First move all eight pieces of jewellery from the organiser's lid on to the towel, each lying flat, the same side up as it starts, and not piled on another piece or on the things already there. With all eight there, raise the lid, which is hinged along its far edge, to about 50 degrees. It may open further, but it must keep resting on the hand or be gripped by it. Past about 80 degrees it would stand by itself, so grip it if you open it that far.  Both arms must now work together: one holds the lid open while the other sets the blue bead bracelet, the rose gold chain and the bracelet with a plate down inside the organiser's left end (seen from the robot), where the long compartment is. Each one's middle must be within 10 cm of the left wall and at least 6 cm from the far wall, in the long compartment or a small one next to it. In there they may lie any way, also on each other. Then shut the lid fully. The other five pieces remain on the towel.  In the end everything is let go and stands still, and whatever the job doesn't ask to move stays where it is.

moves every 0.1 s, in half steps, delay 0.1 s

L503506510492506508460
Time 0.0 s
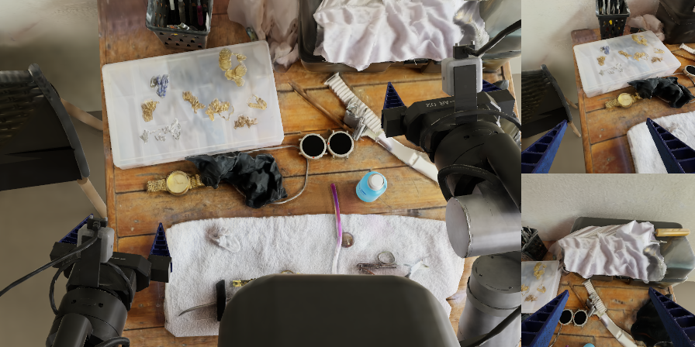C580 R557727328485559580598501517104e570721224 L449756282510557581599500487104e437696163

L505510522487510517460
L508508542481520525460
L511514552472526532465e444580611
L511510562472532533478e433580646
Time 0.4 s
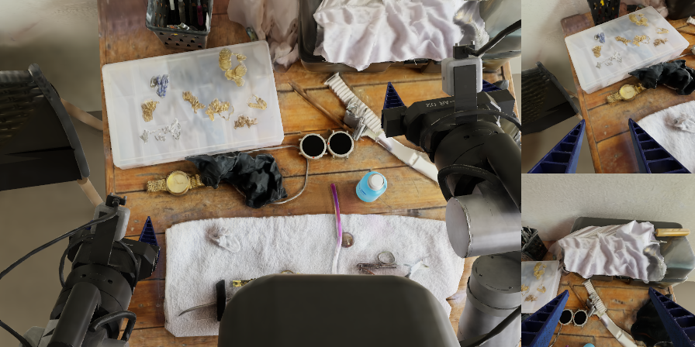C580 R557727328485559580598501517104e570721224 L450761287508573568595514473043e432706178

L515510561472534532492
L513518559469536530500
L515518559467538526500
L509518560467538524500
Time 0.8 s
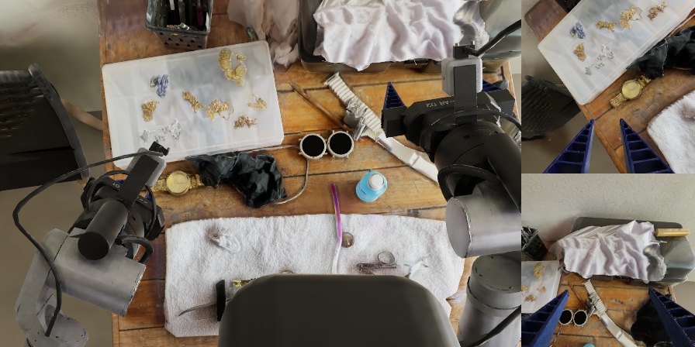C580 R557727328485559580598501517104e570721224 L452765298506588546580523445035e424716210

L509518560467540524500
L507520556467540520500
L509520556465540518500
L505520552465540516500e509446634
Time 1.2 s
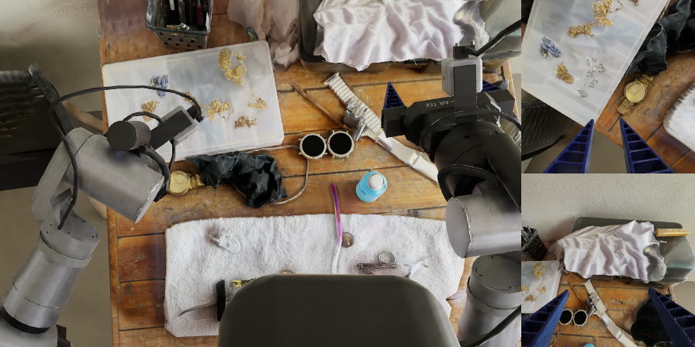C580 R557727328485559580598501517104e570721224 L455769308504597524559517421035e424714237

L507520552467538512500e516436623
L496516542474528509500
L501510528482520505500
L503506512490510501500
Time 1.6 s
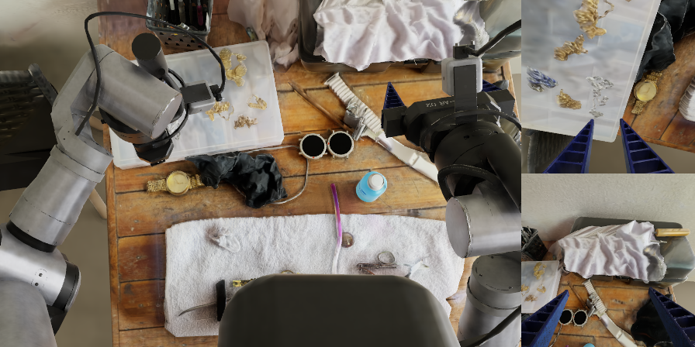C580 R557727328485559580598501517104e570721224 L456773317500600501535501406035e428704259

L502502504
hold
hold
hold
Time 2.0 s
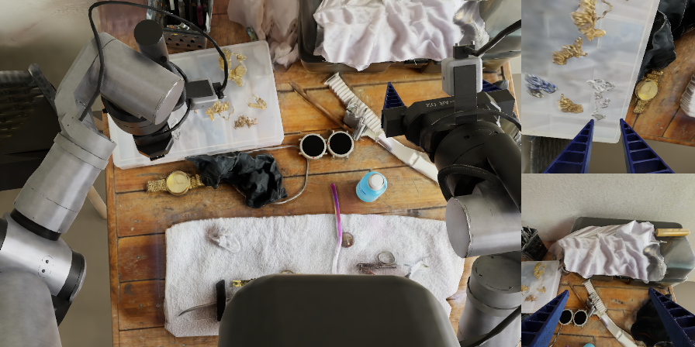C580 R557727328485559580598501517104e570721224 L456773317500600500534500406035e430703262

L508514508
L515526513
L511528509
L504524506
L500518502
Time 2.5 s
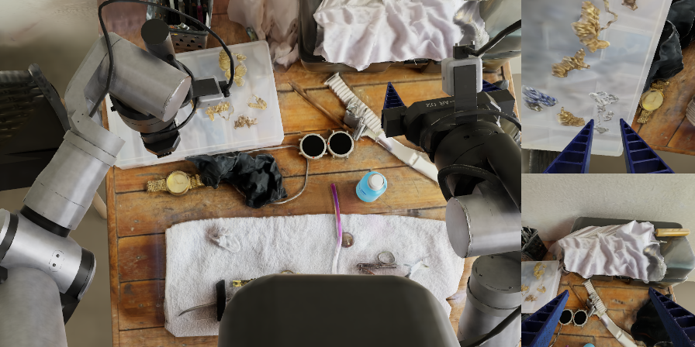C580 R557727328485559580598501517104e570721224 L458778319501600500534499406035e432703263

L500512500e494492504
L498506500e492492504
L494502500
L496502500
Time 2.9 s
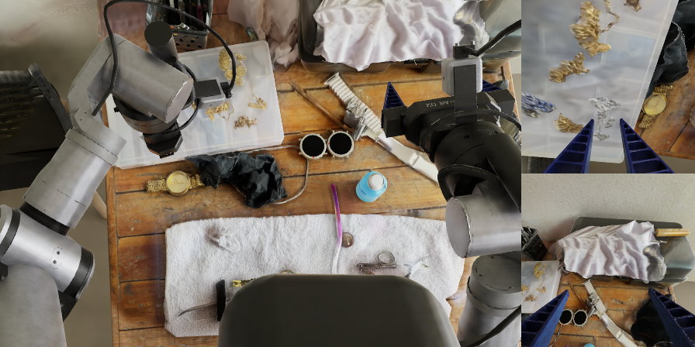C580 R557727328485559580598501517104e570721224 L458779320501600500534499406035e432702263

L496502500
L496502498
L496502498
L496502498
L498502498
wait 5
L498502498500498502481
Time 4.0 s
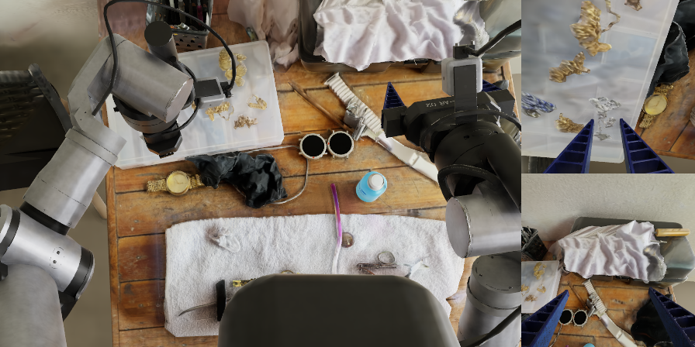C580 R557727328485559580598501517104e570721224 L458779320501600500534500406035e432702263

L498502498500498502481
L500502496500500500490
L500500498500500500493
L500500498500500500493
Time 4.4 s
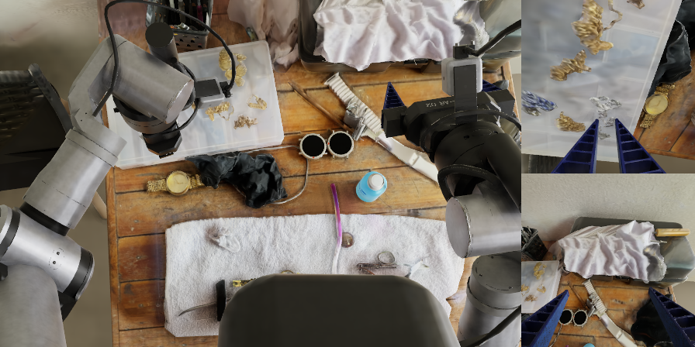C580 R557727328485559580598501517104e570721224 L458779320500600500534500406023e432702263

L500500498500500500493
L502476496498500500506
L504454494
L536452468500500498500
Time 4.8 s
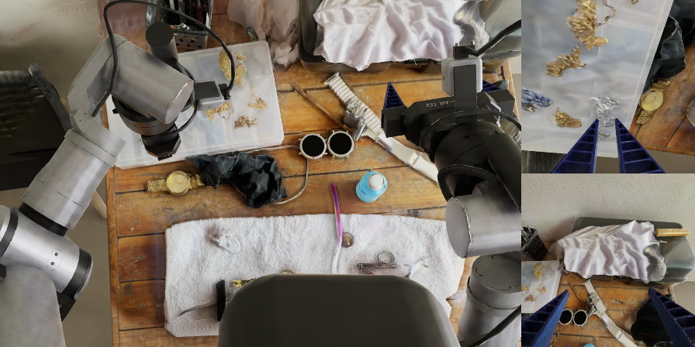C580 R557727328485559580598501517104e570721224 L457777318499600499535499406023e431702263

L567462434498500498500
L585484407494504498500e501514484
L589496403494504498500e505512488
L583502400494504500500
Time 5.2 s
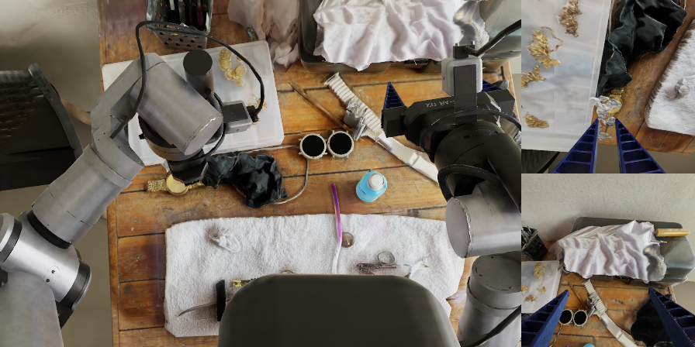C580 R557727328485559580598501517104e570721224 L472771301499600495536496407023e432705260

L591502399494504498500
L591502399494504498500e532516492
L587500399494502498500e530508500
L571504392496504498500
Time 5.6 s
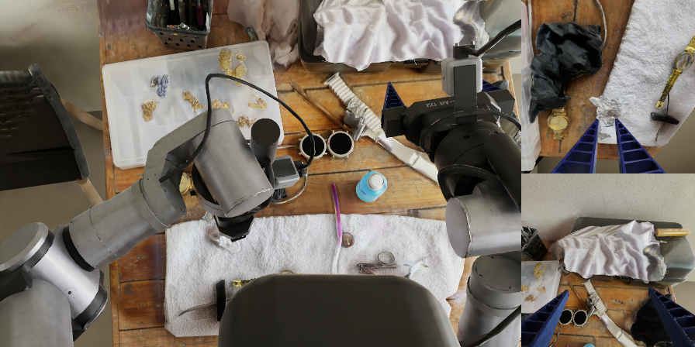C580 R557727328485559580598501517104e570721224 L490772280499599490536491407023e437710256

L558508383496504498500
L532520376e497518472
L514526379e484516467
L502540414
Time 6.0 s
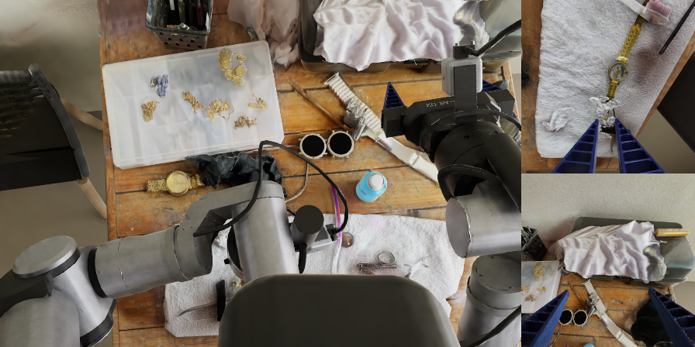C580 R557727328485559580598501517104e570721224 L497777255499599488536489407023e439713252

L503546446
L499536476e490494509
L497524490e491484526
L498510506
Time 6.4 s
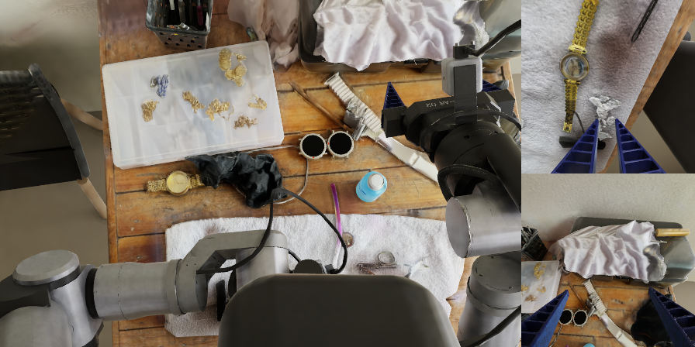C580 R557727328485559580598501517104e570721224 L497784247500599488535489407023e437714249

hold
hold
L502498502
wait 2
L502498502500500500514
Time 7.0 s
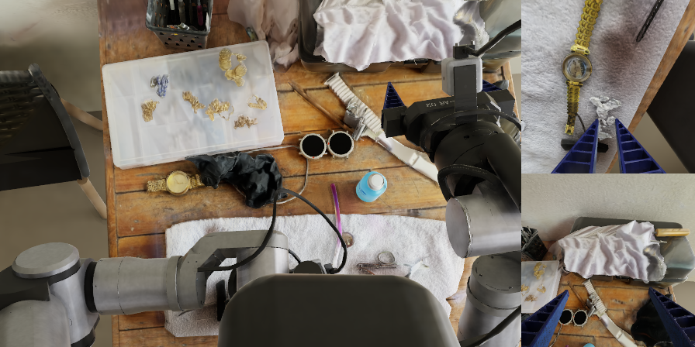C580 R557727328485559580598501517104e570721224 L497785248500599488534489407023e437713251

L500498502500500500511
L501476510500500500506
L501454518e498468548
L503450560e498450570
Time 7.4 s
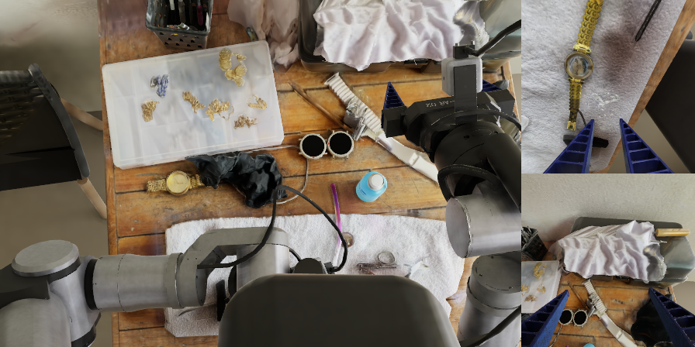C580 R557727328485559580598501517104e570721224 L497781248500599487535488407034e437712253

L499454600
L498468622504492500500
L498480626504486502500
L499488628508474502500e510452548
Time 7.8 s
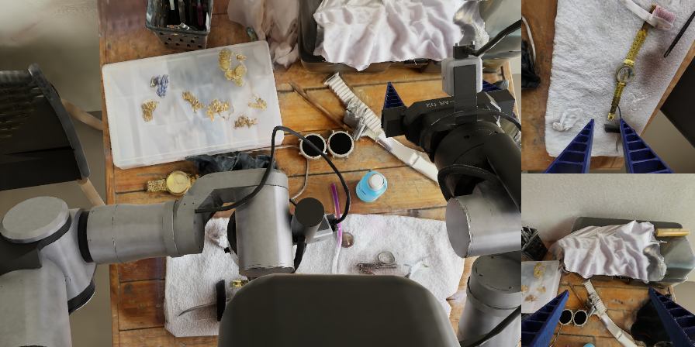C580 R557727328485559580598501517104e570721224 L497773271500599488538489408034e438701266

L503492628512462501500e512454543
L495496630512456503500
L498496626512452499500
L502496626512452497500
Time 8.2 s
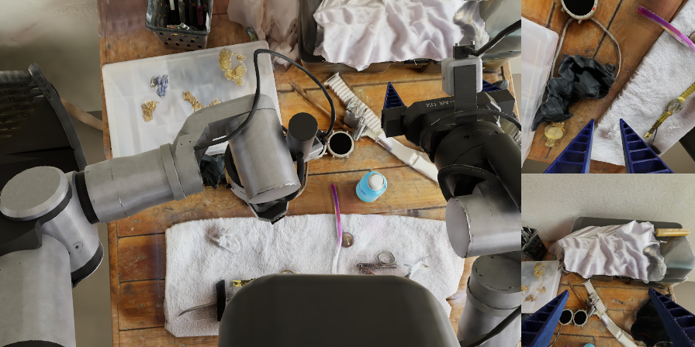C580 R557727328485559580598501517104e570721224 L498772294502600496561496421034e441695272

L500498626512454497500
L500496622512454497500
L500496616510456497500
L501498588508468498500
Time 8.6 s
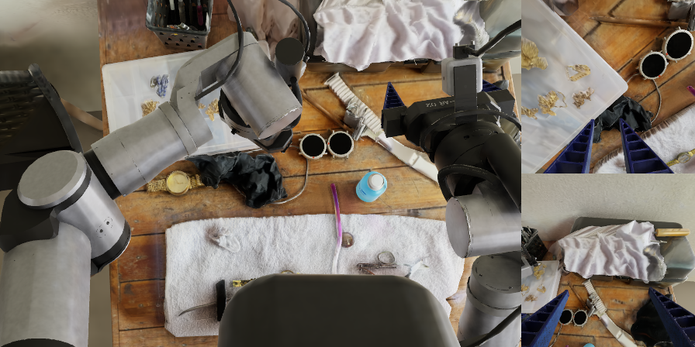C580 R557727328485559580598501517104e570721224 L498771323504600506586500448034e450690276

L497498562506476498500
L497500528502488498500
L500498508
hold
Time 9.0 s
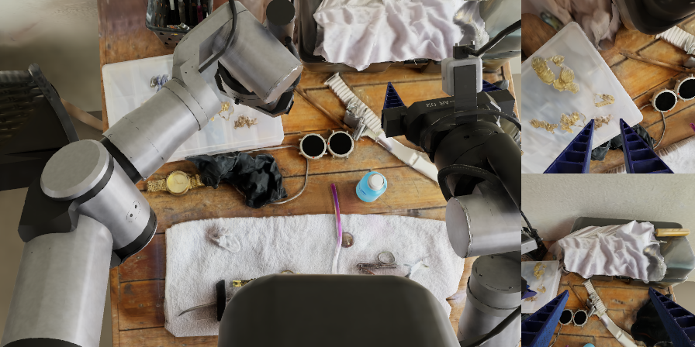C580 R557727328485559580598501517104e570721224 L498771331504599509591500458034e456687278

hold
L502516508500500500512
L503532516500498500512
L501536512500496500506
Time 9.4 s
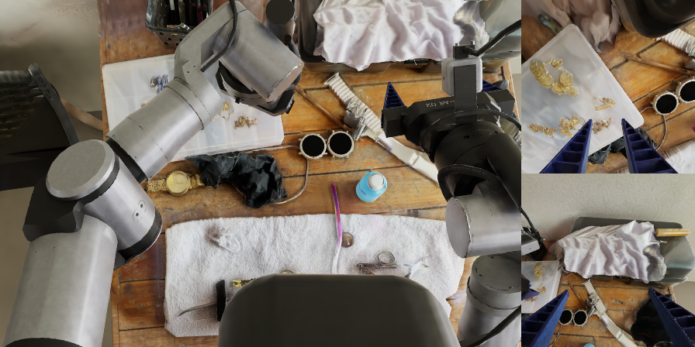C580 R557727328485559580598501517104e570721224 L498773332505599510590500457043e458687278

L498532506
L498522502
L498514500
L500506500
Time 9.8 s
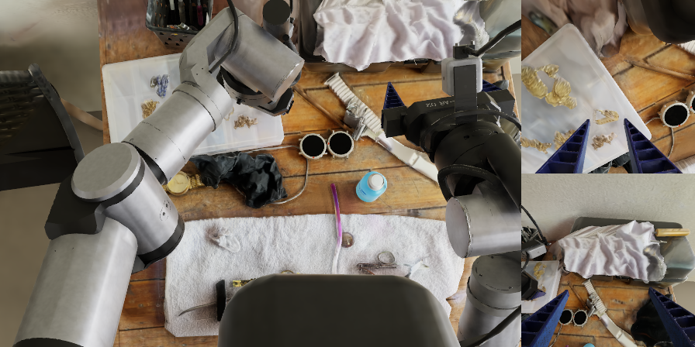C580 R557727328485559580598501517104e570721224 L498779333504599510591500459046e464686277

Le510494501
Le508494502
Le508496500
Le508496500
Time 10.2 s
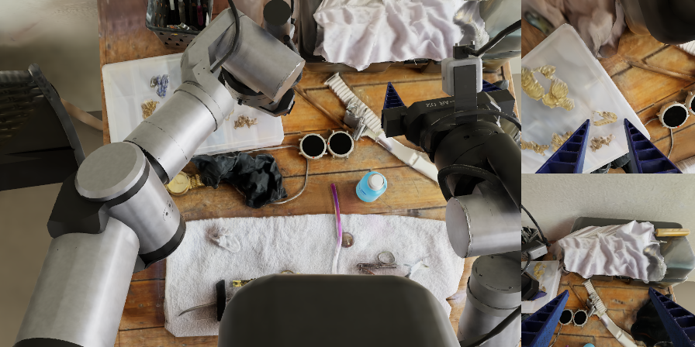C580 R557727328485559580598501517104e570721224 L499779333505599510591499459046e464686277

Le508496500
Le508496500
L498502500500498502481e508496500
L498502500500498502481e508496500
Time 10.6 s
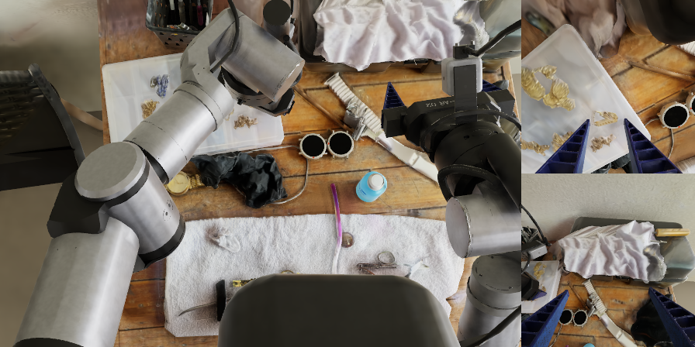C580 R557727328485559580598501517104e570721224 L498779333504599510591500459038e464686277

L502500498500500500490
L504500498500500500494
L500500500498500500494
L500500500498500500494
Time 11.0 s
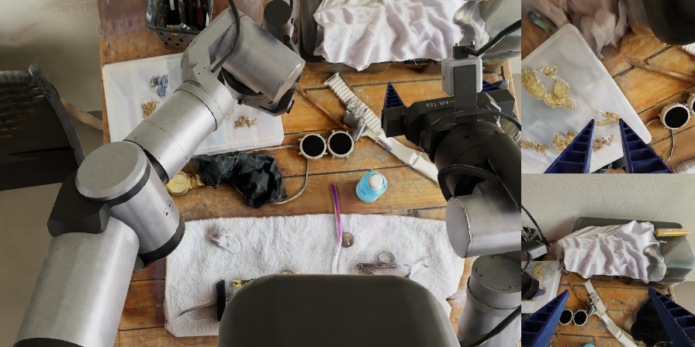C580 R557727328485559580598501517104e570721224 L498779333504599510591500459034e465686277

L500500500500500500504
hold
hold
hold
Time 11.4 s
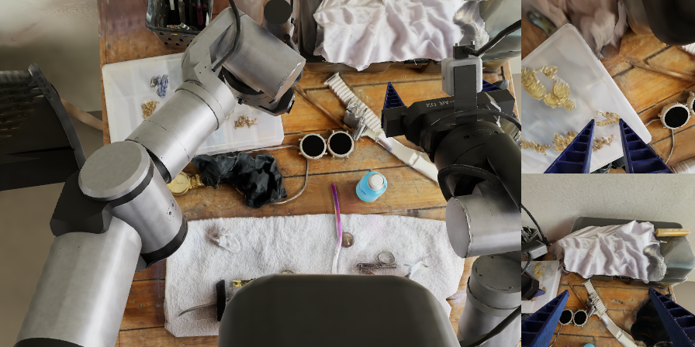C580 R557727328485559580598501517104e570721224 L498779333504599510591500459034e465685277

hold
hold
hold
L500480498500500500506
L500460498
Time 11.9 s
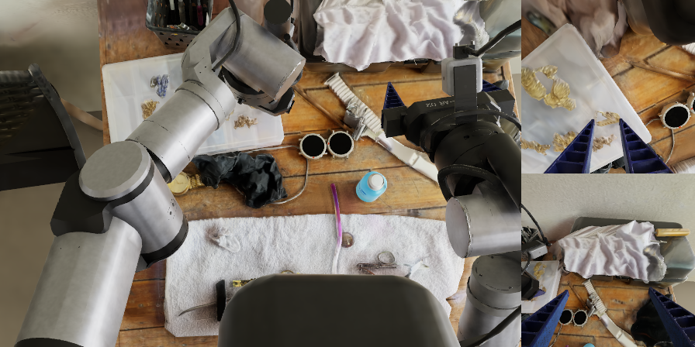C580 R557727328485559580598501517104e570721224 L498778332504600509591500460034e462686277

L505456474502522500500
L513460441500540500500
L516482419498550502500
L520496415500554500500
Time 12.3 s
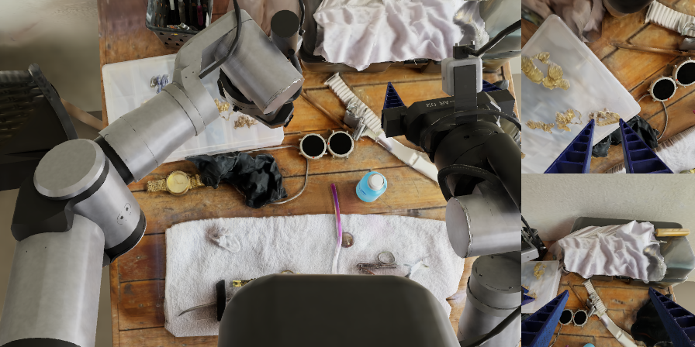C580 R557727328485559580598501517104e570721224 L500771323505600507580500440034e451688277

L515502409498556500500
L513500411500554500500
L517500411500554500500
L513502411500554500500
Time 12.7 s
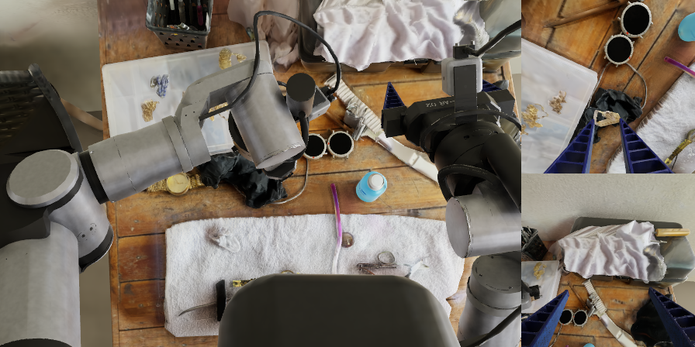C580 R557727328485559580598501517104e570721224 L503771304507600504550500413034e443691275

L514502413500554500500
L512502413500554500500
L514502413500554498500
L511504411500554498500
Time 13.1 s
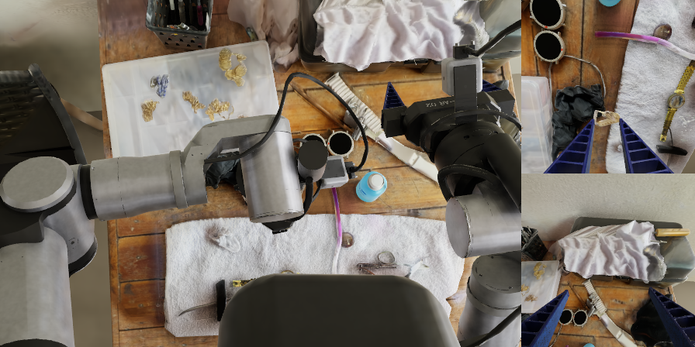C580 R557727328485559580598501517104e570721224 L506772286509600501512499401034e440693273

L510526419502548498500e495526480
L510548429502542496500e499534474
L508554452498524498500
L503548482498508500500
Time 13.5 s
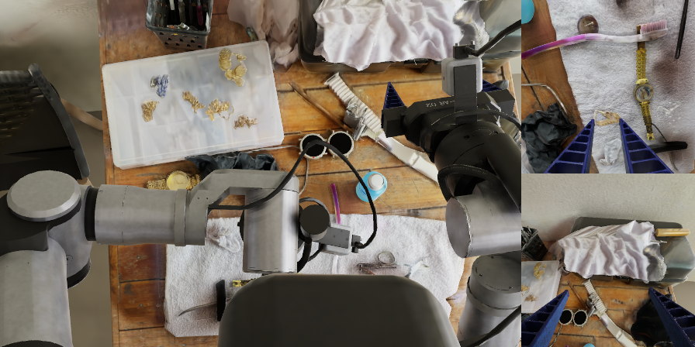C580 R557727328485559580598501517104e570721224 L507780272510599498484500401034e439697270

L500534500
L500522498
L502510500
hold
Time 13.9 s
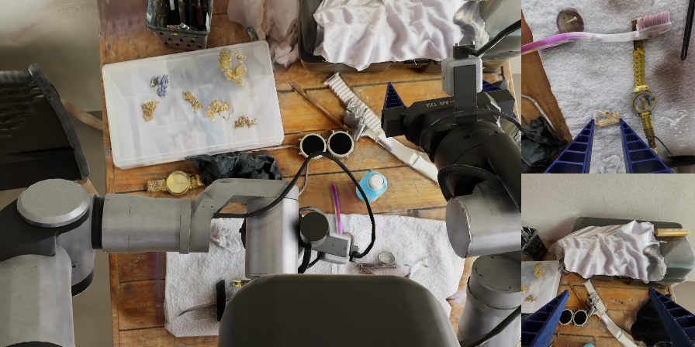C580 R557727328485559580598501517104e570721224 L507785272510600498483499401034e440700268

hold
hold
L502498500502502498514
L502496500502502498511
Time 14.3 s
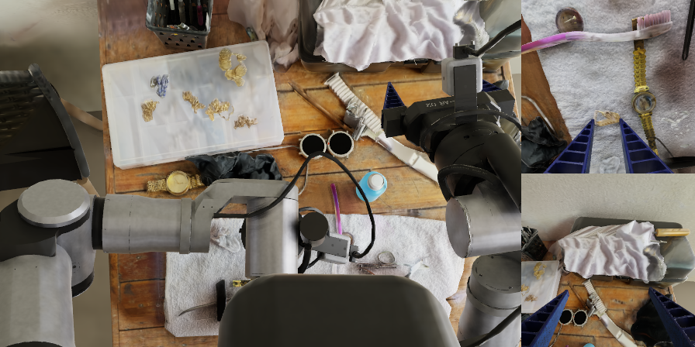C580 R557727328485559580598501517104e570721224 L507785272510599498483500401038e440699268

L498472500500498500505
L498448504
L497436526498478500500
L490438543496456502500
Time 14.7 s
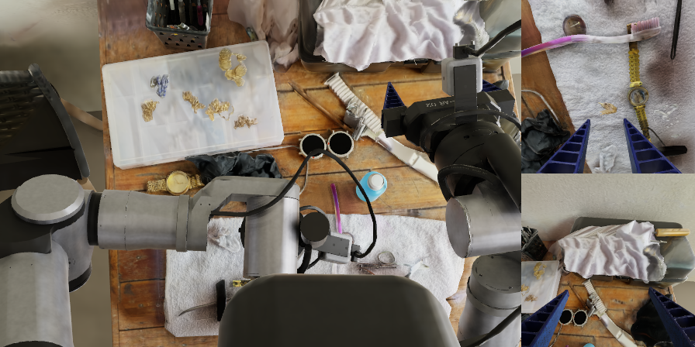C580 R557727328485559580598501517104e570721224 L507779272510600498487499401044e439698270

L487462555498446504500
L489484555498446504500
L485496553496444504500
L487498551496444502500
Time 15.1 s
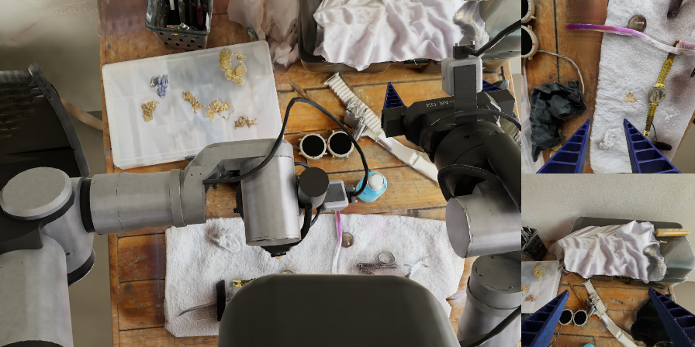C580 R557727328485559580598501517104e570721224 L504772283508600499526497403044e439696271

L485498551496444502500
L485498551496444504500
L485498551496442504500
L487498553498442504500
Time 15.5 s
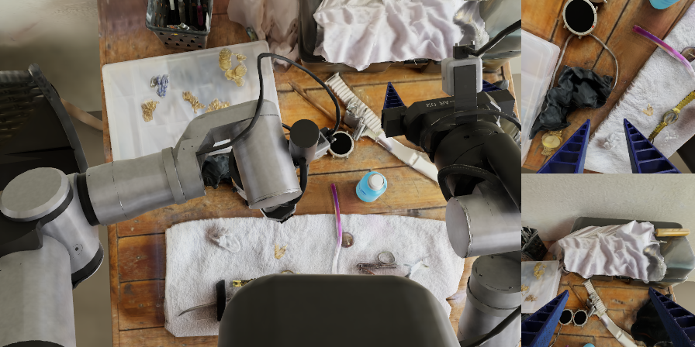C580 R557727328485559580598501517104e570721224 L501772293506600499563496423044e440696271

L487496555498444504500
L487496555498446502500
L485496555500444502500
L485496553500442504500
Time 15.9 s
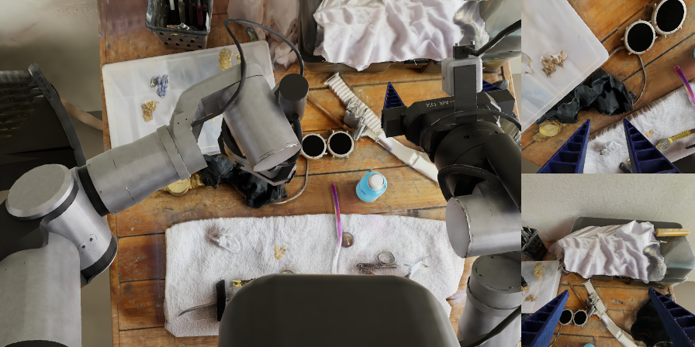C580 R557727328485559580598501517104e570721224 L498772305503600499592497460044e444695273

L487496553500444504500
L485496555500444502500
L487496553500446502500
L487496551500448504500e523476517
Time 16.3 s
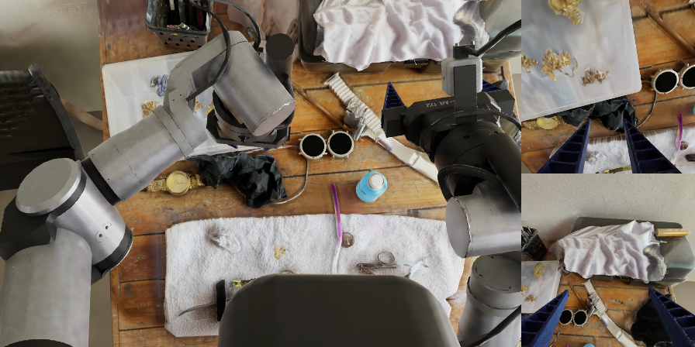C580 R557727328485559580598501517104e570721224 L495772314501600499600499496044e447693274

L492498538500460502500e517476515
L489498529502472502500
L497498514500486500500
L500498506
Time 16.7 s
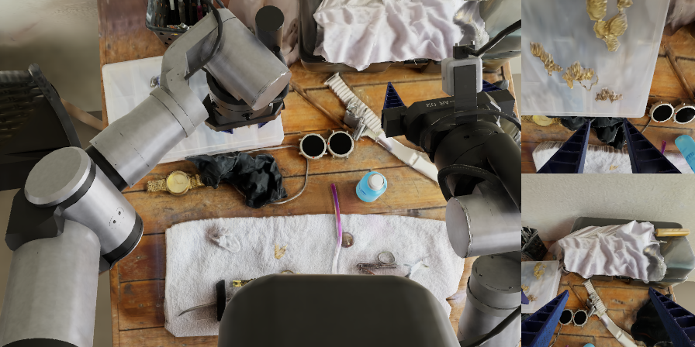C580 R557727328485559580598501517104e570721224 L493772322500600500597500523044e451690277

L502498502
hold
hold
hold
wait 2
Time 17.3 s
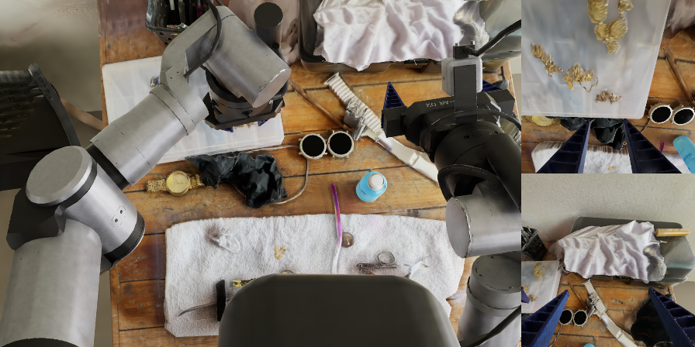C580 R557727328485559580598501517104e570721224 L493771322500600500597500523044e452689277

L501514510500500500508
L501530518500500502508
L499534514500500502505
L495530510
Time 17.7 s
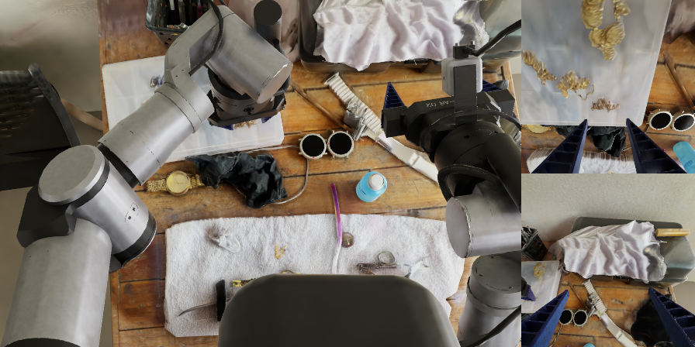C580 R557727328485559580598501517104e570721224 L494775324501600500597499523052e455689277

L494522504
L498514500
L498506502
hold
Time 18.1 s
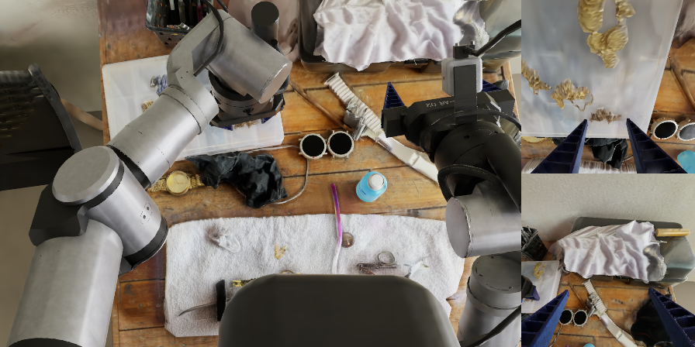C580 R557727328485559580598501517104e570721224 L493779325500600500597500523052e458689276

hold
hold
hold
L498500500500500500481
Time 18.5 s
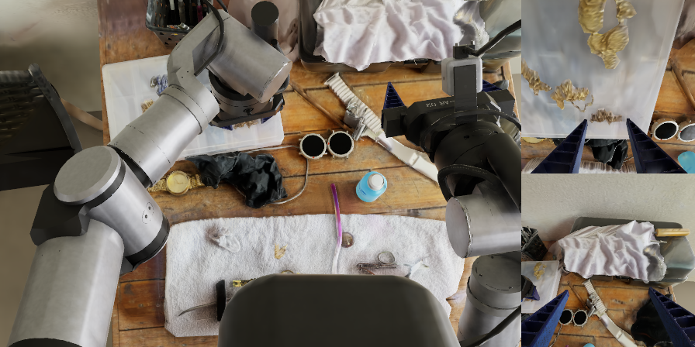C580 R557727328485559580598501517104e570721224 L493779325500600500597500523052e459689276

L498500500500500500481
L500500500500500500490
L498500500500500500493
L498500500500500500493
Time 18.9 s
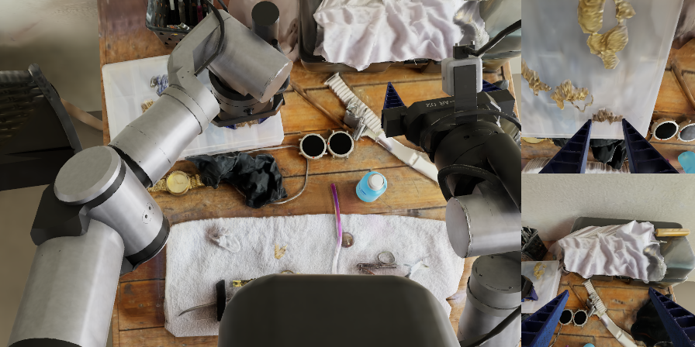C580 R557727328485559580598501517104e570721224 L493779325500600500597500523041e457689277

L498500500500500500493
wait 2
L500478498500502500506
L500456494500506500500
L505456478502526500500
L508466460500546498500
L507484450500556500500
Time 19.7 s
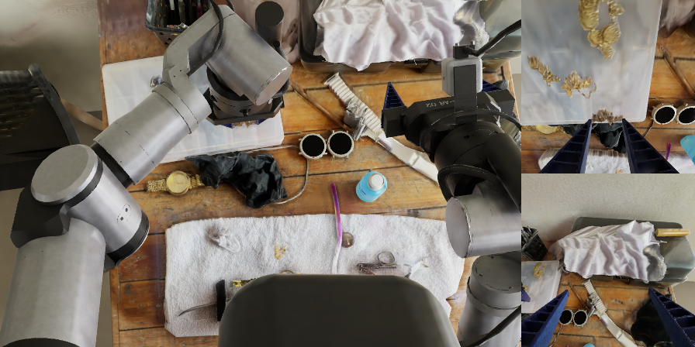C580 R557727328485559580598501517104e570721224 L493772322500600500600500510041e452689277

L507496450500556500500
L507502446498556500500
L503502448500556500500
L503502448500556500500
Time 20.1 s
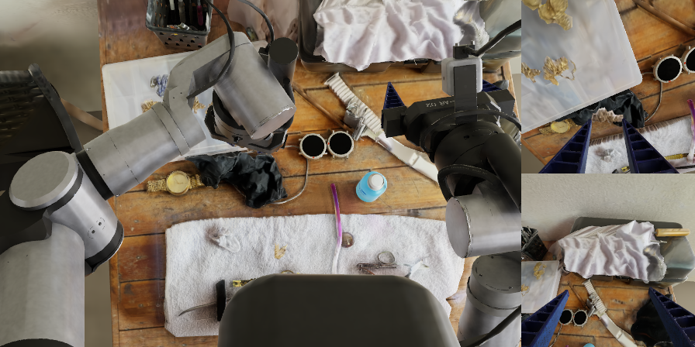C580 R557727328485559580598501517104e570721224 L494771310500600501593500463041e444691275

L503502446498556500500
L505502446498558500500
L503504446500556500500
L503502446500556500500
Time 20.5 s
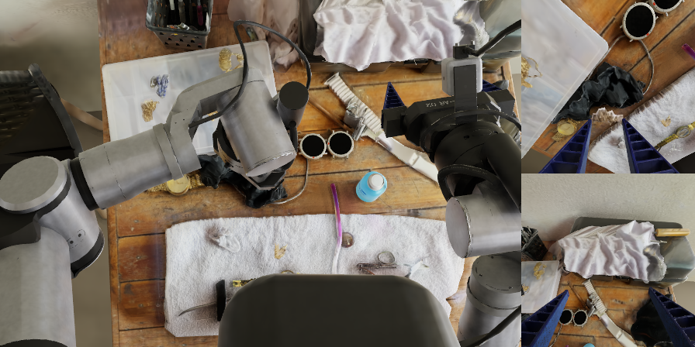C580 R557727328485559580598501517104e570721224 L495771299500600500570500428041e440692274

L503502448500556500500e482490503
L505502448500556500500
L503500450500558500500
L505500450500558498500
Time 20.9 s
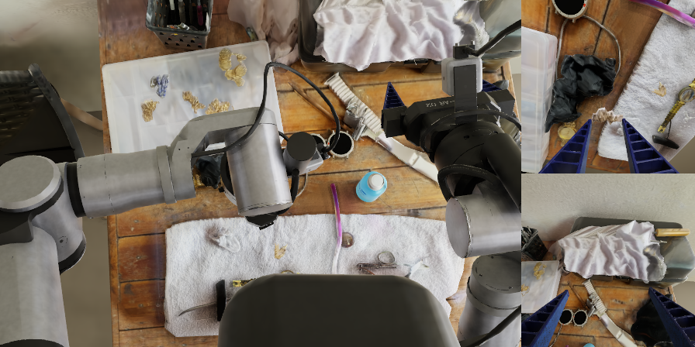C580 R557727328485559580598501517104e570721224 L495772290499600500539500408041e437691274

L504500452500556500500
L503502450500556500500
L503504450500556500500
L503522450500554500500
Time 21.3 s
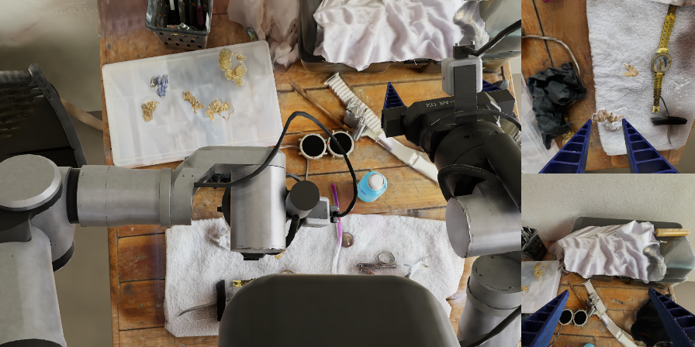C580 R557727328485559580598501517104e570721224 L496772279500600500497500400041e436691274

L506536452500554500500
L504550464498534500500
L503556482500514500500
L498542496
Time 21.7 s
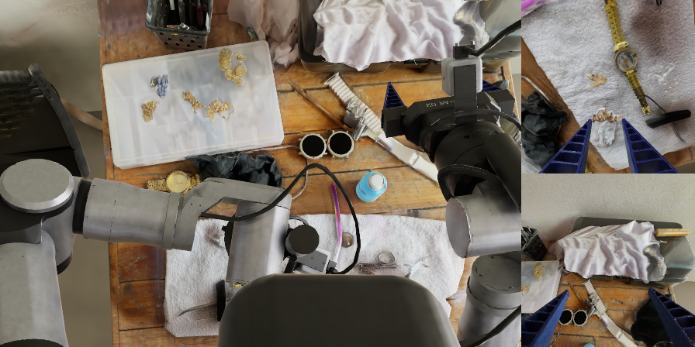C580 R557727328485559580598501517104e570721224 L496782272500600501466501406041e437693273

L500526496
L502512500
L502504498
hold
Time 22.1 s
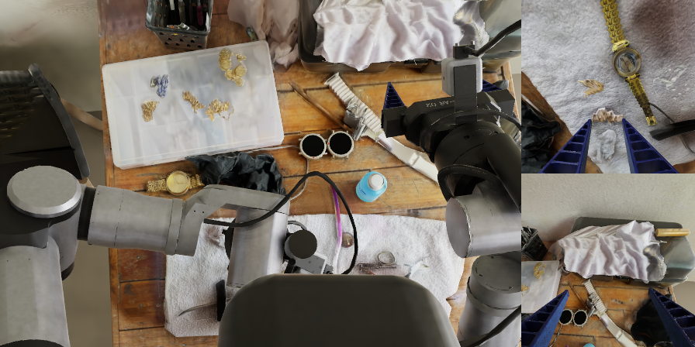C580 R557727328485559580598501517104e570721224 L496785271499600501466500406041e437695271

hold
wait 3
L500500500500500500514
L500498500500500500511
L500474500500498500506
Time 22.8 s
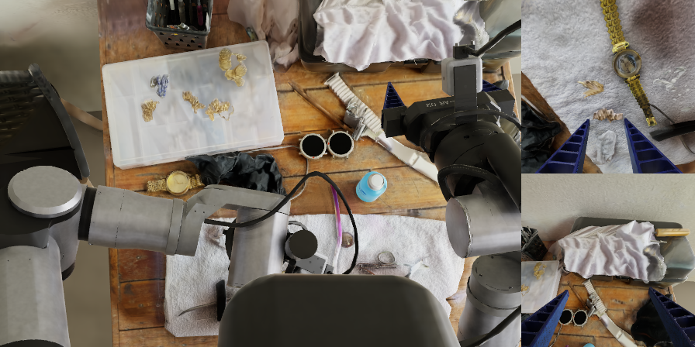C580 R557727328485559580598501517104e570721224 L496785271499600501466500406052e437694272

L500450502
L493440522500478498500
L486438537500458498500
L480460549502450500500
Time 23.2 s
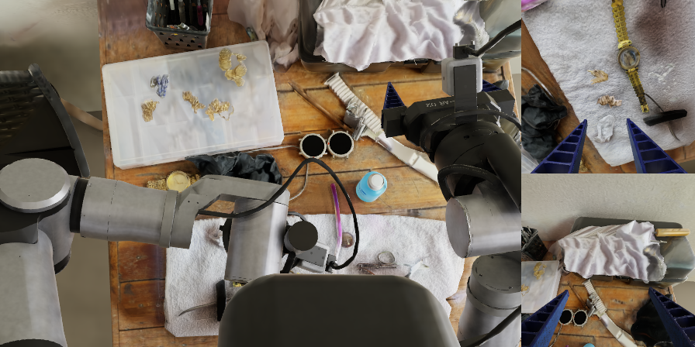C580 R557727328485559580598501517104e570721224 L495776273500600500477500403052e435692273

L482484549502448500500
L476498547500446502500
L476498547500444502500
L477498549500444500500
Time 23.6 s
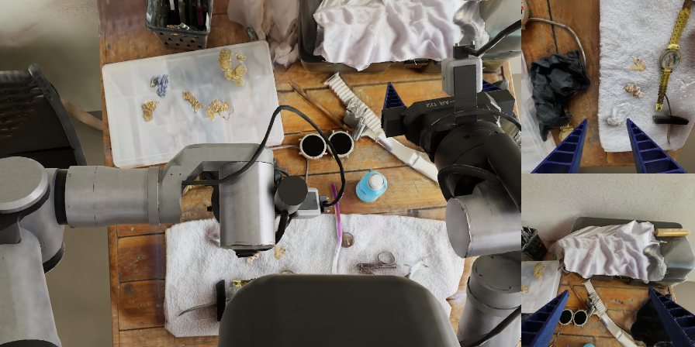C580 R557727328485559580598501517104e570721224 L492772283500600501516501401052e432690273

L477498549500446500500
L477500549502444500500
L478500547502444500500
L476498547500444500500
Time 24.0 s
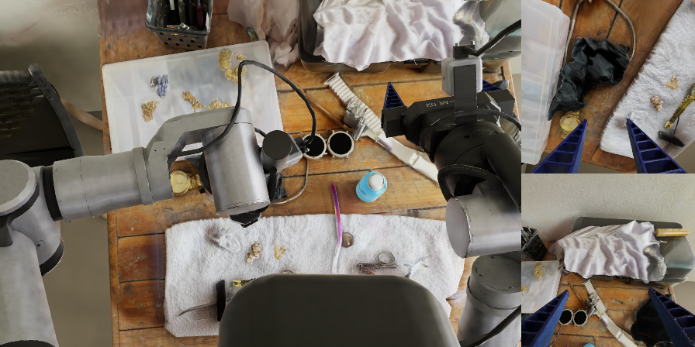C580 R557727328485559580598501517104e570721224 L487772294500600502558502419052e431691273

L476498547500444500500
L476498547500446500500
L478500547500446500500
L480498547500444500500
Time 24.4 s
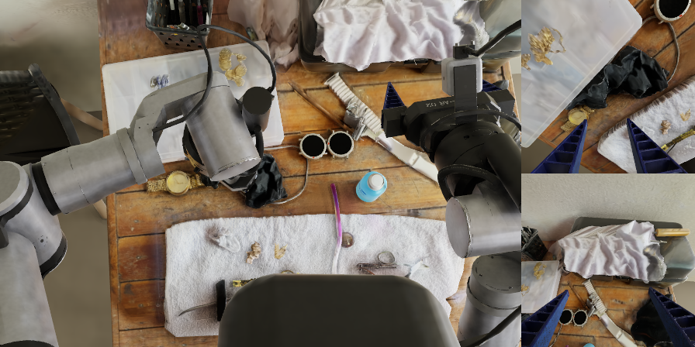C580 R557727328485559580598501517104e570721224 L483772305499600502586502449052e431691273

L480498545500446500500
L480498547502446500500
L480498547502444500500
L480496549502446498500
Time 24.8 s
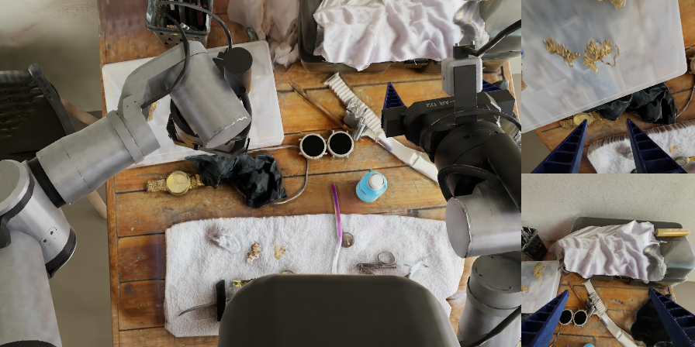C580 R557727328485559580598501517104e570721224 L479772314498600502599502488052e433690273

L480496549502446498500
L480498549502446500500
L480498549502446500500
L480496547502446498500
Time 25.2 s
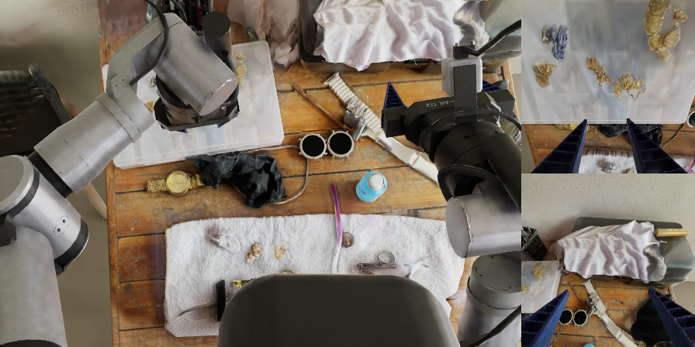C580 R557727328485559580598501517104e570721224 L475772323498600502597501523052e436690275

L482496545502450498500
L488498535502462500500
L491498524500474500500
L495498512500488498500
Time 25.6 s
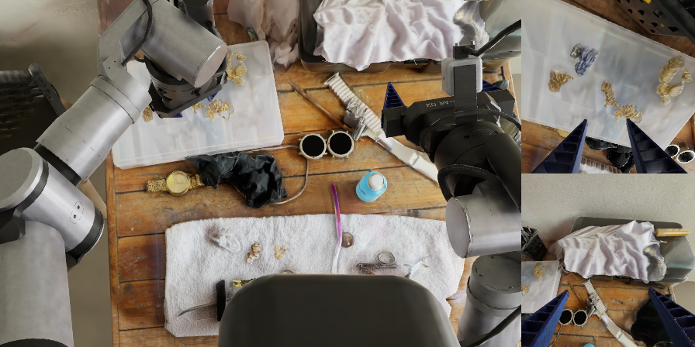C580 R557727328485559580598501517104e570721224 L472772331498600503584501554052e439688276

L498498506
hold
hold
hold
L499514510500500500478
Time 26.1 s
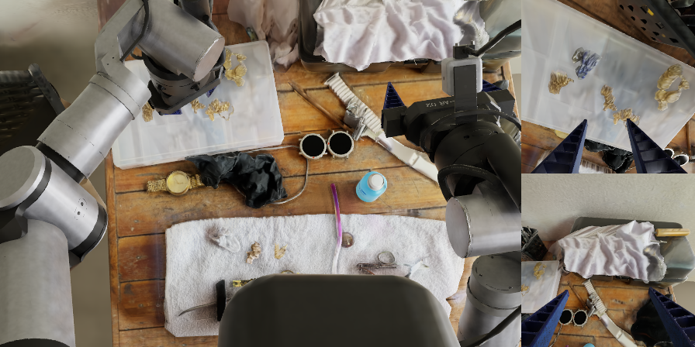C580 R557727328485559580598501517104e570721224 L472771332498600503583500555052e441687277

L497530518500502500478
L499532514500504502488
L494530508
L496522504
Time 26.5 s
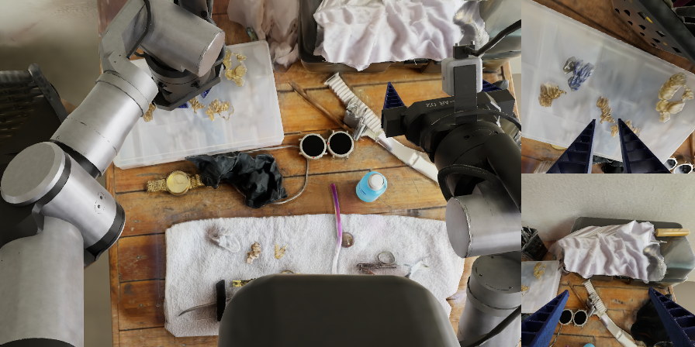C580 R557727328485559580598501517104e570721224 L471778334498600503585500553030e446687278

L498514500
L500506502
hold
hold
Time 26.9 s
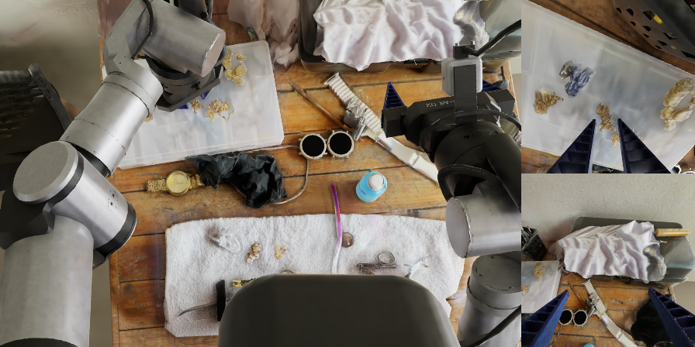C580 R557727328485559580598501517104e570721224 L471779335498600503584500554030e449687278

hold
hold
L500500500500500500479
L500500500500500500479
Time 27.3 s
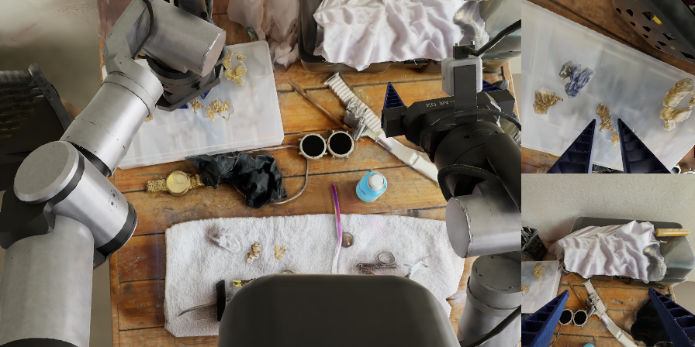C580 R557727328485559580598501517104e570721224 L471779335498600503584500554025e449687278

L500500498500500500490
L500500500500500500493
L498500500500500500493
L498500500500500500493
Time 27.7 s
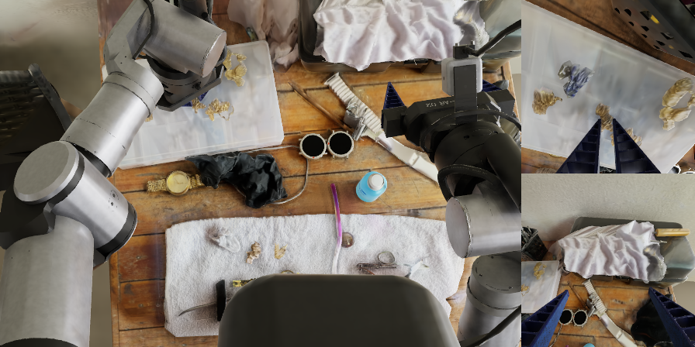C580 R557727328485559580598501517104e570721224 L471779335498600503585500553017e448687278

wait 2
L500478498500502500506
L502454496500504500500
L521454481500526498500
L540464462498546498500
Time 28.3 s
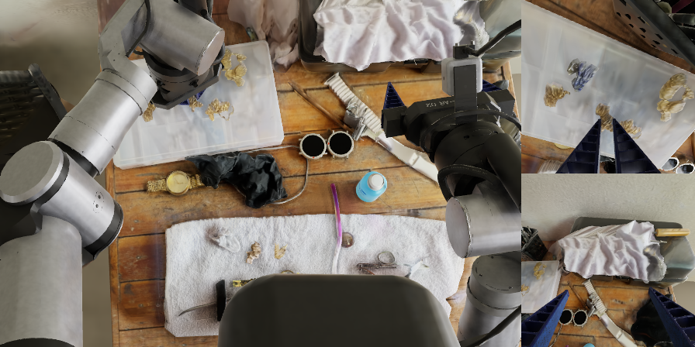C580 R557727328485559580598501517104e570721224 L472773333498600503588500547017e444687278

L546484452498554500500
L546496454500558500500
L545502450498558500500
L543500450498556500500
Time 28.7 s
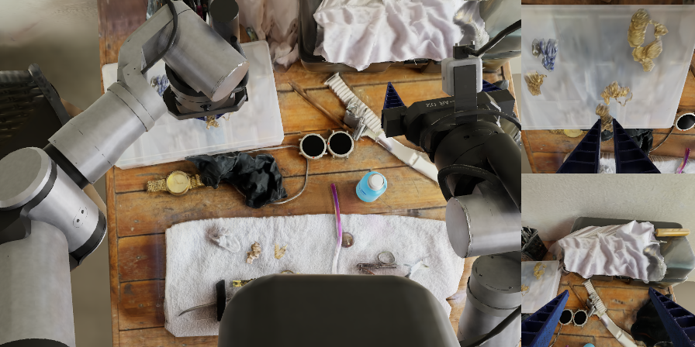C580 R557727328485559580598501517104e570721224 L481771323499600502600501507017e440689276

L543500450498556500500
L545502448498556498500
L547502447500558498500
L547502447500558500500
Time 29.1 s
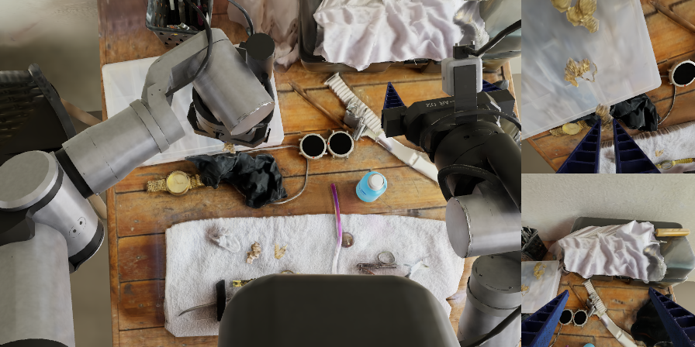C580 R557727328485559580598501517104e570721224 L490771312500600502594500465017e441690275

L545500450500558500500
L546500452500558498500
L546500452500556498500
L547500449500556500500
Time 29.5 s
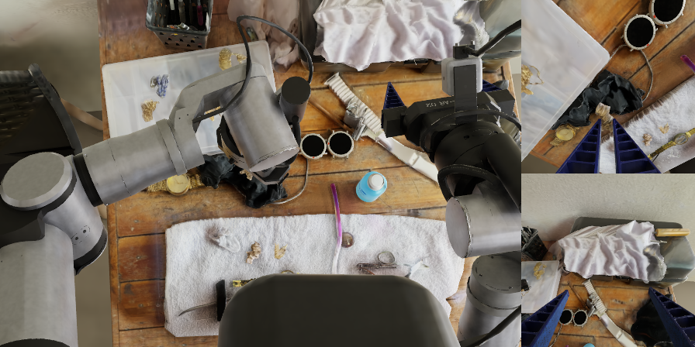C580 R557727328485559580598501517104e570721224 L499772302501600501571500430017e443691275

L549498449502558498500
L548498451502558498500
L546500452502556498500
L548502451502556498500
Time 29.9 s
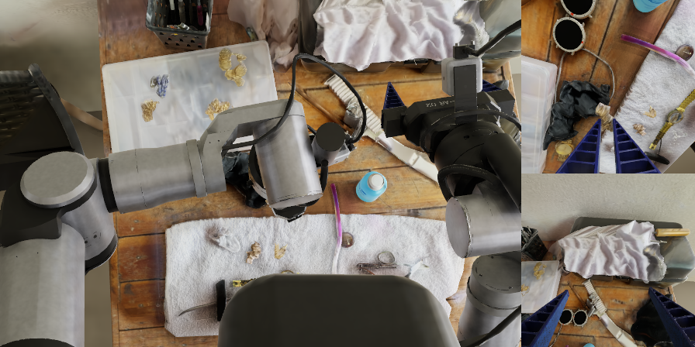C580 R557727328485559580598501517104e570721224 L507772292502600500541499409017e447692275

L544520454502556500500
L544536456502554500500
L525550473500532500500
L510556491500512500500
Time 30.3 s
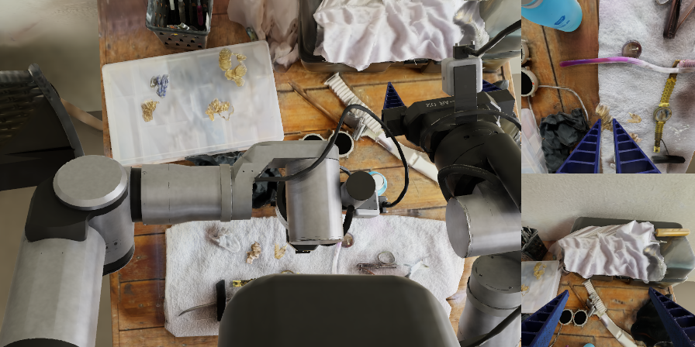C580 R557727328485559580598501517104e570721224 L516779282504600500501500400017e453694274

L500544500
L502526498
L502510500
hold
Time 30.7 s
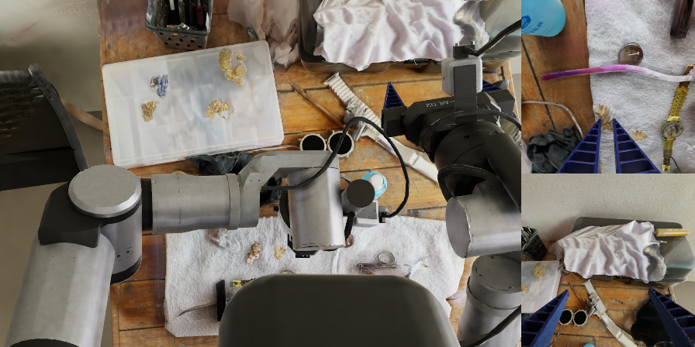C580 R557727328485559580598501517104e570721224 L516785282503600500501500400017e455696272

hold
hold
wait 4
L500498502500500500514
L500498502500500500511
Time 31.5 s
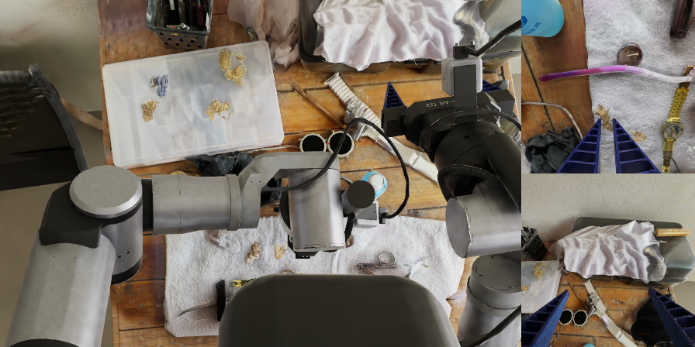C580 R557727328485559580598501517104e570721224 L516785282503600500500500400022e455696272

L500474502500500500506
L498448502
L488436533504480498500
L475436561508462498500
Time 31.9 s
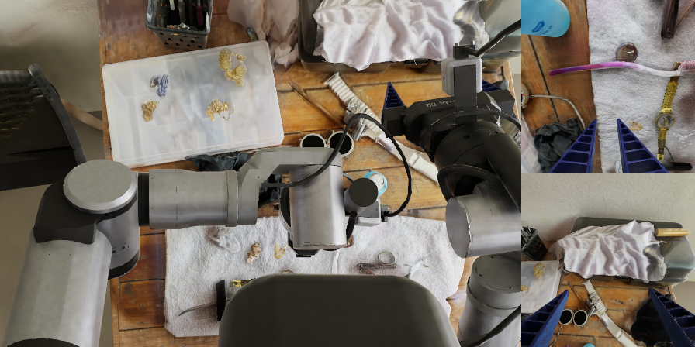C580 R557727328485559580598501517104e570721224 L515777284503600501506501400028e453693274

L464460580508452498500
L464484584508448498500
L458498588510444497500
L458498588510444495500
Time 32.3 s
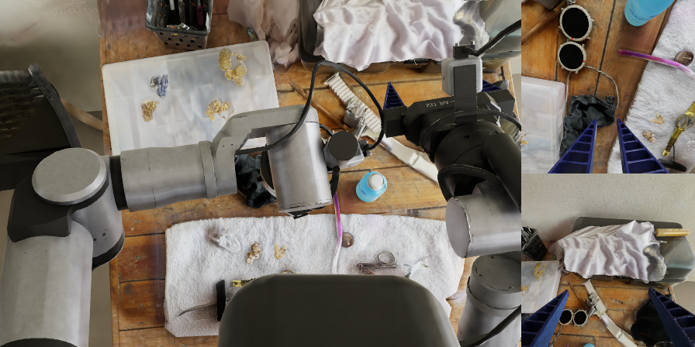C580 R557727328485559580598501517104e570721224 L508772302503600509543507410028e448690276

L456498588508446494500
L456498588510446493500
L456500588510444491500
L458498586507446490500
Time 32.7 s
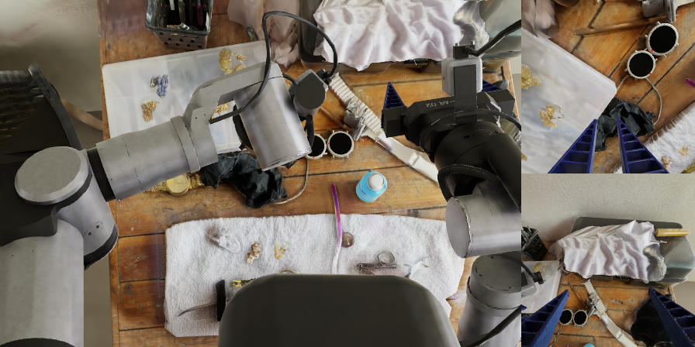C580 R557727328485559580598501517104e570721224 L500772320504598517575509435028e446689276

L455498590509446489500
L457498590509446489500
L458496584507448490500
L462496582509450488500
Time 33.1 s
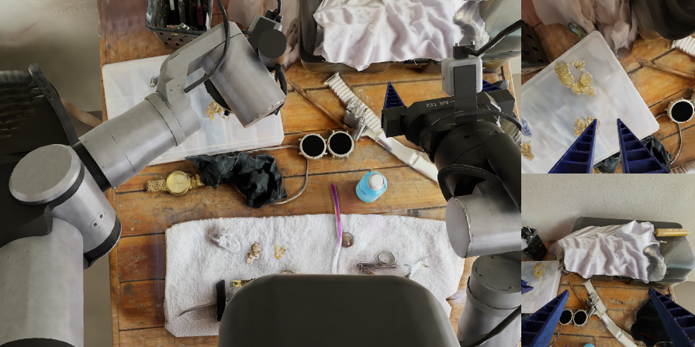C580 R557727328485559580598501517104e570721224 L492771338503597525595505469028e447688277

L471496562507462490500
L478498541504474494500
L493498522502488496500
L498498508
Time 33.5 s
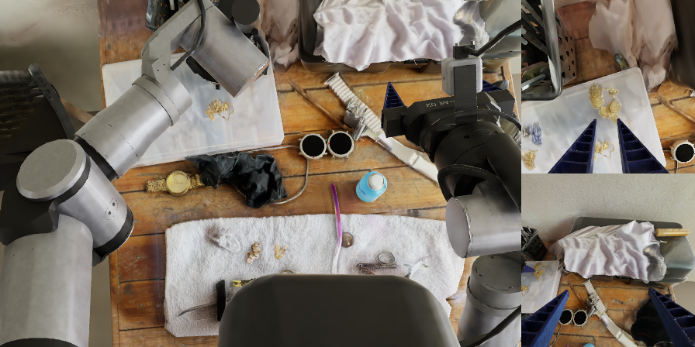C580 R557727328485559580598501517104e570721224 L487771348503596529599501489028e449687278

hold
hold
hold
L502514508500500500533
L501530518500500500533
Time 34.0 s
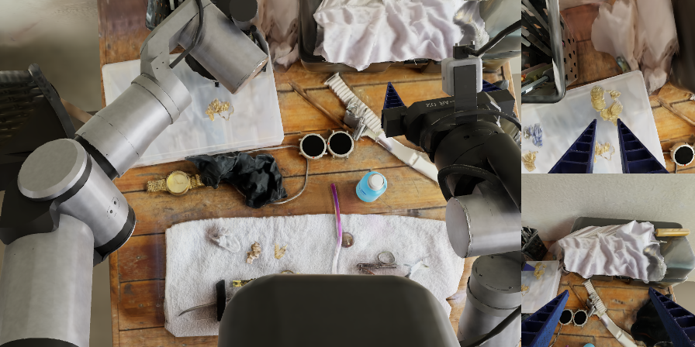C580 R557727328485559580598501517104e570721224 L487772349503596529599500489041e452687278

L499536514500500500519
L495532510
L496522504
L496512500
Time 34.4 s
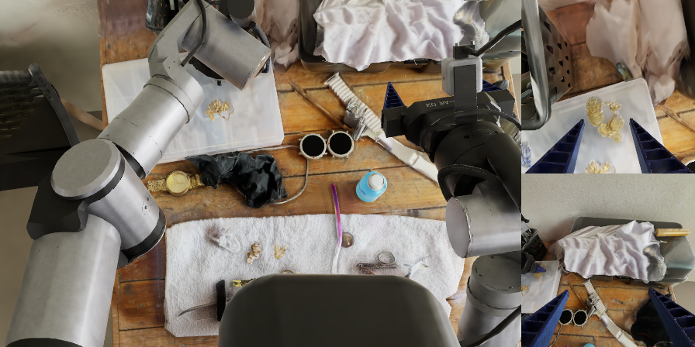C580 R557727328485559580598501517104e570721224 L488778351503596529599500488060e459686278

L496506500
hold
hold
hold
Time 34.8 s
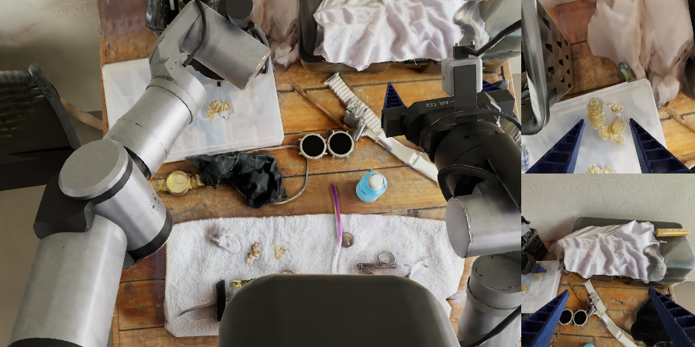C580 R557727328485559580598501517104e570721224 L487779351503596529599500489060e461686278

L500500500498500500480
L500500500498500500480
L498500500500498500489
L500500500500500500492e492502500
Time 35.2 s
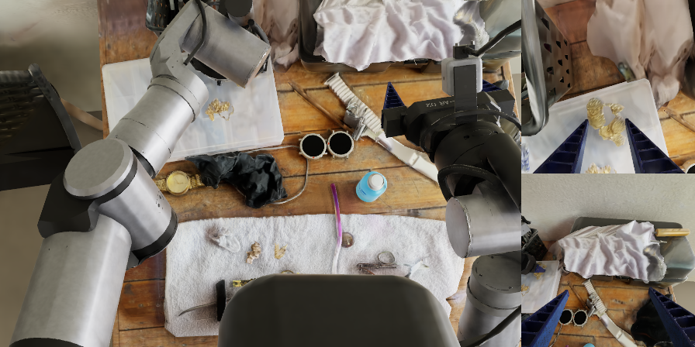C580 R557727328485559580598501517104e570721224 L488779351504596529599500489049e462685278

L496500500500500500492
L496500500500500500492
hold
hold
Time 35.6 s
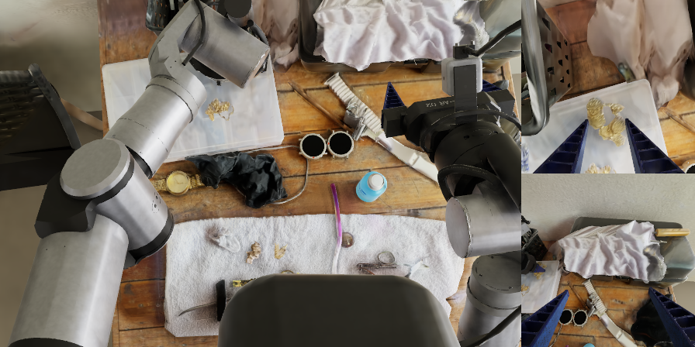C580 R557727328485559580598501517104e570721224 L487779351504596529599500489049e460686278

hold
L502478498500500500506
L502456496
L518456457496522500500
L536468416492542502500
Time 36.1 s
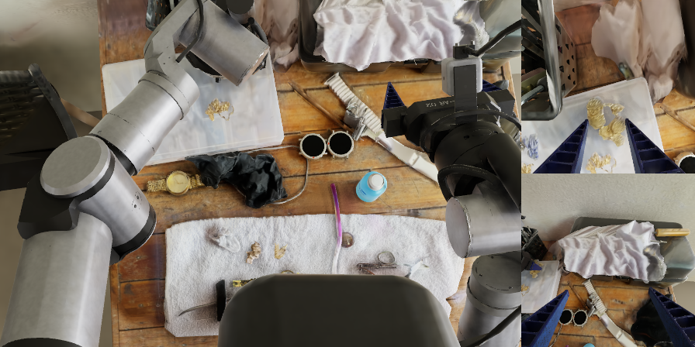C580 R557727328485559580598501517104e570721224 L488772348504596527599501484049e452686278

L546486389490552501500
L552498379490558499500
L548504375490558499500
L548504375490556499500
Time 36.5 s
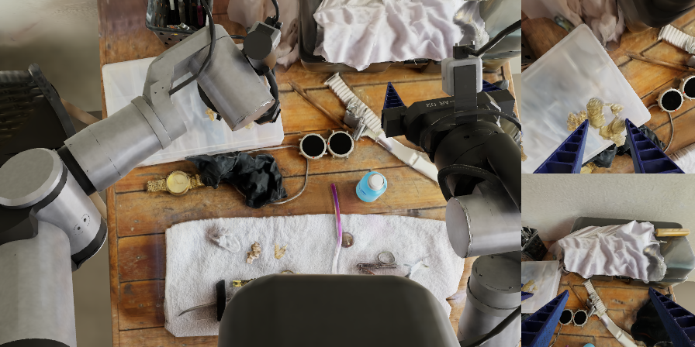C580 R557727328485559580598501517104e570721224 L496771327511598518587499451049e441690275

L546502377492556496500
L544504376494556494500e479528475
L542504376494556492500e483532473
L546502375495556490500
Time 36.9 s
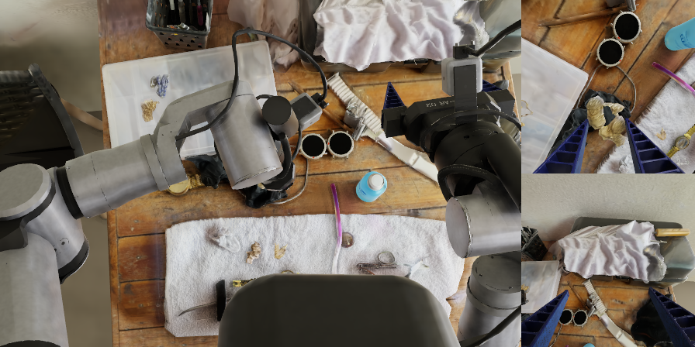C580 R557727328485559580598501517104e570721224 L506772299520598505556493417049e435695271

L546502375497554488500
L542504374497554488500
L530508374497540490500
L523510373500526492500
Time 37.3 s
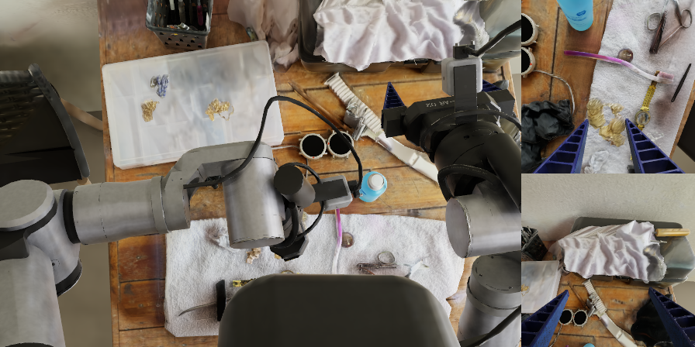C580 R557727328485559580598501517104e570721224 L514773274527596496523489403049e434700266

L515520371498514496500e498546452
L508526373498506498500e501552442
L501538408
L501544442
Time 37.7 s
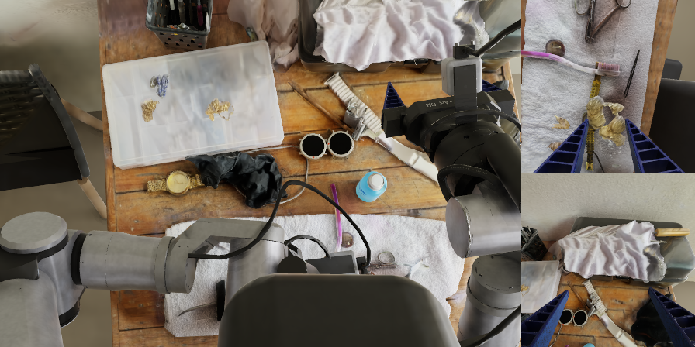C580 R557727328485559580598501517104e570721224 L515778253528596494517489402049e434707259

L501534476
L501522486
L504510496
L502504496
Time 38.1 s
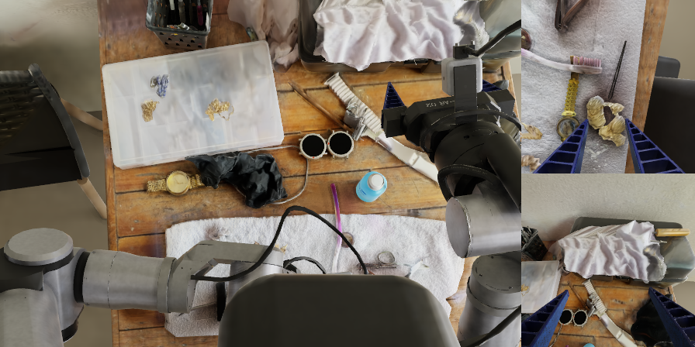C580 R557727328485559580598501517104e570721224 L515784248528596494517489402049e433710255

hold
hold
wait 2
L502498498500502500514
L502498498500502500511
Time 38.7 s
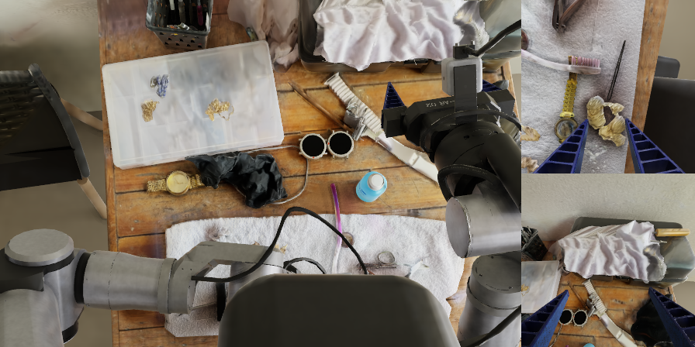C580 R557727328485559580598501517104e570721224 L516784248529596493516488402051e434710255

L500476508500500500506
L499454516
L501448560
L501454594
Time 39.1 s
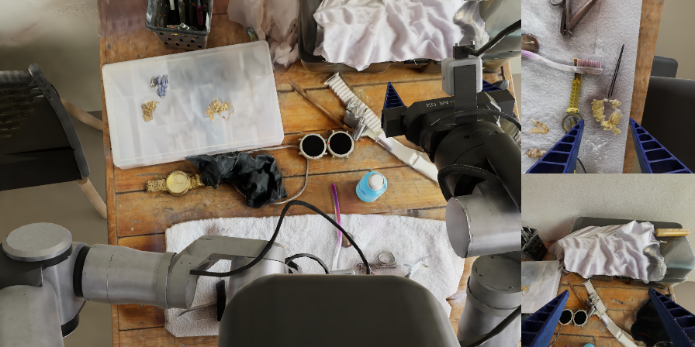C580 R557727328485559580598501517104e570721224 L516777251529595492515487402060e433707258

L486468623
L476480625502498504500
L446490615502494508500e481472521
L425492600503494510500e466474510
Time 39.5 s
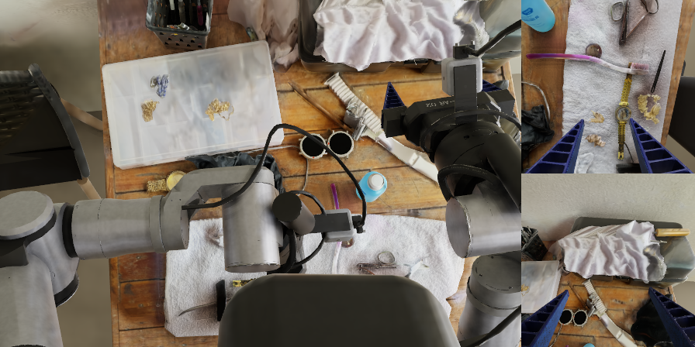C580 R557727328485559580598501517104e570721224 L511772275527596494516489402060e431699265

L406498589503494514500
L406496587503494512500
L404496585503494512500
L406496587503494512500
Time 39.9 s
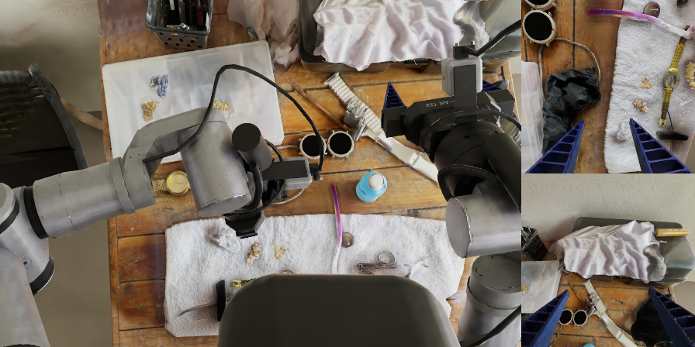C580 R557727328485559580598501517104e570721224 L491772293518598495520492402060e424693268

L408496585503496512500
L404496585505494514500
L406496585503494514500
L406496585503494512500
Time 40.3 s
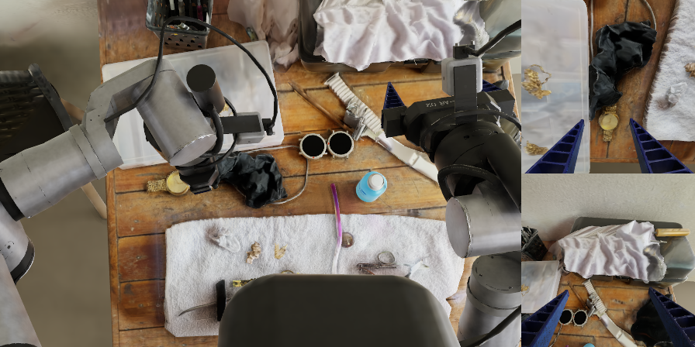C580 R557727328485559580598501517104e570721224 L472772309509600497522496402060e421688270

L408494581505494512500e505486510
L412496577503494512500e511490511
L437496557500494508500
L456496542502494504500
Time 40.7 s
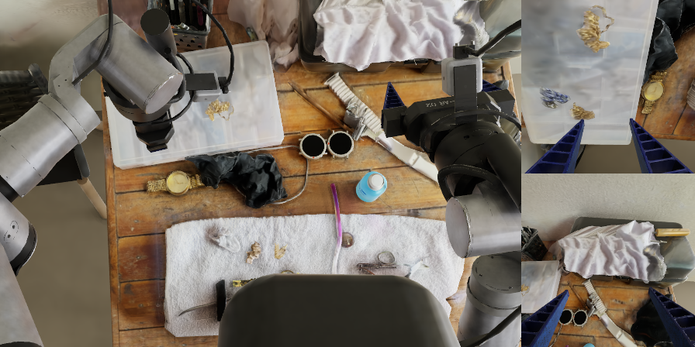C580 R557727328485559580598501517104e570721224 L454771324500600499525499403060e422685272

L481498521
L498498506
L504498502
L504498502
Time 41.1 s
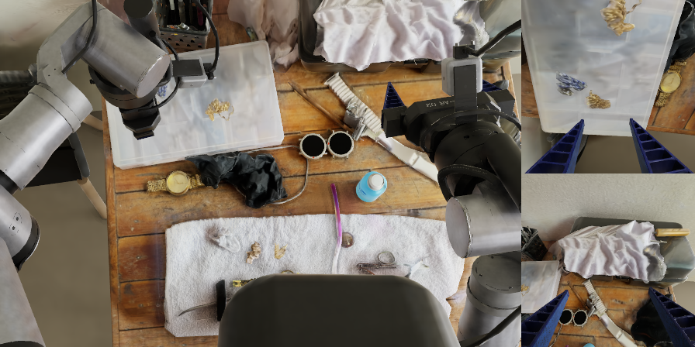C580 R557727328485559580598501517104e570721224 L451771327500600500526500404060e423684273

L504498502
L504498502
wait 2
L501514510500502500488
L499530518500502500488
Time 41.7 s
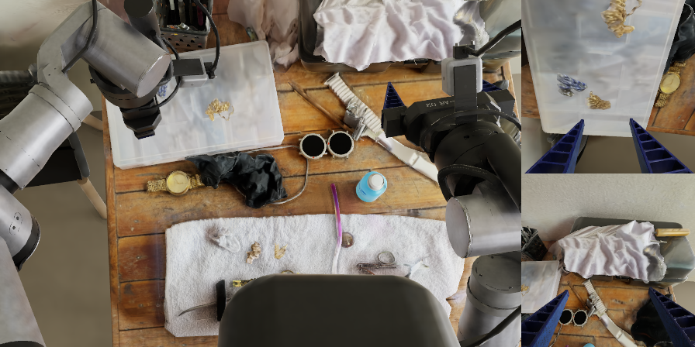C580 R557727328485559580598501517104e570721224 L452772327500600500526500403057e424684273

L495534514500498502494
L492532508
L496524502
L496516500
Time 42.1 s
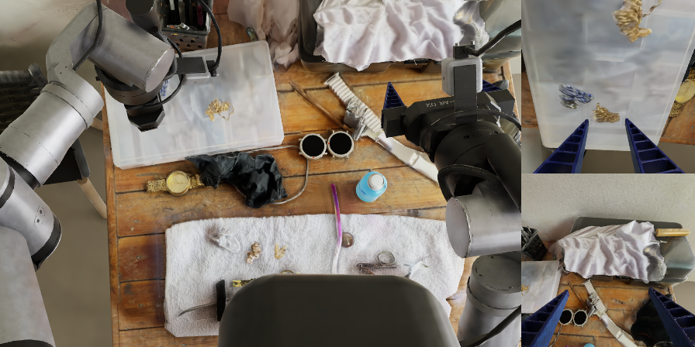C580 R557727328485559580598501517104e570721224 L452778330500600500526500404049e429686274

L494508500
L496504498
hold
hold
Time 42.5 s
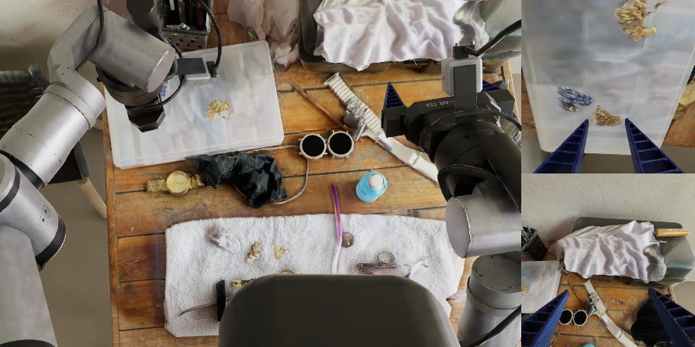C580 R557727328485559580598501517104e570721224 L452779330500600500526500404049e430687274

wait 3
L498500498500502500480
L498500498498502500480
L498500500500500500489
L500500500500498500490
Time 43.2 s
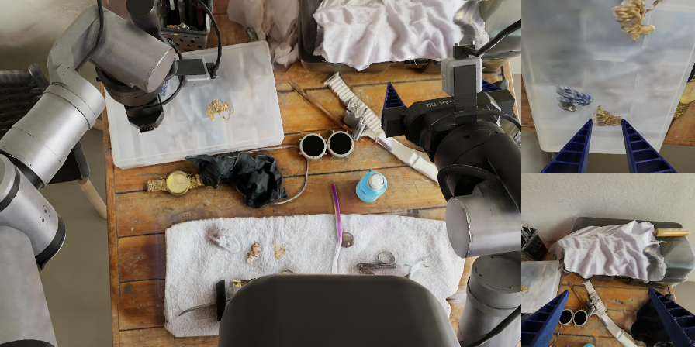C580 R557727328485559580598501517104e570721224 L452779330500600500526500403039e430687274

L500500500500500500490
hold
hold
L500478498500500500506
L502458496
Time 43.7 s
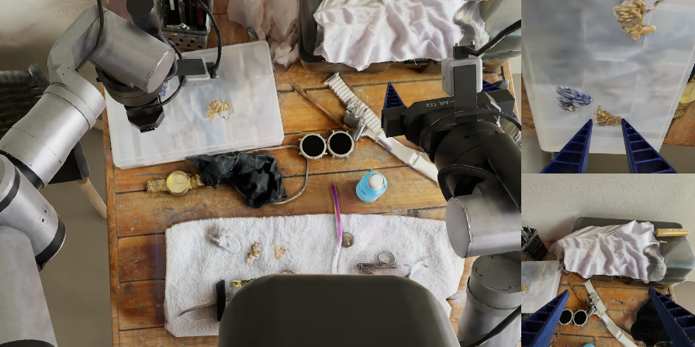C580 R557727328485559580598501517104e570721224 L451779330500600500526500403039e429687274

L518456465500508500500
L536460430500516498500
L547482401500522498500
L550498391500524500500
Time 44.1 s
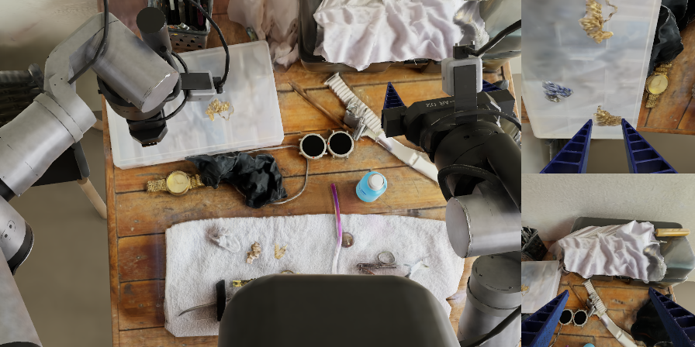C580 R557727328485559580598501517104e570721224 L455771320500600500520500402040e421685271

L554504383500524500500
L550502385500524500500
L550502385500524500500e488530471
L550502385500524498500e497532474
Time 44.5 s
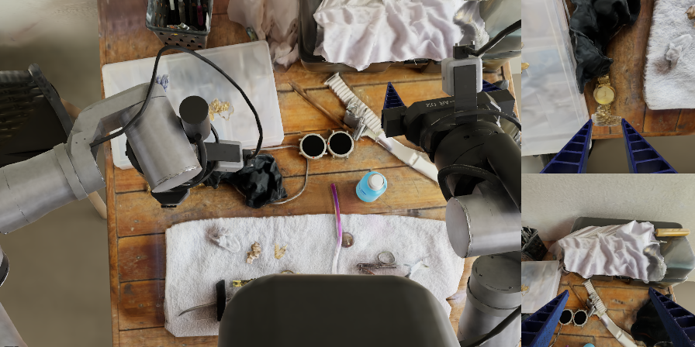C580 R557727328485559580598501517104e570721224 L465772297499600500505500400040e415689265

L554502383498524498500
L552502385498524500500
L549526399500520498500
L540548414500518498500
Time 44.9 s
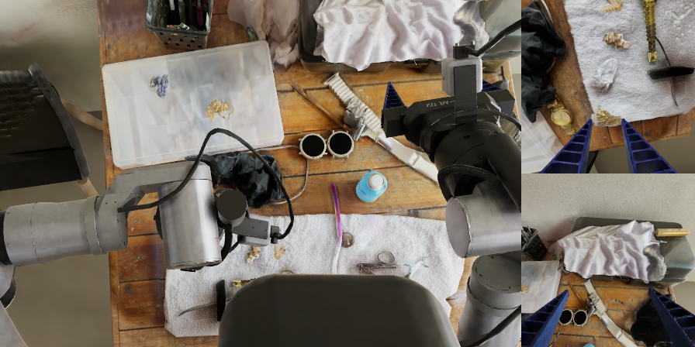C580 R557727328485559580598501517104e570721224 L477774272499600501487501401040e417696260

L521554447498510498500
L509550478
L498536498e506504500
L502522496e506502504
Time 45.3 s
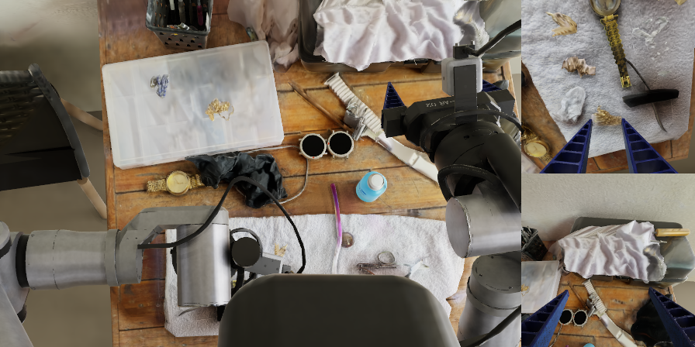C580 R557727328485559580598501517104e570721224 L479784265500600500483500401040e419701257

L502508502
hold
hold
hold
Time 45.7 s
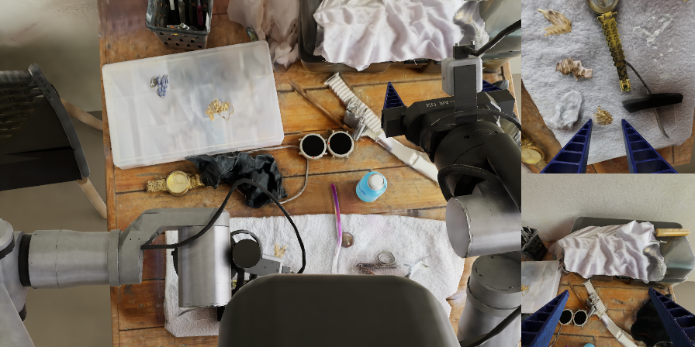C580 R557727328485559580598501517104e570721224 L479785265500600500483500401040e419701257

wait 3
L500498500500500500514
L500498500500500500511
L500474502500500500505
L500450502
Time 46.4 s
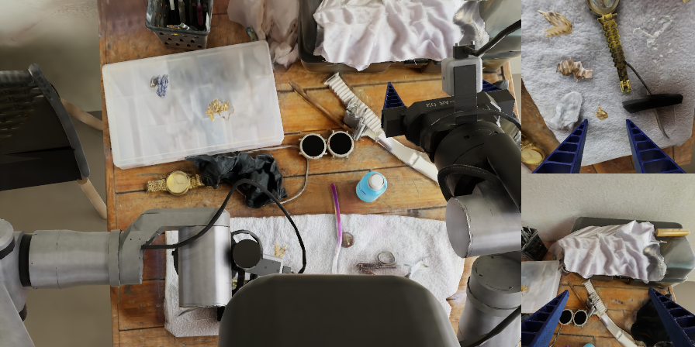C580 R557727328485559580598501517104e570721224 L479784265500600499483499401050e419700258

L490436535502480500500
L481434561502462500500
L474460585506452500500
L475486589506446500500
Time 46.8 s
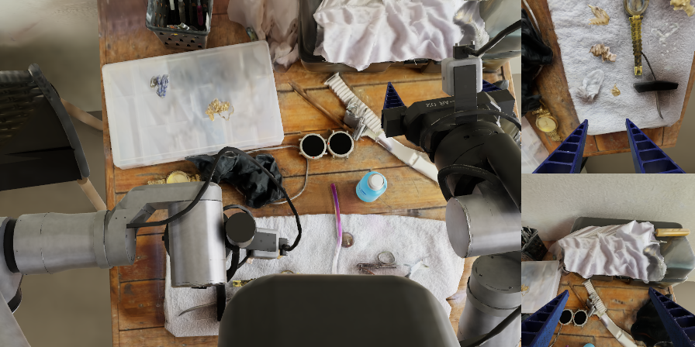C580 R557727328485559580598501517104e570721224 L477772275501600501506501400050e417696261

L468498588502444500500e495478514
L469498590502444500500e497478518
L467496594504444500500
L471496590504444498500
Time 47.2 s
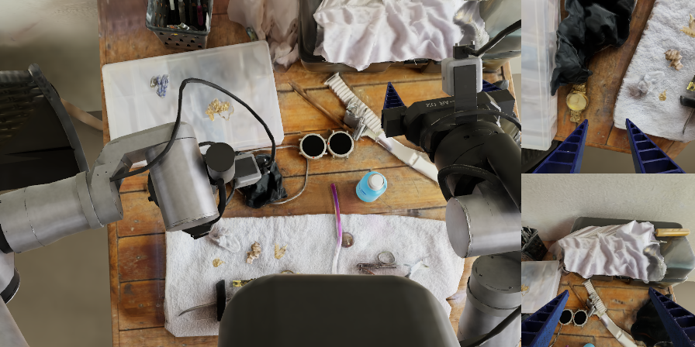C580 R557727328485559580598501517104e570721224 L471772293500600503546503411050e417693263

L473496590504444498500
L473496590504444498500
L472498588502444496500
L472498588502444496500
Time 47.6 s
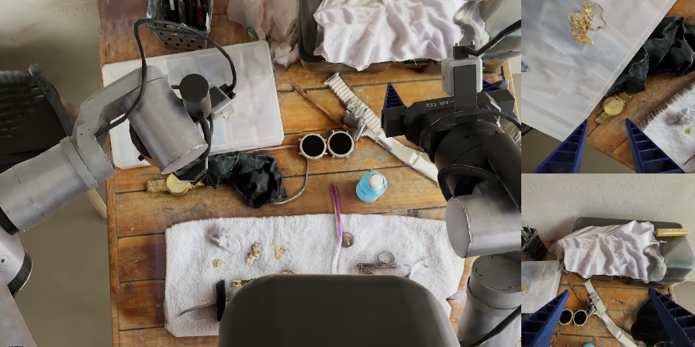C580 R557727328485559580598501517104e570721224 L465772311500600505577503437050e420692267

L471496590504442496500
L473496590504444496500
L472496584502446496500
L474496581502448496500
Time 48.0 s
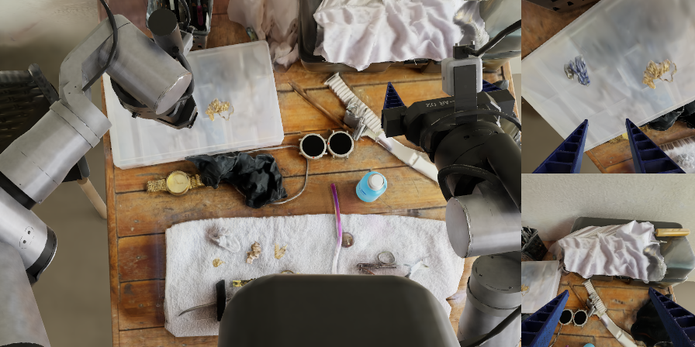C580 R557727328485559580598501517104e570721224 L459772329500600508596502473050e427690272

L481496561502460496500
L486496543502472498500
L493498520500486500500
L498498508
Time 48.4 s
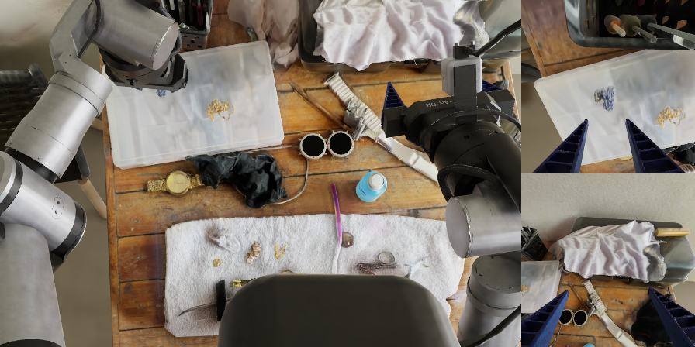C580 R557727328485559580598501517104e570721224 L456771338500600509600500493050e434687276

hold
hold
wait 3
L499514510500502498492
L499528520500504498492
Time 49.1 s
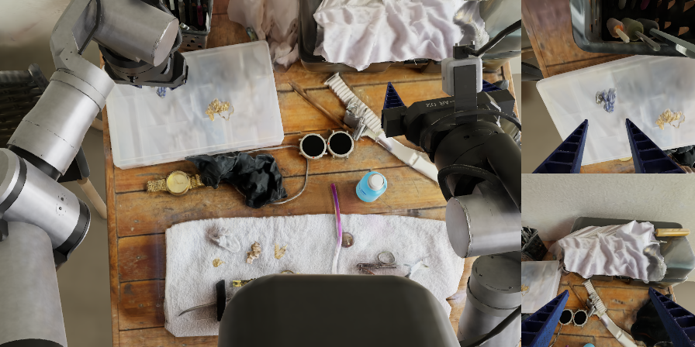C580 R557727328485559580598501517104e570721224 L456772339500600509600500493048e436686277

L497534514500502500495
L496530508
L496522502
L498514500
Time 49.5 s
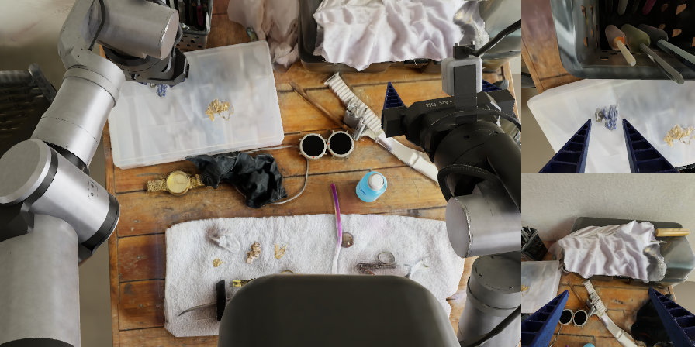C580 R557727328485559580598501517104e570721224 L456778342501600509600500491042e444685279

L498506500
hold
hold
hold
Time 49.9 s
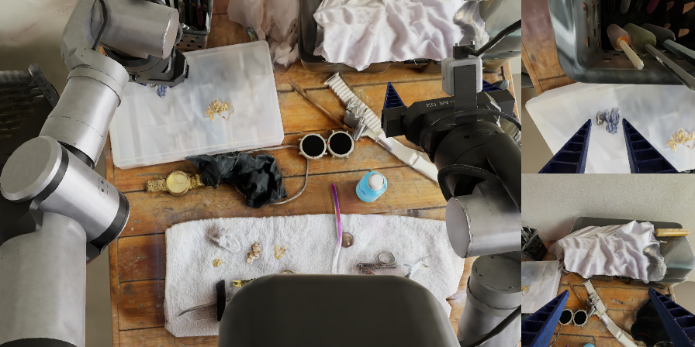C580 R557727328485559580598501517104e570721224 L456779342501600509600500492042e446685279

hold
L502500498500500500480
L500500500500500500480
L496500498500500500490
L498500498500498500493
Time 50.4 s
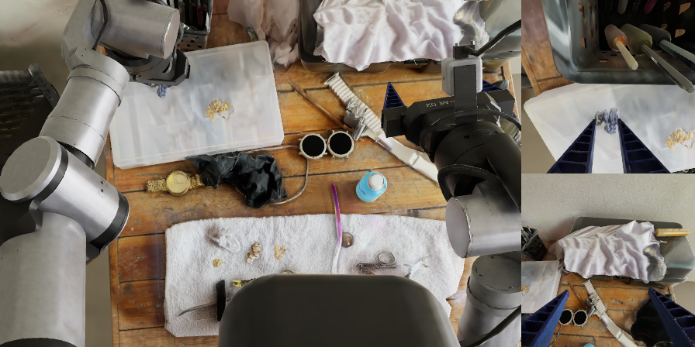C580 R557727328485559580598501517104e570721224 L456779342501600509600500492030e446685279

L498500498498500500493e504498502
L498500500500500500493
hold
hold
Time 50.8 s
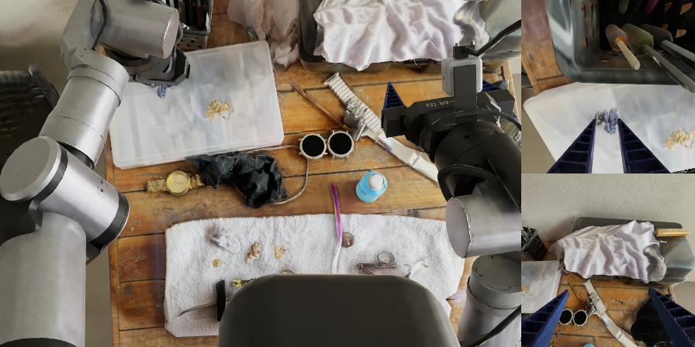C580 R557727328485559580598501517104e570721224 L456779342501600509600500492030e446685279

hold
hold
hold
hold
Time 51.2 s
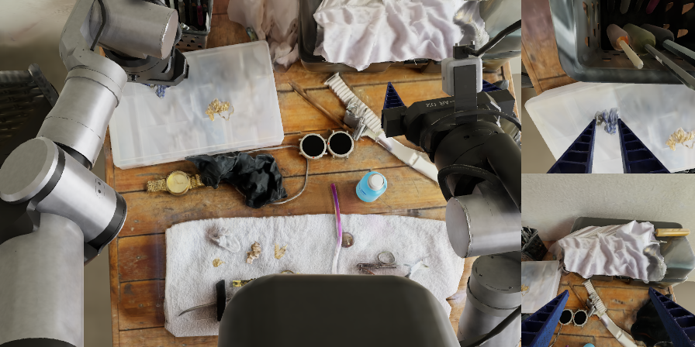C580 R557727328485559580598501517104e570721224 L456779342501600509600500492030e444685278

L504476498500502500506
L506454496
L534456466500526502500
L569468430498546502500
L591488409498556500500
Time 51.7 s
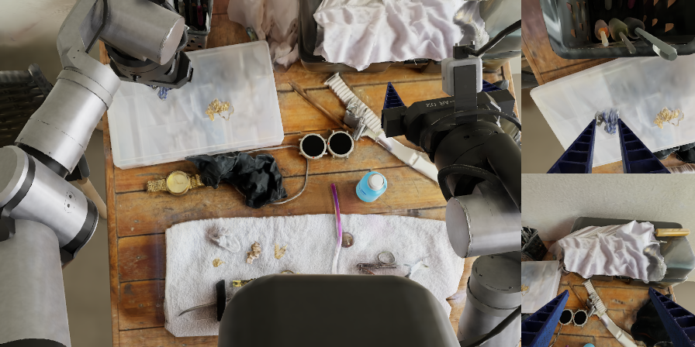C580 R557727328485559580598501517104e570721224 L461772337501600508598501481030e437687276

L591498407500558500500
L591504401498560500500
L591502401498560500500
L593502401500560498500
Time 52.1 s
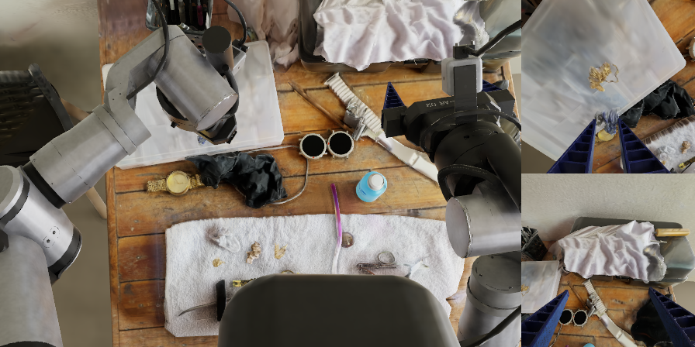C580 R557727328485559580598501517104e570721224 L479771317503600506582501442030e433693272

L595504401500560498500
L593504399498558498500
L595502399500560498500
L591502403502560498500
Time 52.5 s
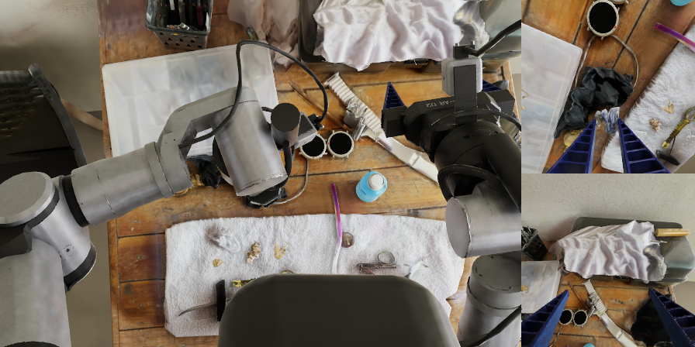C580 R557727328485559580598501517104e570721224 L501772294506600503545500411030e440697270

L593502401500560498500
L585516409500554498500
L580532416502550498500
L545552448502530500500
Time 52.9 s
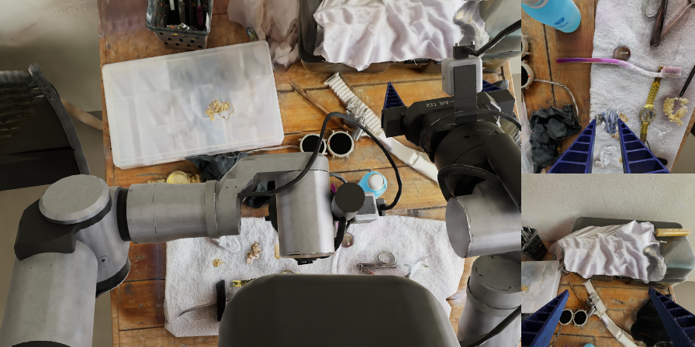C580 R557727328485559580598501517104e570721224 L519775275509600500506500400030e450700269

L517562479500512500500
L498548496e506504496
L500528496e504498502
L500510500
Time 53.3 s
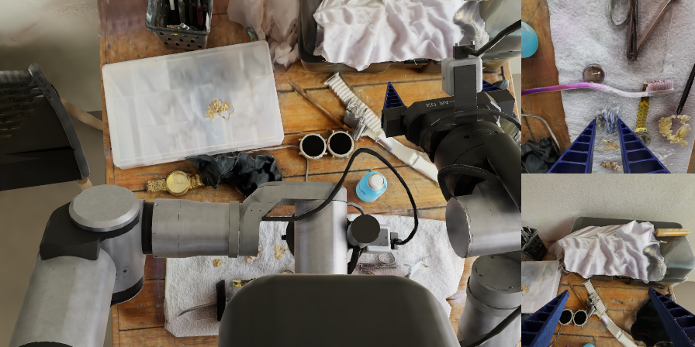C580 R557727328485559580598501517104e570721224 L521784272509600500500500400030e455702267

hold
hold
hold
L502498498500500500514
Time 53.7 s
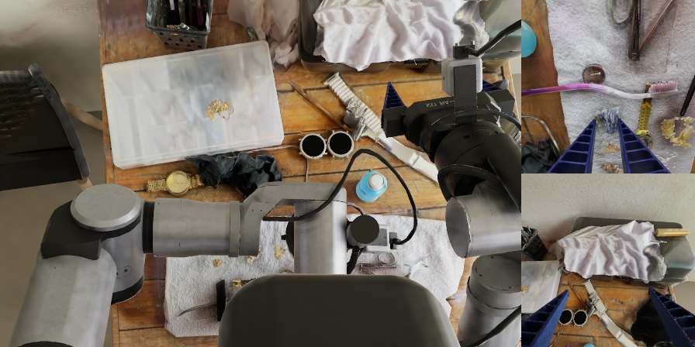C580 R557727328485559580598501517104e570721224 L521785273508600500500500400030e455702267

L502498498500500500511
L500472500500500500506
L498446502
L482438533498476500500
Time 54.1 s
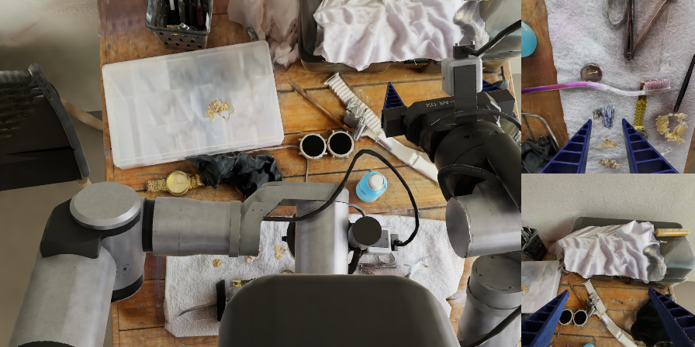C580 R557727328485559580598501517104e570721224 L521780272508600500500500400041e454700269

L463440556496456500500
L450466575498446502500
L452488575498444502500e469480516
L446500573496442504500e471480514
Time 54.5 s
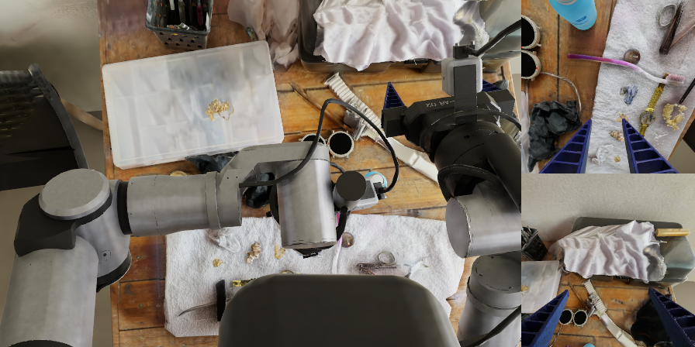C580 R557727328485559580598501517104e570721224 L512772284507600499536497407041e448697272

L446496579498442504500
L446498575496440504500
L444498575496440504500
L444500575498442504500
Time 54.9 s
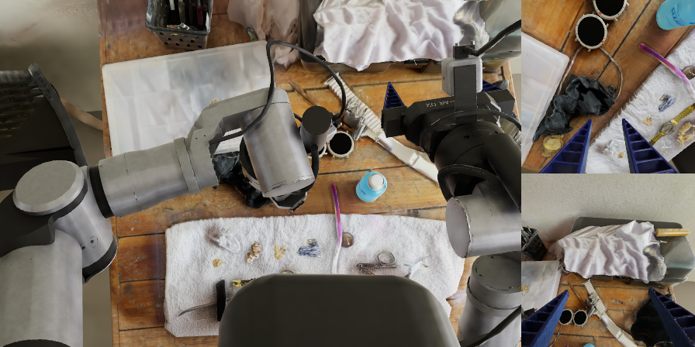C580 R557727328485559580598501517104e570721224 L502772300504600500572497431041e444694273

L444498575498442504500
L444498575498440502500
L444498577500440502500
L446498573500442504500
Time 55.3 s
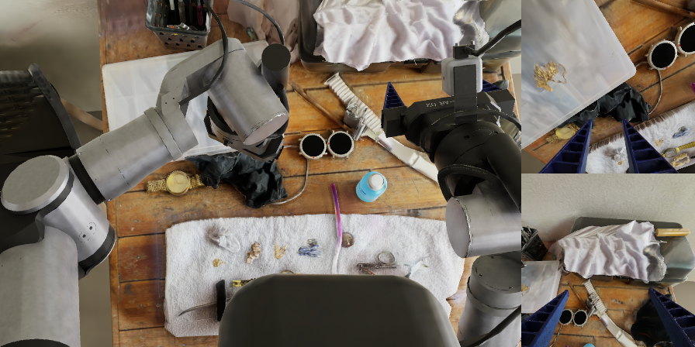C580 R557727328485559580598501517104e570721224 L491772315502600500594498467041e444691275

L450496571498444504500
L463498554498458502500
L472498537500470502500
L487500517500484500500
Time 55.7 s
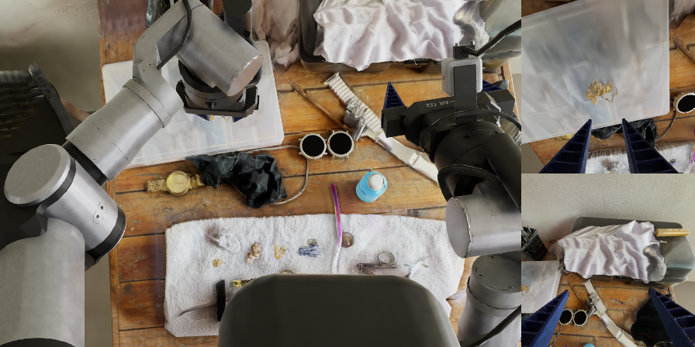C580 R557727328485559580598501517104e570721224 L483771326500600500600500496041e446688277

L496500506
hold
hold
L500516508500502500518
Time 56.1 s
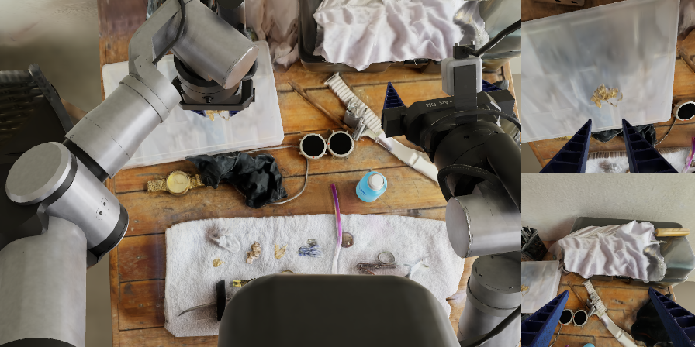C580 R557727328485559580598501517104e570721224 L482771327500600500600500500041e448687278

L501532516500504500518
L499536514500502502510
L495532510
L494522504
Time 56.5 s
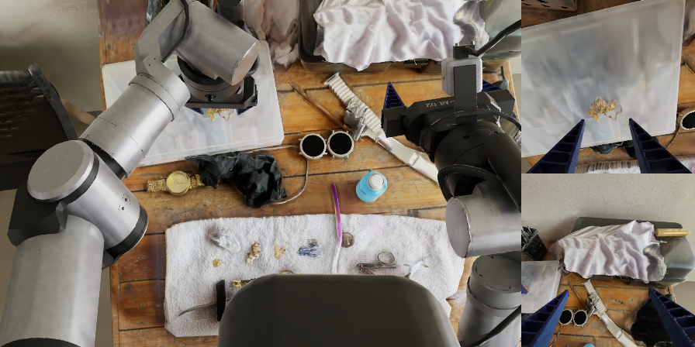C580 R557727328485559580598501517104e570721224 L483778330501600500600499498059e453687278

L494514502
L496506502
hold
hold
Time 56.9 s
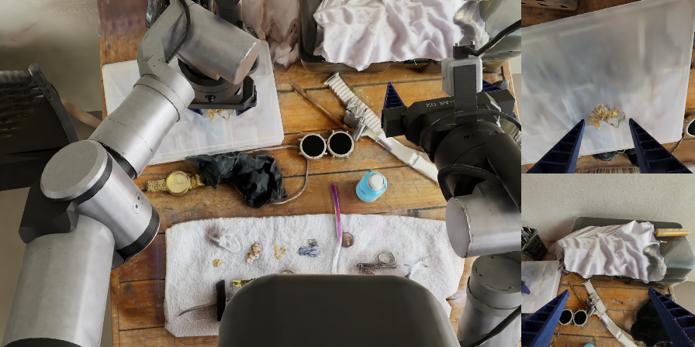C580 R557727328485559580598501517104e570721224 L482779330500600500600500498059e456687278

hold
L498502500500500500481
L500500500500500500481
L502500500500500500490
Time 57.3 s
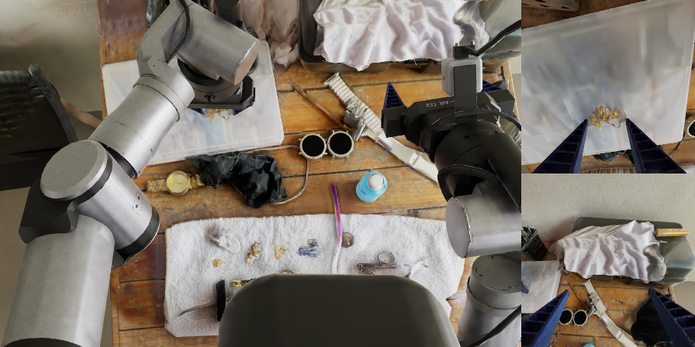C580 R557727328485559580598501517104e570721224 L482779330500600500600500498048e456687278

L502500498500500500492
L502500498500500500492
L500500500500500500492
hold
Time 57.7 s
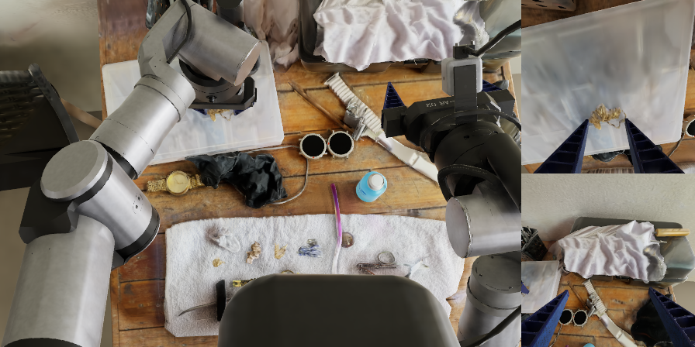C580 R557727328485559580598501517104e570721224 L482779330500600500600500498048e455687278

hold
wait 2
L498480498500500500506
L498460496
L492456462500512500500
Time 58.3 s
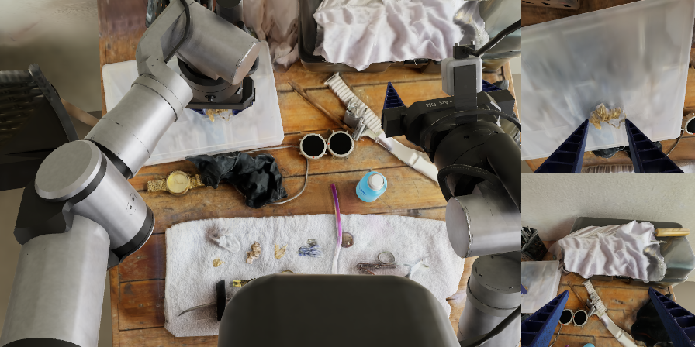C580 R557727328485559580598501517104e570721224 L482777329499600500600501499049e452688277

L488462425500522498500
L481484395500528498500
L482498385502532498500
L478504379500532500500
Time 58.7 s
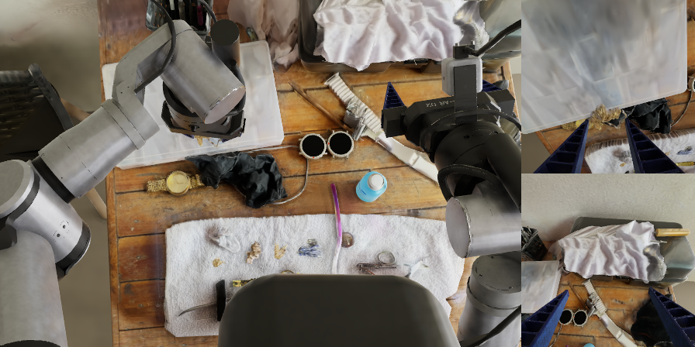C580 R557727328485559580598501517104e570721224 L477771311500600500598500482049e431692271

L476502379500530500500
L476504381500530500500
L476504379500532500500
L478506379500528498500
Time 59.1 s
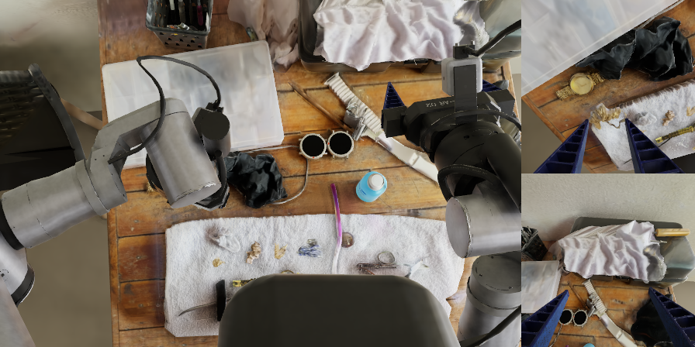C580 R557727328485559580598501517104e570721224 L472772289499600500593501464049e418696261

L480510377498526498500e448496457
L490526388498516500500e466504460
L497542398500508500500
L500548430
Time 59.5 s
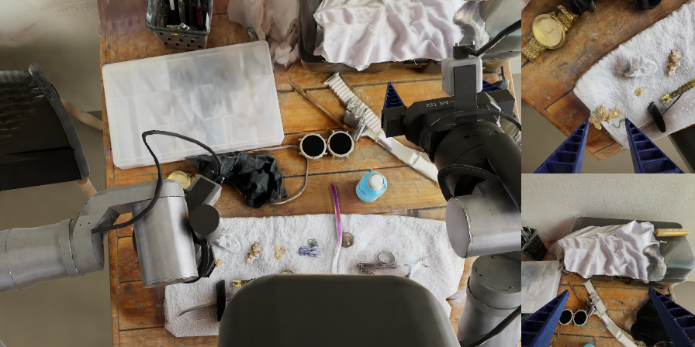C580 R557727328485559580598501517104e570721224 L468778264499600501587501451049e409697252

L500548460
L501534488
L502522492
L502510500
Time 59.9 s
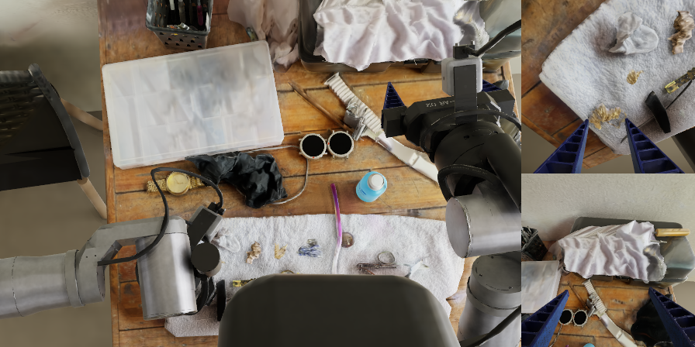C580 R557727328485559580598501517104e570721224 L468785259500600500587500450049e408700247

hold
hold
hold
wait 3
R482514493502496500460 L500498500500500500514
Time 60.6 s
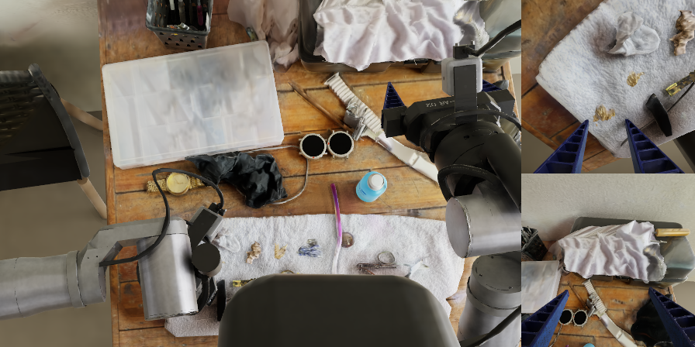C580 R557727328485559580598501517104e570721223 L468785259500600500587500450049e409700247

R465530488504492502460 L500498500500500500511
R439552475504488504460e517498433 L500474508500500500506
R424568468506486504460e524494423 L499450516
R414580462506482502460 L493436560502506500500
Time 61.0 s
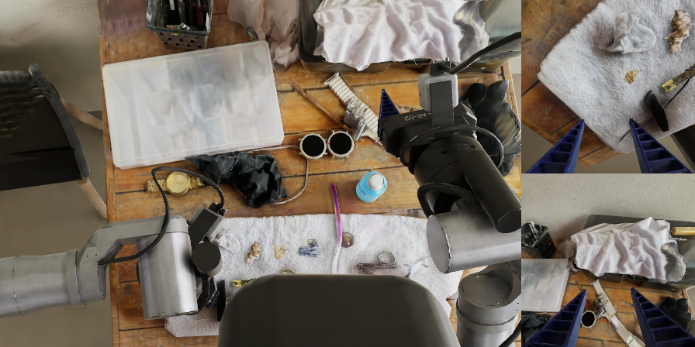C580 R546735325478554582597502525043e570721212 L469781259500600499587500450060e408698249

R410582461506482504460 L489436591502514500500
R410582461508482506474e513488445 L472452582504530500500
R410582461508482504491e522488461 L458470548502544500500
R410584459508482502500 L465482524500538502500
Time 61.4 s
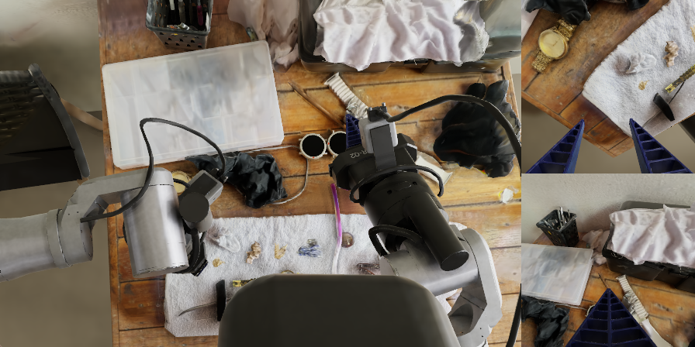C580 R528750318466547582593502537000e571719200 L464771273500600499573499431060e406691255

R408582461510484503500 L477488515502526502500
R414584462508486504500 L488494505500512500500
R418584466508486504500e488504507 L494498500
R445574481506490502500e495506518
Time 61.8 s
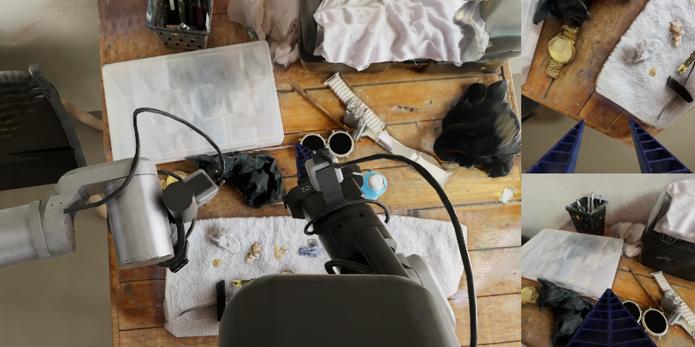C580 R512764312458539582589501546000e569719197 L461770274500600500565500424060e403687256

R470566494502494500500
R488548505
R494536506
R498518506
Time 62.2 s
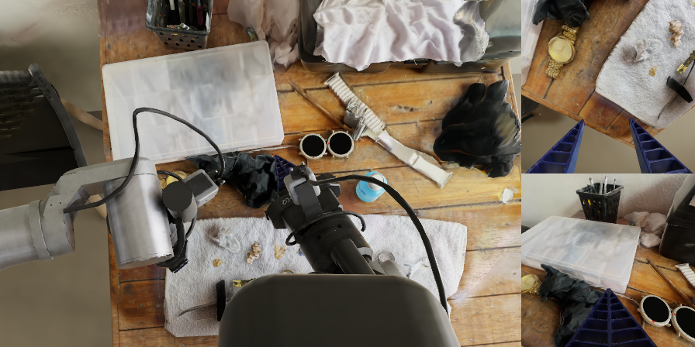C580 R506776311454537581587500549000e567720200 L461770274500600500565500424060e403687256

R498504504
R500498502
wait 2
R498518508
R499534514
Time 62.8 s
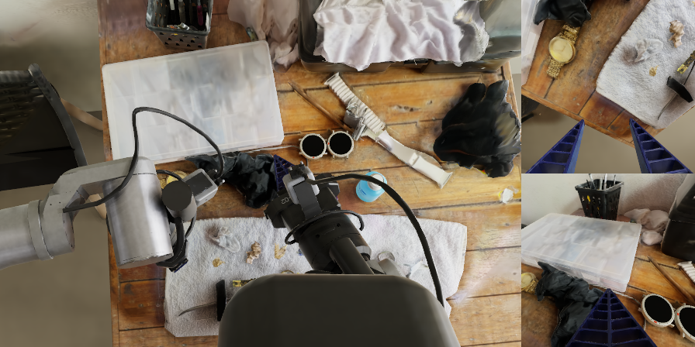C580 R506778312454537581587500549000e566721203 L461770274500600500565500424060e403686256

R497536518
R497526524
R495512524
R497504520
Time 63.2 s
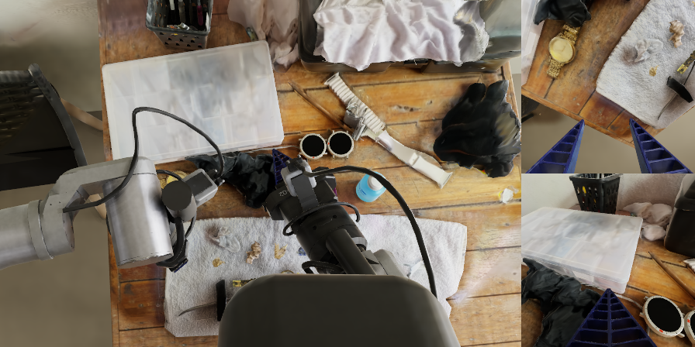C580 R505783316454537581587500549000e565721207 L461770274500600500565500424060e403686256

R497494510
R500486504
R500480500
R500480500
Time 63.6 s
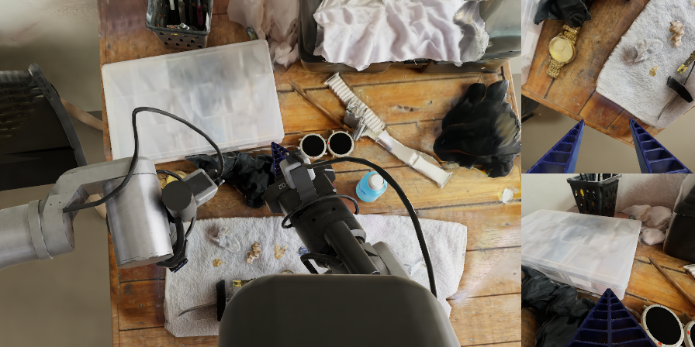C580 R505781318455537581587500549000e565722209 L461770274500600500565500424060e403686256

R498480498
R498478498
R498470506500496500500
R497460516e529500519
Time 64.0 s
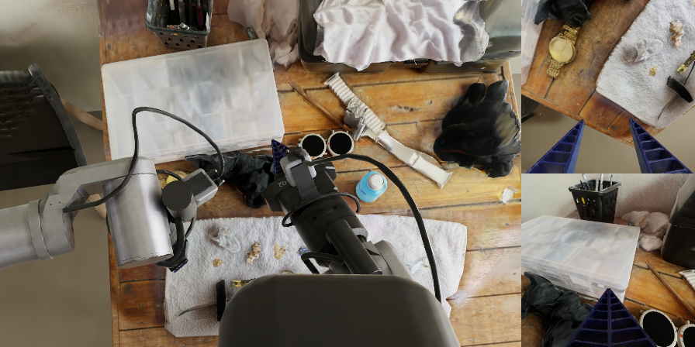C580 R505778318454538581587501549000e567721209 L461770274500600500565500424060e403686256

R492436530498488496500
R484422535494480494500
R482410545496478494500 L514504499500512500500
R480414545496476494500 L530506498500524500500
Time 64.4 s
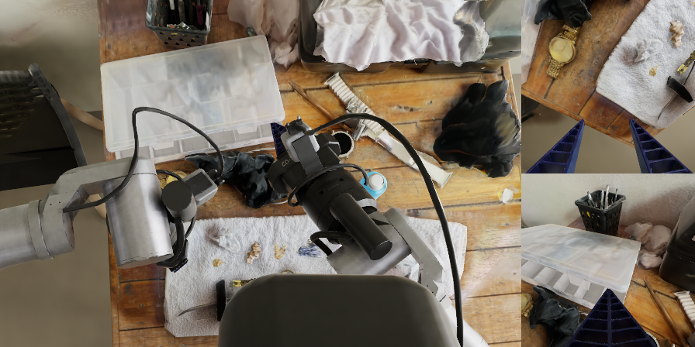C580 R504766324448543574582501557000e578719220 L461770275500600500563500423060e404687257

R483420553496476492500 L552512495500540500500
R483426559496476492500 L562518497500552500500
R481436563496478492500 L570520494500556500500
R487450567495480490500 L568518497500556502500
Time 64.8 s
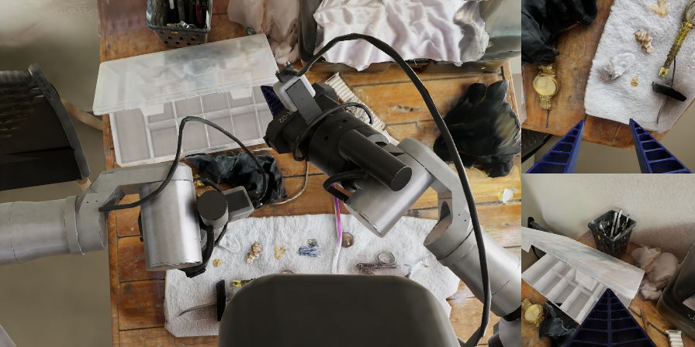C580 R499749336437549560570501571000e588709246 L474773274501600500531500405060e414691263

R491466555498484492500 L570518496500556502500
R496476544500490494500 L568520499502556500500
R499492520498494496500 L568520497500554500500
R502498508 L564518497500552502500
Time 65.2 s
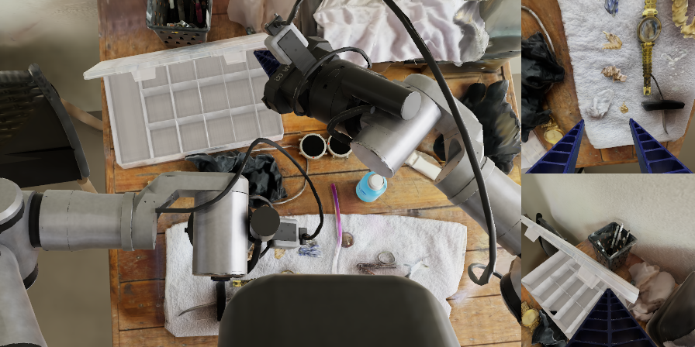C580 R497743345434552554563500577000e588701259 L488777274500600500489500401060e427693269

R504506500 L550512497500538500500
R502504500 L534510496500526500500
L516506497500514500500
L506502496
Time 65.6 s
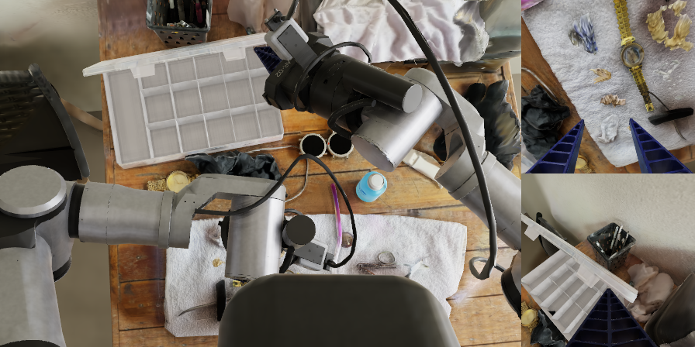C580 R498743345434553554563500577000e588700260 L496778273500600500469500405060e435694271

hold
hold
L500518492500502502493
L499536486500502502493
L501540486
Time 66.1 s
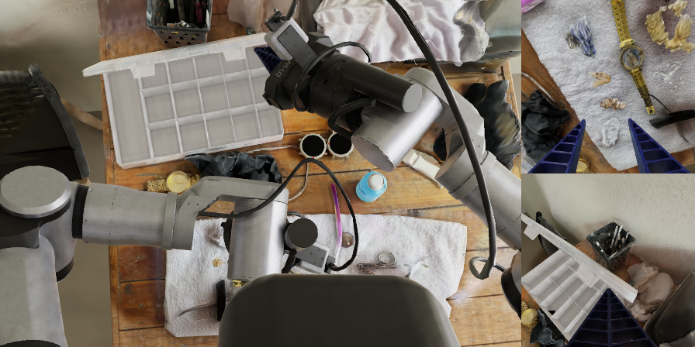C580 R498743345434553553563500578000e588700260 L496781273500600500468500405055e436695271

L499534490
L500524494
L500516494
L502508496
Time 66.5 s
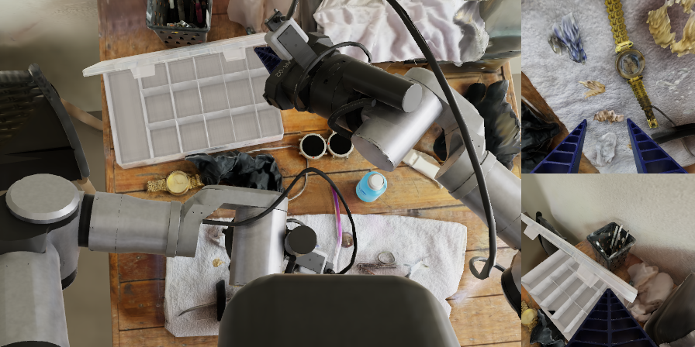C580 R498743345434553553563500578000e588700260 L496786271500600500468500405053e437697269

L502506498
L502504498
L502504496
L502502496
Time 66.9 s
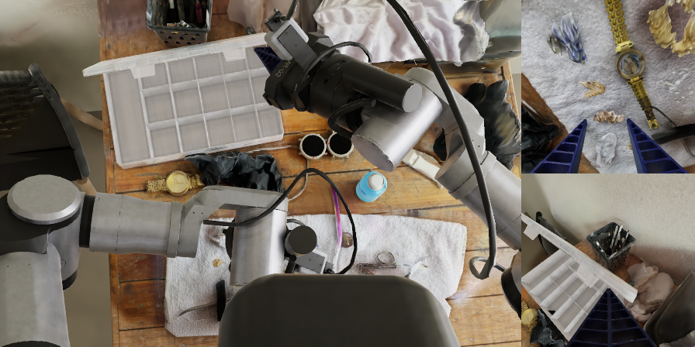C580 R498743345434553553563500578000e588700260 L496787271499600500468500405053e437698269

L502502496
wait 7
L502502498500502500480
L502502498500502500480
L500498496500502500487
L498496498500500500493
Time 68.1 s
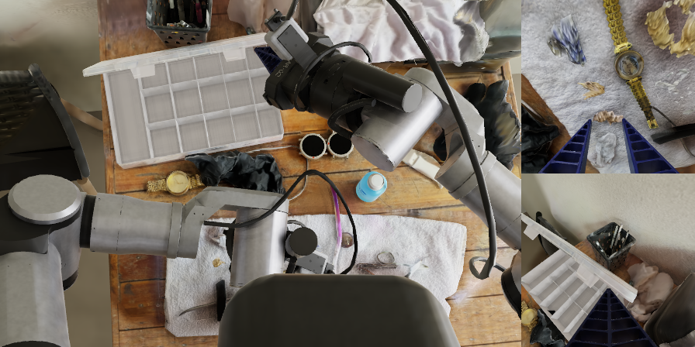C580 R498743345434553553563500578000e588700260 L496787271500600500467500406041e437698269

L498498498500500500493
L498498500500500500493
L498478500500500500506
L498456500
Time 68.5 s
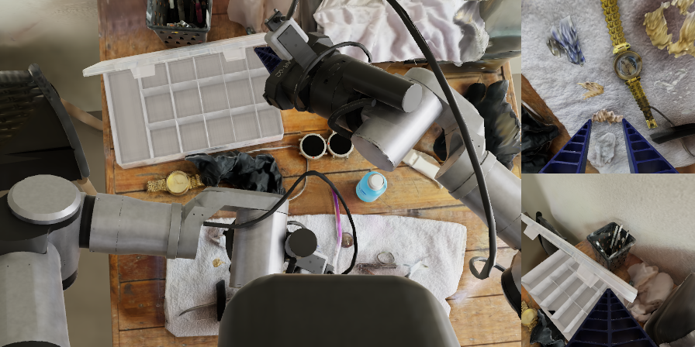C580 R498743345434553553563500578000e588700260 L496786271500600500467500406041e436697270

L483430515504494500500
L463414526506490500500
L430440548512482499500
L407472563516476499500
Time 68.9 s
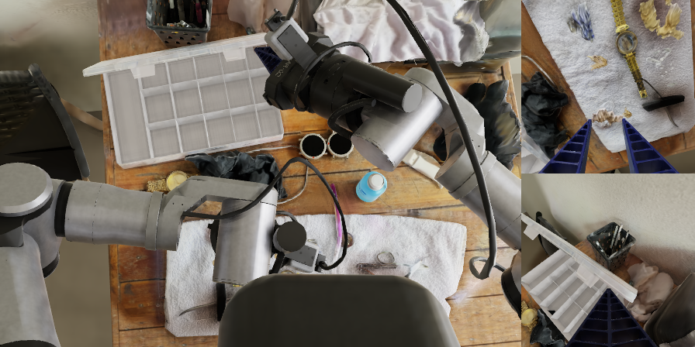C580 R498743345434553553563500578000e588700260 L488772276500600505475504403041e427690271

L393490564514472501500
L397490561516472499500
L395490563516472497500
L395492561516472497500
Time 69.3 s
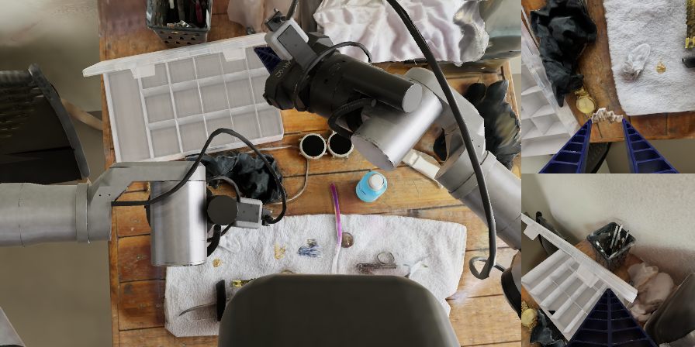C580 R498743345434553553563500578000e588700260 L465770290498599515495515401041e410683265

L397494567516472497500e439476451
L401496569514474497500e450480455
L422512588510480499500
L447528605506488500500
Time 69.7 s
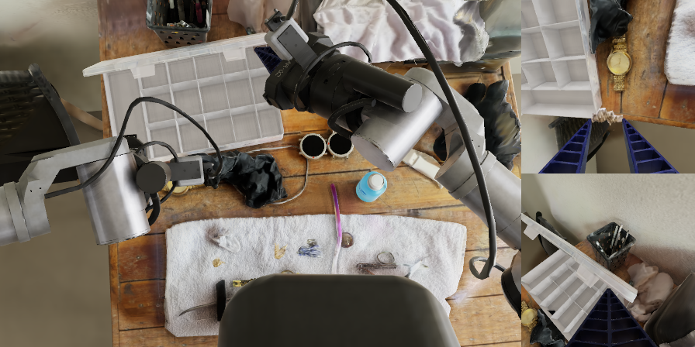C580 R498743345434553553563500578000e588700260 L448770303496597524511524404041e401679258

L473544592504494498500
L482552573
L492548538
L493536520
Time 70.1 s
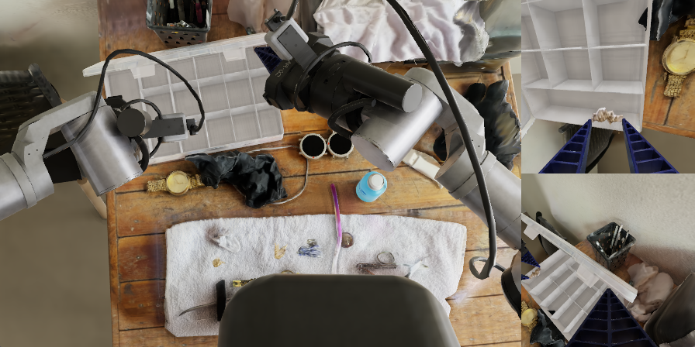C580 R498743345434553553563500578000e588700260 L443780319497596526514526405041e405682261

L497528512
L496526508
L498516504
L500506500
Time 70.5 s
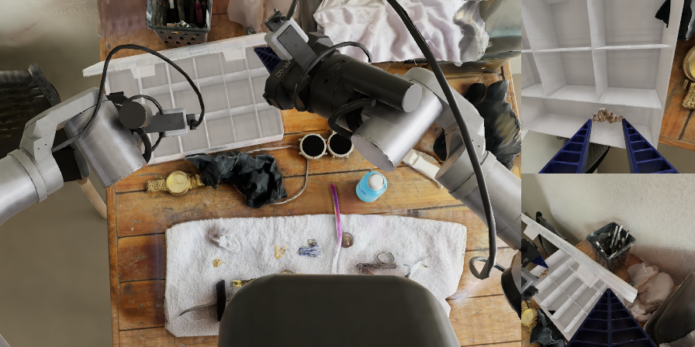C580 R498743345434553553563500578000e588700260 L442785322497596526515526405041e408685262

hold
hold
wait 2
L500498500500500502514
L500498500500500502511
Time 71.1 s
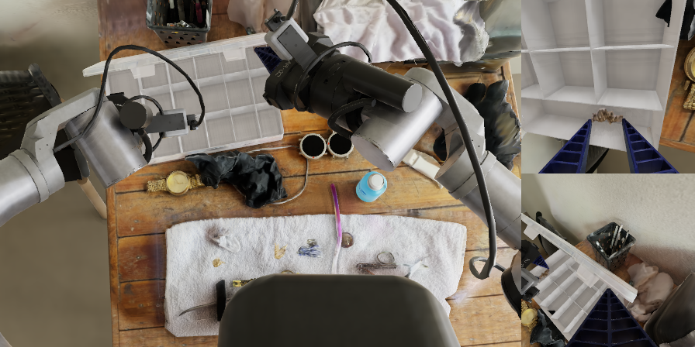C580 R498743345434553553563500578000e588700260 L442786322496596526515526405046e408685262

L503474490500500500505
L505450480
L507430448
L516424417
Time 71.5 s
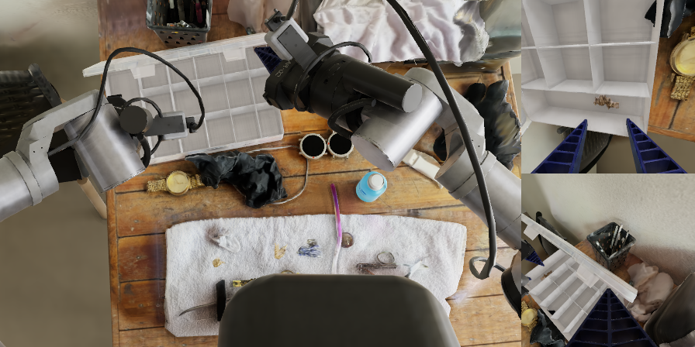C580 R498743345434553553563500578000e588700260 L442777316495596526516527405052e405682261

L549446403496506498500
L579468408492508498500
L608490428490508499500
L624500452488510501500e576560538
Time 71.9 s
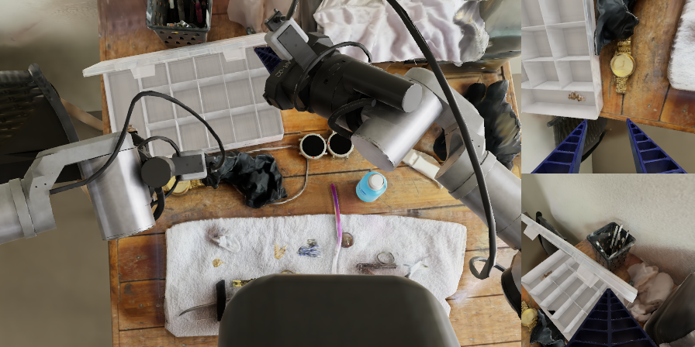C580 R498743345434553553563500578000e588700260 L454770300496597522513522403052e404681260

L628502461488510501500e592560539
L624504466488508499500
L622506464488508499500
L620506462488508501500
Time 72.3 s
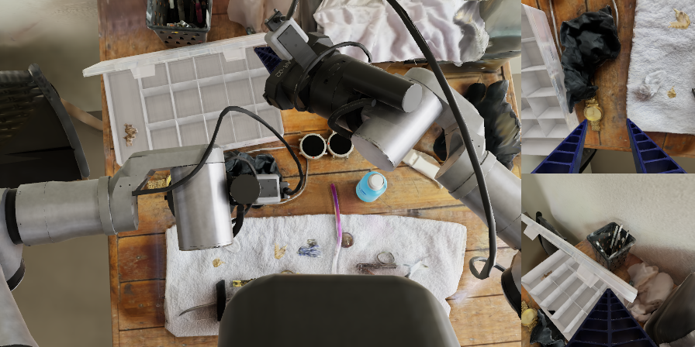C580 R498743345434553553563500578000e588700260 L481771291498599513506513401052e423692267

L620506462488508501500
L620506464488508499500
L612514460488506501500
L604524457490506501500e606498503
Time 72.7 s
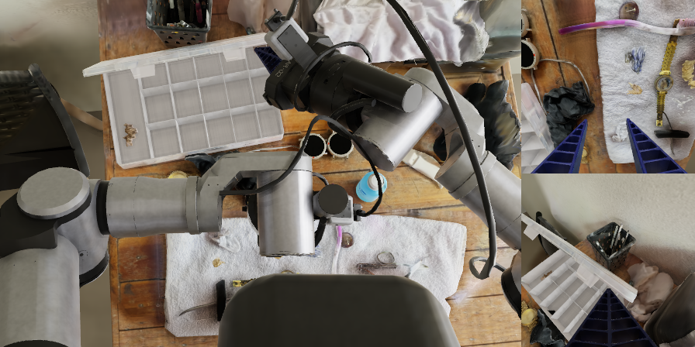C580 R498743345434553553563500578000e588700260 L510773281500600503500503400052e447697271

L570530462494504500500e572494500
L539530474
L513520485
L504506496
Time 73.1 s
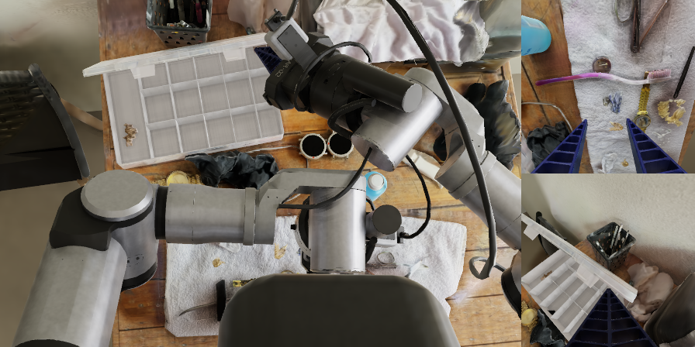C580 R498743345434553553563500578000e588700260 L521778274501600500497500400052e459697271

L496502502
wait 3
L496518496500500502490
L496536492500502502490
L499540490500502500495
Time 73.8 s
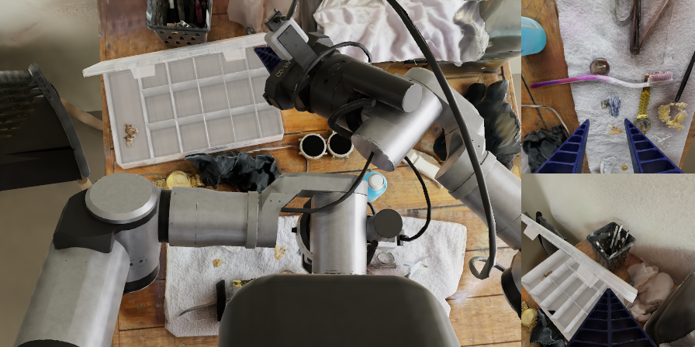C580 R498743345434553553563500578000e588700260 L520782274500600500497500400043e460698269

L502534492
L502524494
L502516496
L502506500e504492506
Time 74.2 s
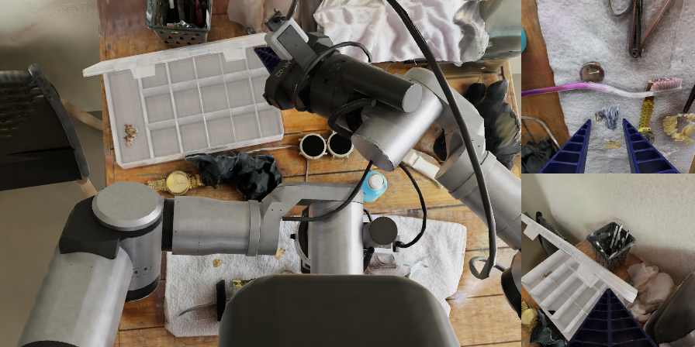C580 R498743345434553553563500578000e588700260 L520787273500600500497500400042e461700268

Le504492508
hold
hold
L502500498500500500480
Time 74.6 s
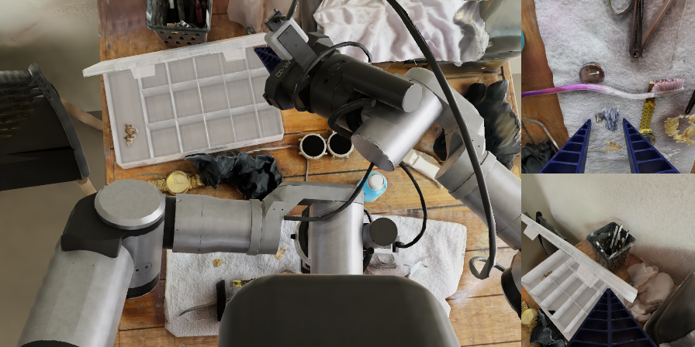C580 R498743345434553553563500578000e588700260 L520787273500600500497500400042e461699268

L502500498500500500480
L500502500500500500487
L500502500500500500493
L500502500500500500493
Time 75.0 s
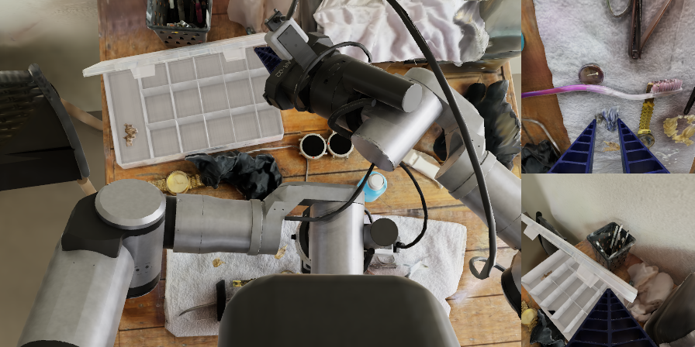C580 R498743345434553553563500578000e588700260 L520787273500600500497500400029e461699269

L500500500500500500493
L500478500500500500506
L500456500
L479428511502498500500
L453414520504498500500
L418442536510496499500
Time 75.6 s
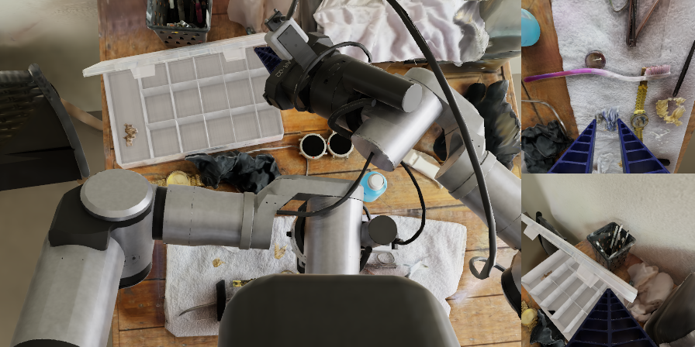C580 R498743345434553553563500578000e588700260 L515775275499600502499502400029e453695272

L396476541512494499500
L380492542512492501500e388472504
L384492540512492501500e392468496
L384492542512494501500
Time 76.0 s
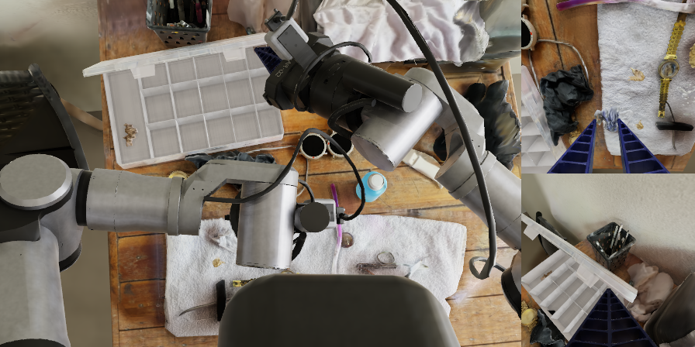C580 R498743345434553553563500578000e588700260 L491771285498599511505511401029e432689273

L384494540510494499500
L384492542510492499500
L384492544512492499500
L384494546512492499500
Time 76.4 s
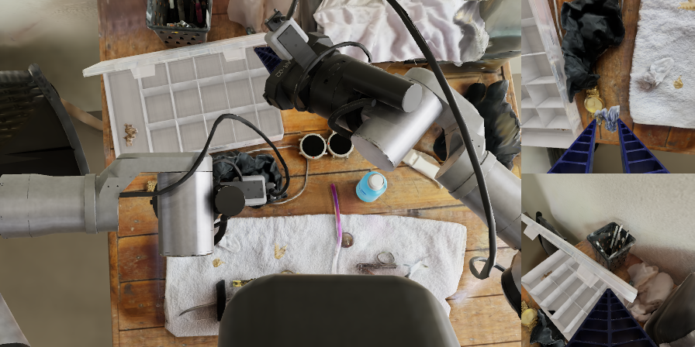C580 R498743345434553553563500578000e588700260 L469770293497598518509518402029e414683268

L384494546512490501500e425468446
L410508571510492501500e460486466
L435526591504496500500
L461540592
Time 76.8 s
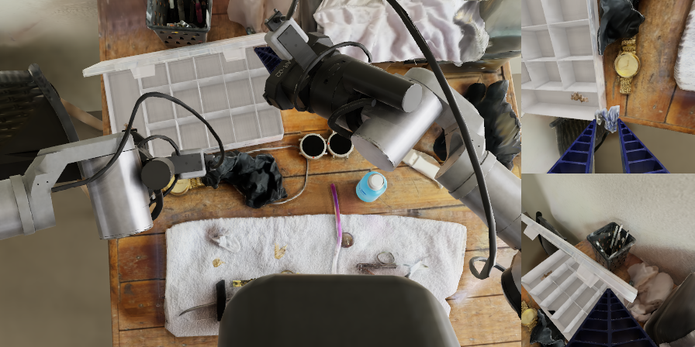C580 R498743345434553553563500578000e588700260 L448772306496597525513525404029e402678261

L480550581
L494546548
L491538524
L499532512
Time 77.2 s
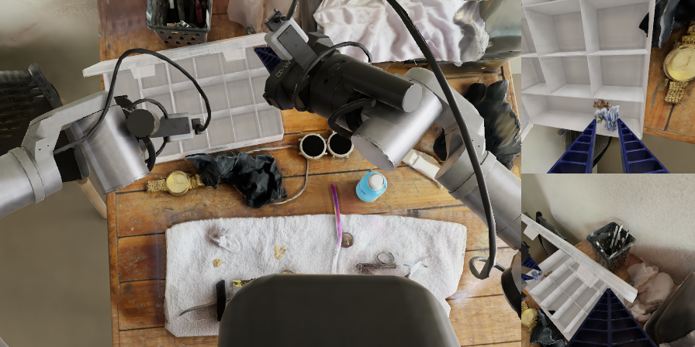C580 R498743345434553553563500578000e588700260 L444782320496597526514526405029e407682264

L498530508
L500516506
L500504500
hold
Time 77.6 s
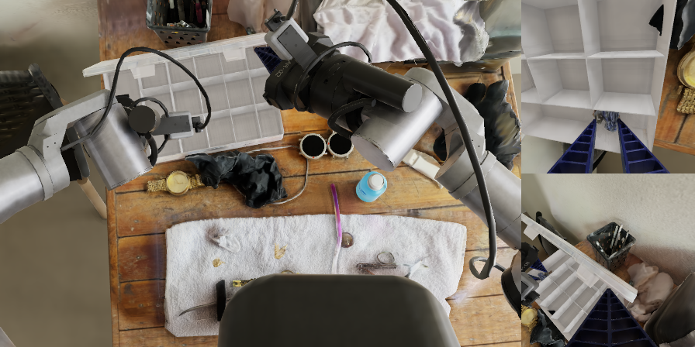C580 R498743345434553553563500578000e588700260 L444786321495597525515526404029e409684264

hold
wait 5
L500498502500500500514
L500498502500500500511
L503476490500500500506
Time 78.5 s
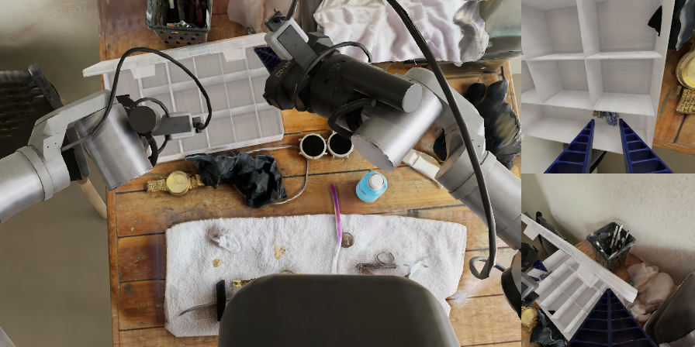C580 R498743345434553553563500578000e588700260 L444786321496597525514526404037e409683264

L505452478
L511434447
L518428417
L549450403496506498500
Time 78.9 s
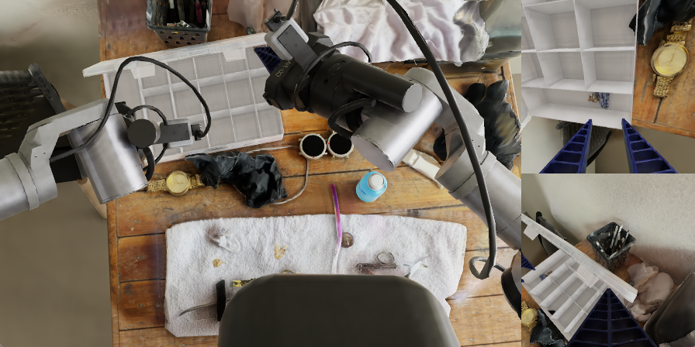C580 R498743345434553553563500578000e588700260 L445773310495597525515526405040e405679263

L575472404492512498500
L604492423488518501500
L619504442484520501500e572556536
L626508451484520499500e586558536
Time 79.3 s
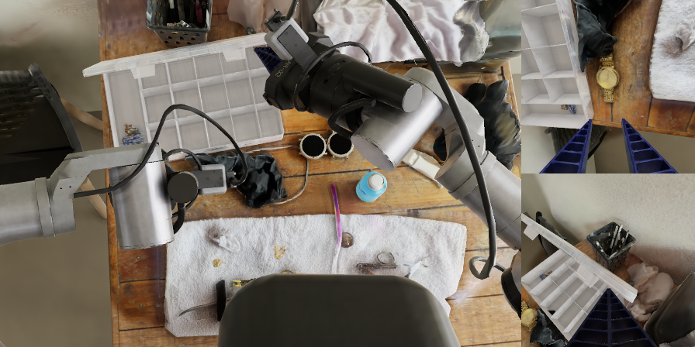C580 R498743345434553553563500578000e588700260 L461770295496598519507519402040e408681264

L620508454484518499500
L620508454484520499500
L618508454484520501500
L608518452486516501500
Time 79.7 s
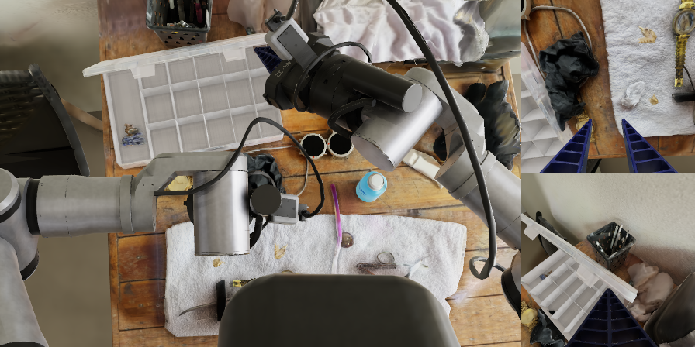C580 R498743345434553553563500578000e588700260 L487772285499600507492507401040e427691271

L604526451488514499500
L568532456492508500500
L540532468
L515520485
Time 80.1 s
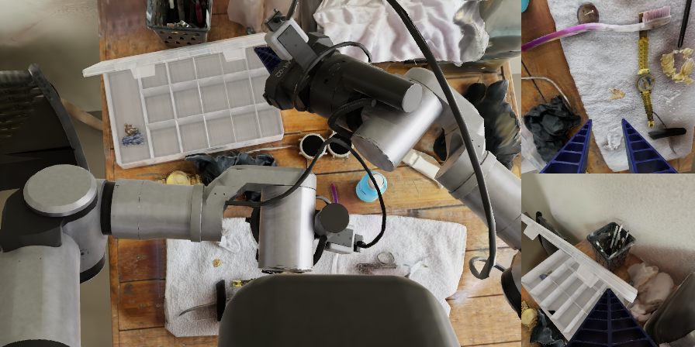C580 R498743345434553553563500578000e588700260 L506778275500600500484500401040e444696272

L506508494
hold
hold
hold
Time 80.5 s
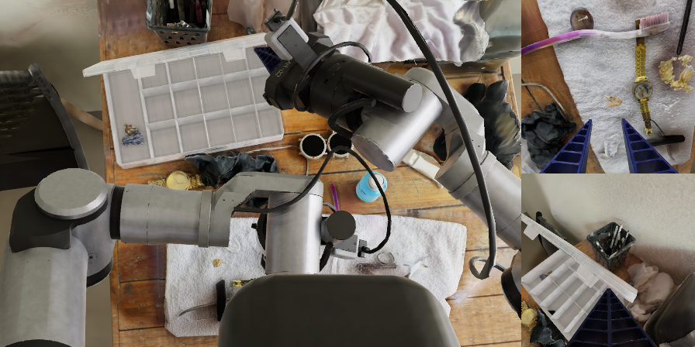C580 R498743345434553553563500578000e588700260 L507778274500600500484500401040e446698271

L502518494500500500506
L501534488500500500506
L499538486
L498534492
L498524496
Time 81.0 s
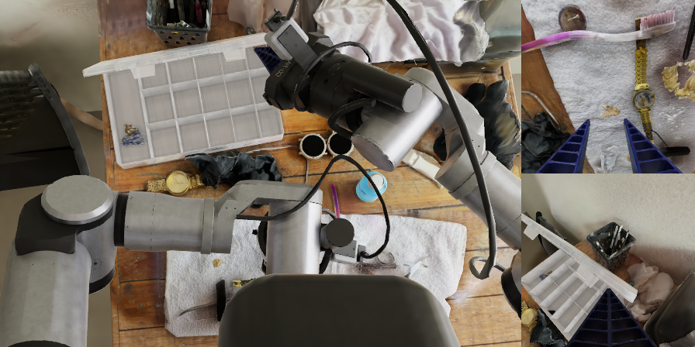C580 R498743345434553553563500578000e588700260 L507784272500600500485500401045e447699269

L498516496
L502508498
hold
hold
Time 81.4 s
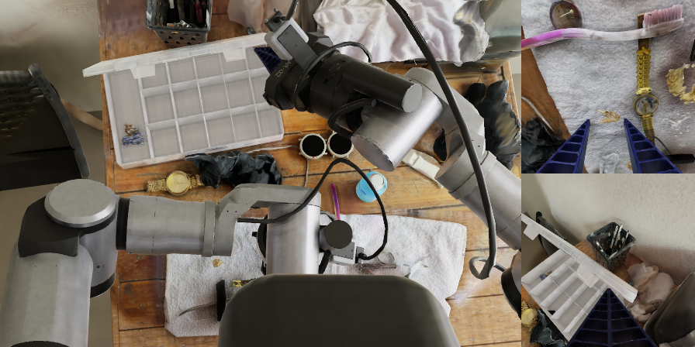C580 R498743345434553553563500578000e588700260 L507787272500600500485500401045e447700268

hold
hold
L500502498500500500481
L500500498500500500481
L500498498500500500487
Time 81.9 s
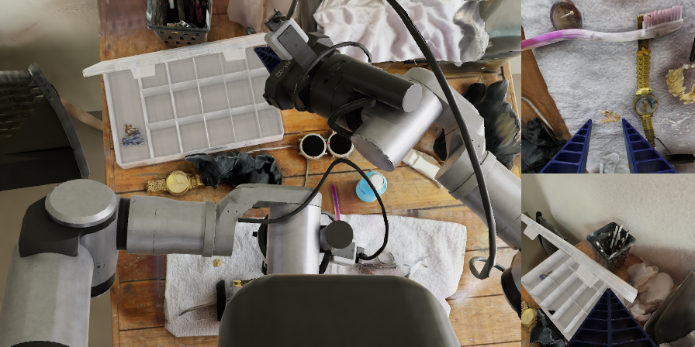C580 R498743345434553553563500578000e588700260 L507787272500600500485500401037e447700268

L498496500500500500494
L498498500500500500494
L496498502500500500494
L496498502500500500504
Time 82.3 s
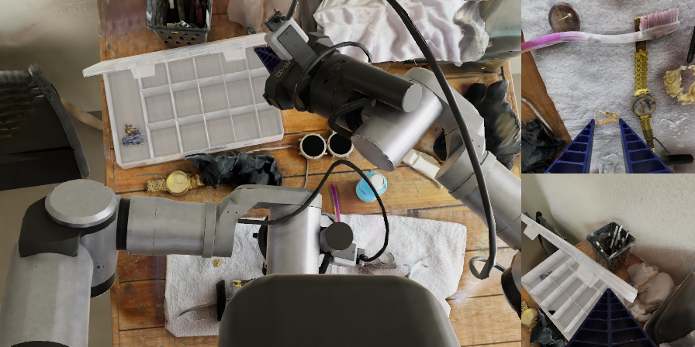C580 R498743345434553553563500578000e588700260 L507787272500600500484500401033e447700268

hold
hold
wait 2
L500476500500500500506
L500454500
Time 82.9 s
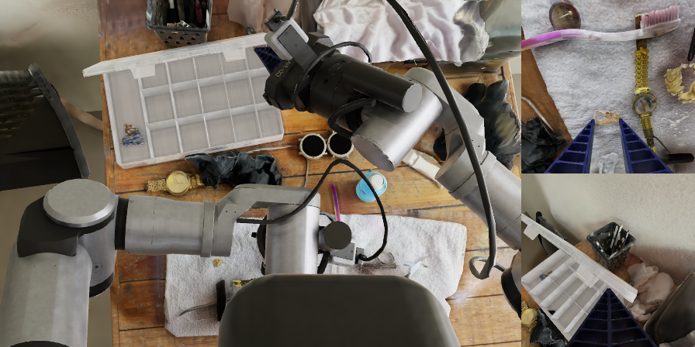C580 R498743345434553553563500578000e588700260 L506785271500600500484500401033e445699269

L477430515504496500500
L451418527508494502500
L420444544512490501500
L400478551514486499500
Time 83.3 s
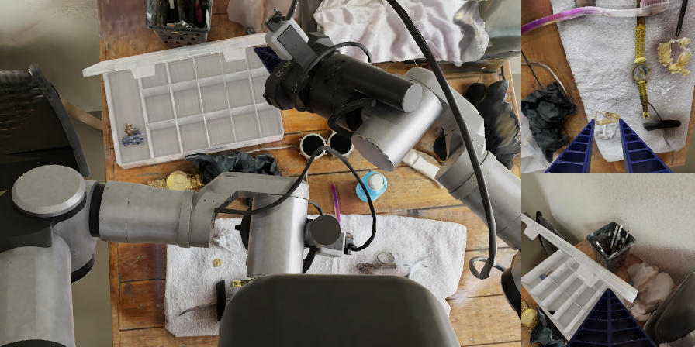C580 R498743345434553553563500578000e588700260 L497771277499600505489505401033e435694271

L383494556514482501500
L387492552514484499500
L387492554514484499500
L387494552514484499500
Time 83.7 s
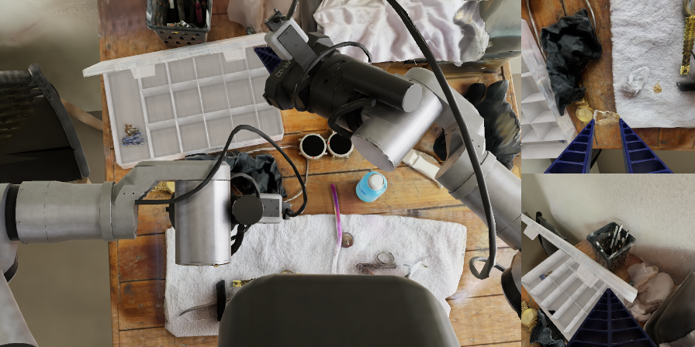C580 R498743345434553553563500578000e588700260 L475770288498599514500514401033e417687268

L387494556514484499500
L387494556514484499500
L406508577512486499500
L423522594508490500500
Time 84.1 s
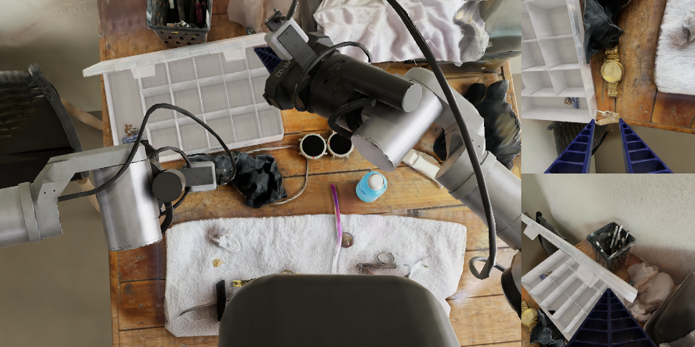C580 R498743345434553553563500578000e588700260 L450770302496597524512524404033e403679260

L451538595504492500500
L471548590
L491546557e533536512
L490540531e522532503
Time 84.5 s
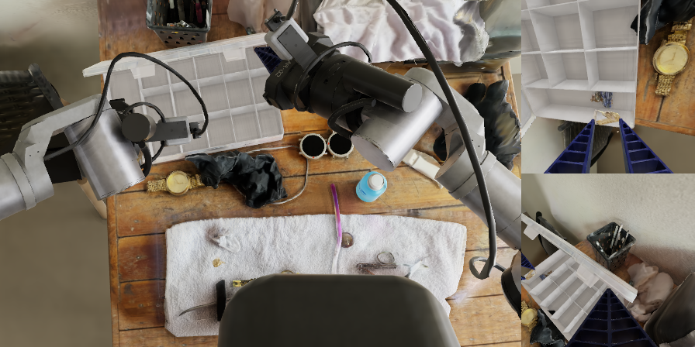C580 R498743345434553553563500578000e588700260 L444777318496597526514526404033e404681261

L495536514
L497530514
L498518506
L498508500
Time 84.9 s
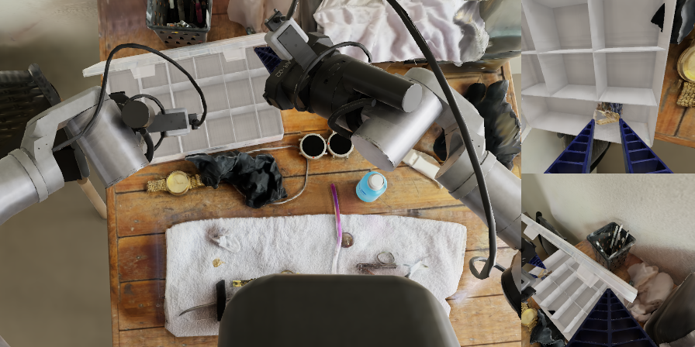C580 R498743345434553553563500578000e588700260 L443784321496597526515526405033e408685262

hold
hold
hold
L500502500500500500514
L502500500500502500511
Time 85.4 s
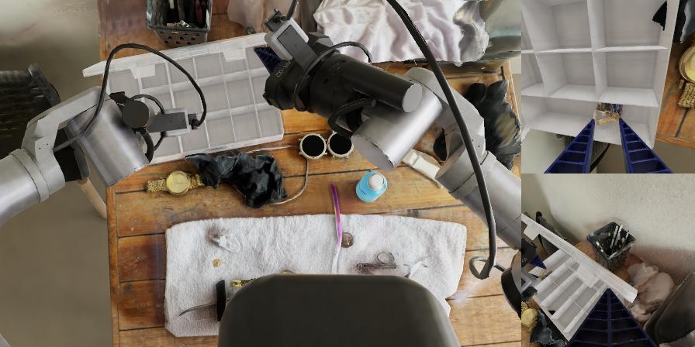C580 R498743345434553553563500578000e588700260 L443784322496597526515526405038e407685262

L503478488500502500505
L505458478
L507440448
L514432421
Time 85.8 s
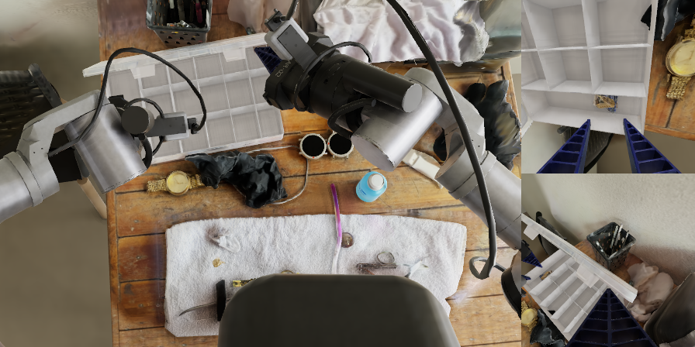C580 R498743345434553553563500578000e588700260 L443778317495597526515526405044e405683260

L521446397
L524458387
R503508484502506502500 L522470383
R506518468504510504500 L518476387e478510459
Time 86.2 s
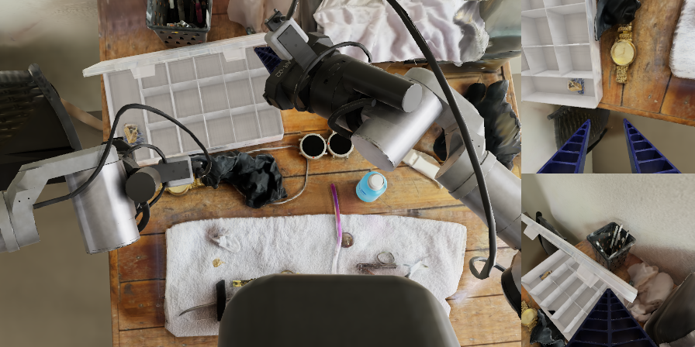C580 R499744345436552556565499576000e588702257 L447767294496596526515527405044e397678253

R505536444502514508500 L516484413e486516467
R511542437504518508500 L513490439
R510556431505520510500 L505492474
R511562435507522510500 L499498488
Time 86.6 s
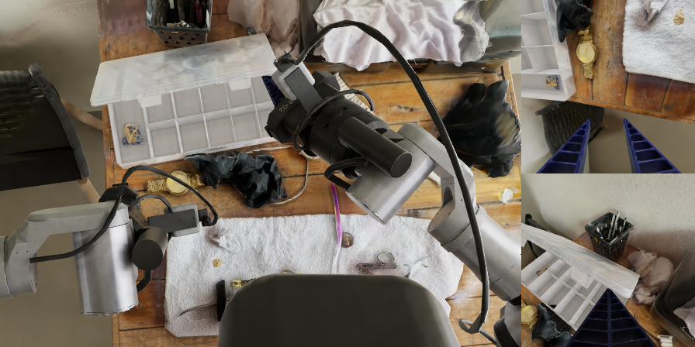C580 R501752333441547566574499567000e586712240 L449765281496597526514526404044e394680248

R511570441506522508500 L496498500
R509574449505522510500
R510566463502518508500
R511558471502514504500
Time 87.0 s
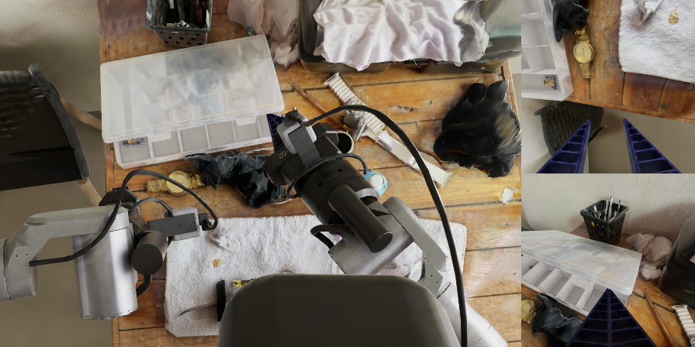C580 R503764324448541575582499557000e579720220 L449765281496597526514526404044e394680248

R509540484504510502500
R507534484500508502500
R505528486500508502500
R503528486502506502500
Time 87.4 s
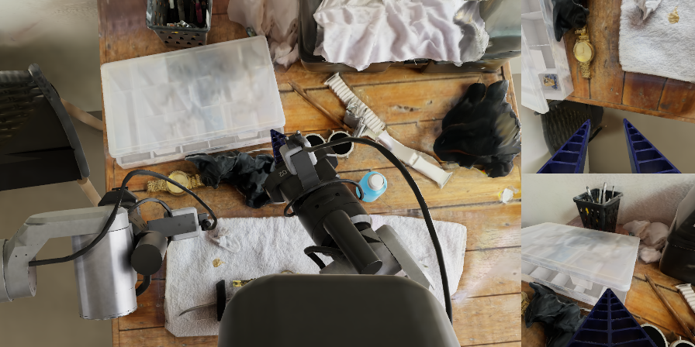C580 R504772320453538579586500551000e571721212 L449765281496597526514526404044e394680248

R503530488
R503530490
R502530492
R500532494
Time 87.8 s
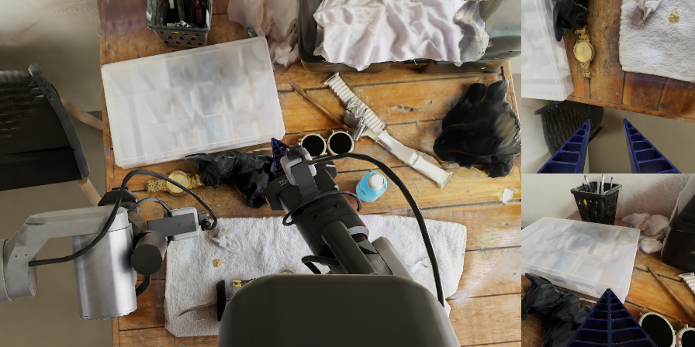C580 R505779318454537581587500550000e568721209 L449765281496597526514526404044e394680248

R502530498
R500526500
R503508484
R504490466
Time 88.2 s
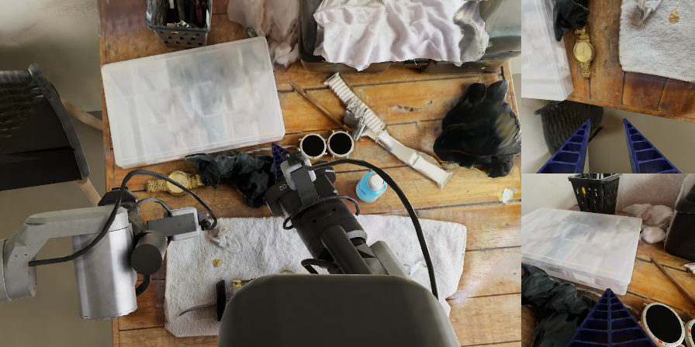C580 R505783317454537581587500550000e566722209 L449765281496597526514526404044e394680248

R504466462
R502448468
R501442476
R501450480
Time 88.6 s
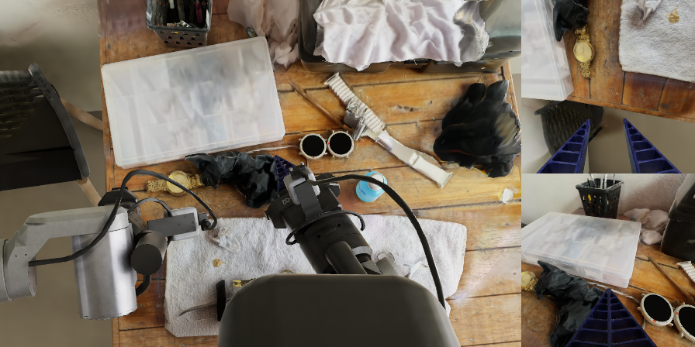C580 R506775310454537581587500549000e569720201 L449765281496597526514526404044e394680248

R501472488e519494489
R500490496e512498501
hold
hold
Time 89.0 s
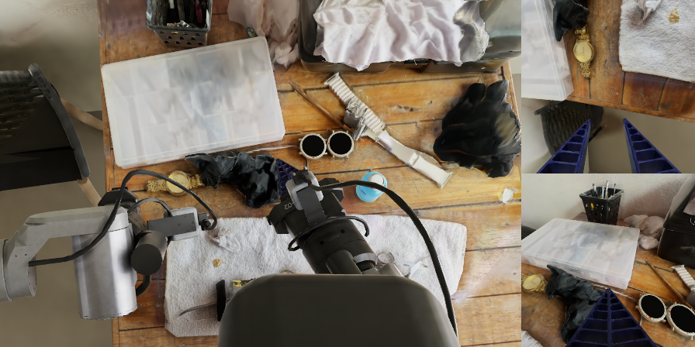C580 R507772309454537581587500549000e572719199 L449765281496597526514526404044e394679248

hold
hold
hold
hold
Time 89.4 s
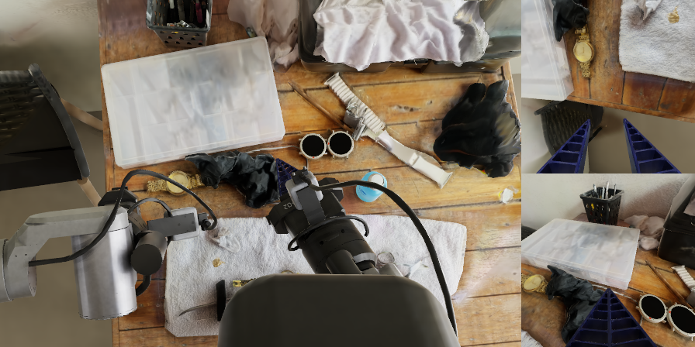C580 R507771309454537581587500550000e572719199 L449765281496597526514526404044e394679248

hold
hold
hold
hold
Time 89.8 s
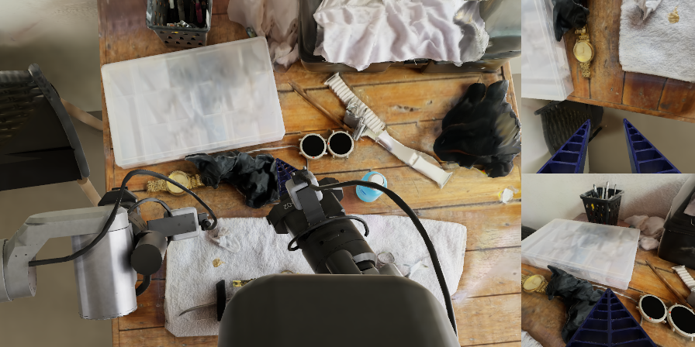C580 R506771309454537581587500550000e572719199 L449765281496597526514526404044e394679248

hold
hold
hold
hold
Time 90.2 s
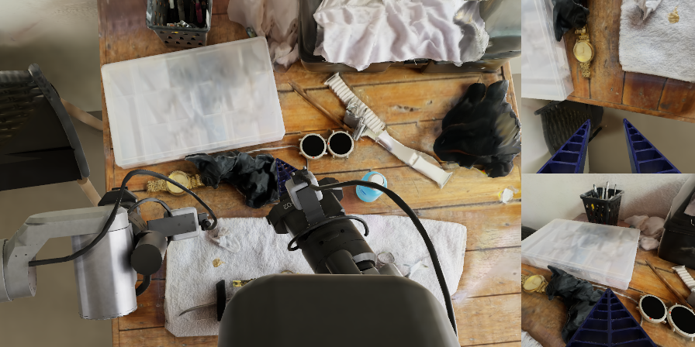C580 R506771309454537581587500550000e572719199 L449765281496597526514526404044e394679248

done
